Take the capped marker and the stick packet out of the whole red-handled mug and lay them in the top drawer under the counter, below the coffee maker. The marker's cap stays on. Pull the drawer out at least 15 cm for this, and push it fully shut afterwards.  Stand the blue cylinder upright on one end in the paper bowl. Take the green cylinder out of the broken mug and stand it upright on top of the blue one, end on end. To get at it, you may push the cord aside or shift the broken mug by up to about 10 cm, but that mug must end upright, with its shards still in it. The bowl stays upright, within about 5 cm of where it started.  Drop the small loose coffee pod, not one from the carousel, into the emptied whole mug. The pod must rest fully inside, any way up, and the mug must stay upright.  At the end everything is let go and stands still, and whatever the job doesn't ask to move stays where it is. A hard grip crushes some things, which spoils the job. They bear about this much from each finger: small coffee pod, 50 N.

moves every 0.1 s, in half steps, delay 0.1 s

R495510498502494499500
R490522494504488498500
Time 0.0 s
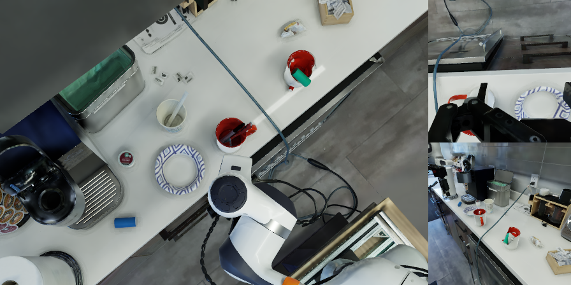C577 R517804282510599509418514444088e608716210

R478546487508474494493
R471568481513462489493
R476556487512468492494
R473562487513464491495
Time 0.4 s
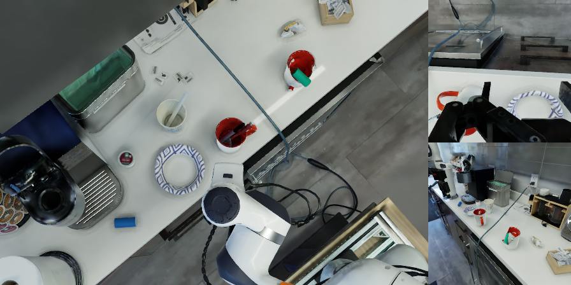C577 R514810280511598513425517436080e607715211

R472566489515458490494
R476552492512466492495
R473560487513464489495
R469564487514458488495
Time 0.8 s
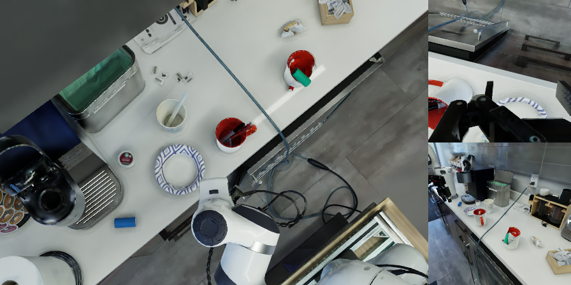C577 R510820277512597521438524425074e603715214

R473552491512466492500
R471560487512462492494
R467566487513458491494
R473552491512466492500
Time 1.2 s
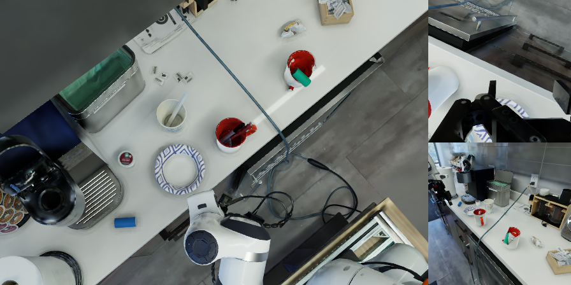C577 R506829275512595529454532417066e599714217

R470562484511464490495
R465566484513462491495
R471554490510470493500
R469562487510468493495
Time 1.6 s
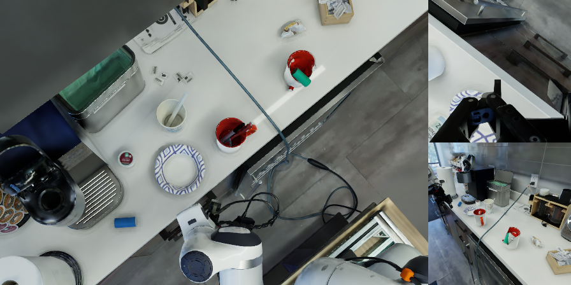C577 R502838272510592537473539412059e593714221

R462568487512462492495
R469554491511470495500
R464564486511468495495
R460568486513464494495
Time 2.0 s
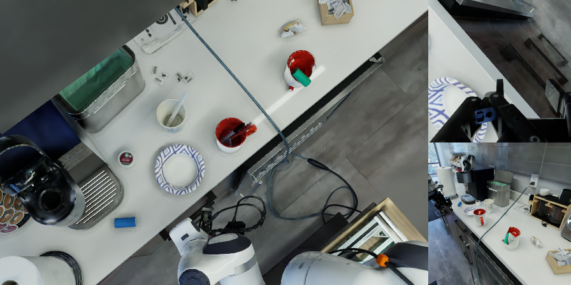C577 R498847270507590544491544411053e586715227

R464554491509472496495
R458562487508470494494
R451566486510464493494
R455554491509472496495
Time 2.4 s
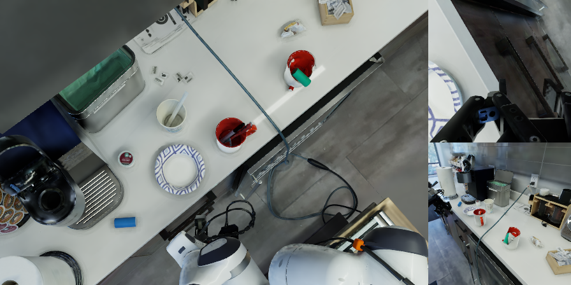C577 R495856267503587550509550414045e579717234

R454562485508470494495
R449568483512464492495
R456552488511472495495
R454562489513470494495
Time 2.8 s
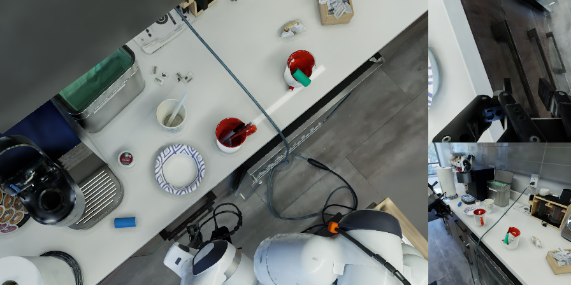C577 R490865264496585553527552419037e570722242

R451568491516466492495
R459552498513474496495
R460560500513476494500
R457564508513476496500
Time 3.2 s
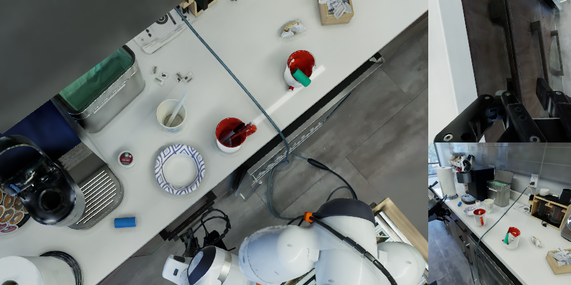C577 R486874261490582556542554427032e561728247

R459566520512478496495
R461566526510484497495
R469554527506492499495
R472542529507496501500
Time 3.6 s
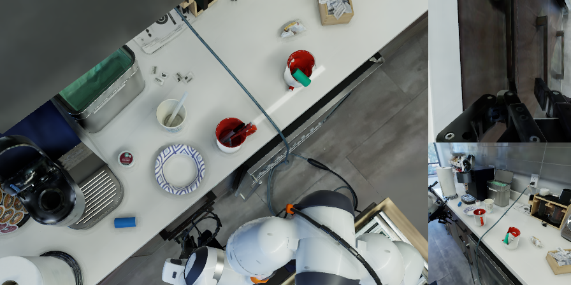C577 R483883263486581557551555434027e554734252

R474532529506500504500
R478526527506500504500
R479520526506500504500
R481516525506500504500
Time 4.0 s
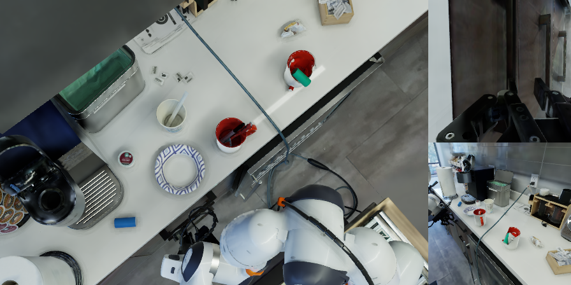C577 R481889265486581557553555435027e550738255

R483512520506500504500
R483510520506502504500
R483512520506502504500
R484512521506500504500
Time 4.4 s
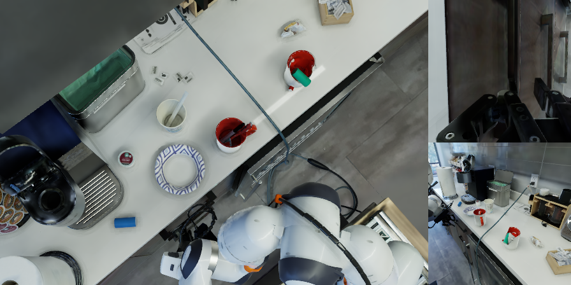C577 R480891267486581557553555435027e549740257

R485510519506500504500
R485510519506500504500
R485510519
R485510519
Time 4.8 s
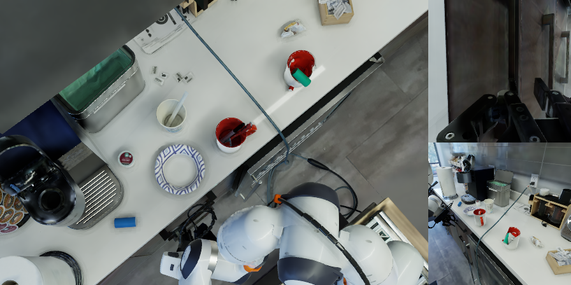C577 R480891267486580558553556436027e549741257

R487510518
R487510518
R487510518
R487510518
R487510518
R487510518
R487510518
R487510518
R487510518
R487510518
R487506518
R486504516
R487496515
R487488513
R486484512
R487482511
R487482511
R489484510
R492486511
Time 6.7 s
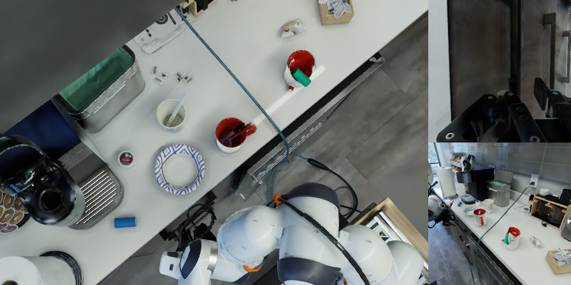C577 R479891268485580558552556436027e549741257

R492488511
R493494513
R495500512
R497506513
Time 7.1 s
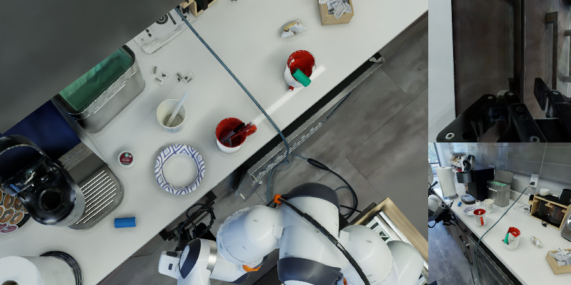C577 R479890268485580558552556436027e549741256

R497512513
R496514511
R496514509
R494514505
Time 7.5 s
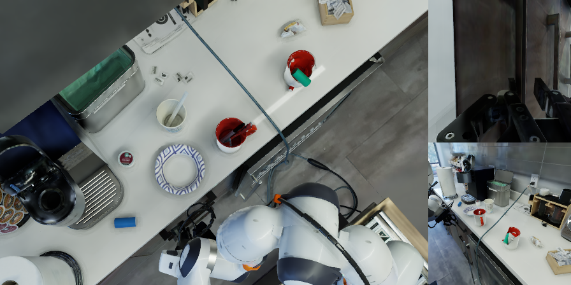C577 R479891269485580559552557436027e549741257

R494512505
R493510504
R494510505
R494508505
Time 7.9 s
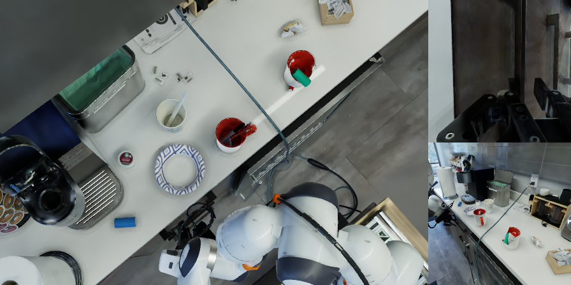C577 R479891269485580559552557436027e548741257

R496508504
R496506502
R498504501
hold
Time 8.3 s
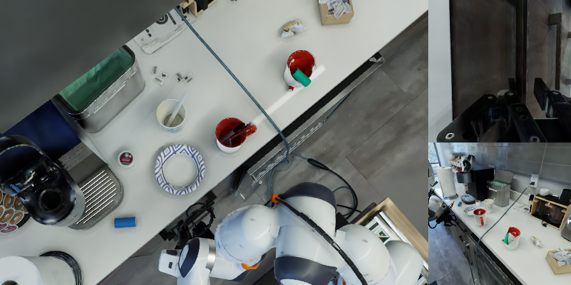C577 R478892270485579559552558437027e547742257

hold
hold
hold
R500498500500500500472
R500498500500500500472
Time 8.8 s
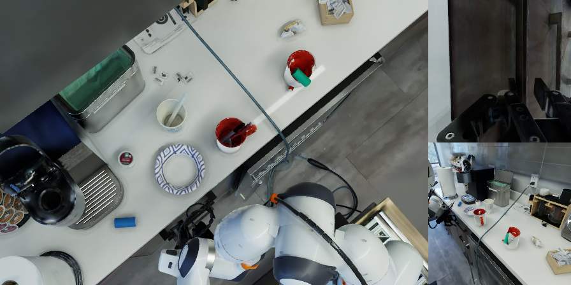C577 R478893270485579560552558437026e547743257

R500498500500500500475
R504502496497500499485
R504502496497500499486
R504502496497500499486
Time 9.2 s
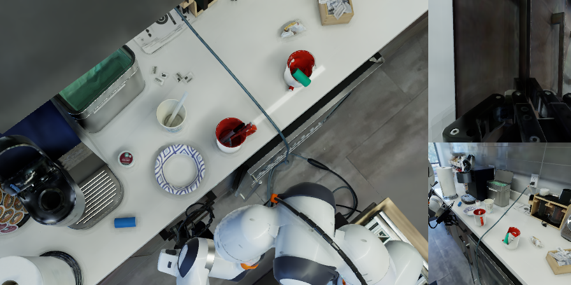C577 R478892270484578560551558437013e547742257

R504502496497500499486
R504502496
R504502496
R504502496
R504502496
R509502491
R513502485
R525502470
R538502454
R554502438
R565502423
R572502415
R573502413
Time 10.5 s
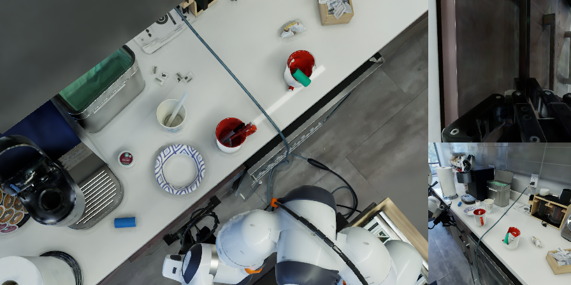C577 R482892265484579560551558437013e548741255

R573502413
R572502415
R570502416
R570502416
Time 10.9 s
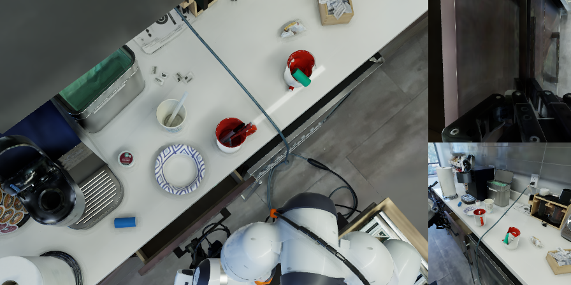C577 R490892255484579560552558437013e548738251

R568502417
R568500417
R568500417
R565500421
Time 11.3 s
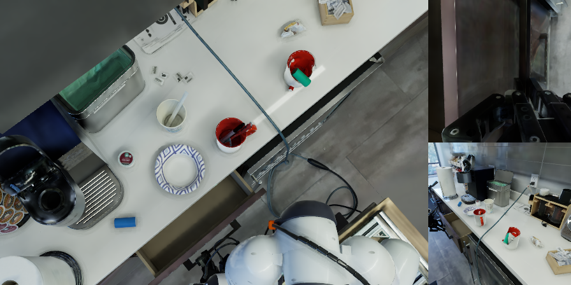C577 R498892246484579560552558437013e548737247

R551500437
R546500444
R539500452
R536500455
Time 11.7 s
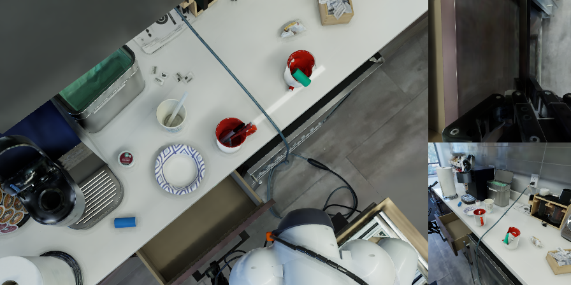C577 R504892238484579560552558437013e548736243

R533500459
R531500463
R530500465
R528500466
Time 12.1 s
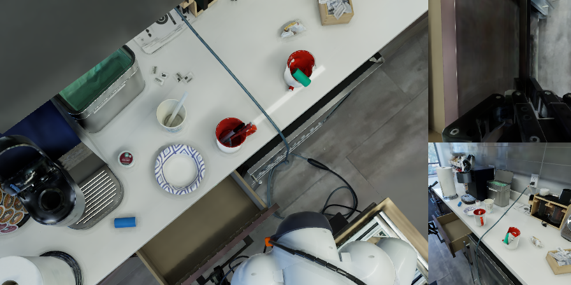C577 R507892235484579560552558437013e548735241

R528500466
R523500471
R523500471
R522500473
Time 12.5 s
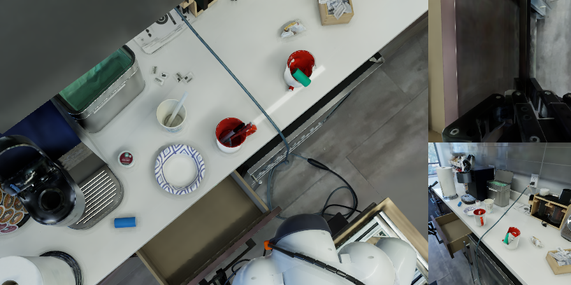C577 R509892233484579560552558437013e548735241

R519500475
R518500478
R515500481499502498514
R515500481499502498514
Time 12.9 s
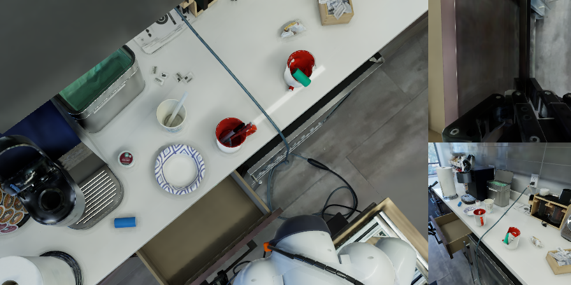C577 R510892232484579560552558437013e548735240

R513500482499502498514
R511498486499502498507
R504496494
R502496495
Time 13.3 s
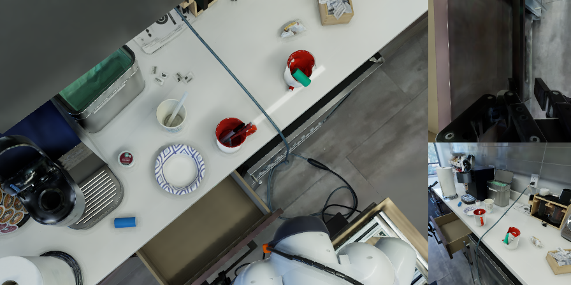C577 R511893230485579559552557436028e548735240

R501496497
hold
hold
hold
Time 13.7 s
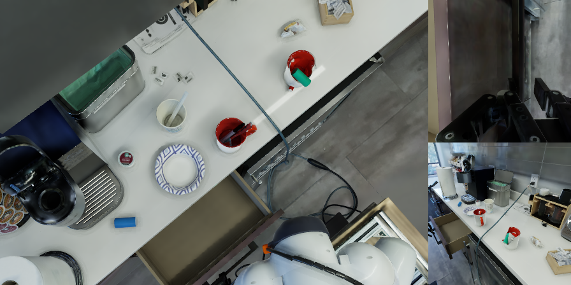C577 R512893229485579559551557436028e548735239

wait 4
R499498503
R499498503
R499498503
R499498503
R499498503
R499498503
R499498503
R499498503
R500500504
R500500504
R502486495
R502470486
R506436477498502505500
R509404473497506508500
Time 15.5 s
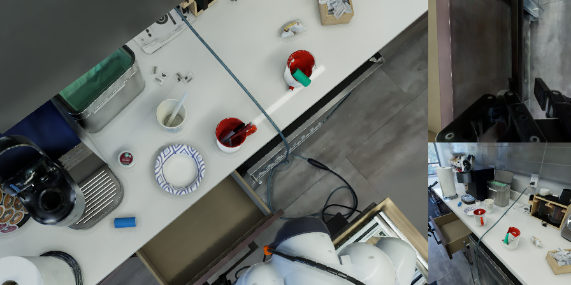C577 R512891227486579559551557436028e550733238

R509374496491514518500
R508352521489522528500
R507338546486528536500
R506330562488530539500
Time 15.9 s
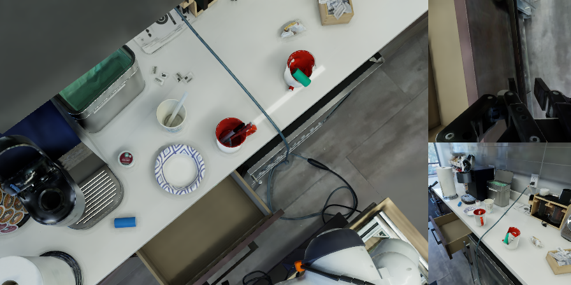C577 R514876224489583555541554427028e567723231

R494362556498520537500
R476342563500520545500
R475332557497522548500
R489328546489526546500
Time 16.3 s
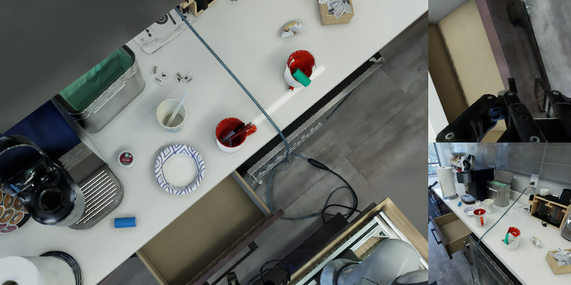C577 R516859231488584553522554419028e599716214

R495326538486526547500
R503328537485528546500
R510332538485530541500
R514338538484532539500
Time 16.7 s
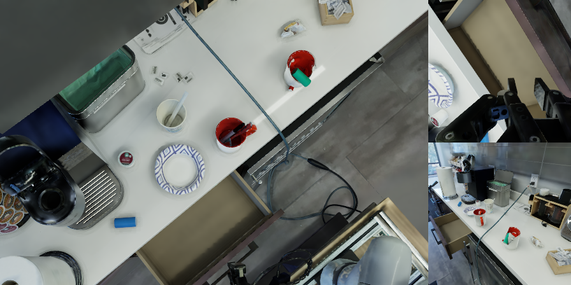C577 R515835239479584551496551414028e631722208

R515344539481532538500
R517356547480532537500e620584516
R518366554479532535500e595576511
R518382563478532533500
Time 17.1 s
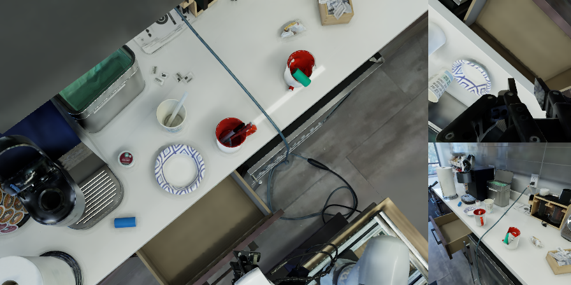C577 R517813246472583549471541414028e652734208

R518396572478532533500
R519418582479532530500
R520434590481532529500
R519450582483528524500
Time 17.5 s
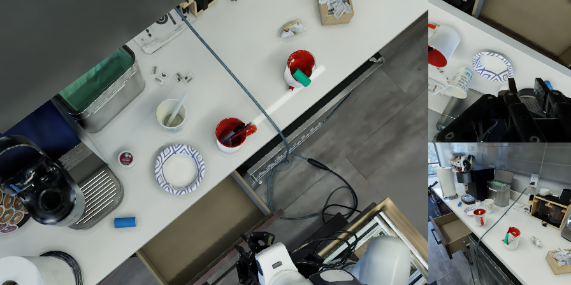C577 R520800257465582546452526416028e660743206

R515462584485526523500
R511472589486524525500
R509478594486524525500
R512488601487524524500
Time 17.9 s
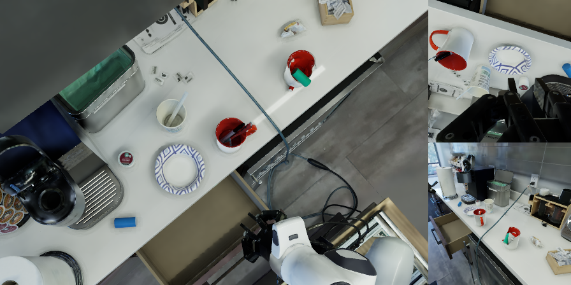C577 R523794269462581545439514422028e661746201

R514494605489524523500
R515498606488524521500
R511500584492516515500e473466509
R509506585492516515500
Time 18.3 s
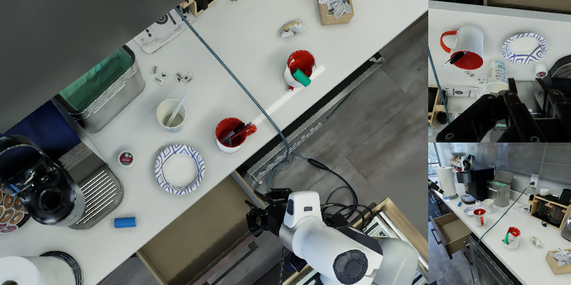C577 R527793282458579544428500430027e659745197

R507512590492518515500
R510518602489522519500
R513530607489524519500
R514540609487526520500
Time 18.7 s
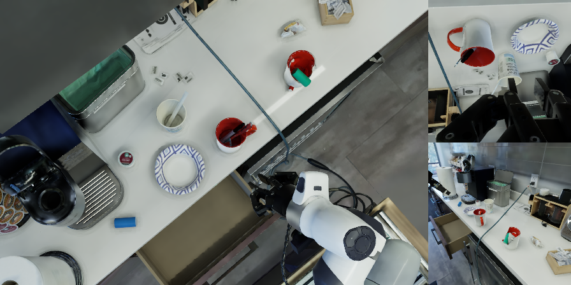C577 R529794293454577544423490437027e655741197

R513548607487526520500
R513558603487526518500
R513566598487526518500
R512570597487528518500
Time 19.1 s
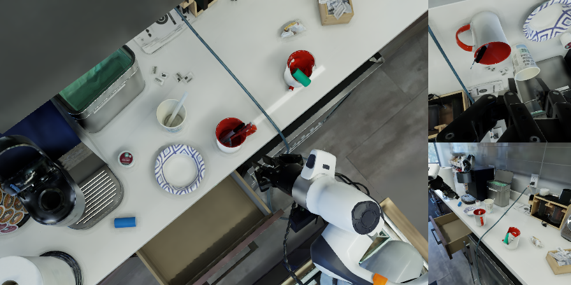C577 R531799306450574546418477448027e647734200

R508556574488520512500
R507560572488520512500
R509564576489522514500
R508570583487524518500
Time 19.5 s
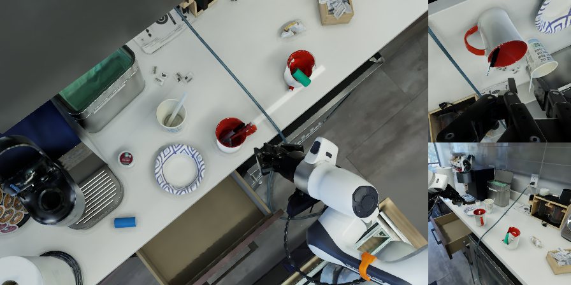C577 R533807315449572547415468457027e639726208

R504560567488520512500
R491566567489516510500
R483564569491514509500
R478558569493512508500
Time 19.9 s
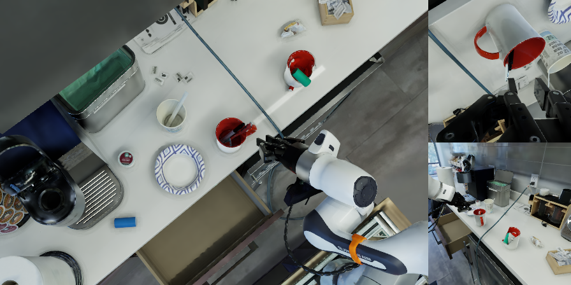C577 R535815322447570548415459467027e632720219

R475556566495508503500
R472550561
R471542554
R475534548
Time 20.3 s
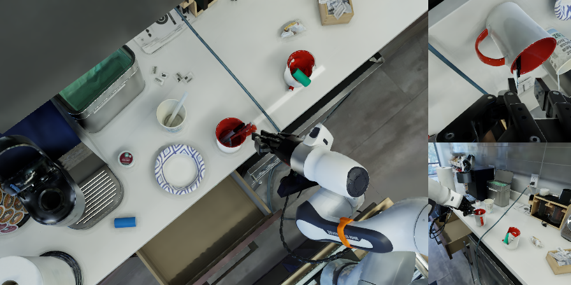C577 R532823328446570547416455471027e626718233

R479528544e426490557
R482522540e431492545
R486520538
R486520536
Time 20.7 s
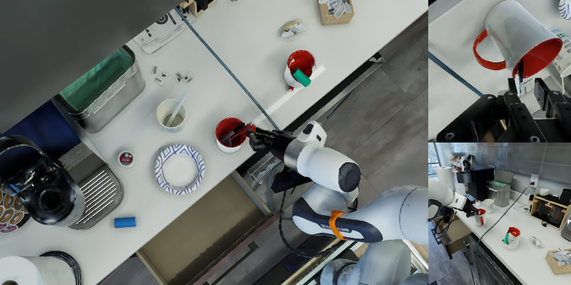C577 R530826331446570547416454472027e620717240

R487516533
R487516531
R487514531
R489510528
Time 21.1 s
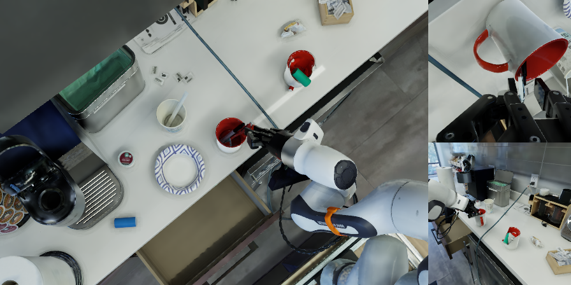C577 R528828332447570547415454473027e617717243

R493506526
R494504523
R495502522
R497502521
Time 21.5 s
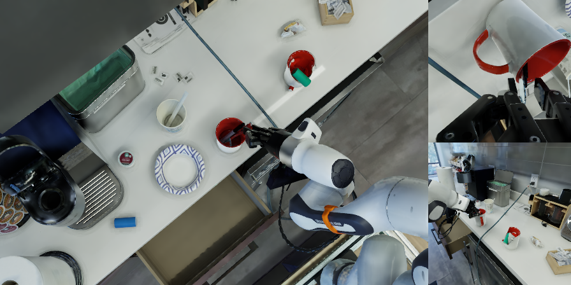C577 R528829333447570547415455473027e615717244

R497500521
R498500519
R497500513
R496502506
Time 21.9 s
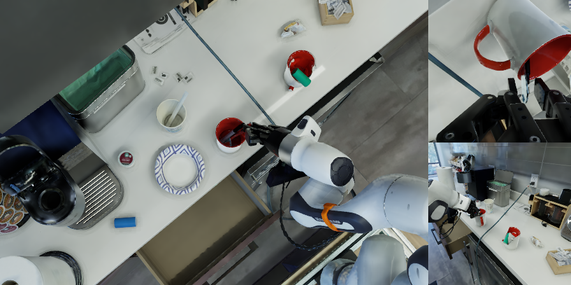C577 R528829335448570548415456472027e613717245

hold
hold
hold
hold
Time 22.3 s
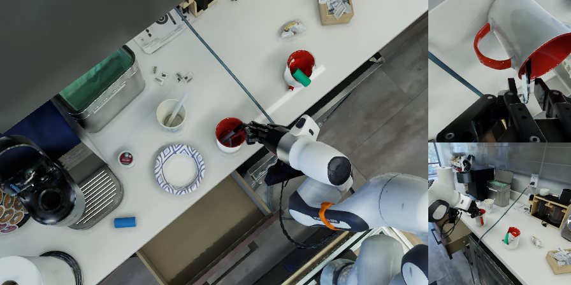C577 R527830336448570549414457472027e611717246

hold
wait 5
R501498497501500502472
R501498497501500502472
R503500496501500502475
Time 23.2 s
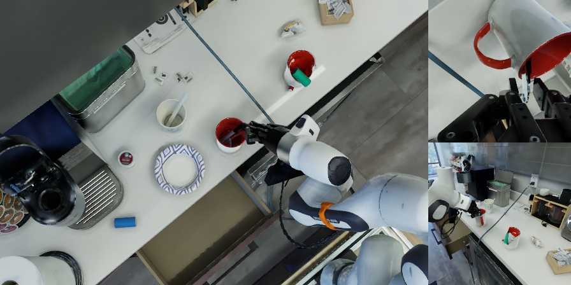C577 R527829336448570549415456472020e611717246

R503502496500500500485
R503502496500500500495
R503502496
R503502496
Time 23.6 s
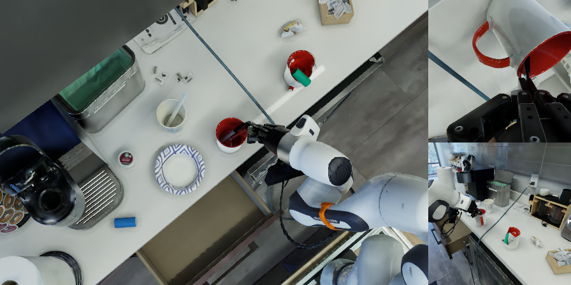C577 R527829336448570549415456472003e611717246

R503502496
R503502496
R504502498
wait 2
R502500499
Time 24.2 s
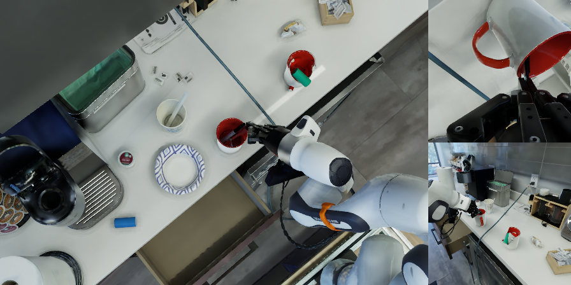C577 R527829336448569549415456472003e611717245

R503496501
R506488499
R510480502
R508478503
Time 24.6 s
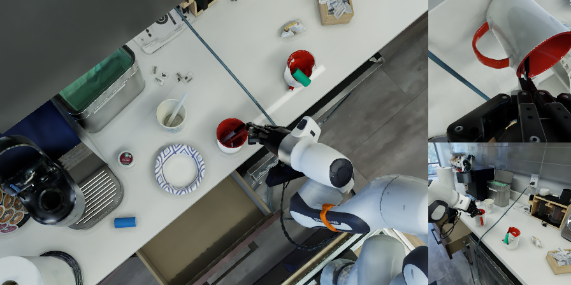C577 R528829335448569549415456471003e611716245

R507478505
R504484504
R502490504
R499494503
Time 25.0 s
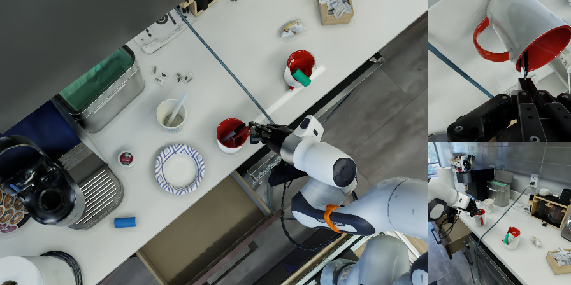C577 R529826335448569550415456471003e614716243

R498496501
R496498502
R497498504
R497496504
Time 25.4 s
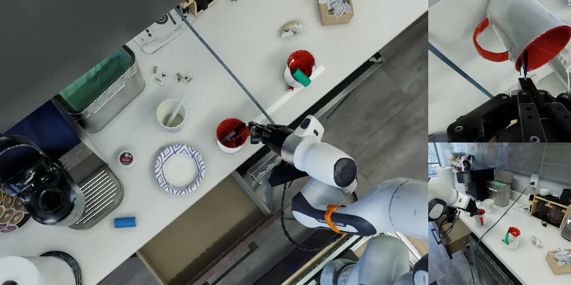C577 R529826335448569549415456471003e615716242

R497496504
R497496504
R498498505
R498498505
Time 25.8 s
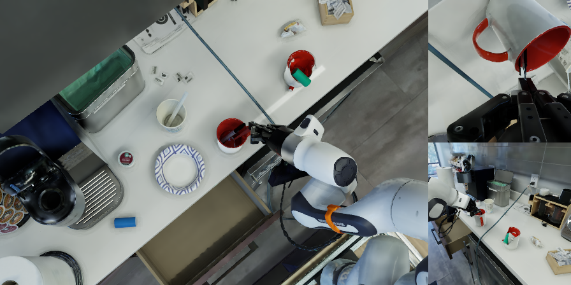C577 R529826335448570549415456472003e616717242

R498498505
R498500505
hold
hold
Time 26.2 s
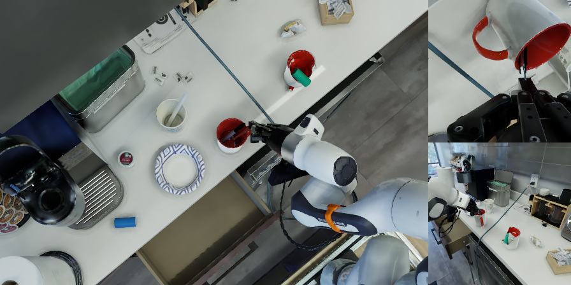C577 R529825336448570549415456472003e616717242

hold
hold
hold
hold
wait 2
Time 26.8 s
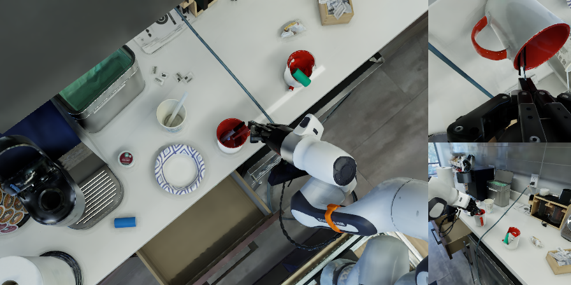C577 R529825335448570549415456472003e616717242

R503486501
R503472501
R507434501
R513400500
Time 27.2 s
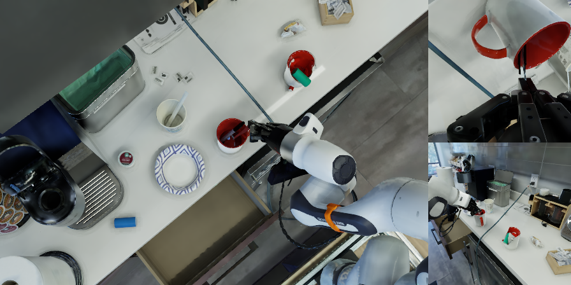C577 R528825336448570549414457472003e617717241

R520370499
R522354496
R518366482501498502497
R513384469501494497497
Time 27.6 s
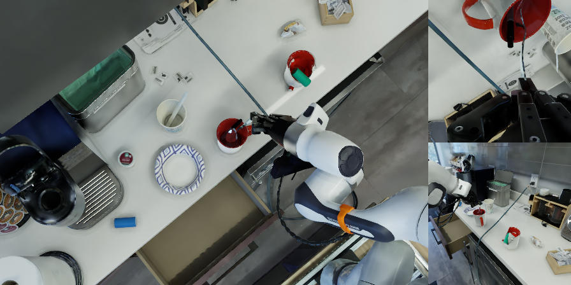C577 R529809338449571549414457472003e627718232

R504432458501492493497
R497470454504490489497
R495498458503490487497
R498512465505490487497
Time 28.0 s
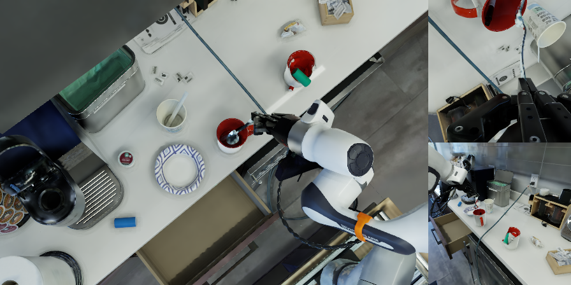C577 R528798333448572546415459468003e637722225

R501514470505492488497
R502514472505494488497
R503512474504494489497
R504512476504494491497
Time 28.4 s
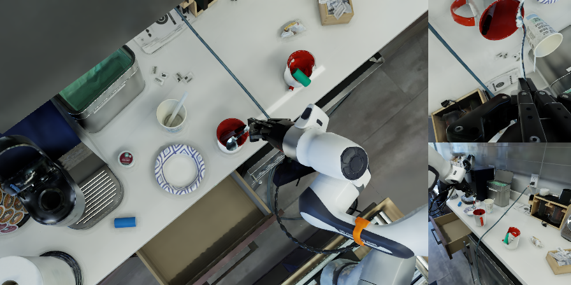C577 R526800330449574544414462465003e637722224

R506512477504494491497
R505510479505496493497
R507506483505498493497
R509504487504498496497
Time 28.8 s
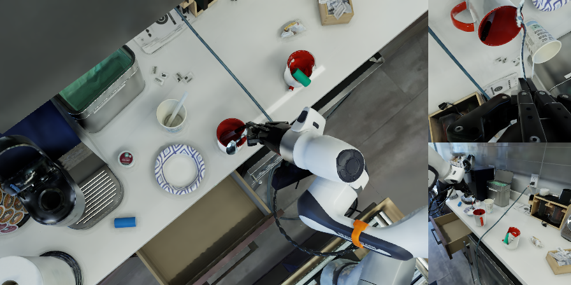C577 R525801328450575543414465463003e636722224

R513504491504500496497
R514504493
R514504493
R512502492
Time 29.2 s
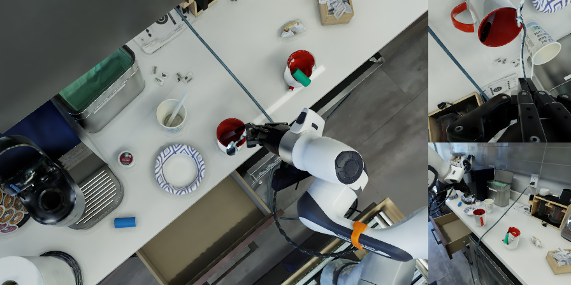C577 R525801327451576543414466462003e636721224

R508500494
R504498494
R501496497
hold
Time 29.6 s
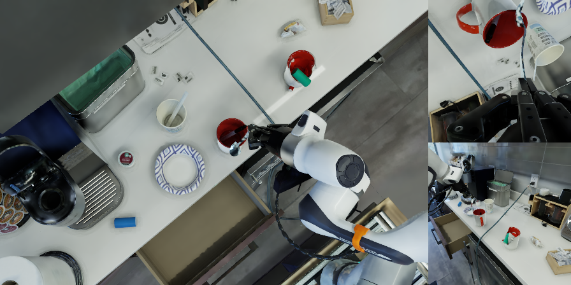C577 R527801326452576544414468461003e636722222

hold
hold
hold
hold
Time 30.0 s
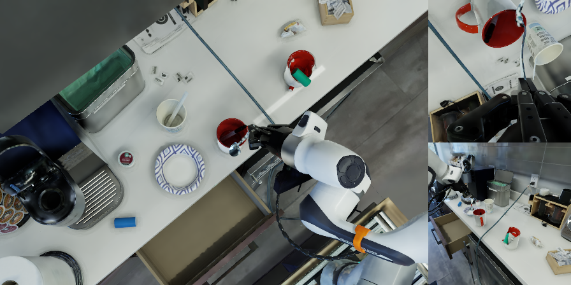C577 R527801326452575545414467462003e637722221

R485516478500492491497
R472530453500484482497
R462540436502478477497
R455546427503476474497
R452548426503474474497
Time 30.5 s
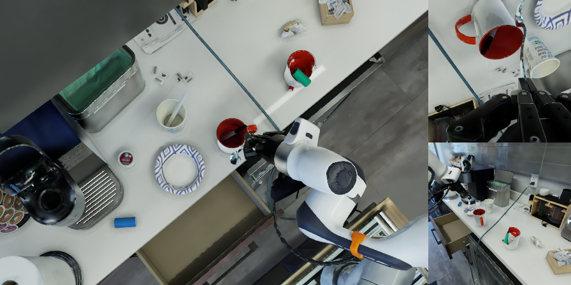C577 R524805320455579542414475455003e636721221

R451550428503474474497
R449550429503474474497
R449550429502474472497
R450550431502476472497
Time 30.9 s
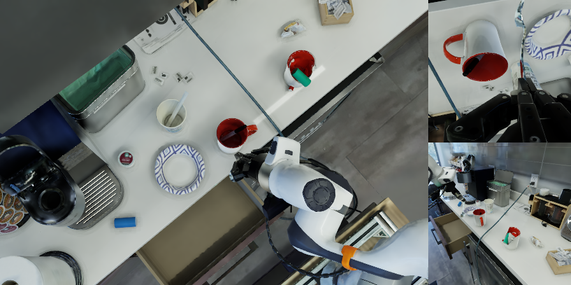C577 R518811308461584538418487444003e633720221

R449550429502474472497
R447550430502474472497
R448546436503474474497
R446548437504472471497
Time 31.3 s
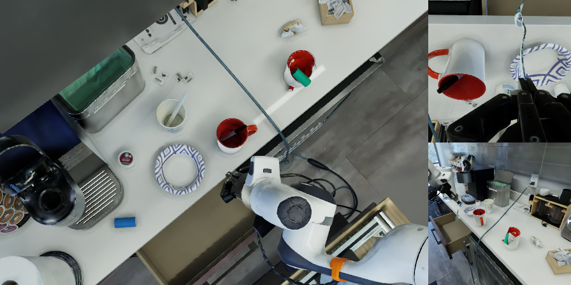C577 R513819297469588535425499434003e628718223

R446550440505472469497
R451542451502474472497
R449546452502472468497
R449552452503468465497
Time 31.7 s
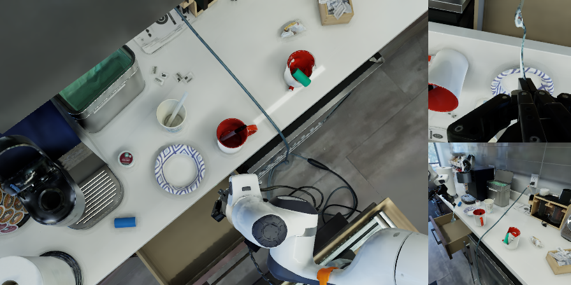C577 R508826287477592533434510425003e621716226

R449558452505462460497
R450564453504460458497
R453566463503458456497
R457568472503458456497
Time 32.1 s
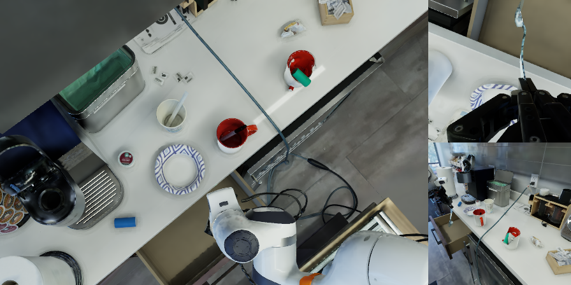C577 R504833279489594532450523416003e610714230

R463566480503458456497
R469566487503458456497
R471566490503458456497
R472566494505458455497
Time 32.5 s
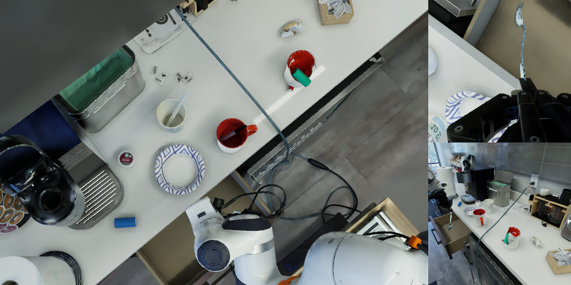C577 R503842276503594534473533410003e597714232

R472566494505458455497
R472566494504458453497
R471566492502458454497
R472568494502458454497
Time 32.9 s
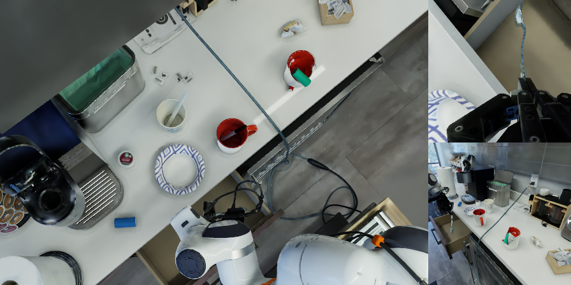C577 R502850275516591538498539408003e583716233

R474568493503456456497
R474568493505456455497
R475568490505458455497
R475568490504458453497
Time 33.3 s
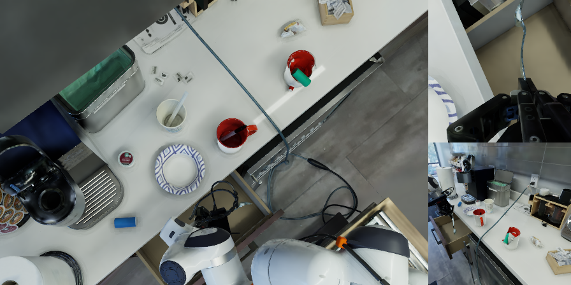C577 R501858274527586544525538411003e570720234

R475570490502458454497
R475572490502458454497
R476572492502458454497
R478572491504460453497e403570494
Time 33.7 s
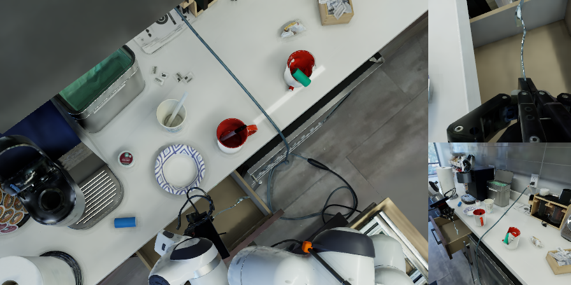C577 R500867273535578552549533419003e558727233

R478584491502464459497e404578496
R479598490500470464497
R481582494499480476497
R486586498498488483497
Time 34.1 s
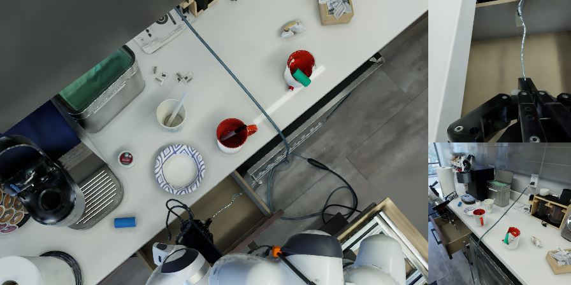C577 R499876272538570560566524429003e547735232

R486584498499492489497
R487582497498494492497
R487580495497496495497
R486564494
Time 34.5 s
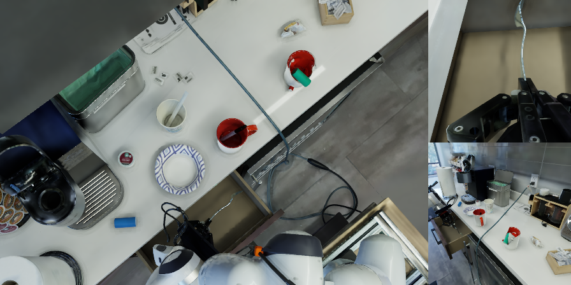C577 R499885273540567562570521432003e540742232

R486560494
R486554494
R486552494
R488550495
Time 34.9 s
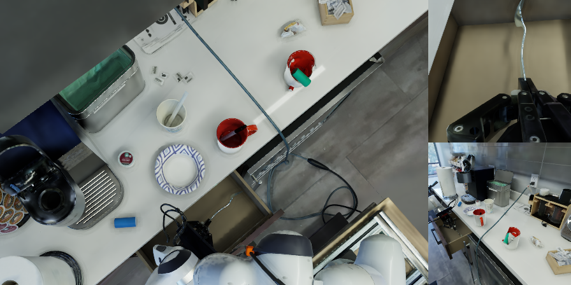C577 R499891273541566562570520432003e536746232

R488548495
R490544494
R491544496
R491544496
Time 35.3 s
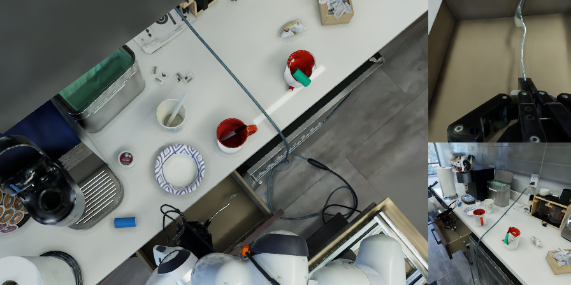C577 R499894272541566562570520432003e535749232

R491540496
R491534496496498502527
R489530496496498502527
R490526498496498502526
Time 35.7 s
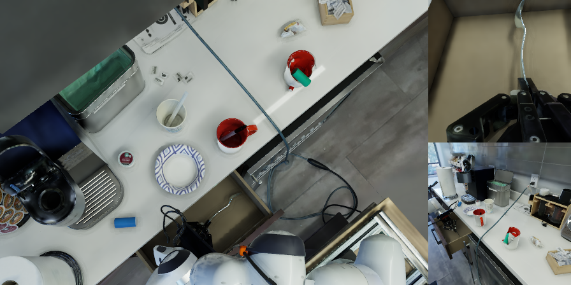C577 R499896272541566562570520432009e534750232

R492526497496498502516
R492526497496498502507
R495524498
R496516500
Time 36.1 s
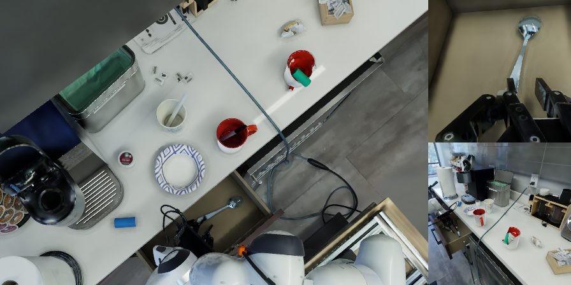C577 R498898272540567562570520432030e533751232

R497508499
hold
R496496497
R498494496
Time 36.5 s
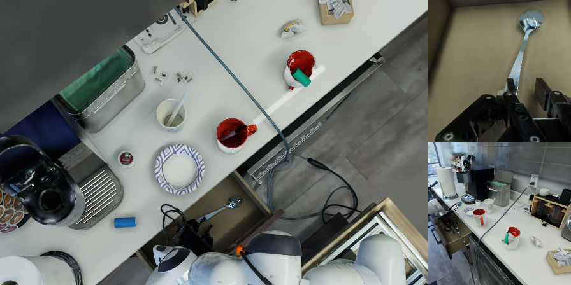C577 R497900272540568561571520432030e532753232

R501496497
R502496499
R504496500
R504496500
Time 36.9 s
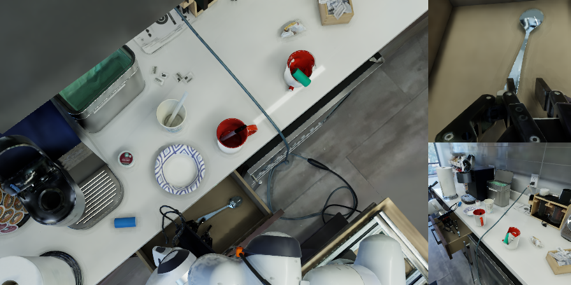C577 R497900272540568562571520433030e532752232

R504496500
R504496500
R504496500
R504496498
R504496498
R504496498
R504496498
R504496498
R504496498
R504498498
R501484493
R496470488
R489434479
R486404467501504502500
R488372468505514506500
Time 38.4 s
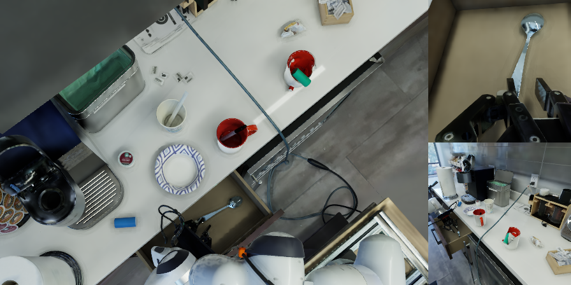C577 R496895271540568562571520432030e534749231

R494354474507522510500
R502342486510530515500
R508340494512534519500
R513340498513538522500
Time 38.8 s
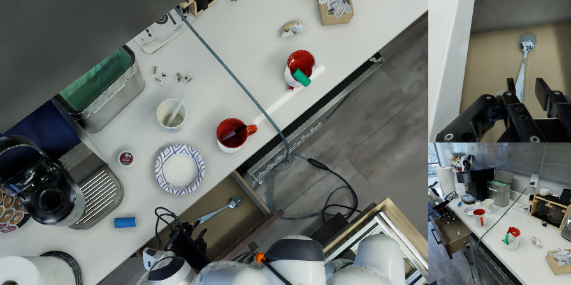C577 R493874268543568560563526426030e543739229

R514342497516540523500
R514344497516542523500
R513346498516542523500
R509358500517544525500
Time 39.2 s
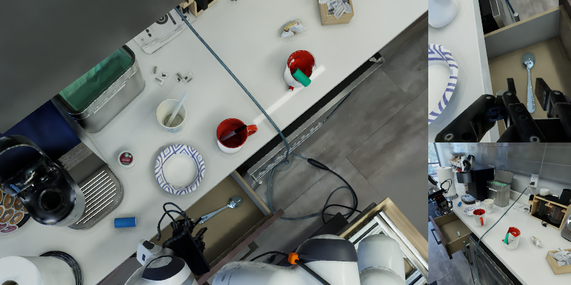C577 R495850269547568556544537418030e556728229

R504366504517544525500
R500410504513532518500
R496452502510520511500
R493486499507512505500
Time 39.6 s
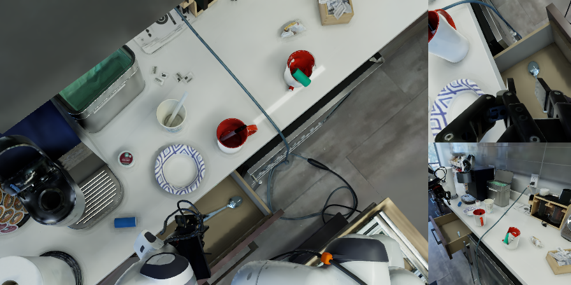C577 R497831270549570552526546415030e566722229

R492504497505508502500
R492506497504508500500
R492506497503506501500
R490506498
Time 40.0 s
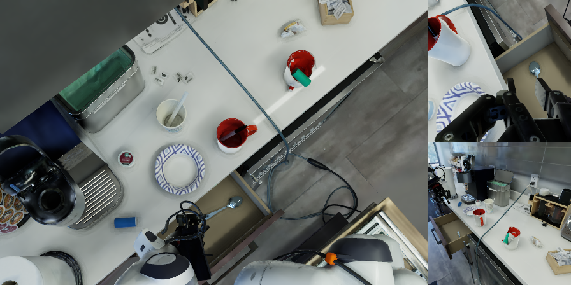C577 R497830269549570552523547415030e567721229

R489504501
R489500501
R494500501
R496498500
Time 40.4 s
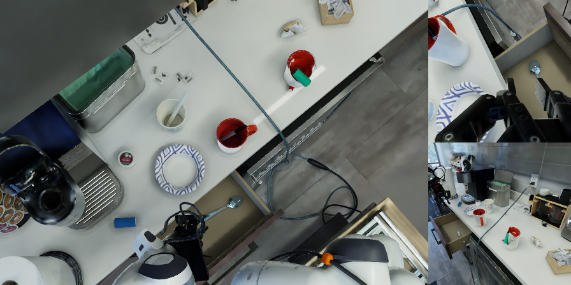C577 R496830269549570552521548415030e565722229

hold
hold
hold
hold
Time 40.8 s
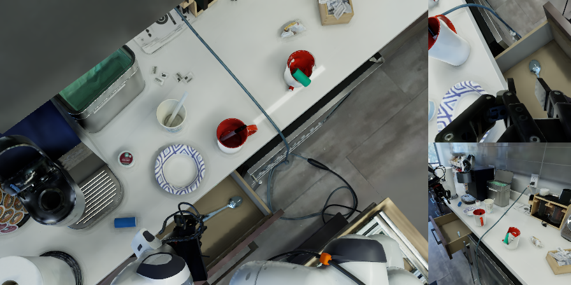C577 R495830269550570552521548415030e565722229

hold
R505470506505512506500
R508442512509526513500
R510426520512536521500
R512420525514540524500
R517432530515542526500
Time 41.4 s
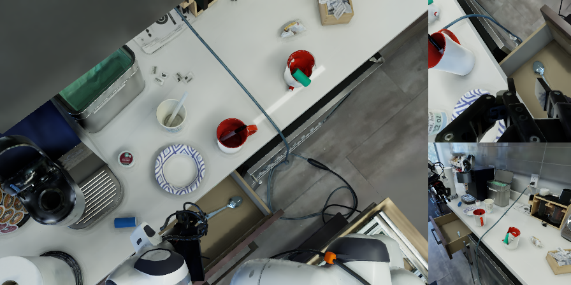C577 R496824271552570549508553416030e566722230

R518446531516544528500
R520468537516544528500
R522482540518546527500
R524492544518546527500
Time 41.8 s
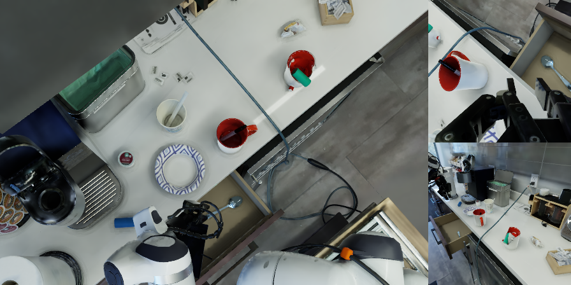C577 R498816276553573543482560422030e570720231

R524498544518546527500
R522500545517546530500
R519502547516546532500
R519504547516544532500
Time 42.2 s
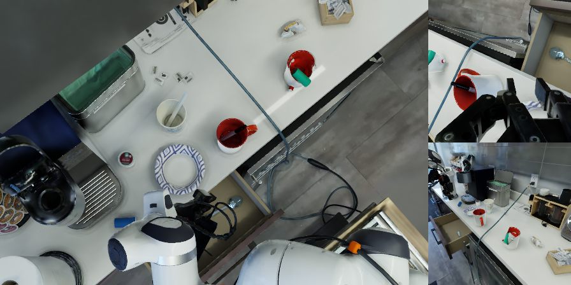C577 R501815282555575538458564435030e572719233

R520504546518544531500
R521506543518544531500
R523508542517546530500
R523508542517546530500
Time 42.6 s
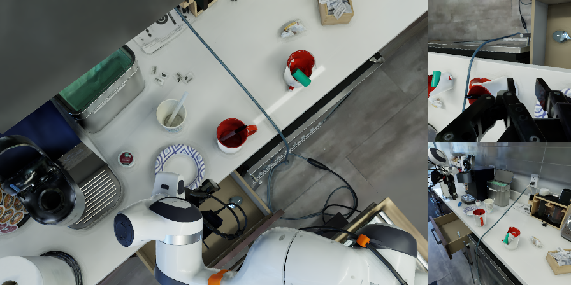C577 R503815289553578532436562455030e574719235

R524508544518546527500
R524508544518546527500
R525508541517546525500
R523508542517548525500
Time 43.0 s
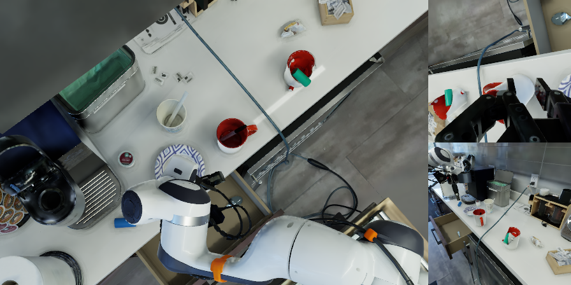C577 R506815296552581527421558478030e576719236

R523508542517548525500
R522508545516548523500
R522506545518548522500
R520504546518550522500
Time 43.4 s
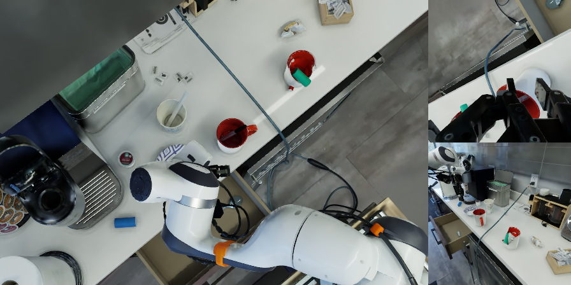C577 R510815302551583521414551504030e577718238

R518504545518550522500
R516502546518550522500
R514502547517550521500
R515502548517550521500
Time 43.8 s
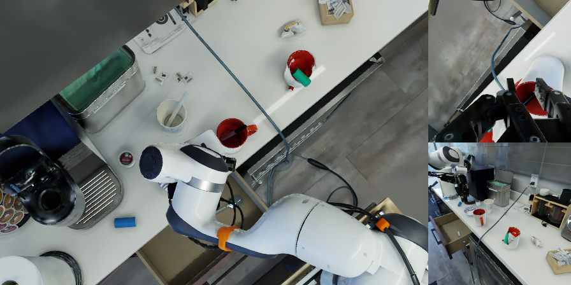C577 R513816308549586516415543532030e578718240

R513502549517550521500
R514504551517550521500
R512506552517550521500
R512508552519550520500
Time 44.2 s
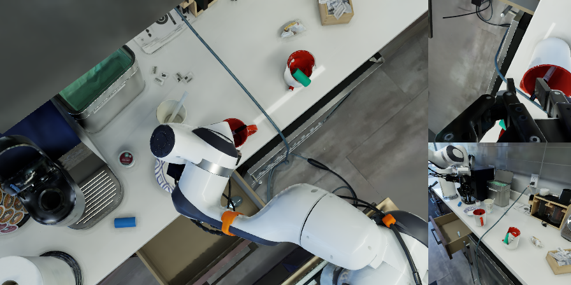C577 R516816315545588511424532556030e578718241

R512508552519550520500
R512508552519550520500
R512510552519550520500
R511510553519550520500
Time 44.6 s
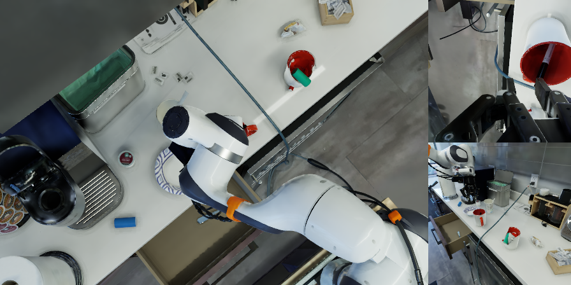C577 R518816322541591508439520577030e580718243

R512510552519550520500
R512510552519550520500
R513512554518550518500
R516526546515542517500
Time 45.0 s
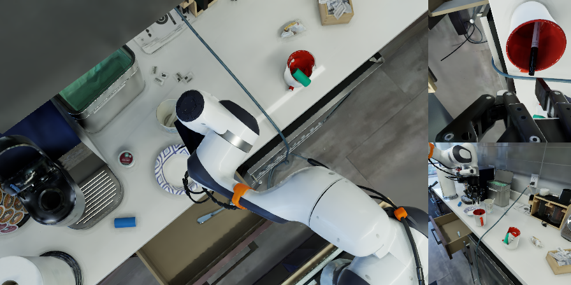C577 R521816328535593506460509591030e580719244

R518542540512534514500
R517556530507522510500
R518562518505512506500
R514560511503506505500
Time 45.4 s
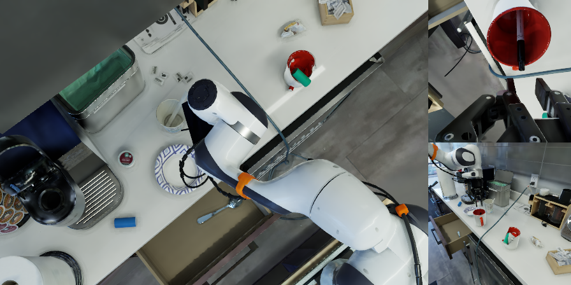C577 R523820334531595506476502597030e580719246

R512550505
R509542504
R510534506
R510532506
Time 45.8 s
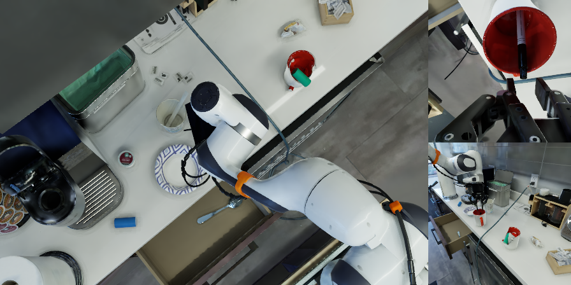C577 R524826334532595506478502597030e579720247

R510530506
R509526504
R507526505
R507528505
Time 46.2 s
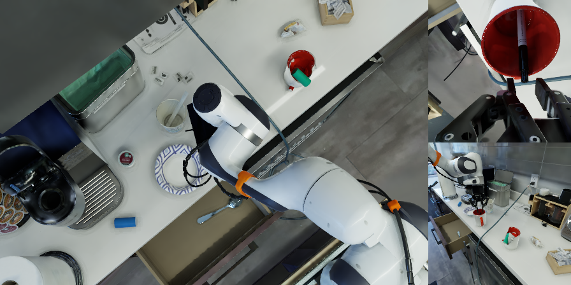C577 R525829335531595506478502598030e578720247

R506524504
R506520504
R504514504
R504512504
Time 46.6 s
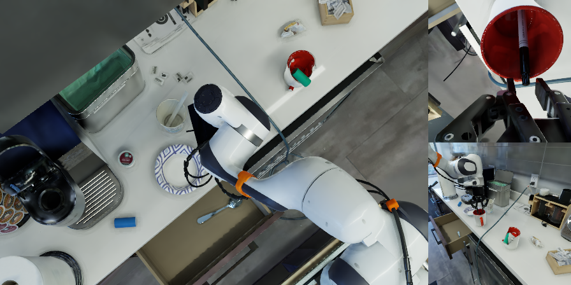C577 R526831335531595505478502598030e578720247

R504512504
R504510503
R502506499
R500502496
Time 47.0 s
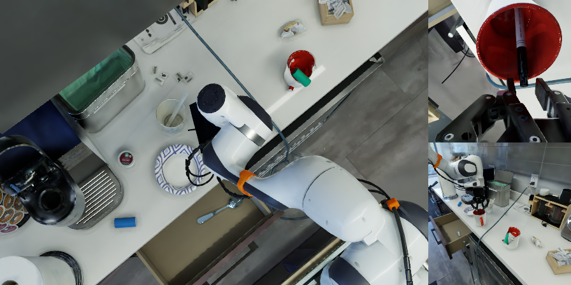C577 R526832336530595506478501598030e578720248

R497498495
R497496495
R498494496
R501494497
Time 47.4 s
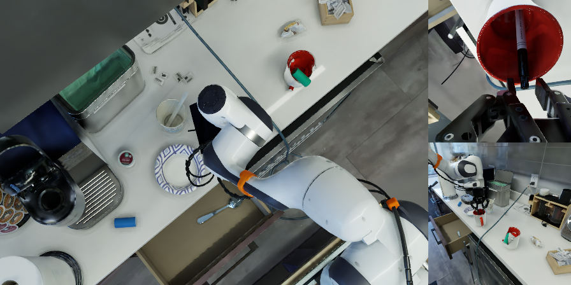C577 R526833336530595506478500598030e578720248

R502496499
R504498498
hold
hold
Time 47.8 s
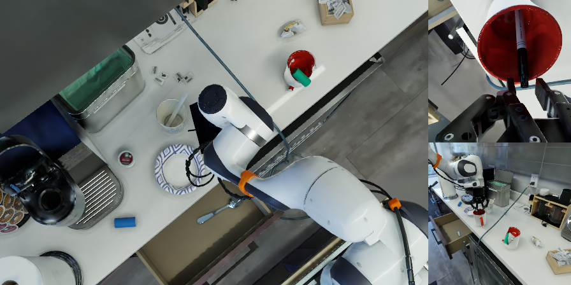C577 R526832335529596506478500598030e579720247

hold
hold
hold
R500500500502498499470
R500500500502498499470
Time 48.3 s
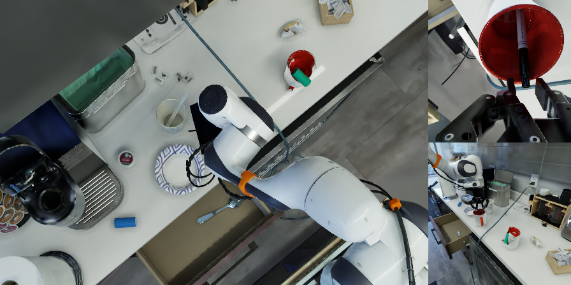C577 R526832335529596506478500598029e579720247

R500500500502498499472
R501498502502500499483
R501498502502500499488
R501498502502500499488
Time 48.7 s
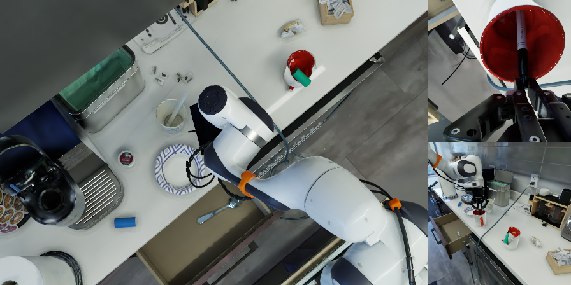C577 R526832335529595506478501597012e579720247

R501498502502500499488
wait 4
R503494501
R505488502
R508464503
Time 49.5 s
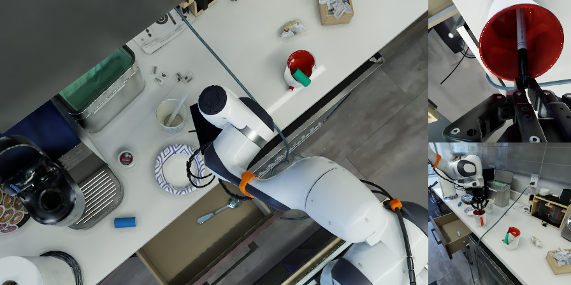C577 R526832335529595507477500597012e579719247

R513442503
R518410500
R521384501
R519368502
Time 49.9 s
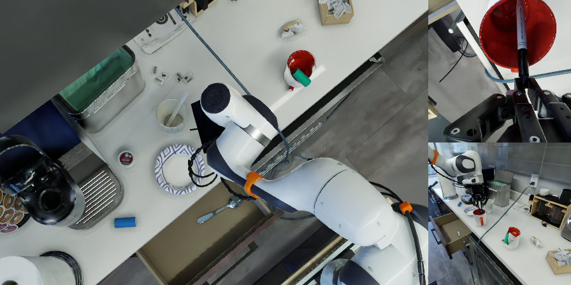C577 R528824336528596508477499597012e583718246

R517364503
R507390492494496501490
R499418480488492504490
R484472459483484511490
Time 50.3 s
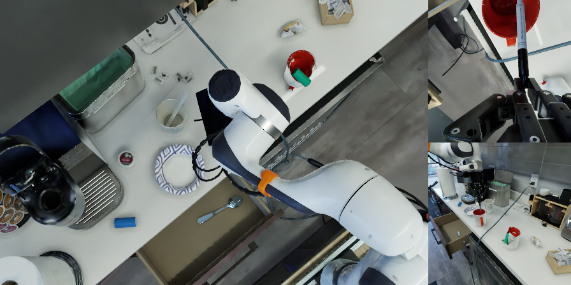C577 R530806336527596508477498597012e590716243

R472518440477480516490
R471538436477480516490
R466554432477480521490
R463562429477478525490
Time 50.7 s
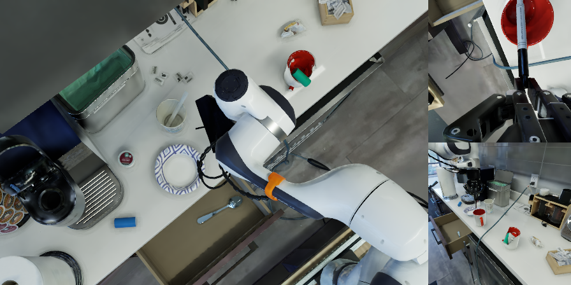C577 R528806330521598503469504595012e594715241

R464558433477480525490
R466558432476478528490
R465558430476478528490
R466552436478480527490
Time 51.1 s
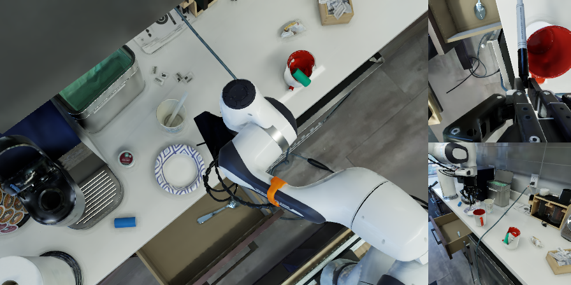C577 R524815320511599494458510590012e596715240

R467554434478480527490
R464558433477478529490
R467552438478480527490
R467554438478480527490
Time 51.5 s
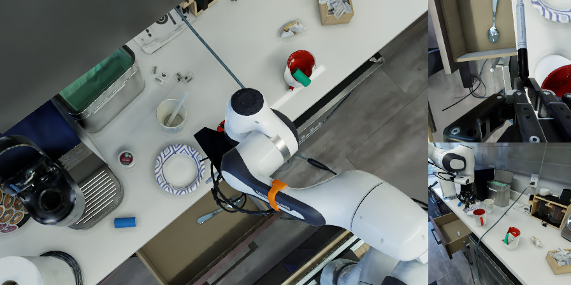C577 R519824310500599484447514584012e597715240

R464556437477480529490
R465552444479482526490
R466558445481484525490
R464562446483486524490
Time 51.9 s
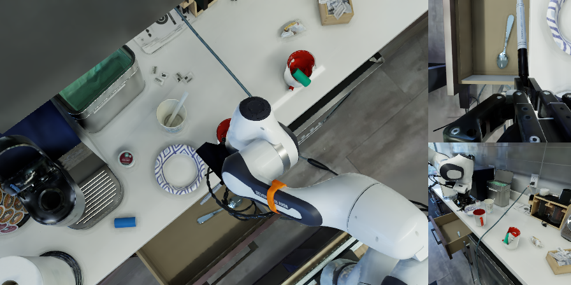C577 R515831300491596473436515576012e597715240

R463562449484486521490
R463566449487490520490
R461568448489492519490
R461568448491494518490
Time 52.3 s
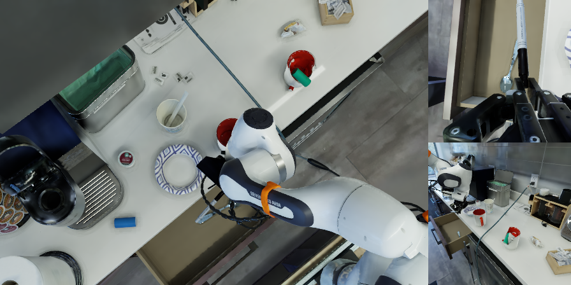C577 R511840290483592465429513569012e594715241

R461570448493496517490
R461570448495498516490
R460572446498500514490
R469554464499500512490
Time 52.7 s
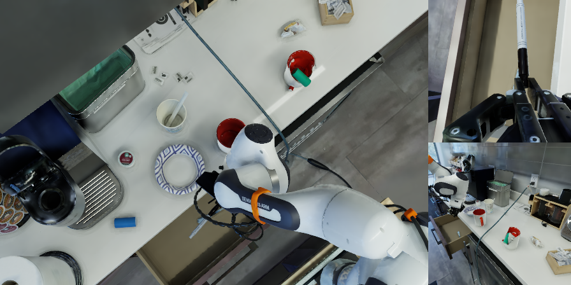C577 R507849280476589461426510567012e589716241

R469556464501502511490
R466558463499502512490
R463568456500502513490
R471558468500502509490
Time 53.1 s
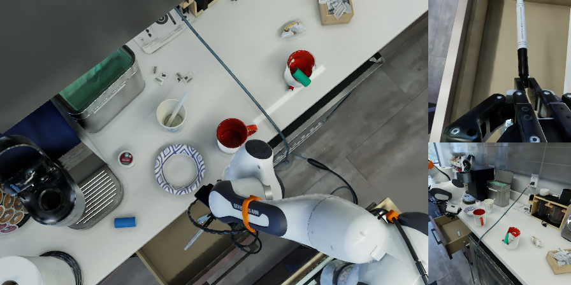C577 R503856272471587460425505566012e584717241

R473568473503502510490
R471574474503502514490
R470584470502504517490
R478570482502502513490
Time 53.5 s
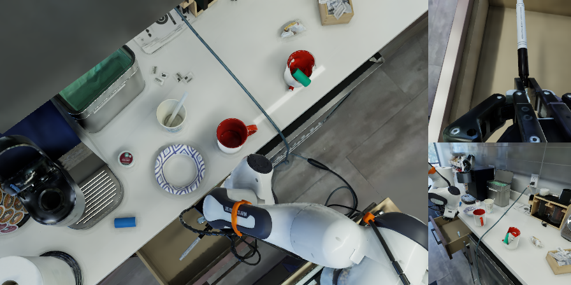C577 R500865265465585460425500566012e577719240

R479580490503502510490
R478586495503502510490
R472598498503504510490e404556527
R474580506504502507490e420548528
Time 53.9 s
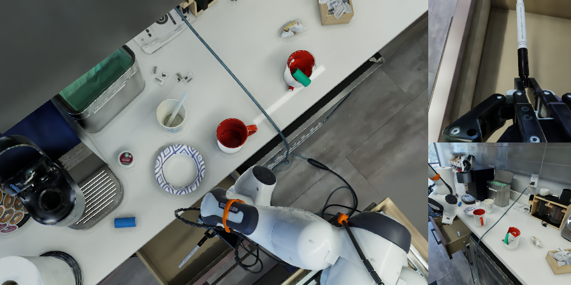C577 R499875260460582460425496566012e568722241

R476586514
R478582522
R477582525502506504490
R478578522
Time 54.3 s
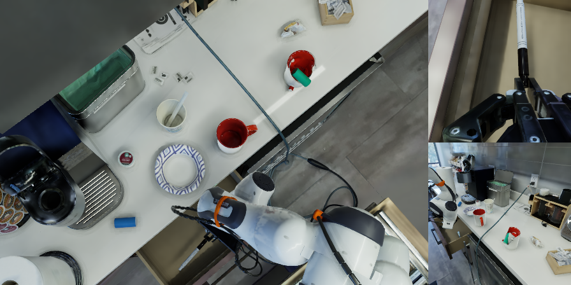C577 R498885258459582460425494565012e559728244

R478562520
R478554520
R478546518
R478542518498504505490
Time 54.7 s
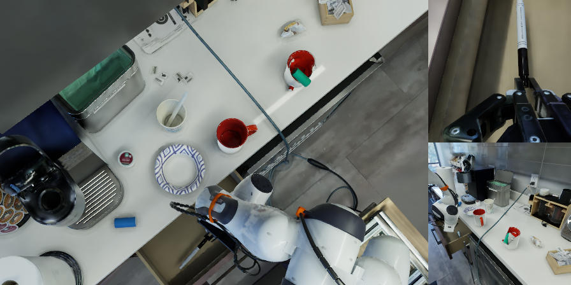C577 R499892259460583461425494566012e553733245

R478538515498504505490
R480536514498504505490
R480532514498504505490
R480532514498504505490
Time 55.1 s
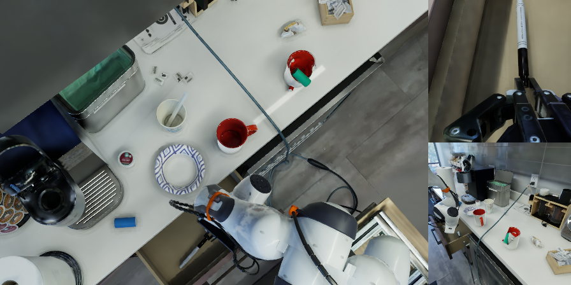C577 R498896259460583461425494565012e550735246

R479532512498504505490
R479528512496504504518
R479524512496504504518
R480520514498504505518
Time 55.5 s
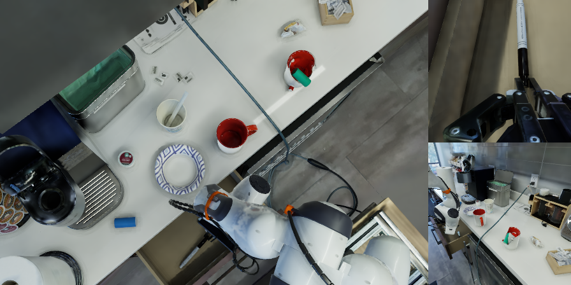C577 R498898259460583461424494565016e548737247

R482516513498506505510
R482514513498506505500
R482514513498504505500
R486514512
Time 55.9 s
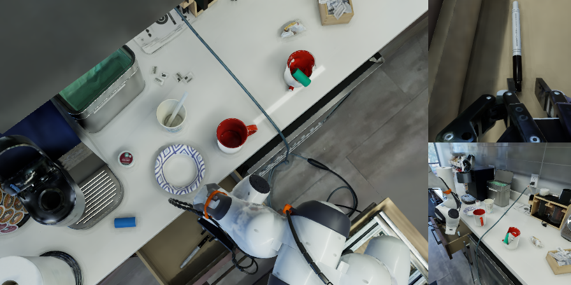C577 R497899260459583461425494566030e547738247

R491512509
R496508504
hold
hold
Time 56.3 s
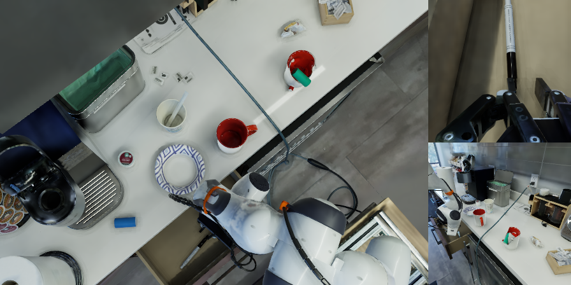C577 R496900262458582461426493567030e546740249

R498496496
R501496497
R502496499
R502496499
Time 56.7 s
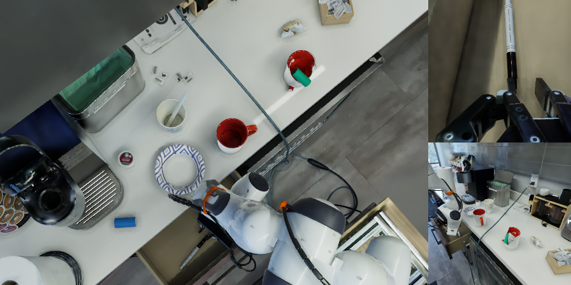C577 R495900261457582461426493567030e546740249

R502496499
R502496499
R502496499
R502496499
R502496499
R502496499
R502496499
R502496499
R502496499
R504498498
R504498498
R504500498
R504500500
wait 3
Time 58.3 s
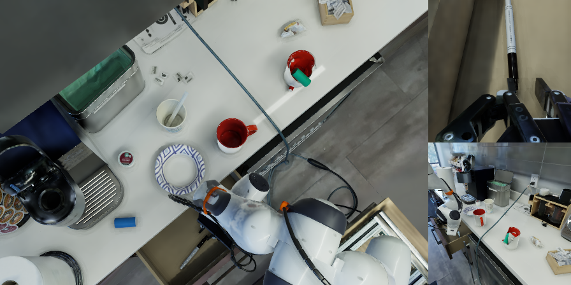C577 R496900261457582461426493567030e547739249

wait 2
R504486503
R505472506
R514440511
R521414514499498498500
R524402508504486496500
R523400497509478496500
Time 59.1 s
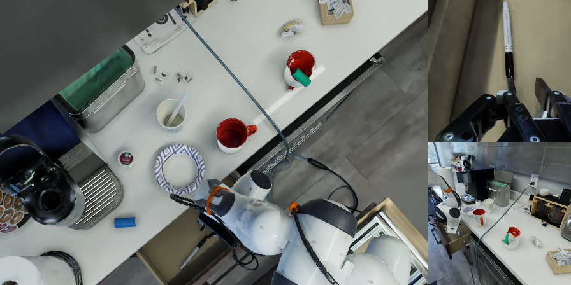C577 R497894263458582461425493566030e551735247

R520410481514466493500
R519422471518460491500
R519432466520456490495
R519438466522454491495
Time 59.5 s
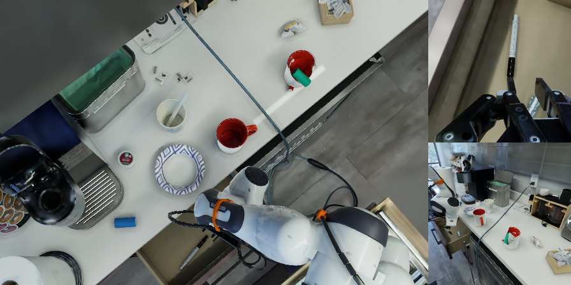C577 R499881262467586462415491551029e562726243

R521442470522454491494
R522444471522454491500
R522448469522454491500
R522450469522454491500
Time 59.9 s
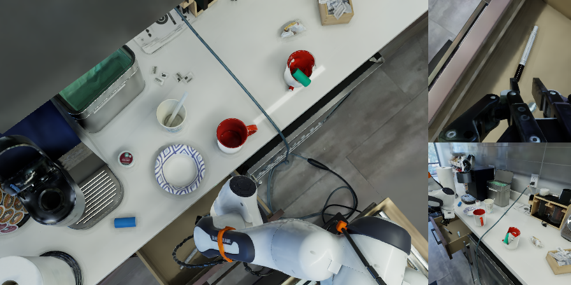C577 R501873257481592466404490528022e571720238

R523458466522454491500
R524462463522454491500
R525470461524454490494
R524476459524454490494
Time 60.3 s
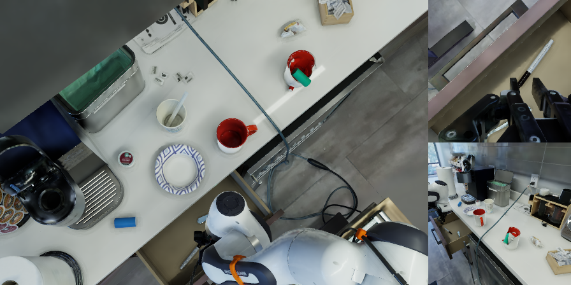C577 R504867251493596474400493502022e580717235

R523482453524454490493
R524486450522454491500
R525492447522454491500
R527496446524454490500
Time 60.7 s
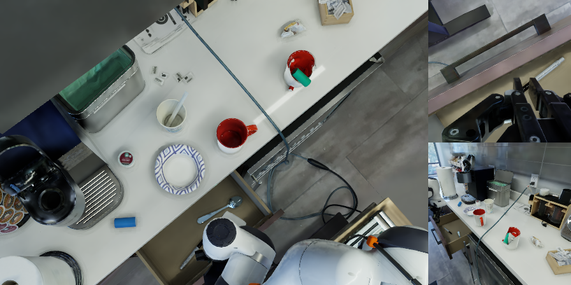C577 R507864243502599485403498477014e585716233

R527498446523452488500
R527498446523452488500
R528498448525452488495
R529498450524454486495
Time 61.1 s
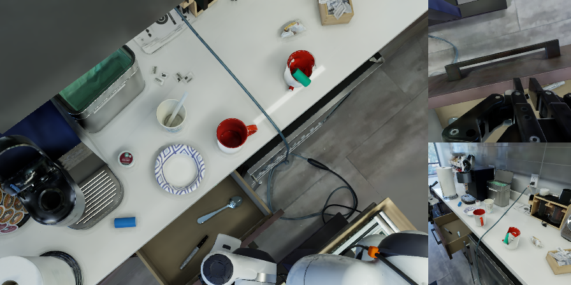C577 R510864234507600498411505454014e587715231

R527502455526454485494
R526506462526454485500
R522516471527454487500
R519526479527454487500
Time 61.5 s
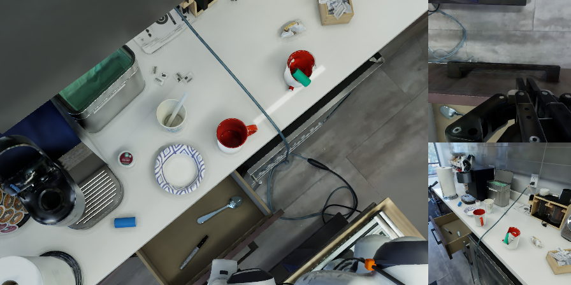C577 R513864226510599512426515435008e587715228

R512540488529454486500
R508550494528454484500
R504562498530452483494
R496568502530452483494
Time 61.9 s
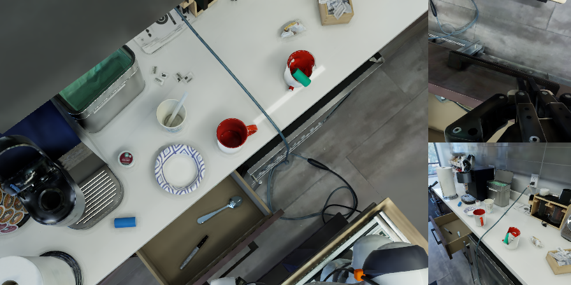C577 R516869222508596526444526421007e584716226

R489576505529456486493
R485580505527458487500
R482582504521470489500
R480578505516480492500
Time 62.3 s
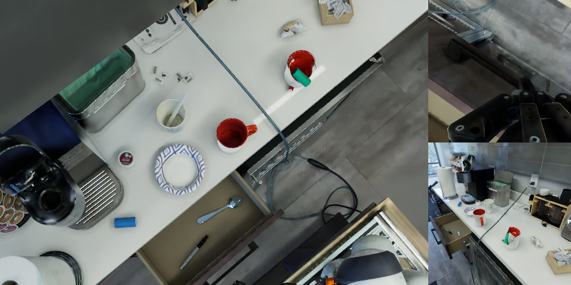C577 R518878222506592538465538414000e573719223

R479570506513490494500
R478562509509494496500e418544496
R478552509505496497500e430540499
R479542508504496498500
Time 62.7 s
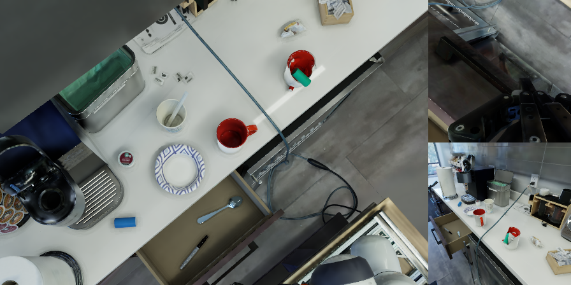C577 R518886222505590543471543414000e563723221

R481536507
R482534504
R483536506
R483536506
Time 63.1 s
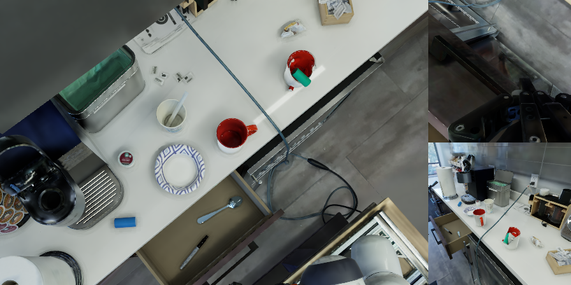C577 R518889222505590544472543414000e559726220

R484538508
R484532508
R485526510
R483522511
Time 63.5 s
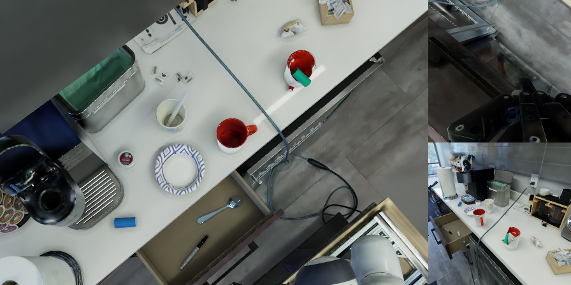C577 R518891221505590544472543414000e557727220

R483518511
R483518511
R485518510
R489516510
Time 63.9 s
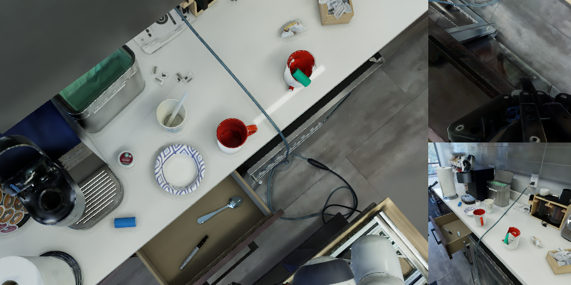C577 R517892222505590544472544414000e556728220

R492512506
R496508500
R498502496
R500498496
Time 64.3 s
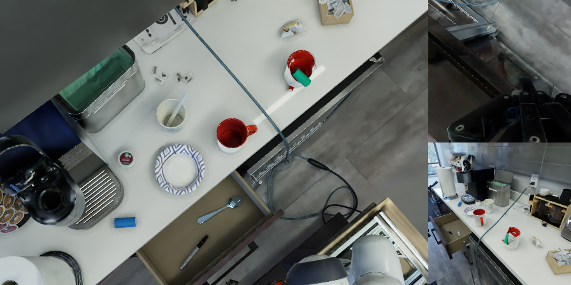C577 R516894223506589544472544415000e553730220

R503496496
R503494496
R502494499
R503494501
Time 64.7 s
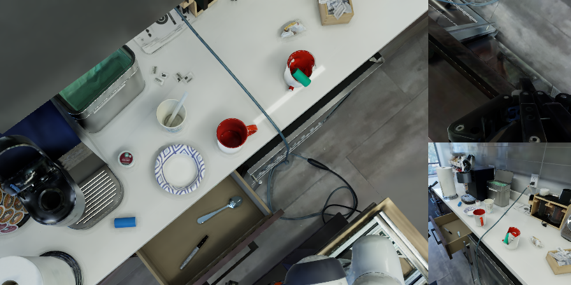C577 R515894223506590544472544414000e553730220

R501494502
R501494502
R501494502
R501494502
R498494505
R498496510
R490496521
R481498529
R470498544
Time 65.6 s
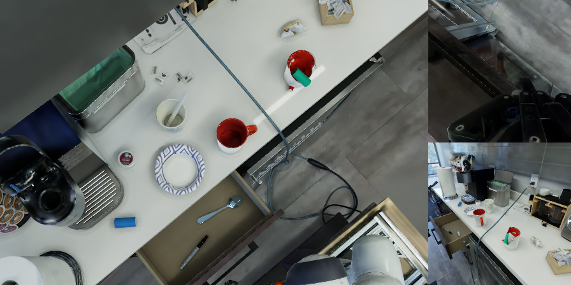C577 R515894223505590544471544415000e553730221

R458500554
R448500566
R440502572
R432504583
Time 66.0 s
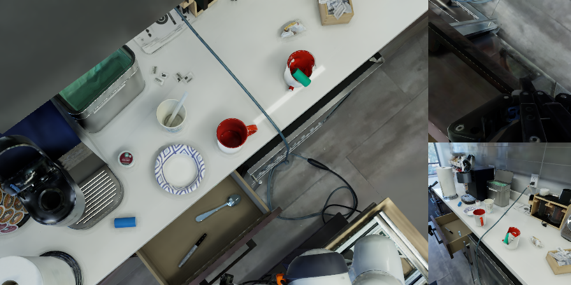C577 R511893229506590543471543415000e553730223

R426506588
R424508589
R425510587
R425512587
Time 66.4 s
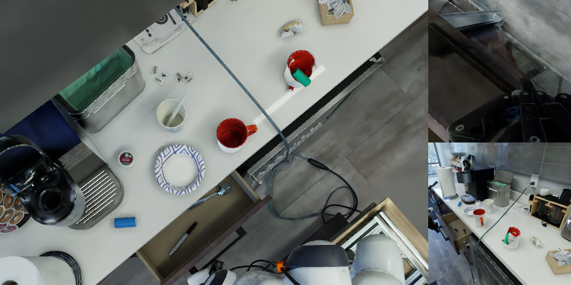C577 R503892239506590544470543415000e551731227

R426514584
R427514583
R426514581
R431514577
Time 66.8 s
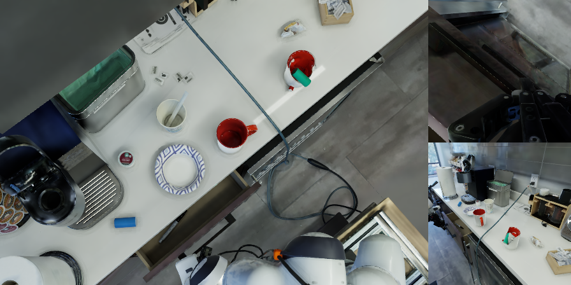C577 R495892249505590544471543415000e549733231

R435514572
R451514554
R456514546
R460516540
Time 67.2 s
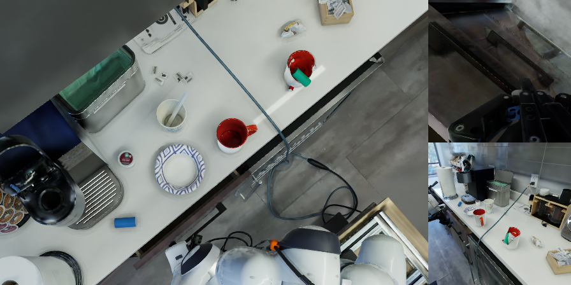C577 R488892257505589544471544415000e547735234

R467516532
R467516532
R469516531
R471516528
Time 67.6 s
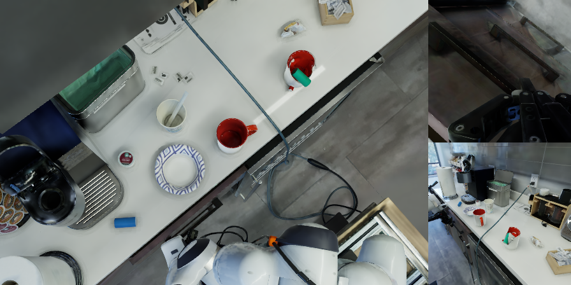C577 R485892261505589544471544415000e546736235

R471516528
R471516528
R471516528
R473516527
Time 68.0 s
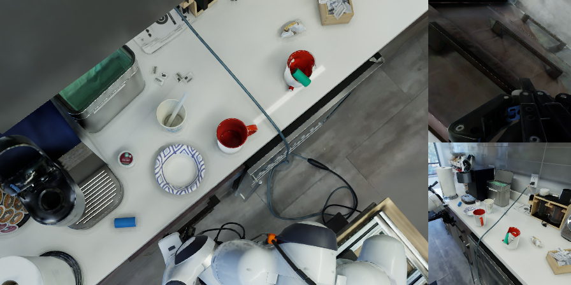C577 R483892263505590544471544415000e545737236

R474516524
R478516520
R481516516
R482516513
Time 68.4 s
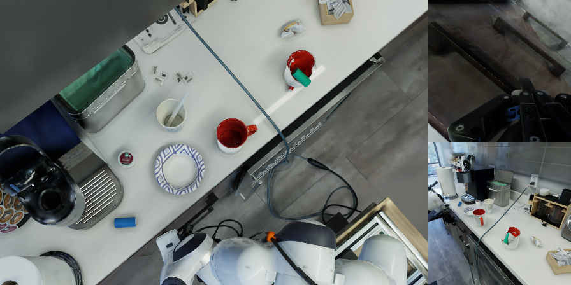C577 R482892265505590544471544415000e545738237

R484516512
R486516512
R486514512
R489510510
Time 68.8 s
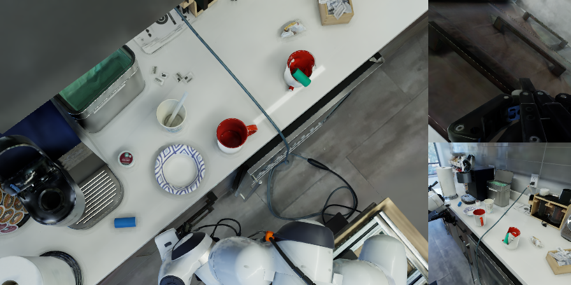C577 R481893266505590544472544415000e544739237

R494508505
R496504504
R495500503
R495498503
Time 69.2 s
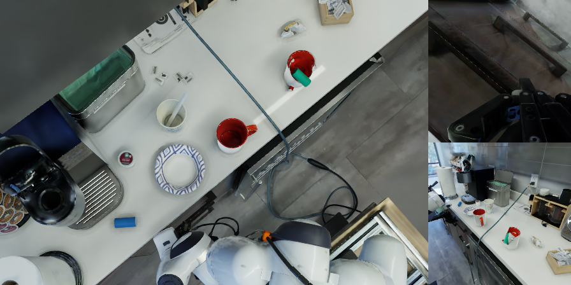C577 R480894266506590544472544414000e543740237

R495496503
R496496502
R496496502
R496496502
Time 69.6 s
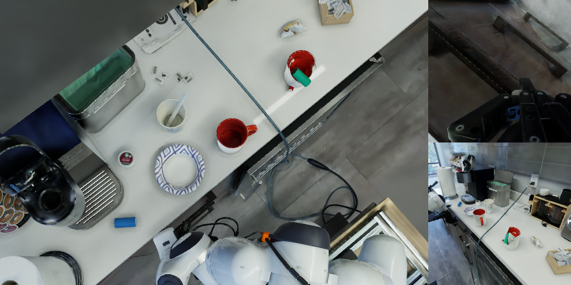C577 R480894266506590544473544414000e542740237

R496496502
R496496502
R496496502
R504492494
R512488483
R522464471
R530442461496496502500
R529398468493492504514
R531362478487488502510
R531338487486486503516
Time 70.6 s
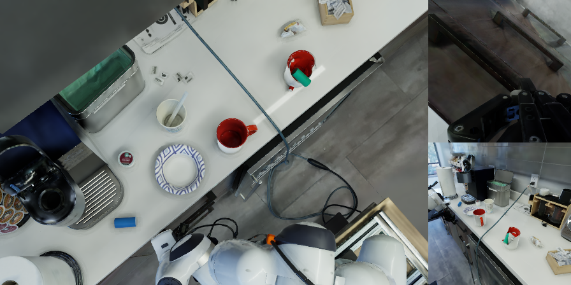C577 R478888265503590543474543413007e547736236

R538330492483484502506
R540340500484482499513
R542354504485482496507
R529372519486482498514
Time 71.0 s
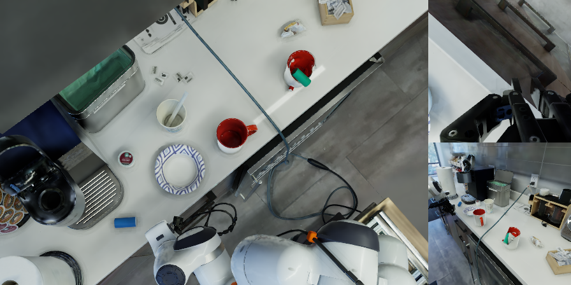C577 R475865266496593536479535408022e561725236

R500500500500500500507
R500500500500500500506
R511512490
R516514488
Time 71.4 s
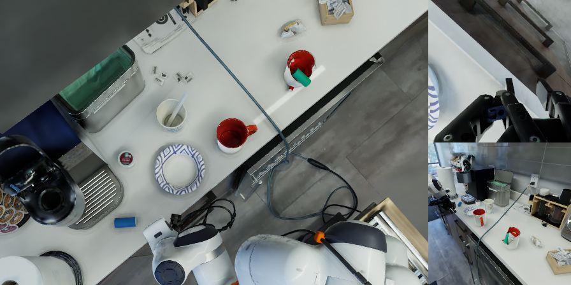C577 R473862267495594535480533408033e563724236

R521516483
R521516483
R521514483
R519514484
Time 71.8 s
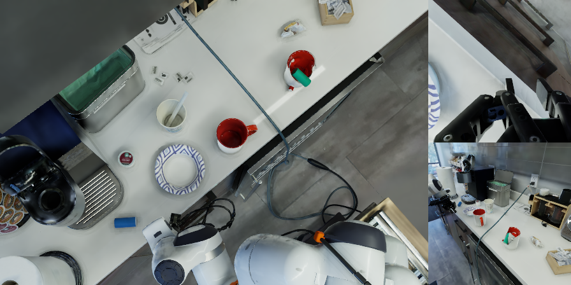C577 R473862267495594535480533408033e563724236

R519514484
R521506483
R522498480
R525476479
R527454478
R524420486496498497500
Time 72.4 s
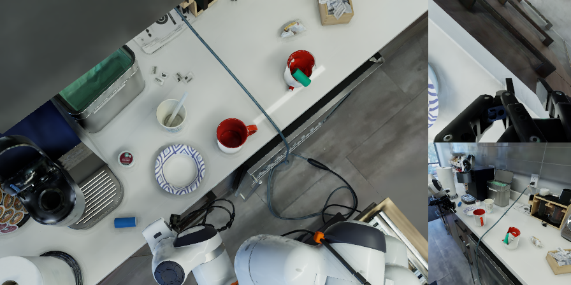C577 R472862266494594535481533408033e564723236

R522390496496496497500
R517376512494494496500
R511372526492492497500
R500384545489488496514
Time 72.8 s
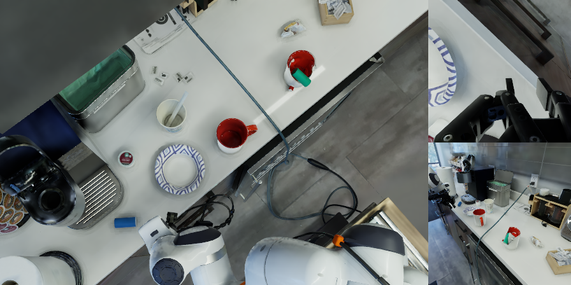C577 R471849267492594533483531407033e571720235

R488398557487484497514
R478418569485482496521
R470432575485482496511
R467450577484482495516
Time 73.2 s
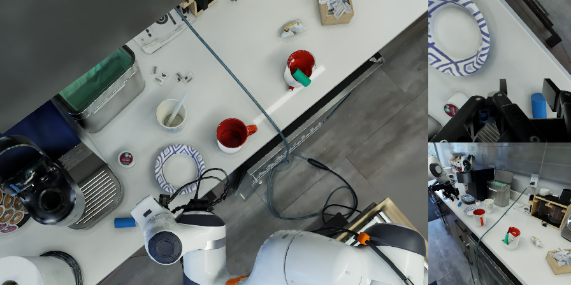C577 R466833276488596526490525404050e577718235

R463466574484482495509
R470484553487486495507
R466500553487486495505
R461508557484486495505
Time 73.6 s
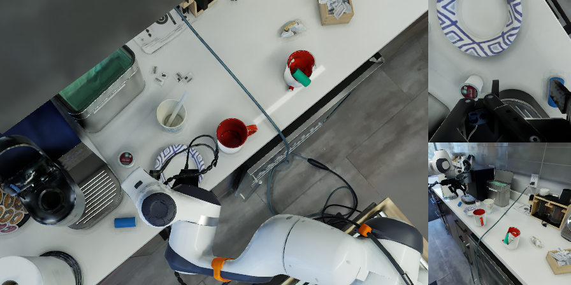C577 R461826288485597520498520402063e575719238

R468510547487488495500
R464510558485486496500
R461512562485486496500
R467510550485488496500
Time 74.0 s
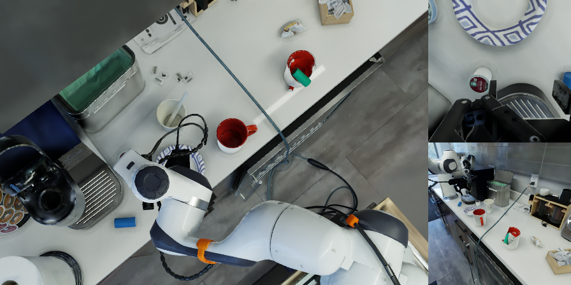C577 R456827297484598514505515401068e569722242

R462516554485488496508
R458522554483486497508
R454536552483486497508
R454550547483488497500
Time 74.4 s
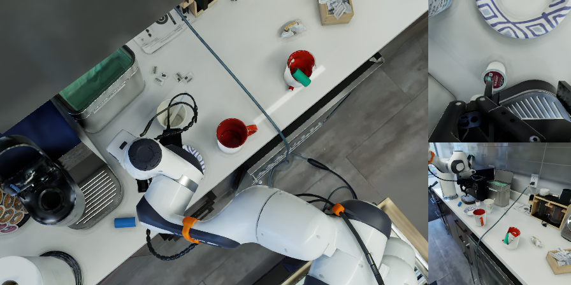C577 R451829307483598509511511401076e562727247

R455568531486492498500
R459582516488494499500
R462584505490496498500
R466578499491498500500
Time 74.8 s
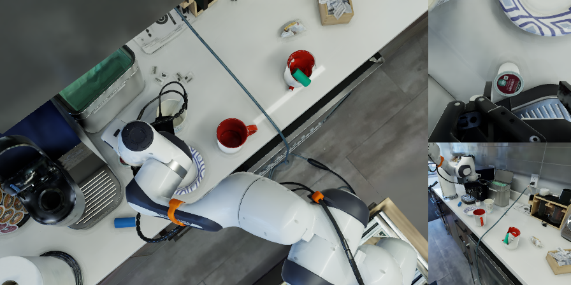C577 R447839314485599505515507401078e554734253

R470554499493500504500
R475544499493500504500
R479536499495500503500
R482532495495500503500
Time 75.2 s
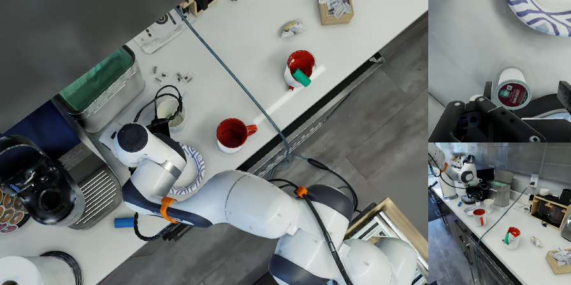C577 R444848314486599504516506401078e549740256

R484530495495500503500
R486528494495500503500
R487524495495500503500
R488522495495500503500
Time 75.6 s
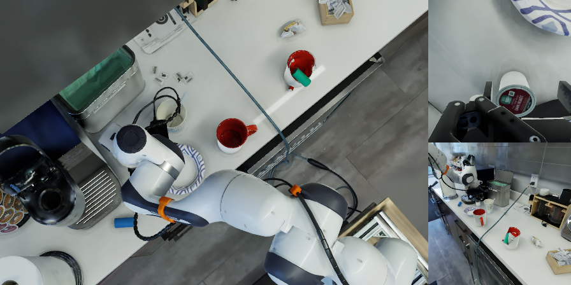C577 R443853315486599504516506401078e547742257

R488516495494500505500
R490516494494500505500
R490516494493500504500
R492514493495500503500
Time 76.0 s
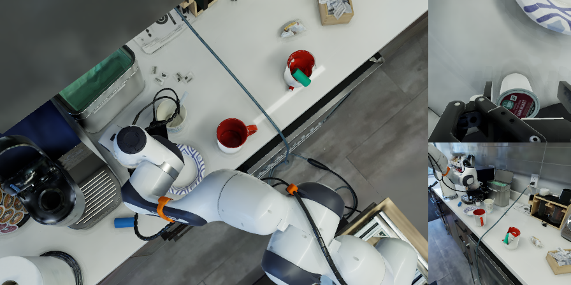C577 R442856315485599504516507402078e546744257

R491508491495500503500
R491504491495500503500
R492500493495500503500
R492500493495500503500
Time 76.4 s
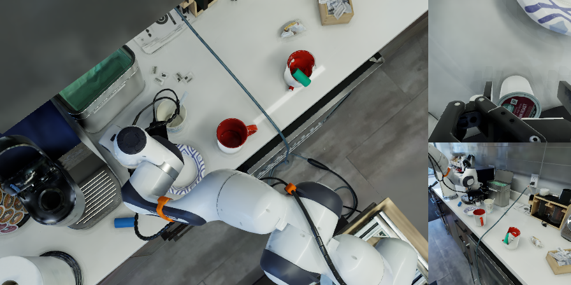C577 R442857315485599504516506402078e546745258

R494500492495500503500
R495502494495500503500
R497502495
hold
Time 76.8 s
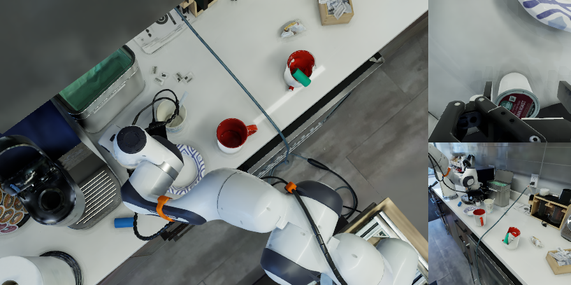C577 R441857314484599503516505401078e546745258

hold
hold
hold
hold
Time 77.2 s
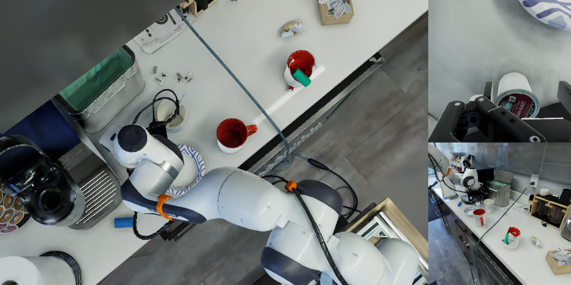C577 R441857314484599502516504401078e546745259

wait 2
R499498503
R496494504
R489490510
R485486514
R487488513
R490490512
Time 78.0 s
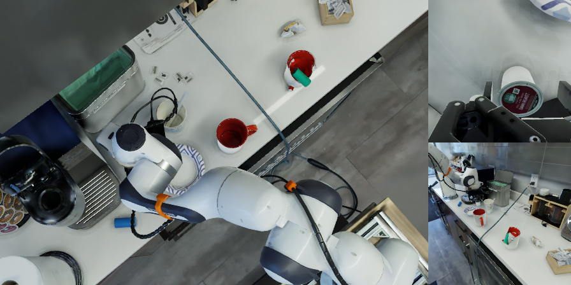C577 R439856315483598502516505401078e546746259

R496496509
R500498504
R503500501498500496460
R504500500498500496460
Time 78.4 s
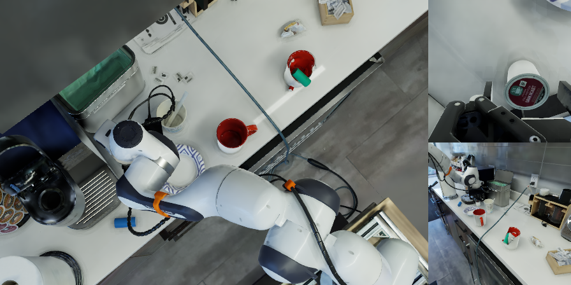C577 R437855316482598502516505401076e545747260

R504500500498500496460
R504500500498500496460
R504500500499500498460
R503502501499500498460
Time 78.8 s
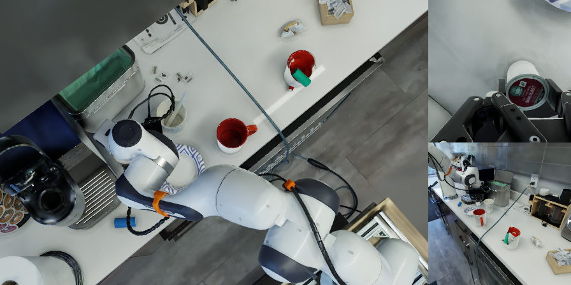C577 R438854316483599501516504401050e545747260

R502502499500500500460
R502500499500500500460
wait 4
R504486498
R506472499
R518438500
R531404500501500497490
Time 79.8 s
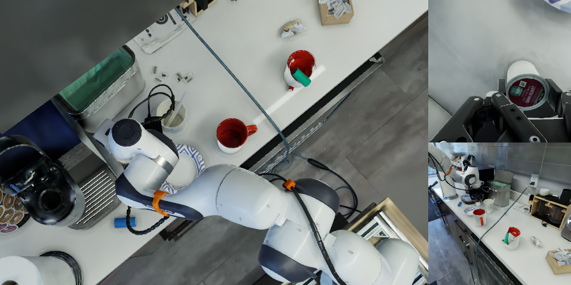C577 R438854317484599501516504401050e546746260

R565384506499500494490
R594380509500500491490
R623388515501500488490
R644400516502500486490
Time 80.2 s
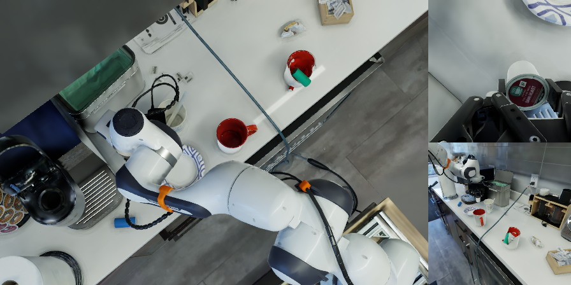C577 R444839319485599500516502401050e551740258

R656410514503500483490
R661414514503500483490
R648430511504500485490
R636444508504500489490
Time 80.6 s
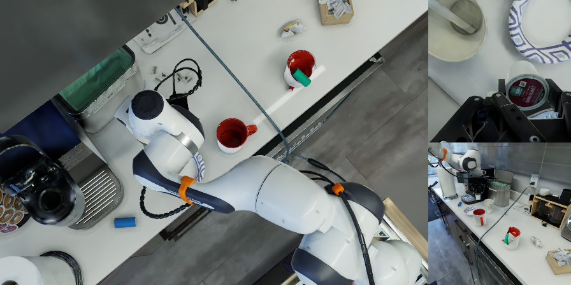C577 R462826323492600499516500401050e562731256

R626456507504500491490
R594474500504500494490
R593480503504500494490
R598484505504500494490
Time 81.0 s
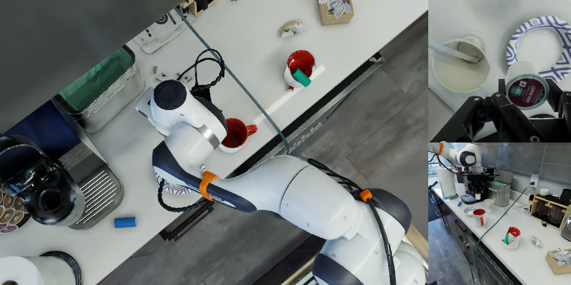C577 R476819325495600499515499401050e570725252

R610482510504500494490
R590484506504500494490
R595486506504500496490
R598490505504498496490
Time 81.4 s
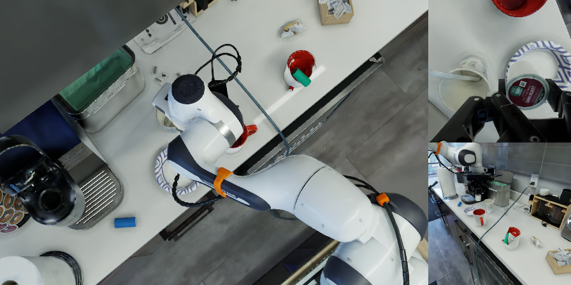C577 R488818327498600498515499401050e575722250

R611494507
R592496506
R595498506
R597500507
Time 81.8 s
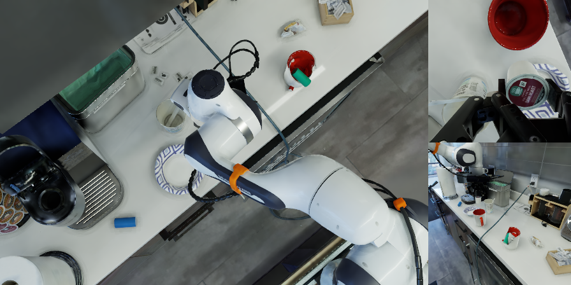C577 R499817329499600498516498401050e581719248

R597504510506500499490
R589518509506500499490
R578532508507500501490
R554528505507500501490
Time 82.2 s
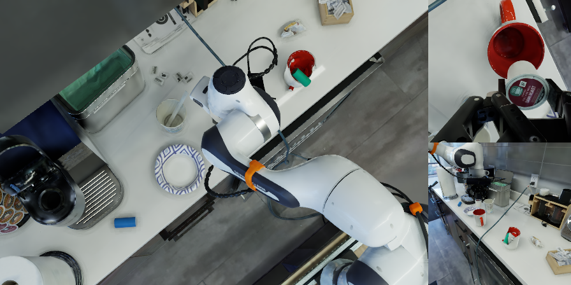C577 R511819331501600497516497401050e585718246

R534536501507500501490
R520536499507500501490
R515538499507500501490
R513530503507500501490
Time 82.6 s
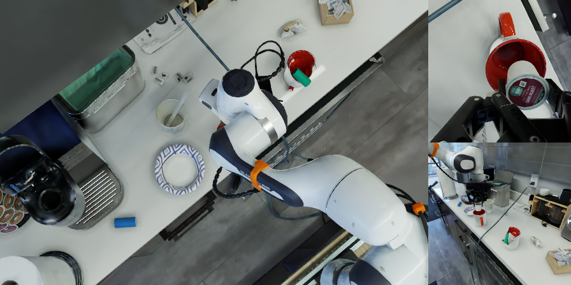C577 R515824331501600497516497401050e586717246

R510528506507500501490
R508526507507500501490
R508526507507500501490
R508526507507500501490
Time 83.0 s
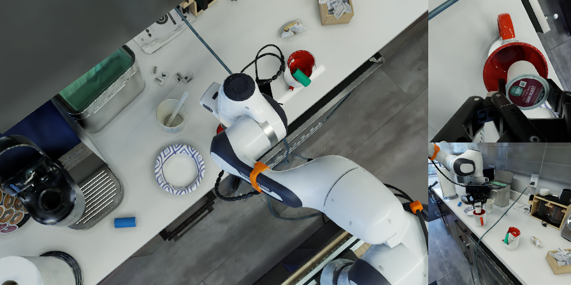C577 R516828330501600497516497401050e586718246

R508524507507500501490
R506524508507500501490
R506524508507500501490
R506518508507500501490
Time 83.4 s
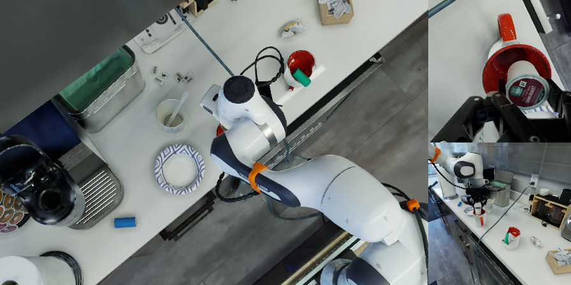C577 R516831330501600497516497401050e585718247

R508512507507500501490
R508506507507500501514
R508504507505500502512
R508504507505500502512
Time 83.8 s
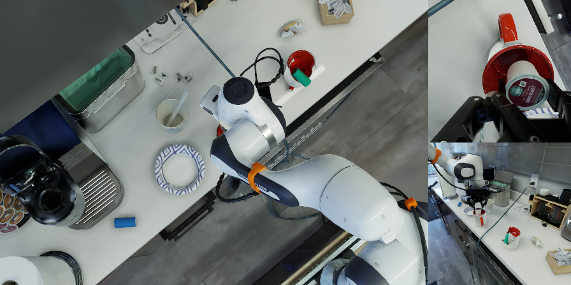C577 R516832330501600497516497401052e585718247

R508504507505500502507
R507502505
R505500502
R504498498
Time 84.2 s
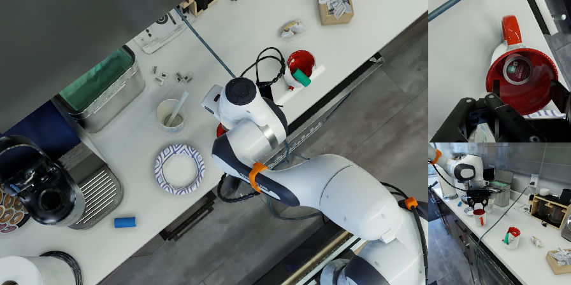C577 R517833332500600499515499401061e585718247

R500496496
R500494496
R500494496
R501496497
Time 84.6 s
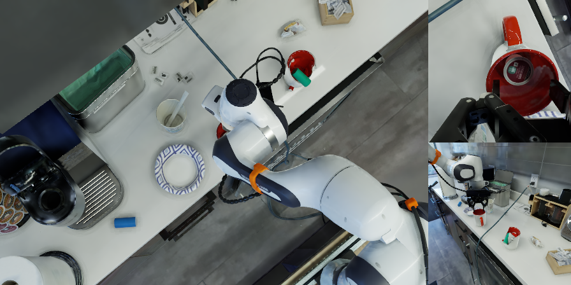C577 R517833332500600500516500401061e585718247

hold
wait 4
R500484500
R500466500
R489442492
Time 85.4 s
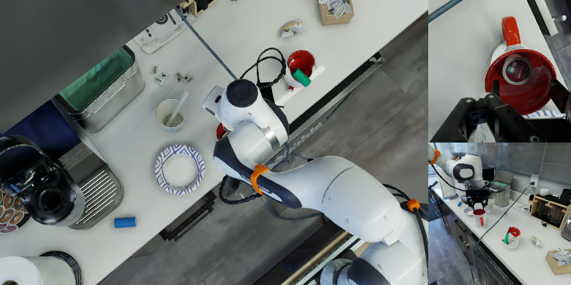C577 R517832331500600500516500401061e586718246

R479424481
R457442463
R440470452496502502500
R429498442
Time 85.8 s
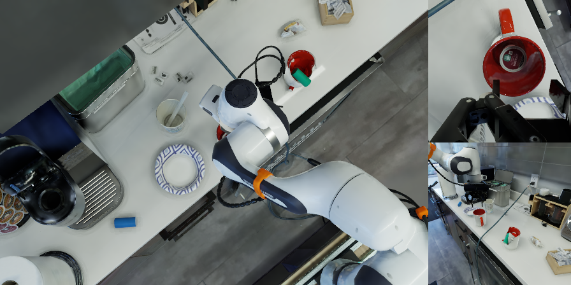C577 R513824329498600501516502401061e588717243

R443510452494504501500
R439516450493506504500
R435522450493506508500
R422526443492508511500
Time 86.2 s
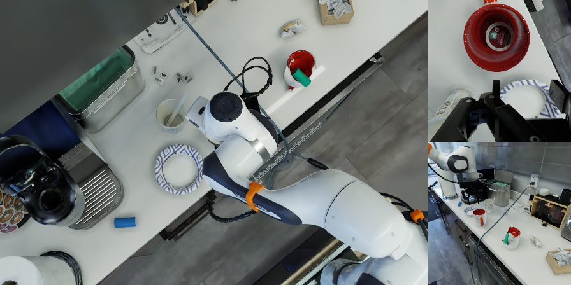C577 R505824321497600501516501401061e587716242

R432524453492506511500
R429526452492506511500
R426526450493508513500
R419528444491508513500
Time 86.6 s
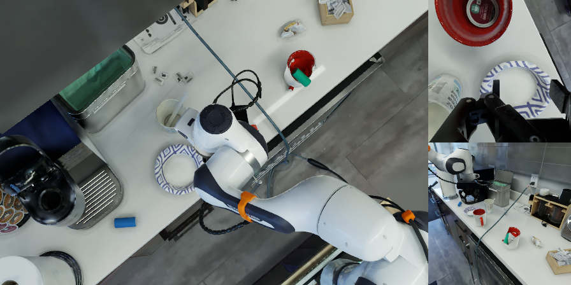C577 R497826313493600499515500401061e585717242

R429524452492508511500
R429524451492506511500
R424524451493508513500
R418526443491508513500
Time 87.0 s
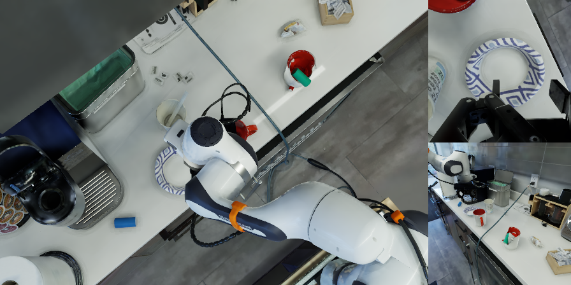C577 R487829306488599497513499401061e583717242

R431524452492506511500
R429526451492506511496
R426526450492508511500
R416528443491508513500
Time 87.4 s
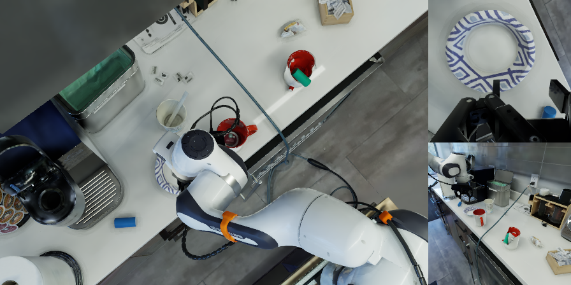C577 R478831298483598495512497401059e580718241

R430524454492508511500
R427526452492508511500
R424526451490508512500
R414526444491508513500
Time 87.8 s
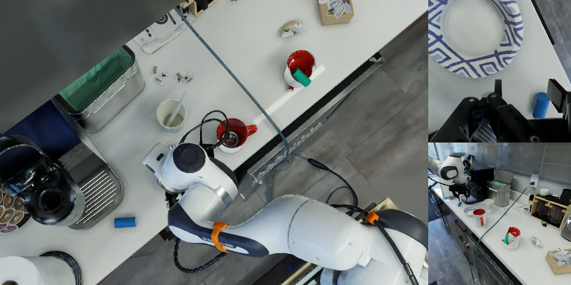C577 R469834291478597494510496401057e577719241

R426522454492506511500
R423524453492506511500
R418522451490508512500
R409524447488508512500
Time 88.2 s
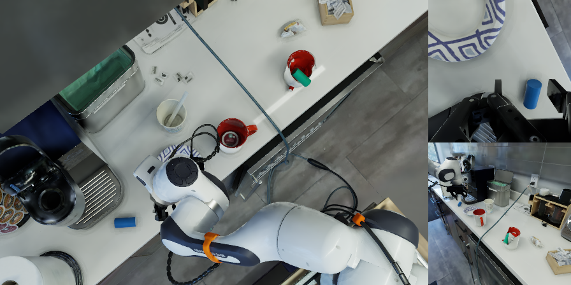C577 R461836283473596493509495401057e573720241

R421522457489506510500
R418528456489506510500
R415534455490508512500
R418536456490508512500
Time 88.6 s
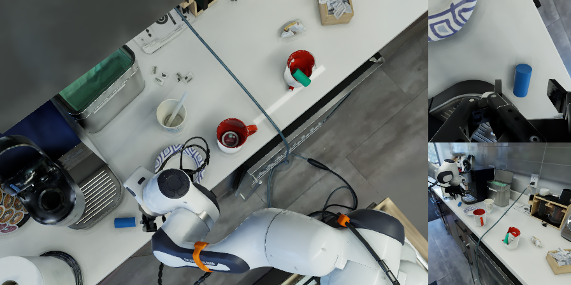C577 R452839275468594491508493401057e568722242

R430554463491506509500
R444566477492506506500
R456558488493506504500
R467556496493504504500
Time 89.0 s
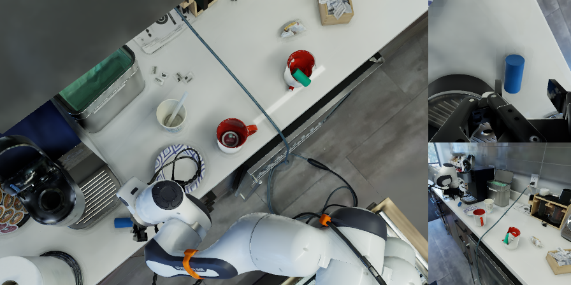C577 R446845270465593490507492401057e563725243

R470550499493504504500e464530531
R472544498493502504500
R476534501495502503500
R478530504495502503500
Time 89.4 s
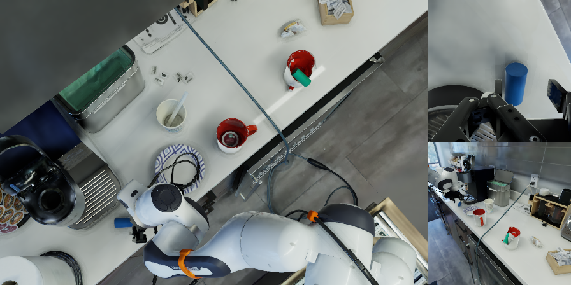C577 R444852269465593490506492401057e559728245

R479528504
R479528504
R479528504
R480524505
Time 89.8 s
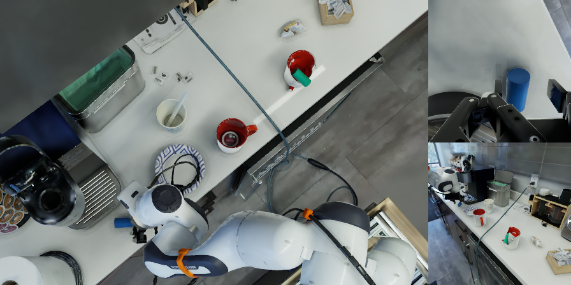C577 R444855269465593490505492400057e557729246

R480524505
R479524504
R479520504
R479516504495500503500
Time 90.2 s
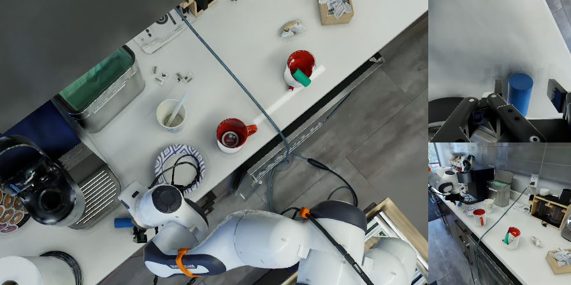C577 R444857269465593490505492400057e556730246

R479512504495500503500
R481510503495500503500
R481508503495500503500
R481508503495500503500
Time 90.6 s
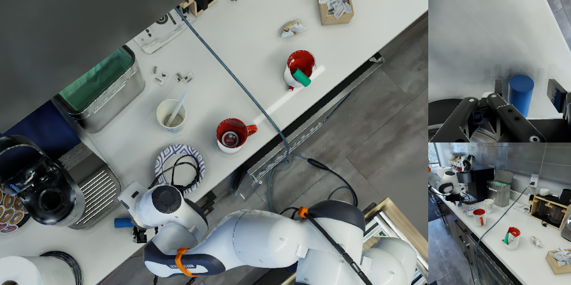C577 R444858269465593490505492400057e556731247

R484508504
R487508502
R493506499
hold
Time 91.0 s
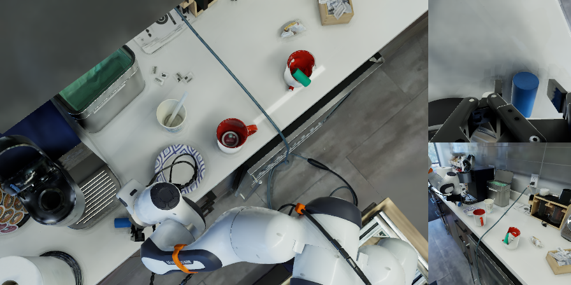C577 R442859270464592489505490401057e554732248

R501498497
R504496498
R504496498
R504496500
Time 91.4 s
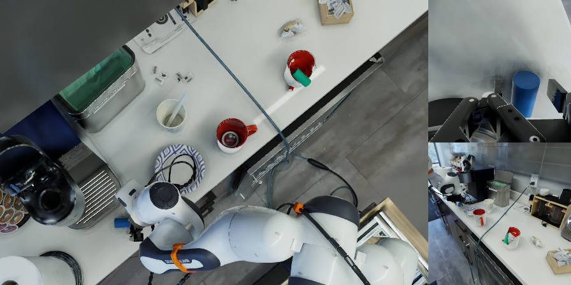C577 R441859270463592488505489401057e554733249

R504496500
R504496500
R504496500
R504496500
R504496500
R504496500500500500460
R506498499500500500460
R506498499500500500460
R506500499500500500460
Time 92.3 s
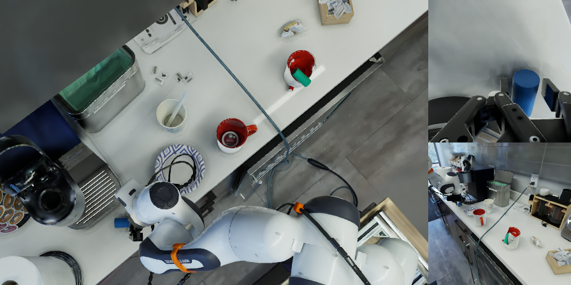C577 R441859270463592488505489401040e554733249

R506500499499500498465
R505502497499500498471
R505502497499500498471
R505502497500500500471
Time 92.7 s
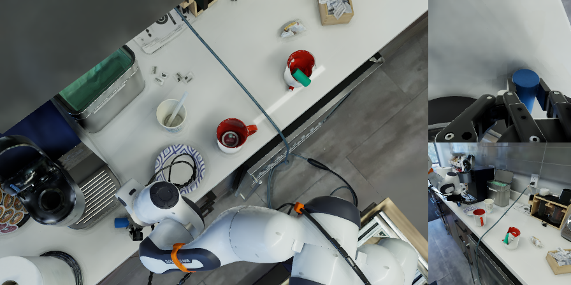C577 R441859270463592488505489401029e554733249

R504502498
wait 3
R500488500
R500474500
R500440500
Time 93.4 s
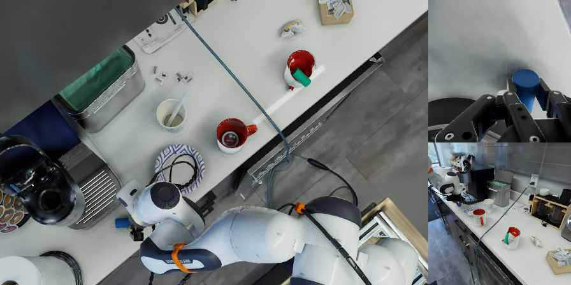C577 R442859270463592488505489401029e555732248

R500408500
R511402513508494489490
R524410526515490481490
R535434543524484472490
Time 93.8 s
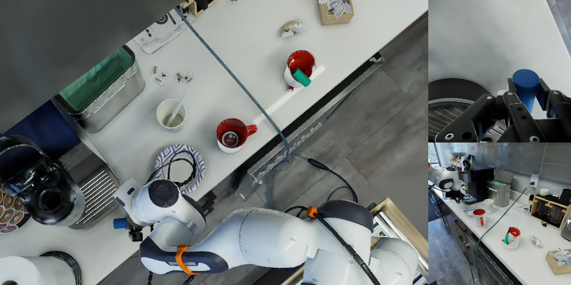C577 R443848270465593488509490401029e559728246

R537454551529480468490
R537468556531478464490
R534474559533476463490
R530474561535476463490
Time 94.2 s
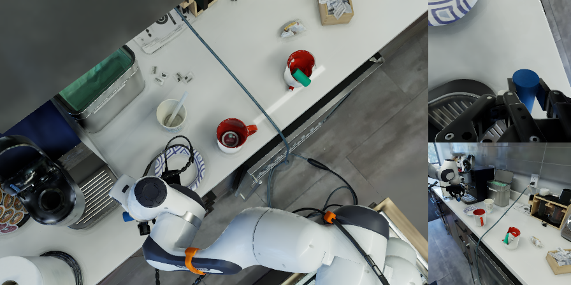C577 R451841276482598496520500402029e564725243

R528470562536476464490
R527468563536476464490
R525468564538476463490
R524470562538476463490
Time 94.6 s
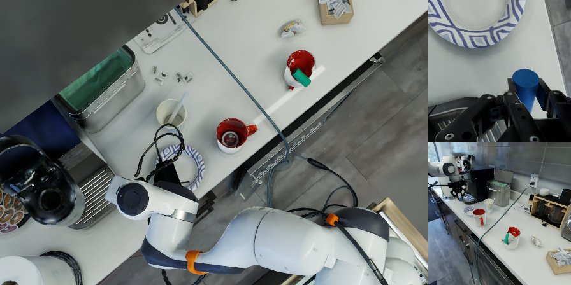C577 R459837283501599510536509407029e563725242

R520472562539474465490
R516478559539472465490
R511484559538470463490
R508488556536470464490
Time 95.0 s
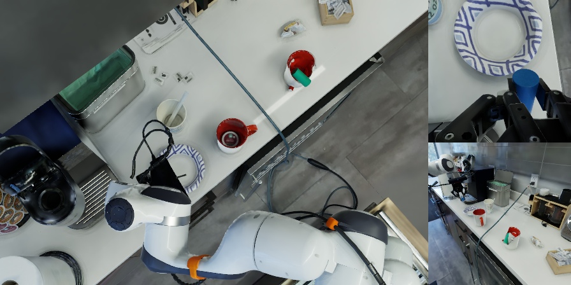C577 R467833291517595527551516415029e563725241

R505492555536470464490
R502494553538470463490
R498496550538470463490
R494498546539470465490
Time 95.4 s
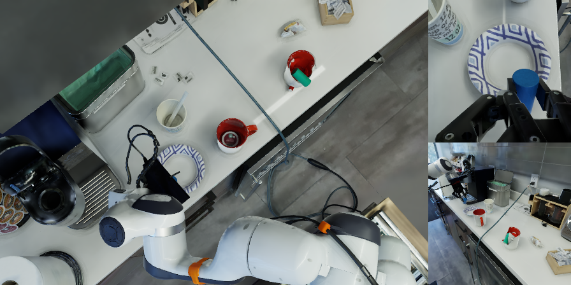C577 R473832297529585545566516427029e560726240

R490500543539470465490
R489502541539468465490
R490504538539468465490
R494506537538468463490
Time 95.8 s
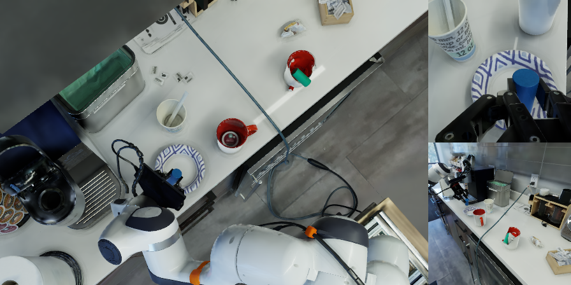C577 R477832302536570562579513440029e556729238

R495506534538468463490
R496508533537468466490
R495508531537468466490
R490524525530472474490
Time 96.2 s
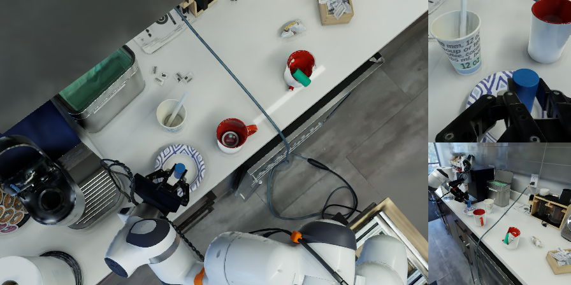C577 R480834307537552577588505454029e552732237

R485540519524476481490
R479532512517484489490
R475534508514488497490
R471534505513492503490
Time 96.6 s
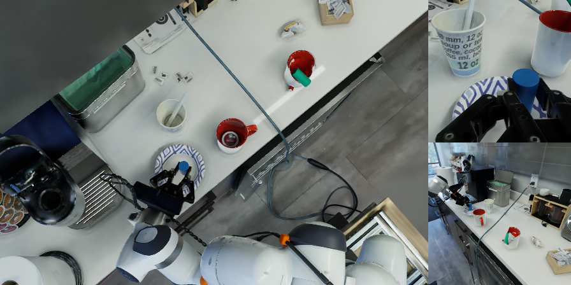C577 R482839309536541584592497462029e548734236

R469534504512494505490e470530502
R469534504510494506490e470528504
R466528503508494507490
R464524504508494507490
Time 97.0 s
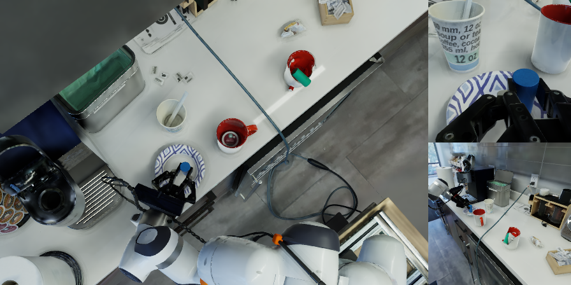C577 R483843309536539585593496462029e546736236

R462524505506494508490
R462524505506494508490
R462526505506494508490
R461526506506494508490
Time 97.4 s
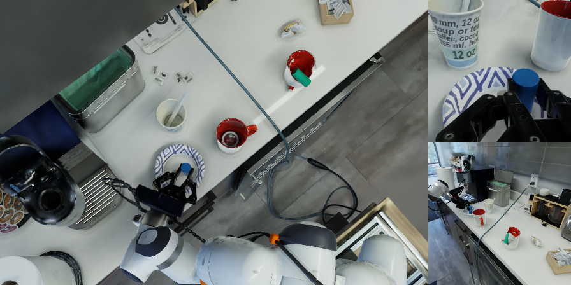C577 R483846309536539585593495463029e545738236

R460526504507494510490
R458520505505494511490
R458516505505494511490
R458514505504494509490
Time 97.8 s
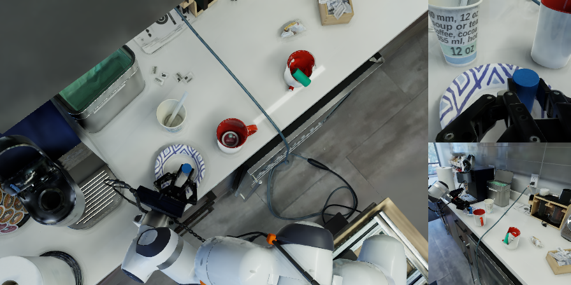C577 R484847309536538585593495462029e544739236

R458512505504494509490
R458512505504494509490
R464514504504496507490
R475512504503496505490
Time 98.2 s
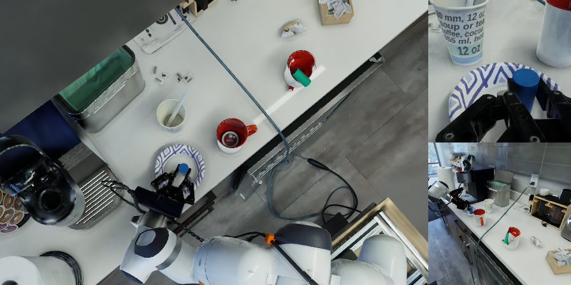C577 R481848309534538586593498464029e543739236

R487508504
R496502502
hold
R504496498
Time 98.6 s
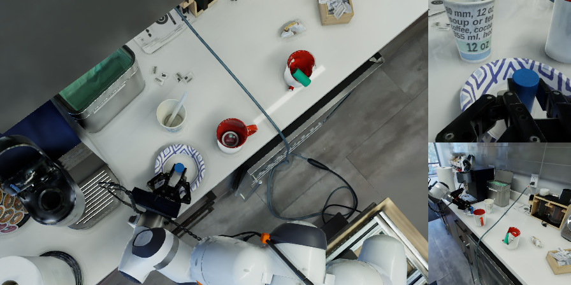C577 R478849310532537587594500465029e541741237

R504496498
R504496498
R504496498
R504496498
R504496498
R504496498
R504496498
R504496498500500500527
R504498498500500500527
R504498498500500500527
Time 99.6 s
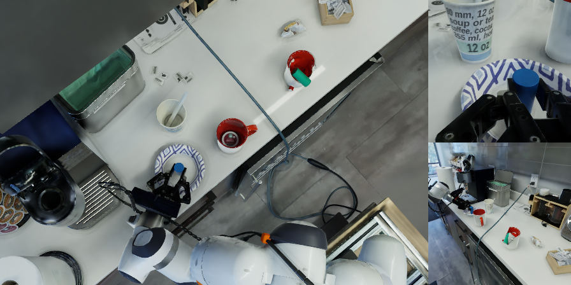C577 R478849310532537587594500465032e541741237

R505500497499500498520
R505500497499500498511
R504500498
hold
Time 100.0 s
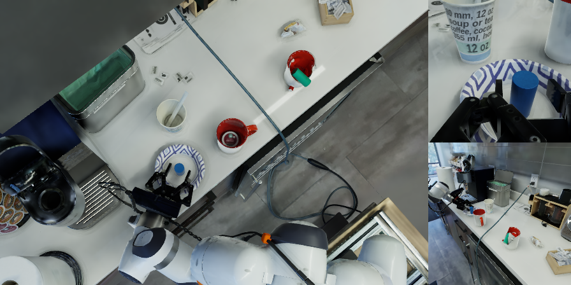C577 R478849310532537587594500465056e541741237

hold
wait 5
R497496495
R496492488
R490482476
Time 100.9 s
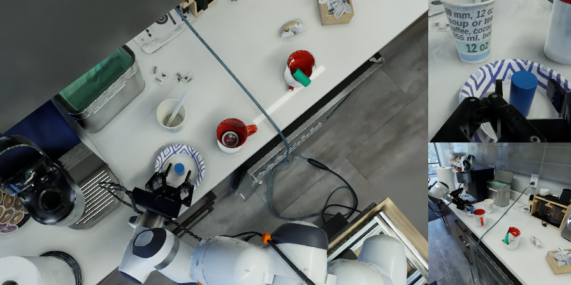C577 R478849309532537587594500465056e542741236

R488472462
R488460454
R488450450
R496434455
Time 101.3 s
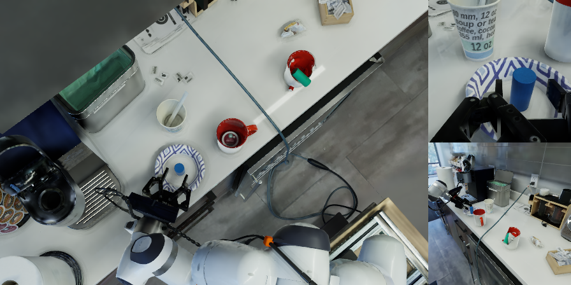C577 R476846305530538587594500467056e543739235

R500420464
R518406482501500497500
R531398496498496496500
R562398516496482493500
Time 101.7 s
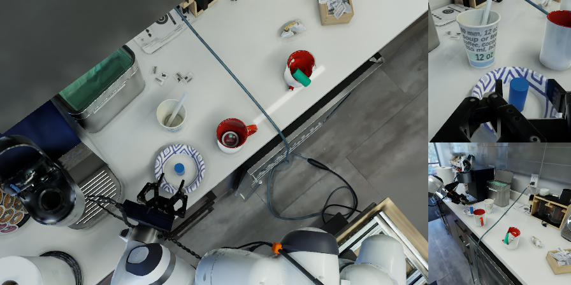C577 R474835301530538588595500468056e548734233

R585398532495472489500
R603404549491458487496
R616408558489452487500
R614424555489454487495
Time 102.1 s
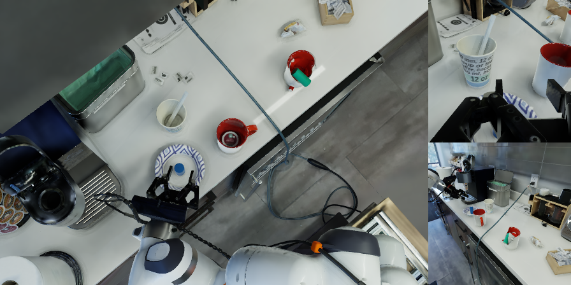C577 R483820305520539590598494481054e565723233

R610436546490458489500
R597448537490460489500
R589460536491462491500
R588466537491464491500
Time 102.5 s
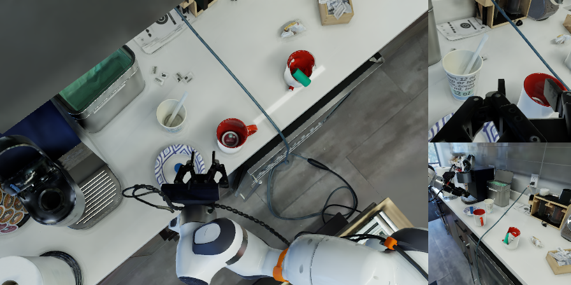C577 R497810314503542591599487502050e591715232

R587470540492466493500
R588474541492468493500
R587478544492468493500
R588482546492468493500
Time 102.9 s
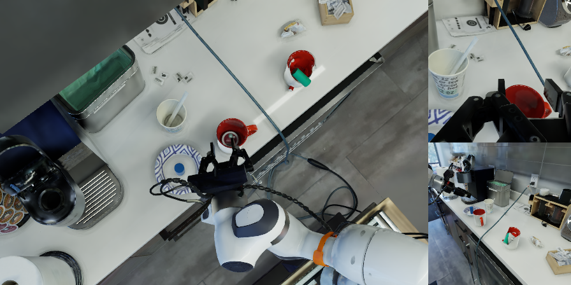C577 R509806320490546588596483520050e610714230

R565486532494478496500e579516470
R565490532496478496495e567516469
R567492536496478496495
R577496547495474494495
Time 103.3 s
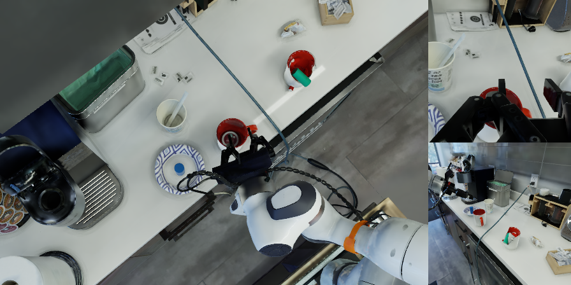C577 R520805325480549585592480533047e624717225

R565496541496482496500
R569494544496480496500
R569494544496478496500
R579496552495476494500
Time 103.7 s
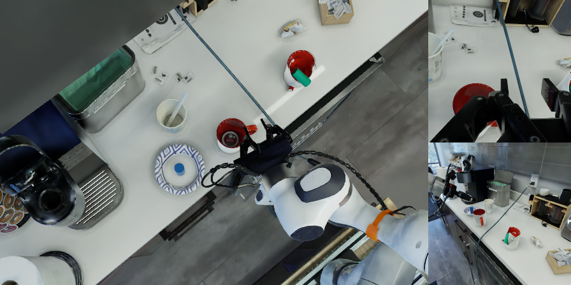C577 R529805331472552581587479544044e630719222

R566496548496482496500
R567496554497482495500
R569498557497482495500
R578504566496480493500e492494533
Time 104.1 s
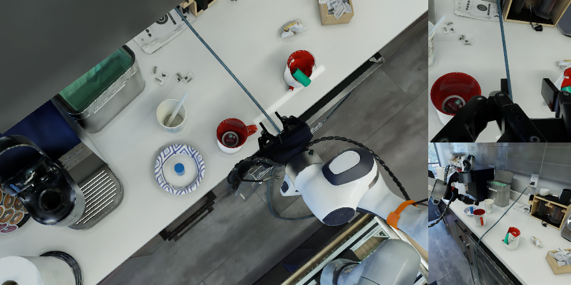C577 R539805335464555575581478554044e635721221

R562504558497486495500
R564514562496488493500
R564526562496486493500
R571532567496484491500
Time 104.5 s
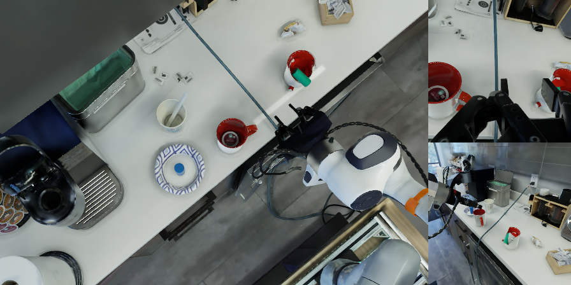C577 R549806340459556571575477562044e637722223

R573540571496486493500
R573544571496488493500
R570548570498488492500
R569552566499490494500
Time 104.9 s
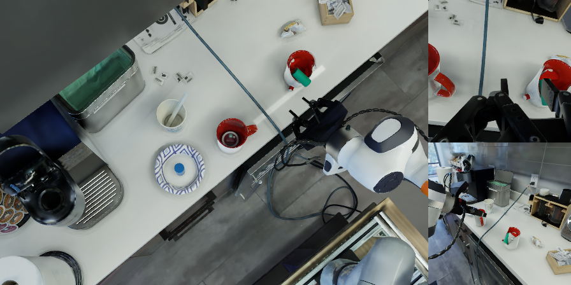C577 R560813346455559567570477568044e642725231

R568554565500492496500
R567556563501494497500
R550540551
R550540551
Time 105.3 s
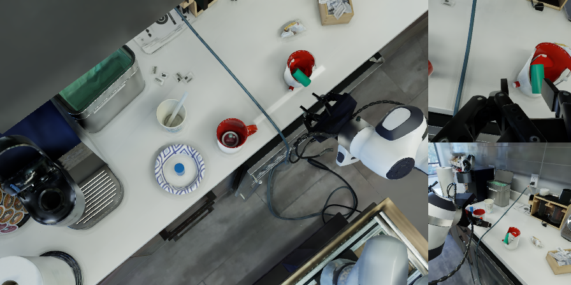C577 R569822352454561564567476571044e648730240

R553546552
R562554557504498498500e558566545
R554544554e552560537
R547544555503500501495
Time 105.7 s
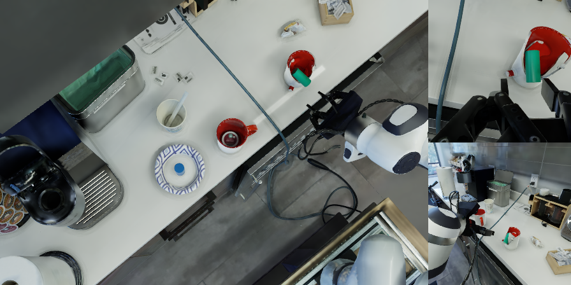C577 R575830355453562563565476572044e654736245

R540540554503500501495
R537538556
R534534555
R533530553e522542531
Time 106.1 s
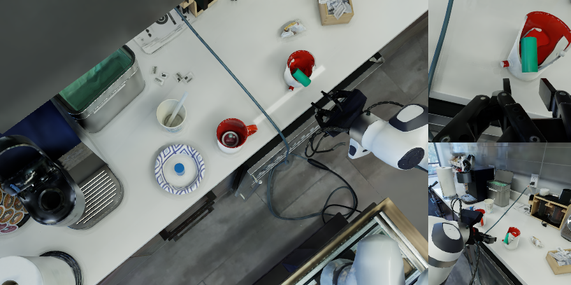C577 R579836358451562562564477573039e660743248

R532522547e519534524
R525518546
R520518544
R516518546501506497500
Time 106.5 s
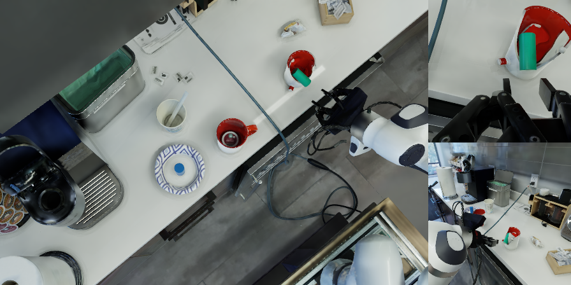C577 R580839361450561562563477574039e663747251

R515518548501506497500
R515520548503506496500
R519518547502506495500
R521514543502508495500
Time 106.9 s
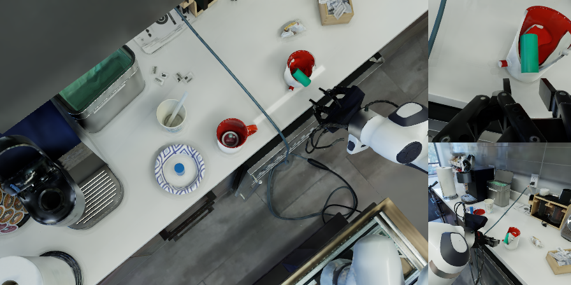C577 R578841362449561561563477574039e663749253

R526512539502508495500e503512514
R527510536502508495500e503510510
R528510533500506496500
R529512530500506496500
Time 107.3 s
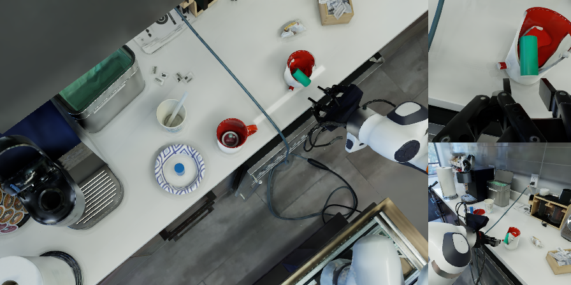C577 R578841364450561562563477574039e664751254

R522508527501506497500
R512504521
R504500512
R500500504
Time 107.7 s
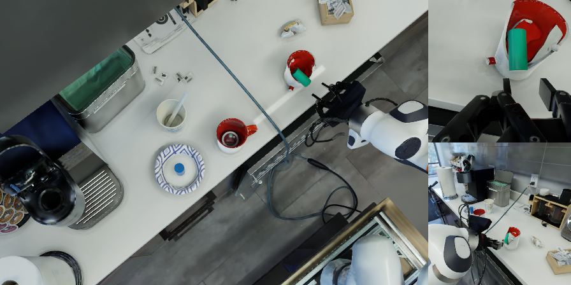C577 R581842367452561563565476572039e664751255

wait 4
R498502501
R496506504
R490514512502498499500
R483520520
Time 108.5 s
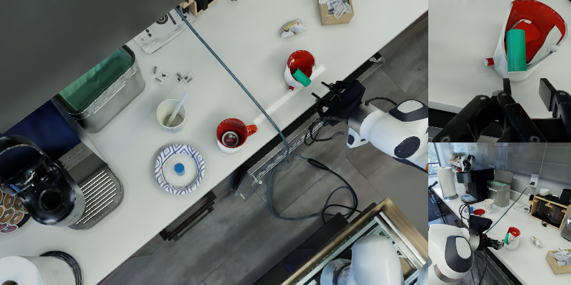C577 R581843368453561564565476572039e664752256

R479522521504496500500
R480522523e513542527
R481518521
R487516520
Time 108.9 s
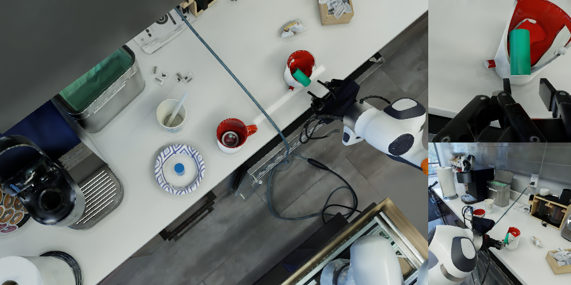C577 R578846370453561563564475572039e665756259

R489512519
R489510519
R492506515
R491506513
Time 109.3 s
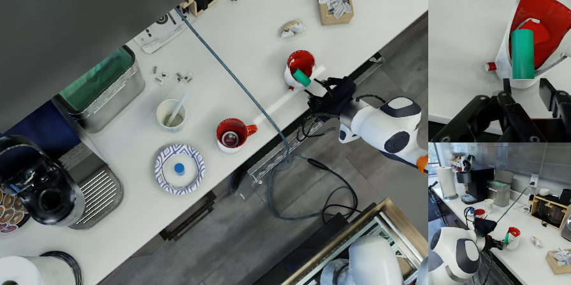C577 R577849373452561563564475572039e666759262

R493508513
R495506512
R496504511
R496502511
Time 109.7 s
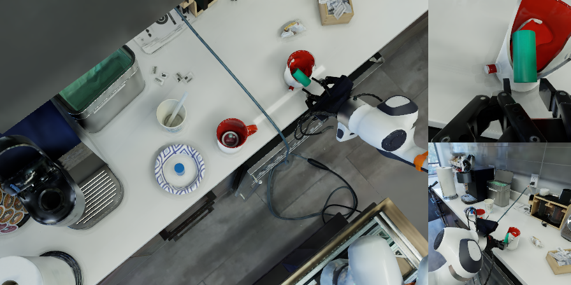C577 R576850374452561563564475573039e665761264

R497500508
R498500505e504510500
R500498504
R500498504
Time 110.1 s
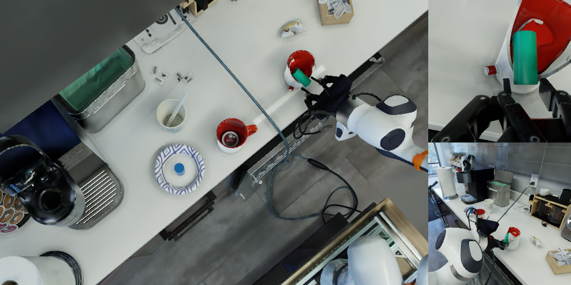C577 R575851375452560563564475573039e666762264

R501496502
R501496502
R503496501
R503496501
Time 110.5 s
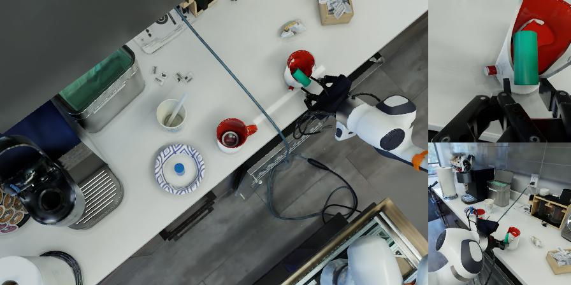C577 R575851375452560564564474573039e666763264

R503496501
R500496500
R500496500
R500496500
R500496500
R500496500500500500460
R500496500500500500460
R500496500500500500463
R502496499500500500472
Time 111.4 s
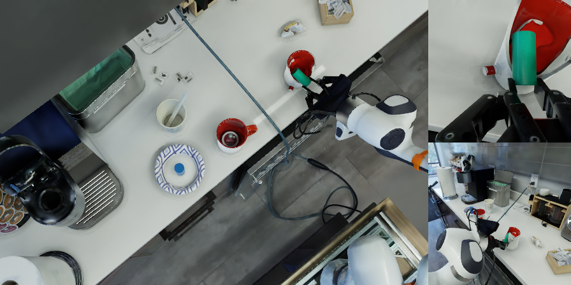C577 R575851375452560564564474573028e666763264

R502498499500500500472
R502498499500500500472
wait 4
R502494495
R503490492
R505480484
R505472475
R507458461
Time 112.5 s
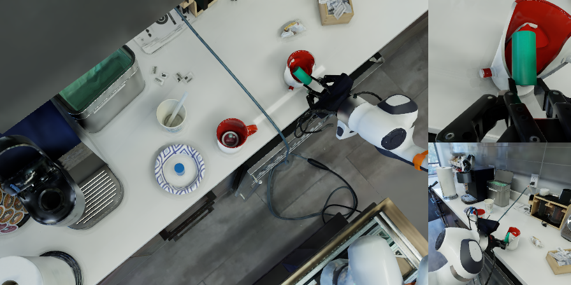C577 R576848376452559565564474572027e666762263

R511448450
R511436441496500500490
R508430436494504501490
R494430438491512509490
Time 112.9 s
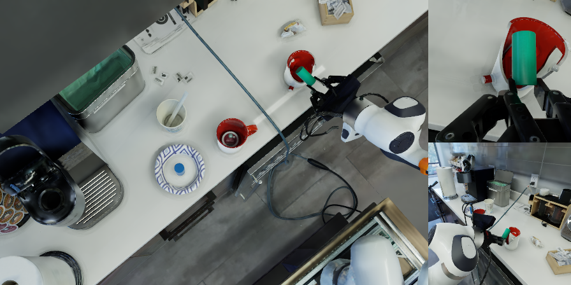C577 R577839372450557565565475572027e667757257

R480432441487520520490
R467438447485528528490
R462442454484534535490
R457442459484536539490
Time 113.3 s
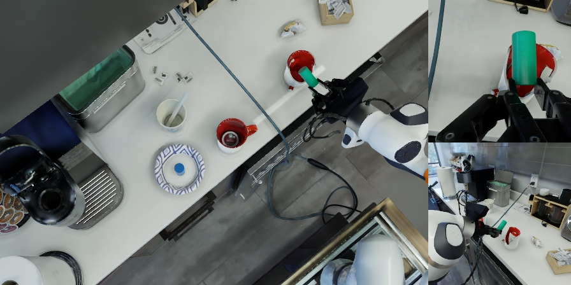C577 R574826365450554568573484566027e667751247

R452436461486536543490
R451432464487538546490
R452428466487538546490
R452426466488538548490e545574464
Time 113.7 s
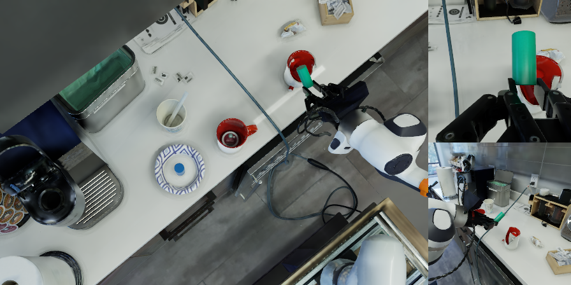C577 R568816361453550573585503553027e670754241

R454424465488538548490
R468448471492528538490
R480472478495518525490
R494492487496510515490
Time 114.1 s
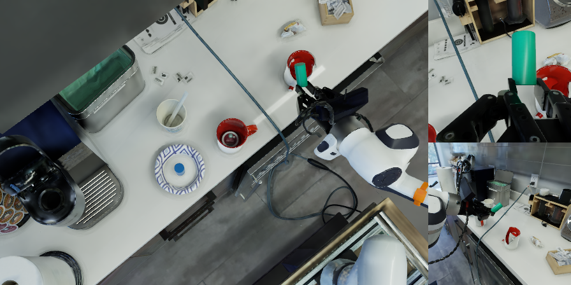C577 R561806358456545578590521539027e674760237

R500500491496506509490
R499500494496504506490
R499504494496504506490
R497504495
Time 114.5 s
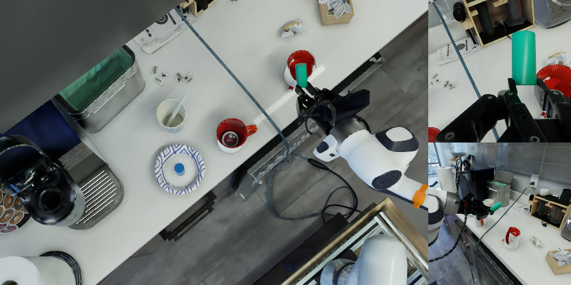C577 R561805357456544578590525536027e676763237

R498502496
hold
hold
hold
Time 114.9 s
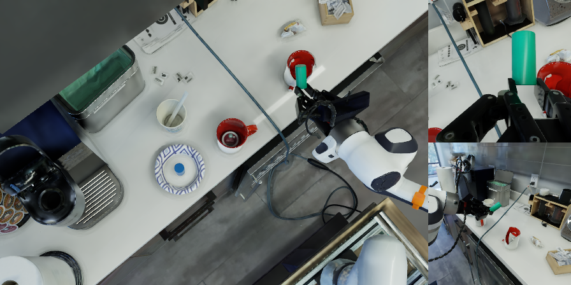C577 R561805356456544578590527535027e676764237

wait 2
R486482494498510510490
R473462487494520523490
R461446479492528533490
R452442475493532539490
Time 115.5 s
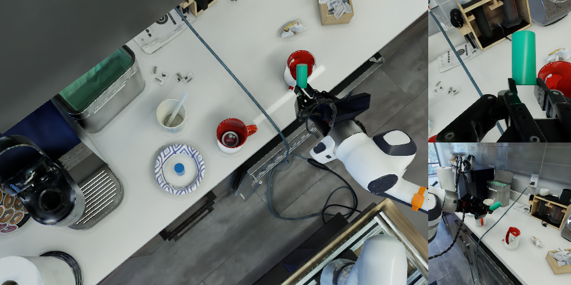C577 R560802356459543581590533528027e677765237

R447448475490532543490
R445454476490532543490
R445462476489532546490e495512552
R446468478489532546490e488502557
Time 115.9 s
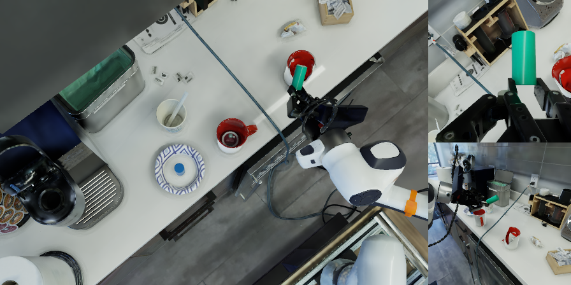C577 R554795352466539586585552510027e677768240

R446478478490532543490
R449486478490532543490
R447492479490532543490
R447494479490532543490
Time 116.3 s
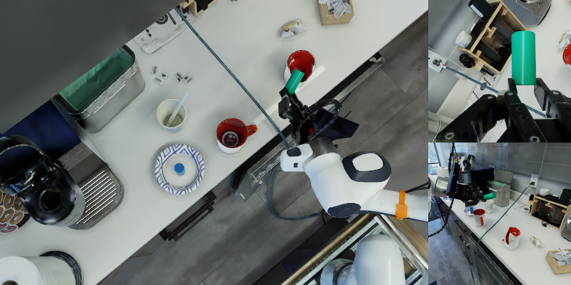C577 R549792349474536590571570493027e676769247

R446496478490530543490e459468574
R446496478489530541490e452458573
R447498479489530541490
R447500479491532540490
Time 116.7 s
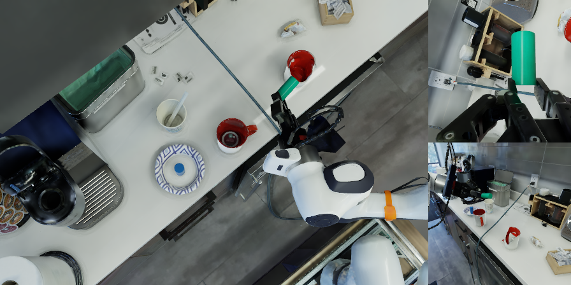C577 R543791345481536592550584478027e671767257

R444500481492530542490
R442498482494530541490
R441494485494530541490e422436563
R442492486495528543490e418432556
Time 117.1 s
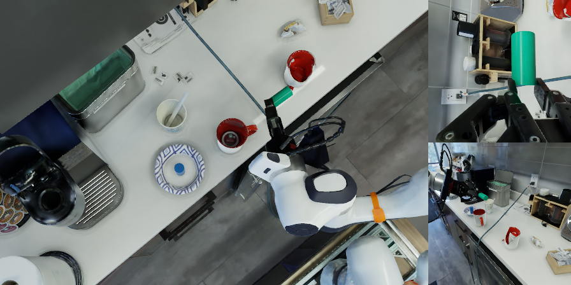C577 R538793341488537592525591467027e665764267

R441490489497528544490
R441490489499528543490
R440490487501528542490
R437490486502528544490
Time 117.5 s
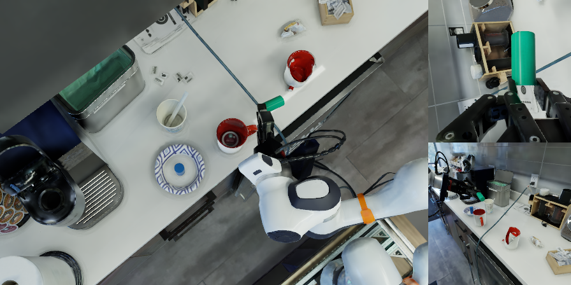C577 R532793338493537593497593463027e657760275

R437490485502528544490
R437492485500528545490
R437494486500528545490e402446536
R437496489500528545490e402446531
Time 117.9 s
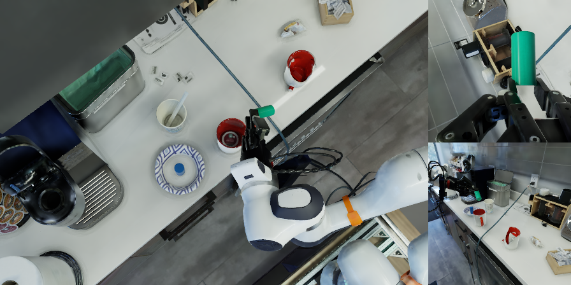C577 R526792334497536593469588465027e647756282

R437496489502528544490
R438496488502528544490
R437494486502528544490
R437494485502528544490
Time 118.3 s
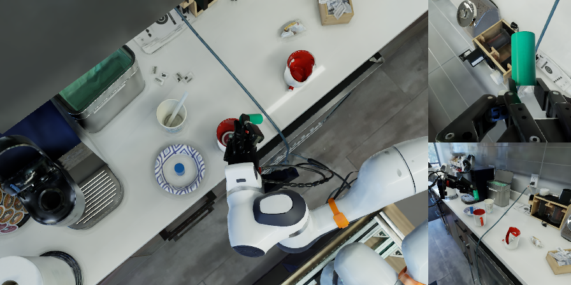C577 R520792331501536593443577471027e636753287

R437494485502528544490
R437494485502528544490
R436496483502530544490e398462506
R435496481502530544490e399462503
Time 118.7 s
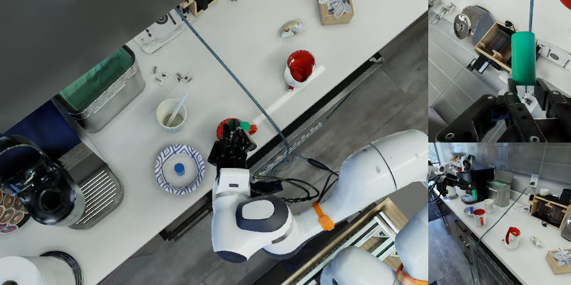C577 R514793328505537593422560480027e625751291

R429504477502530544490
R422510474502530544490
R415522468503528541490
R409528465503526538490
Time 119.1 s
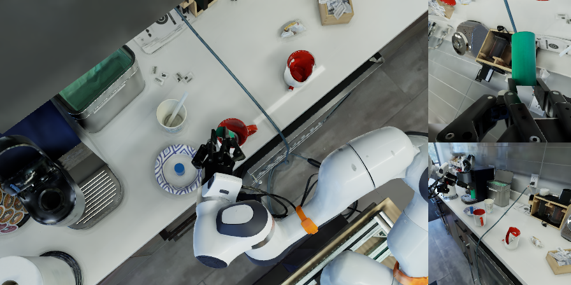C577 R506796324508540591408538491027e613750293

R420522470504522530490e387472485
R422524469504520527490e389474479
R423526471504520525490
R420530468504522527490
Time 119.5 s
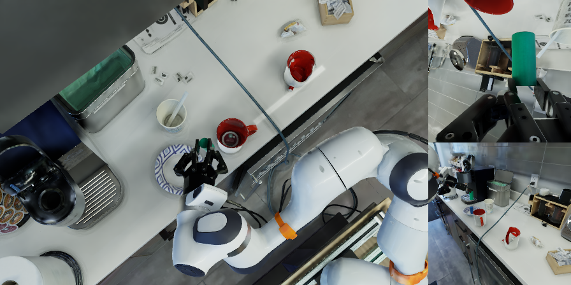C577 R496803318510543590402522500027e599750294

R436516478504516518490
R435520477504516518490
R435524477505516520490
R434530475504516521490
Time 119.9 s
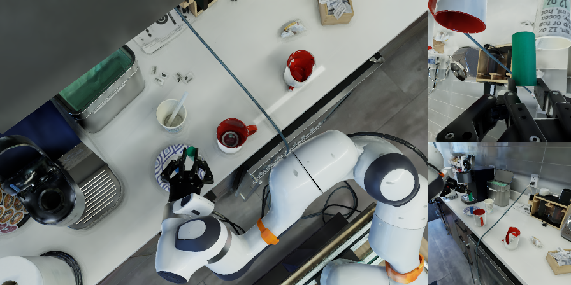C577 R488810314511544589401510507027e587751294

R443520479503514514490
R454522485503510510490
R467522492501508506490e454500483
R473526495500506504490e462502487
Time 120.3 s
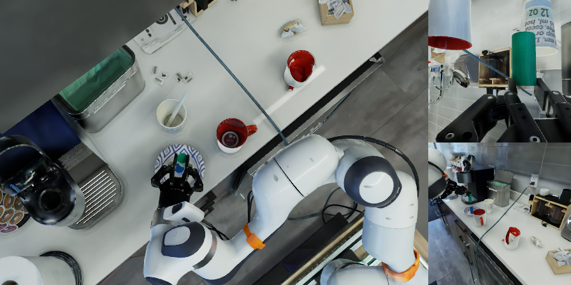C577 R482815311512544589401502513027e579753292

R476524496500504504490
R473520495
R470514495
R470512495
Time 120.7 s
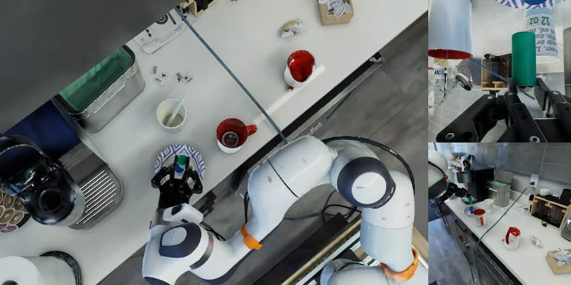C577 R482820311514543589401501515027e577754292

R470512497
R470514499
R470514499
R469508500
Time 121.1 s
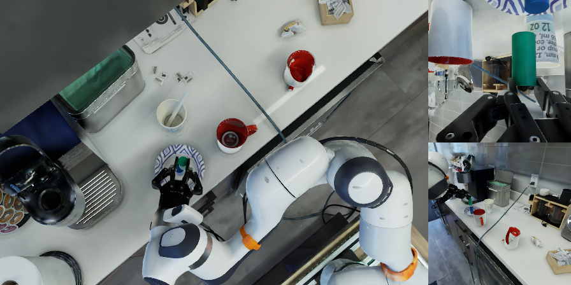C577 R482823310515543589401501515027e576755292

R469502500
R467496501
R467494501
R467494501
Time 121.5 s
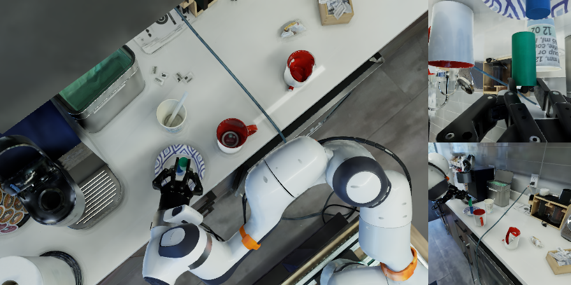C577 R482824310515544589401502516027e575756293

R467494501
R471492501
R479492504
R490494503
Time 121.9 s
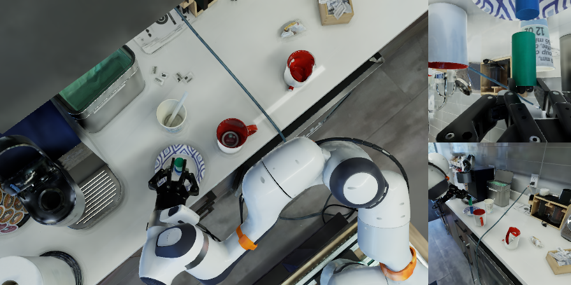C577 R479824310514544589401500515027e574756292

R497496504
R502496504
R504496503
R503496501
R503496501
R503496501
R503496501
hold
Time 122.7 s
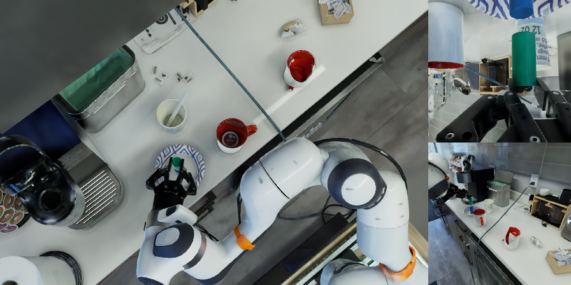C577 R478824310513544589401500515027e573756292

hold
hold
hold
R504502498
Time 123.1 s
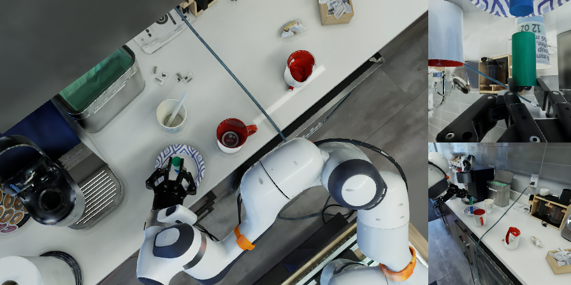C577 R478823310513544589401500515027e573755291

R504506498
R503512501
R503520501496500497490
R503524501
R500526500495500498490
R498520496
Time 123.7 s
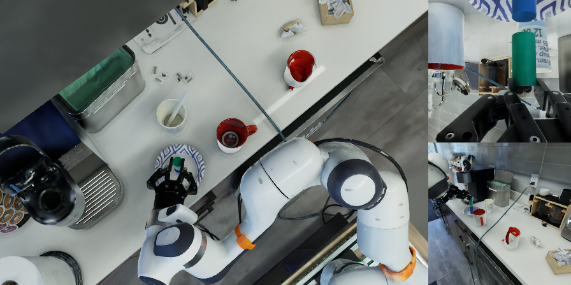C577 R478825311513544589401501514027e573755292

R498520496
R497522495
R497524495496500500490
R496524493
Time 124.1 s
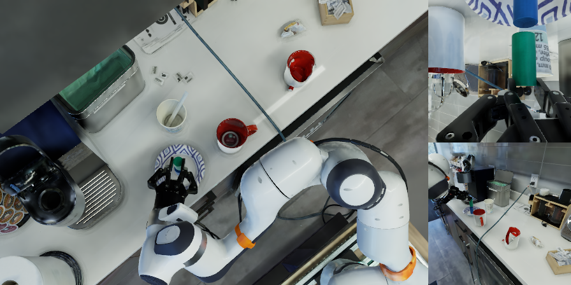C577 R479827311513545589401502514027e573756292

R496522493
R496518493e495528513
R496514491e495528513
R494512492
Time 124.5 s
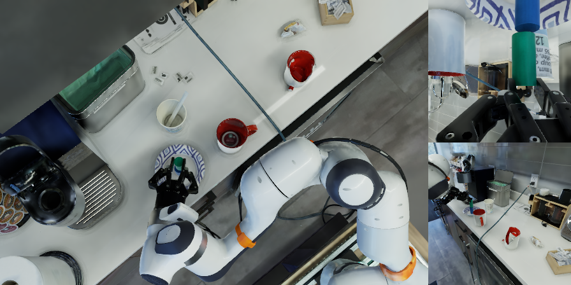C577 R479829311513545588401503513027e573756292

R496512493
R496512493
R498510492
R499506494
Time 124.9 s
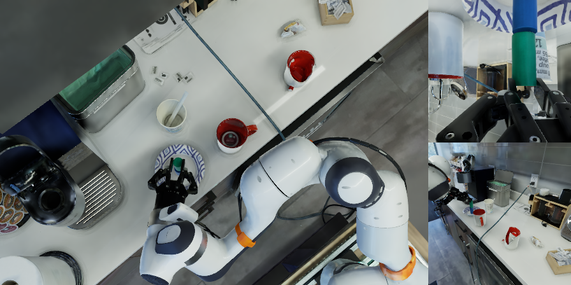C577 R478830311513545588401502513027e573757293

R501502493
R500502496
R500502496
hold
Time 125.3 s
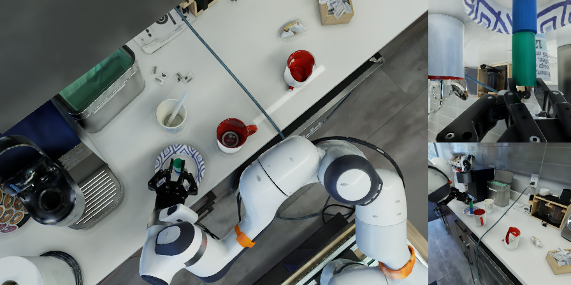C577 R478830310513545588401502513027e572759293

hold
hold
hold
hold
R500502500497500499514
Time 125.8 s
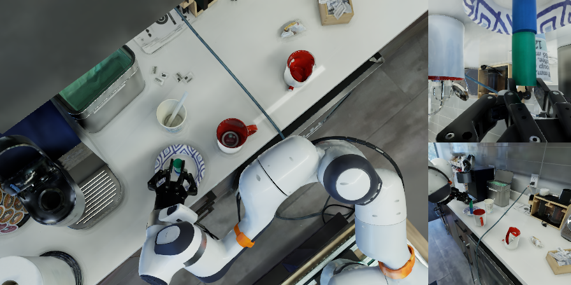C577 R478830310513546588401502514027e572760294

R500502500499500498506
R500500500499500498506
hold
R501496502
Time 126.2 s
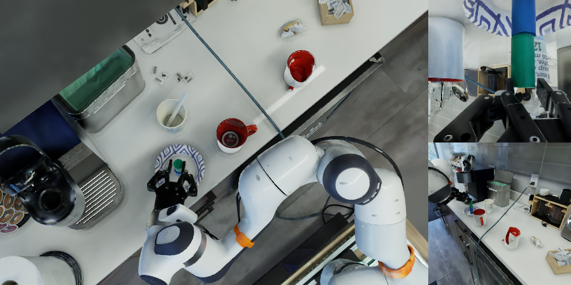C577 R478831310513546588401502514033e572760294

R502496504
R502494504
R501494502
R501494502
R501494502
R501494502502500499523
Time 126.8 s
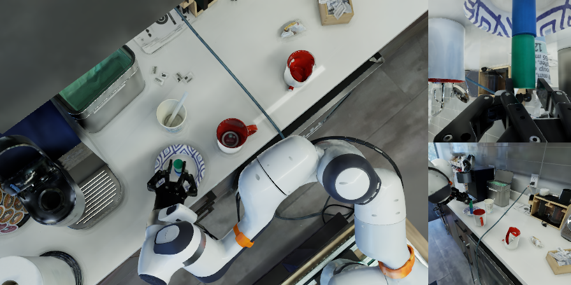C577 R478831310514547587401502514033e572760294

R501494502502500499523
R501494502502500499520
R501496502502500499511
hold
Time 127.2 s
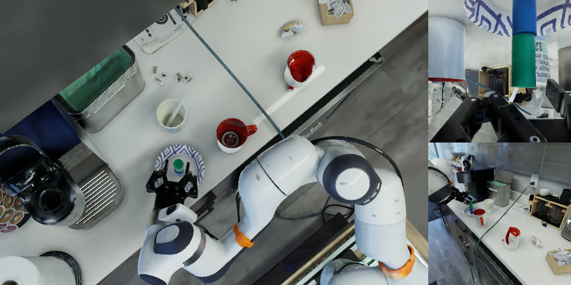C577 R478831310514547587401503514055e572760294

hold
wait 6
R497496495
R496490488
R494478474
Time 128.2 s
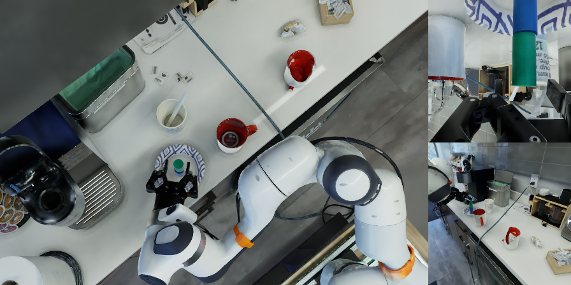C577 R478830310514546588401503514056e571759293

R495468462
R494454452
R496446446
R497432444
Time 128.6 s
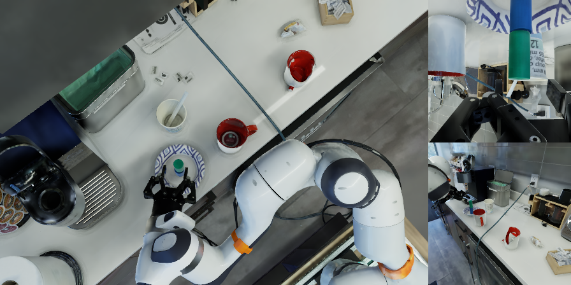C577 R477827305513546588401504513056e569758291

R497420444
R497404444
R497392444
R498406456
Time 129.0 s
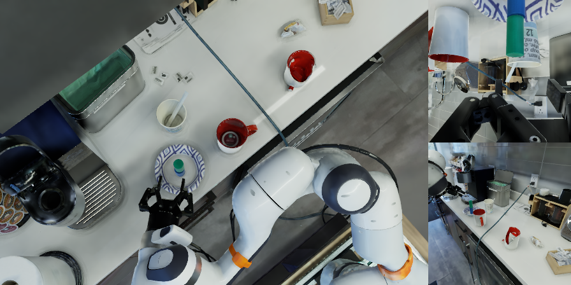C577 R475816295513546588401503513056e567754288

R500424469
R503454487
R506478499e506488495
R507490505e506494499
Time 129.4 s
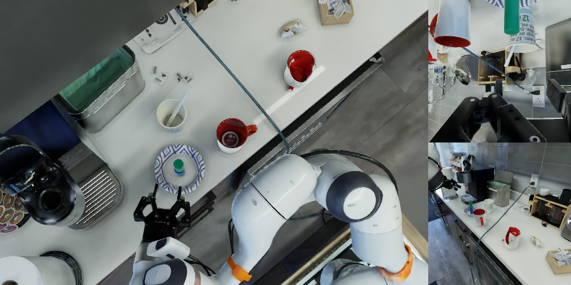C577 R474805290513546588401502513056e566750284

R507496505
R505496506
R505496506
R505496506
R504496504
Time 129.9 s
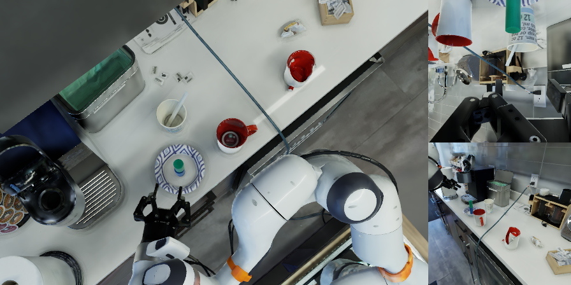C577 R475805290514546588401503514056e566750284

R504498504
R504498503
R503498501
hold
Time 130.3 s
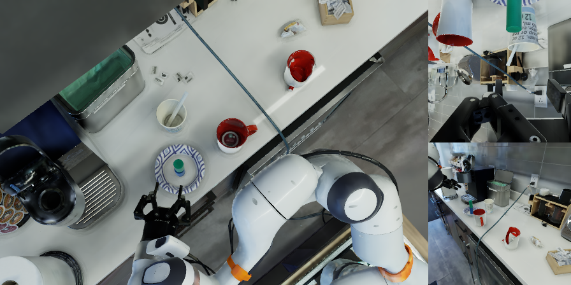C577 R475805290514546588401503515056e566750284

hold
hold
hold
hold
hold
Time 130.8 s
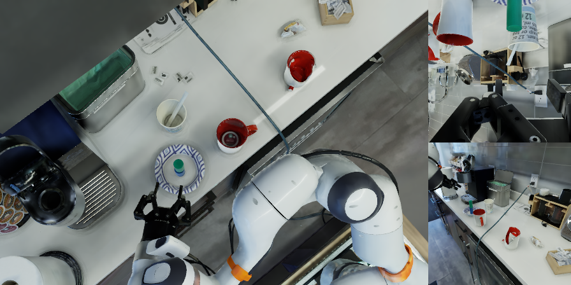C577 R475804290514546588401503515056e566749284

hold
hold
hold
hold
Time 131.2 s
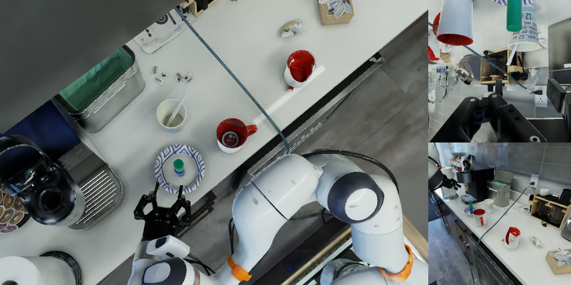C577 R475804290514546588401503515056e566749284

hold
hold
hold
hold
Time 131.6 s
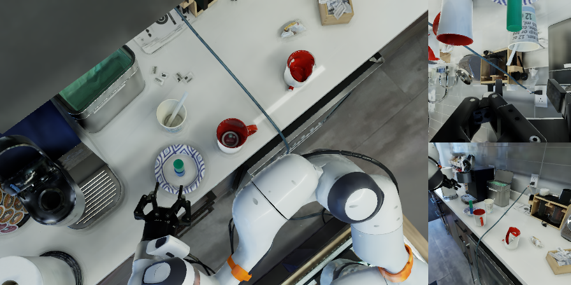C577 R475804290514546588401503515056e566749284

hold
hold
hold
hold
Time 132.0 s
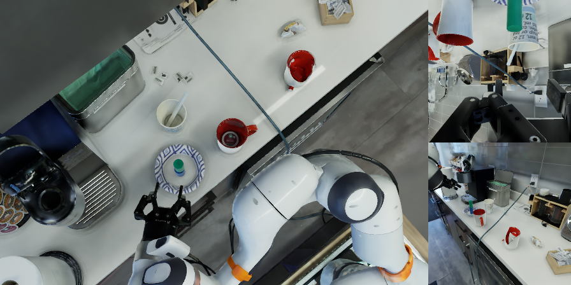C577 R475804290514546588401503514056e566749284

done
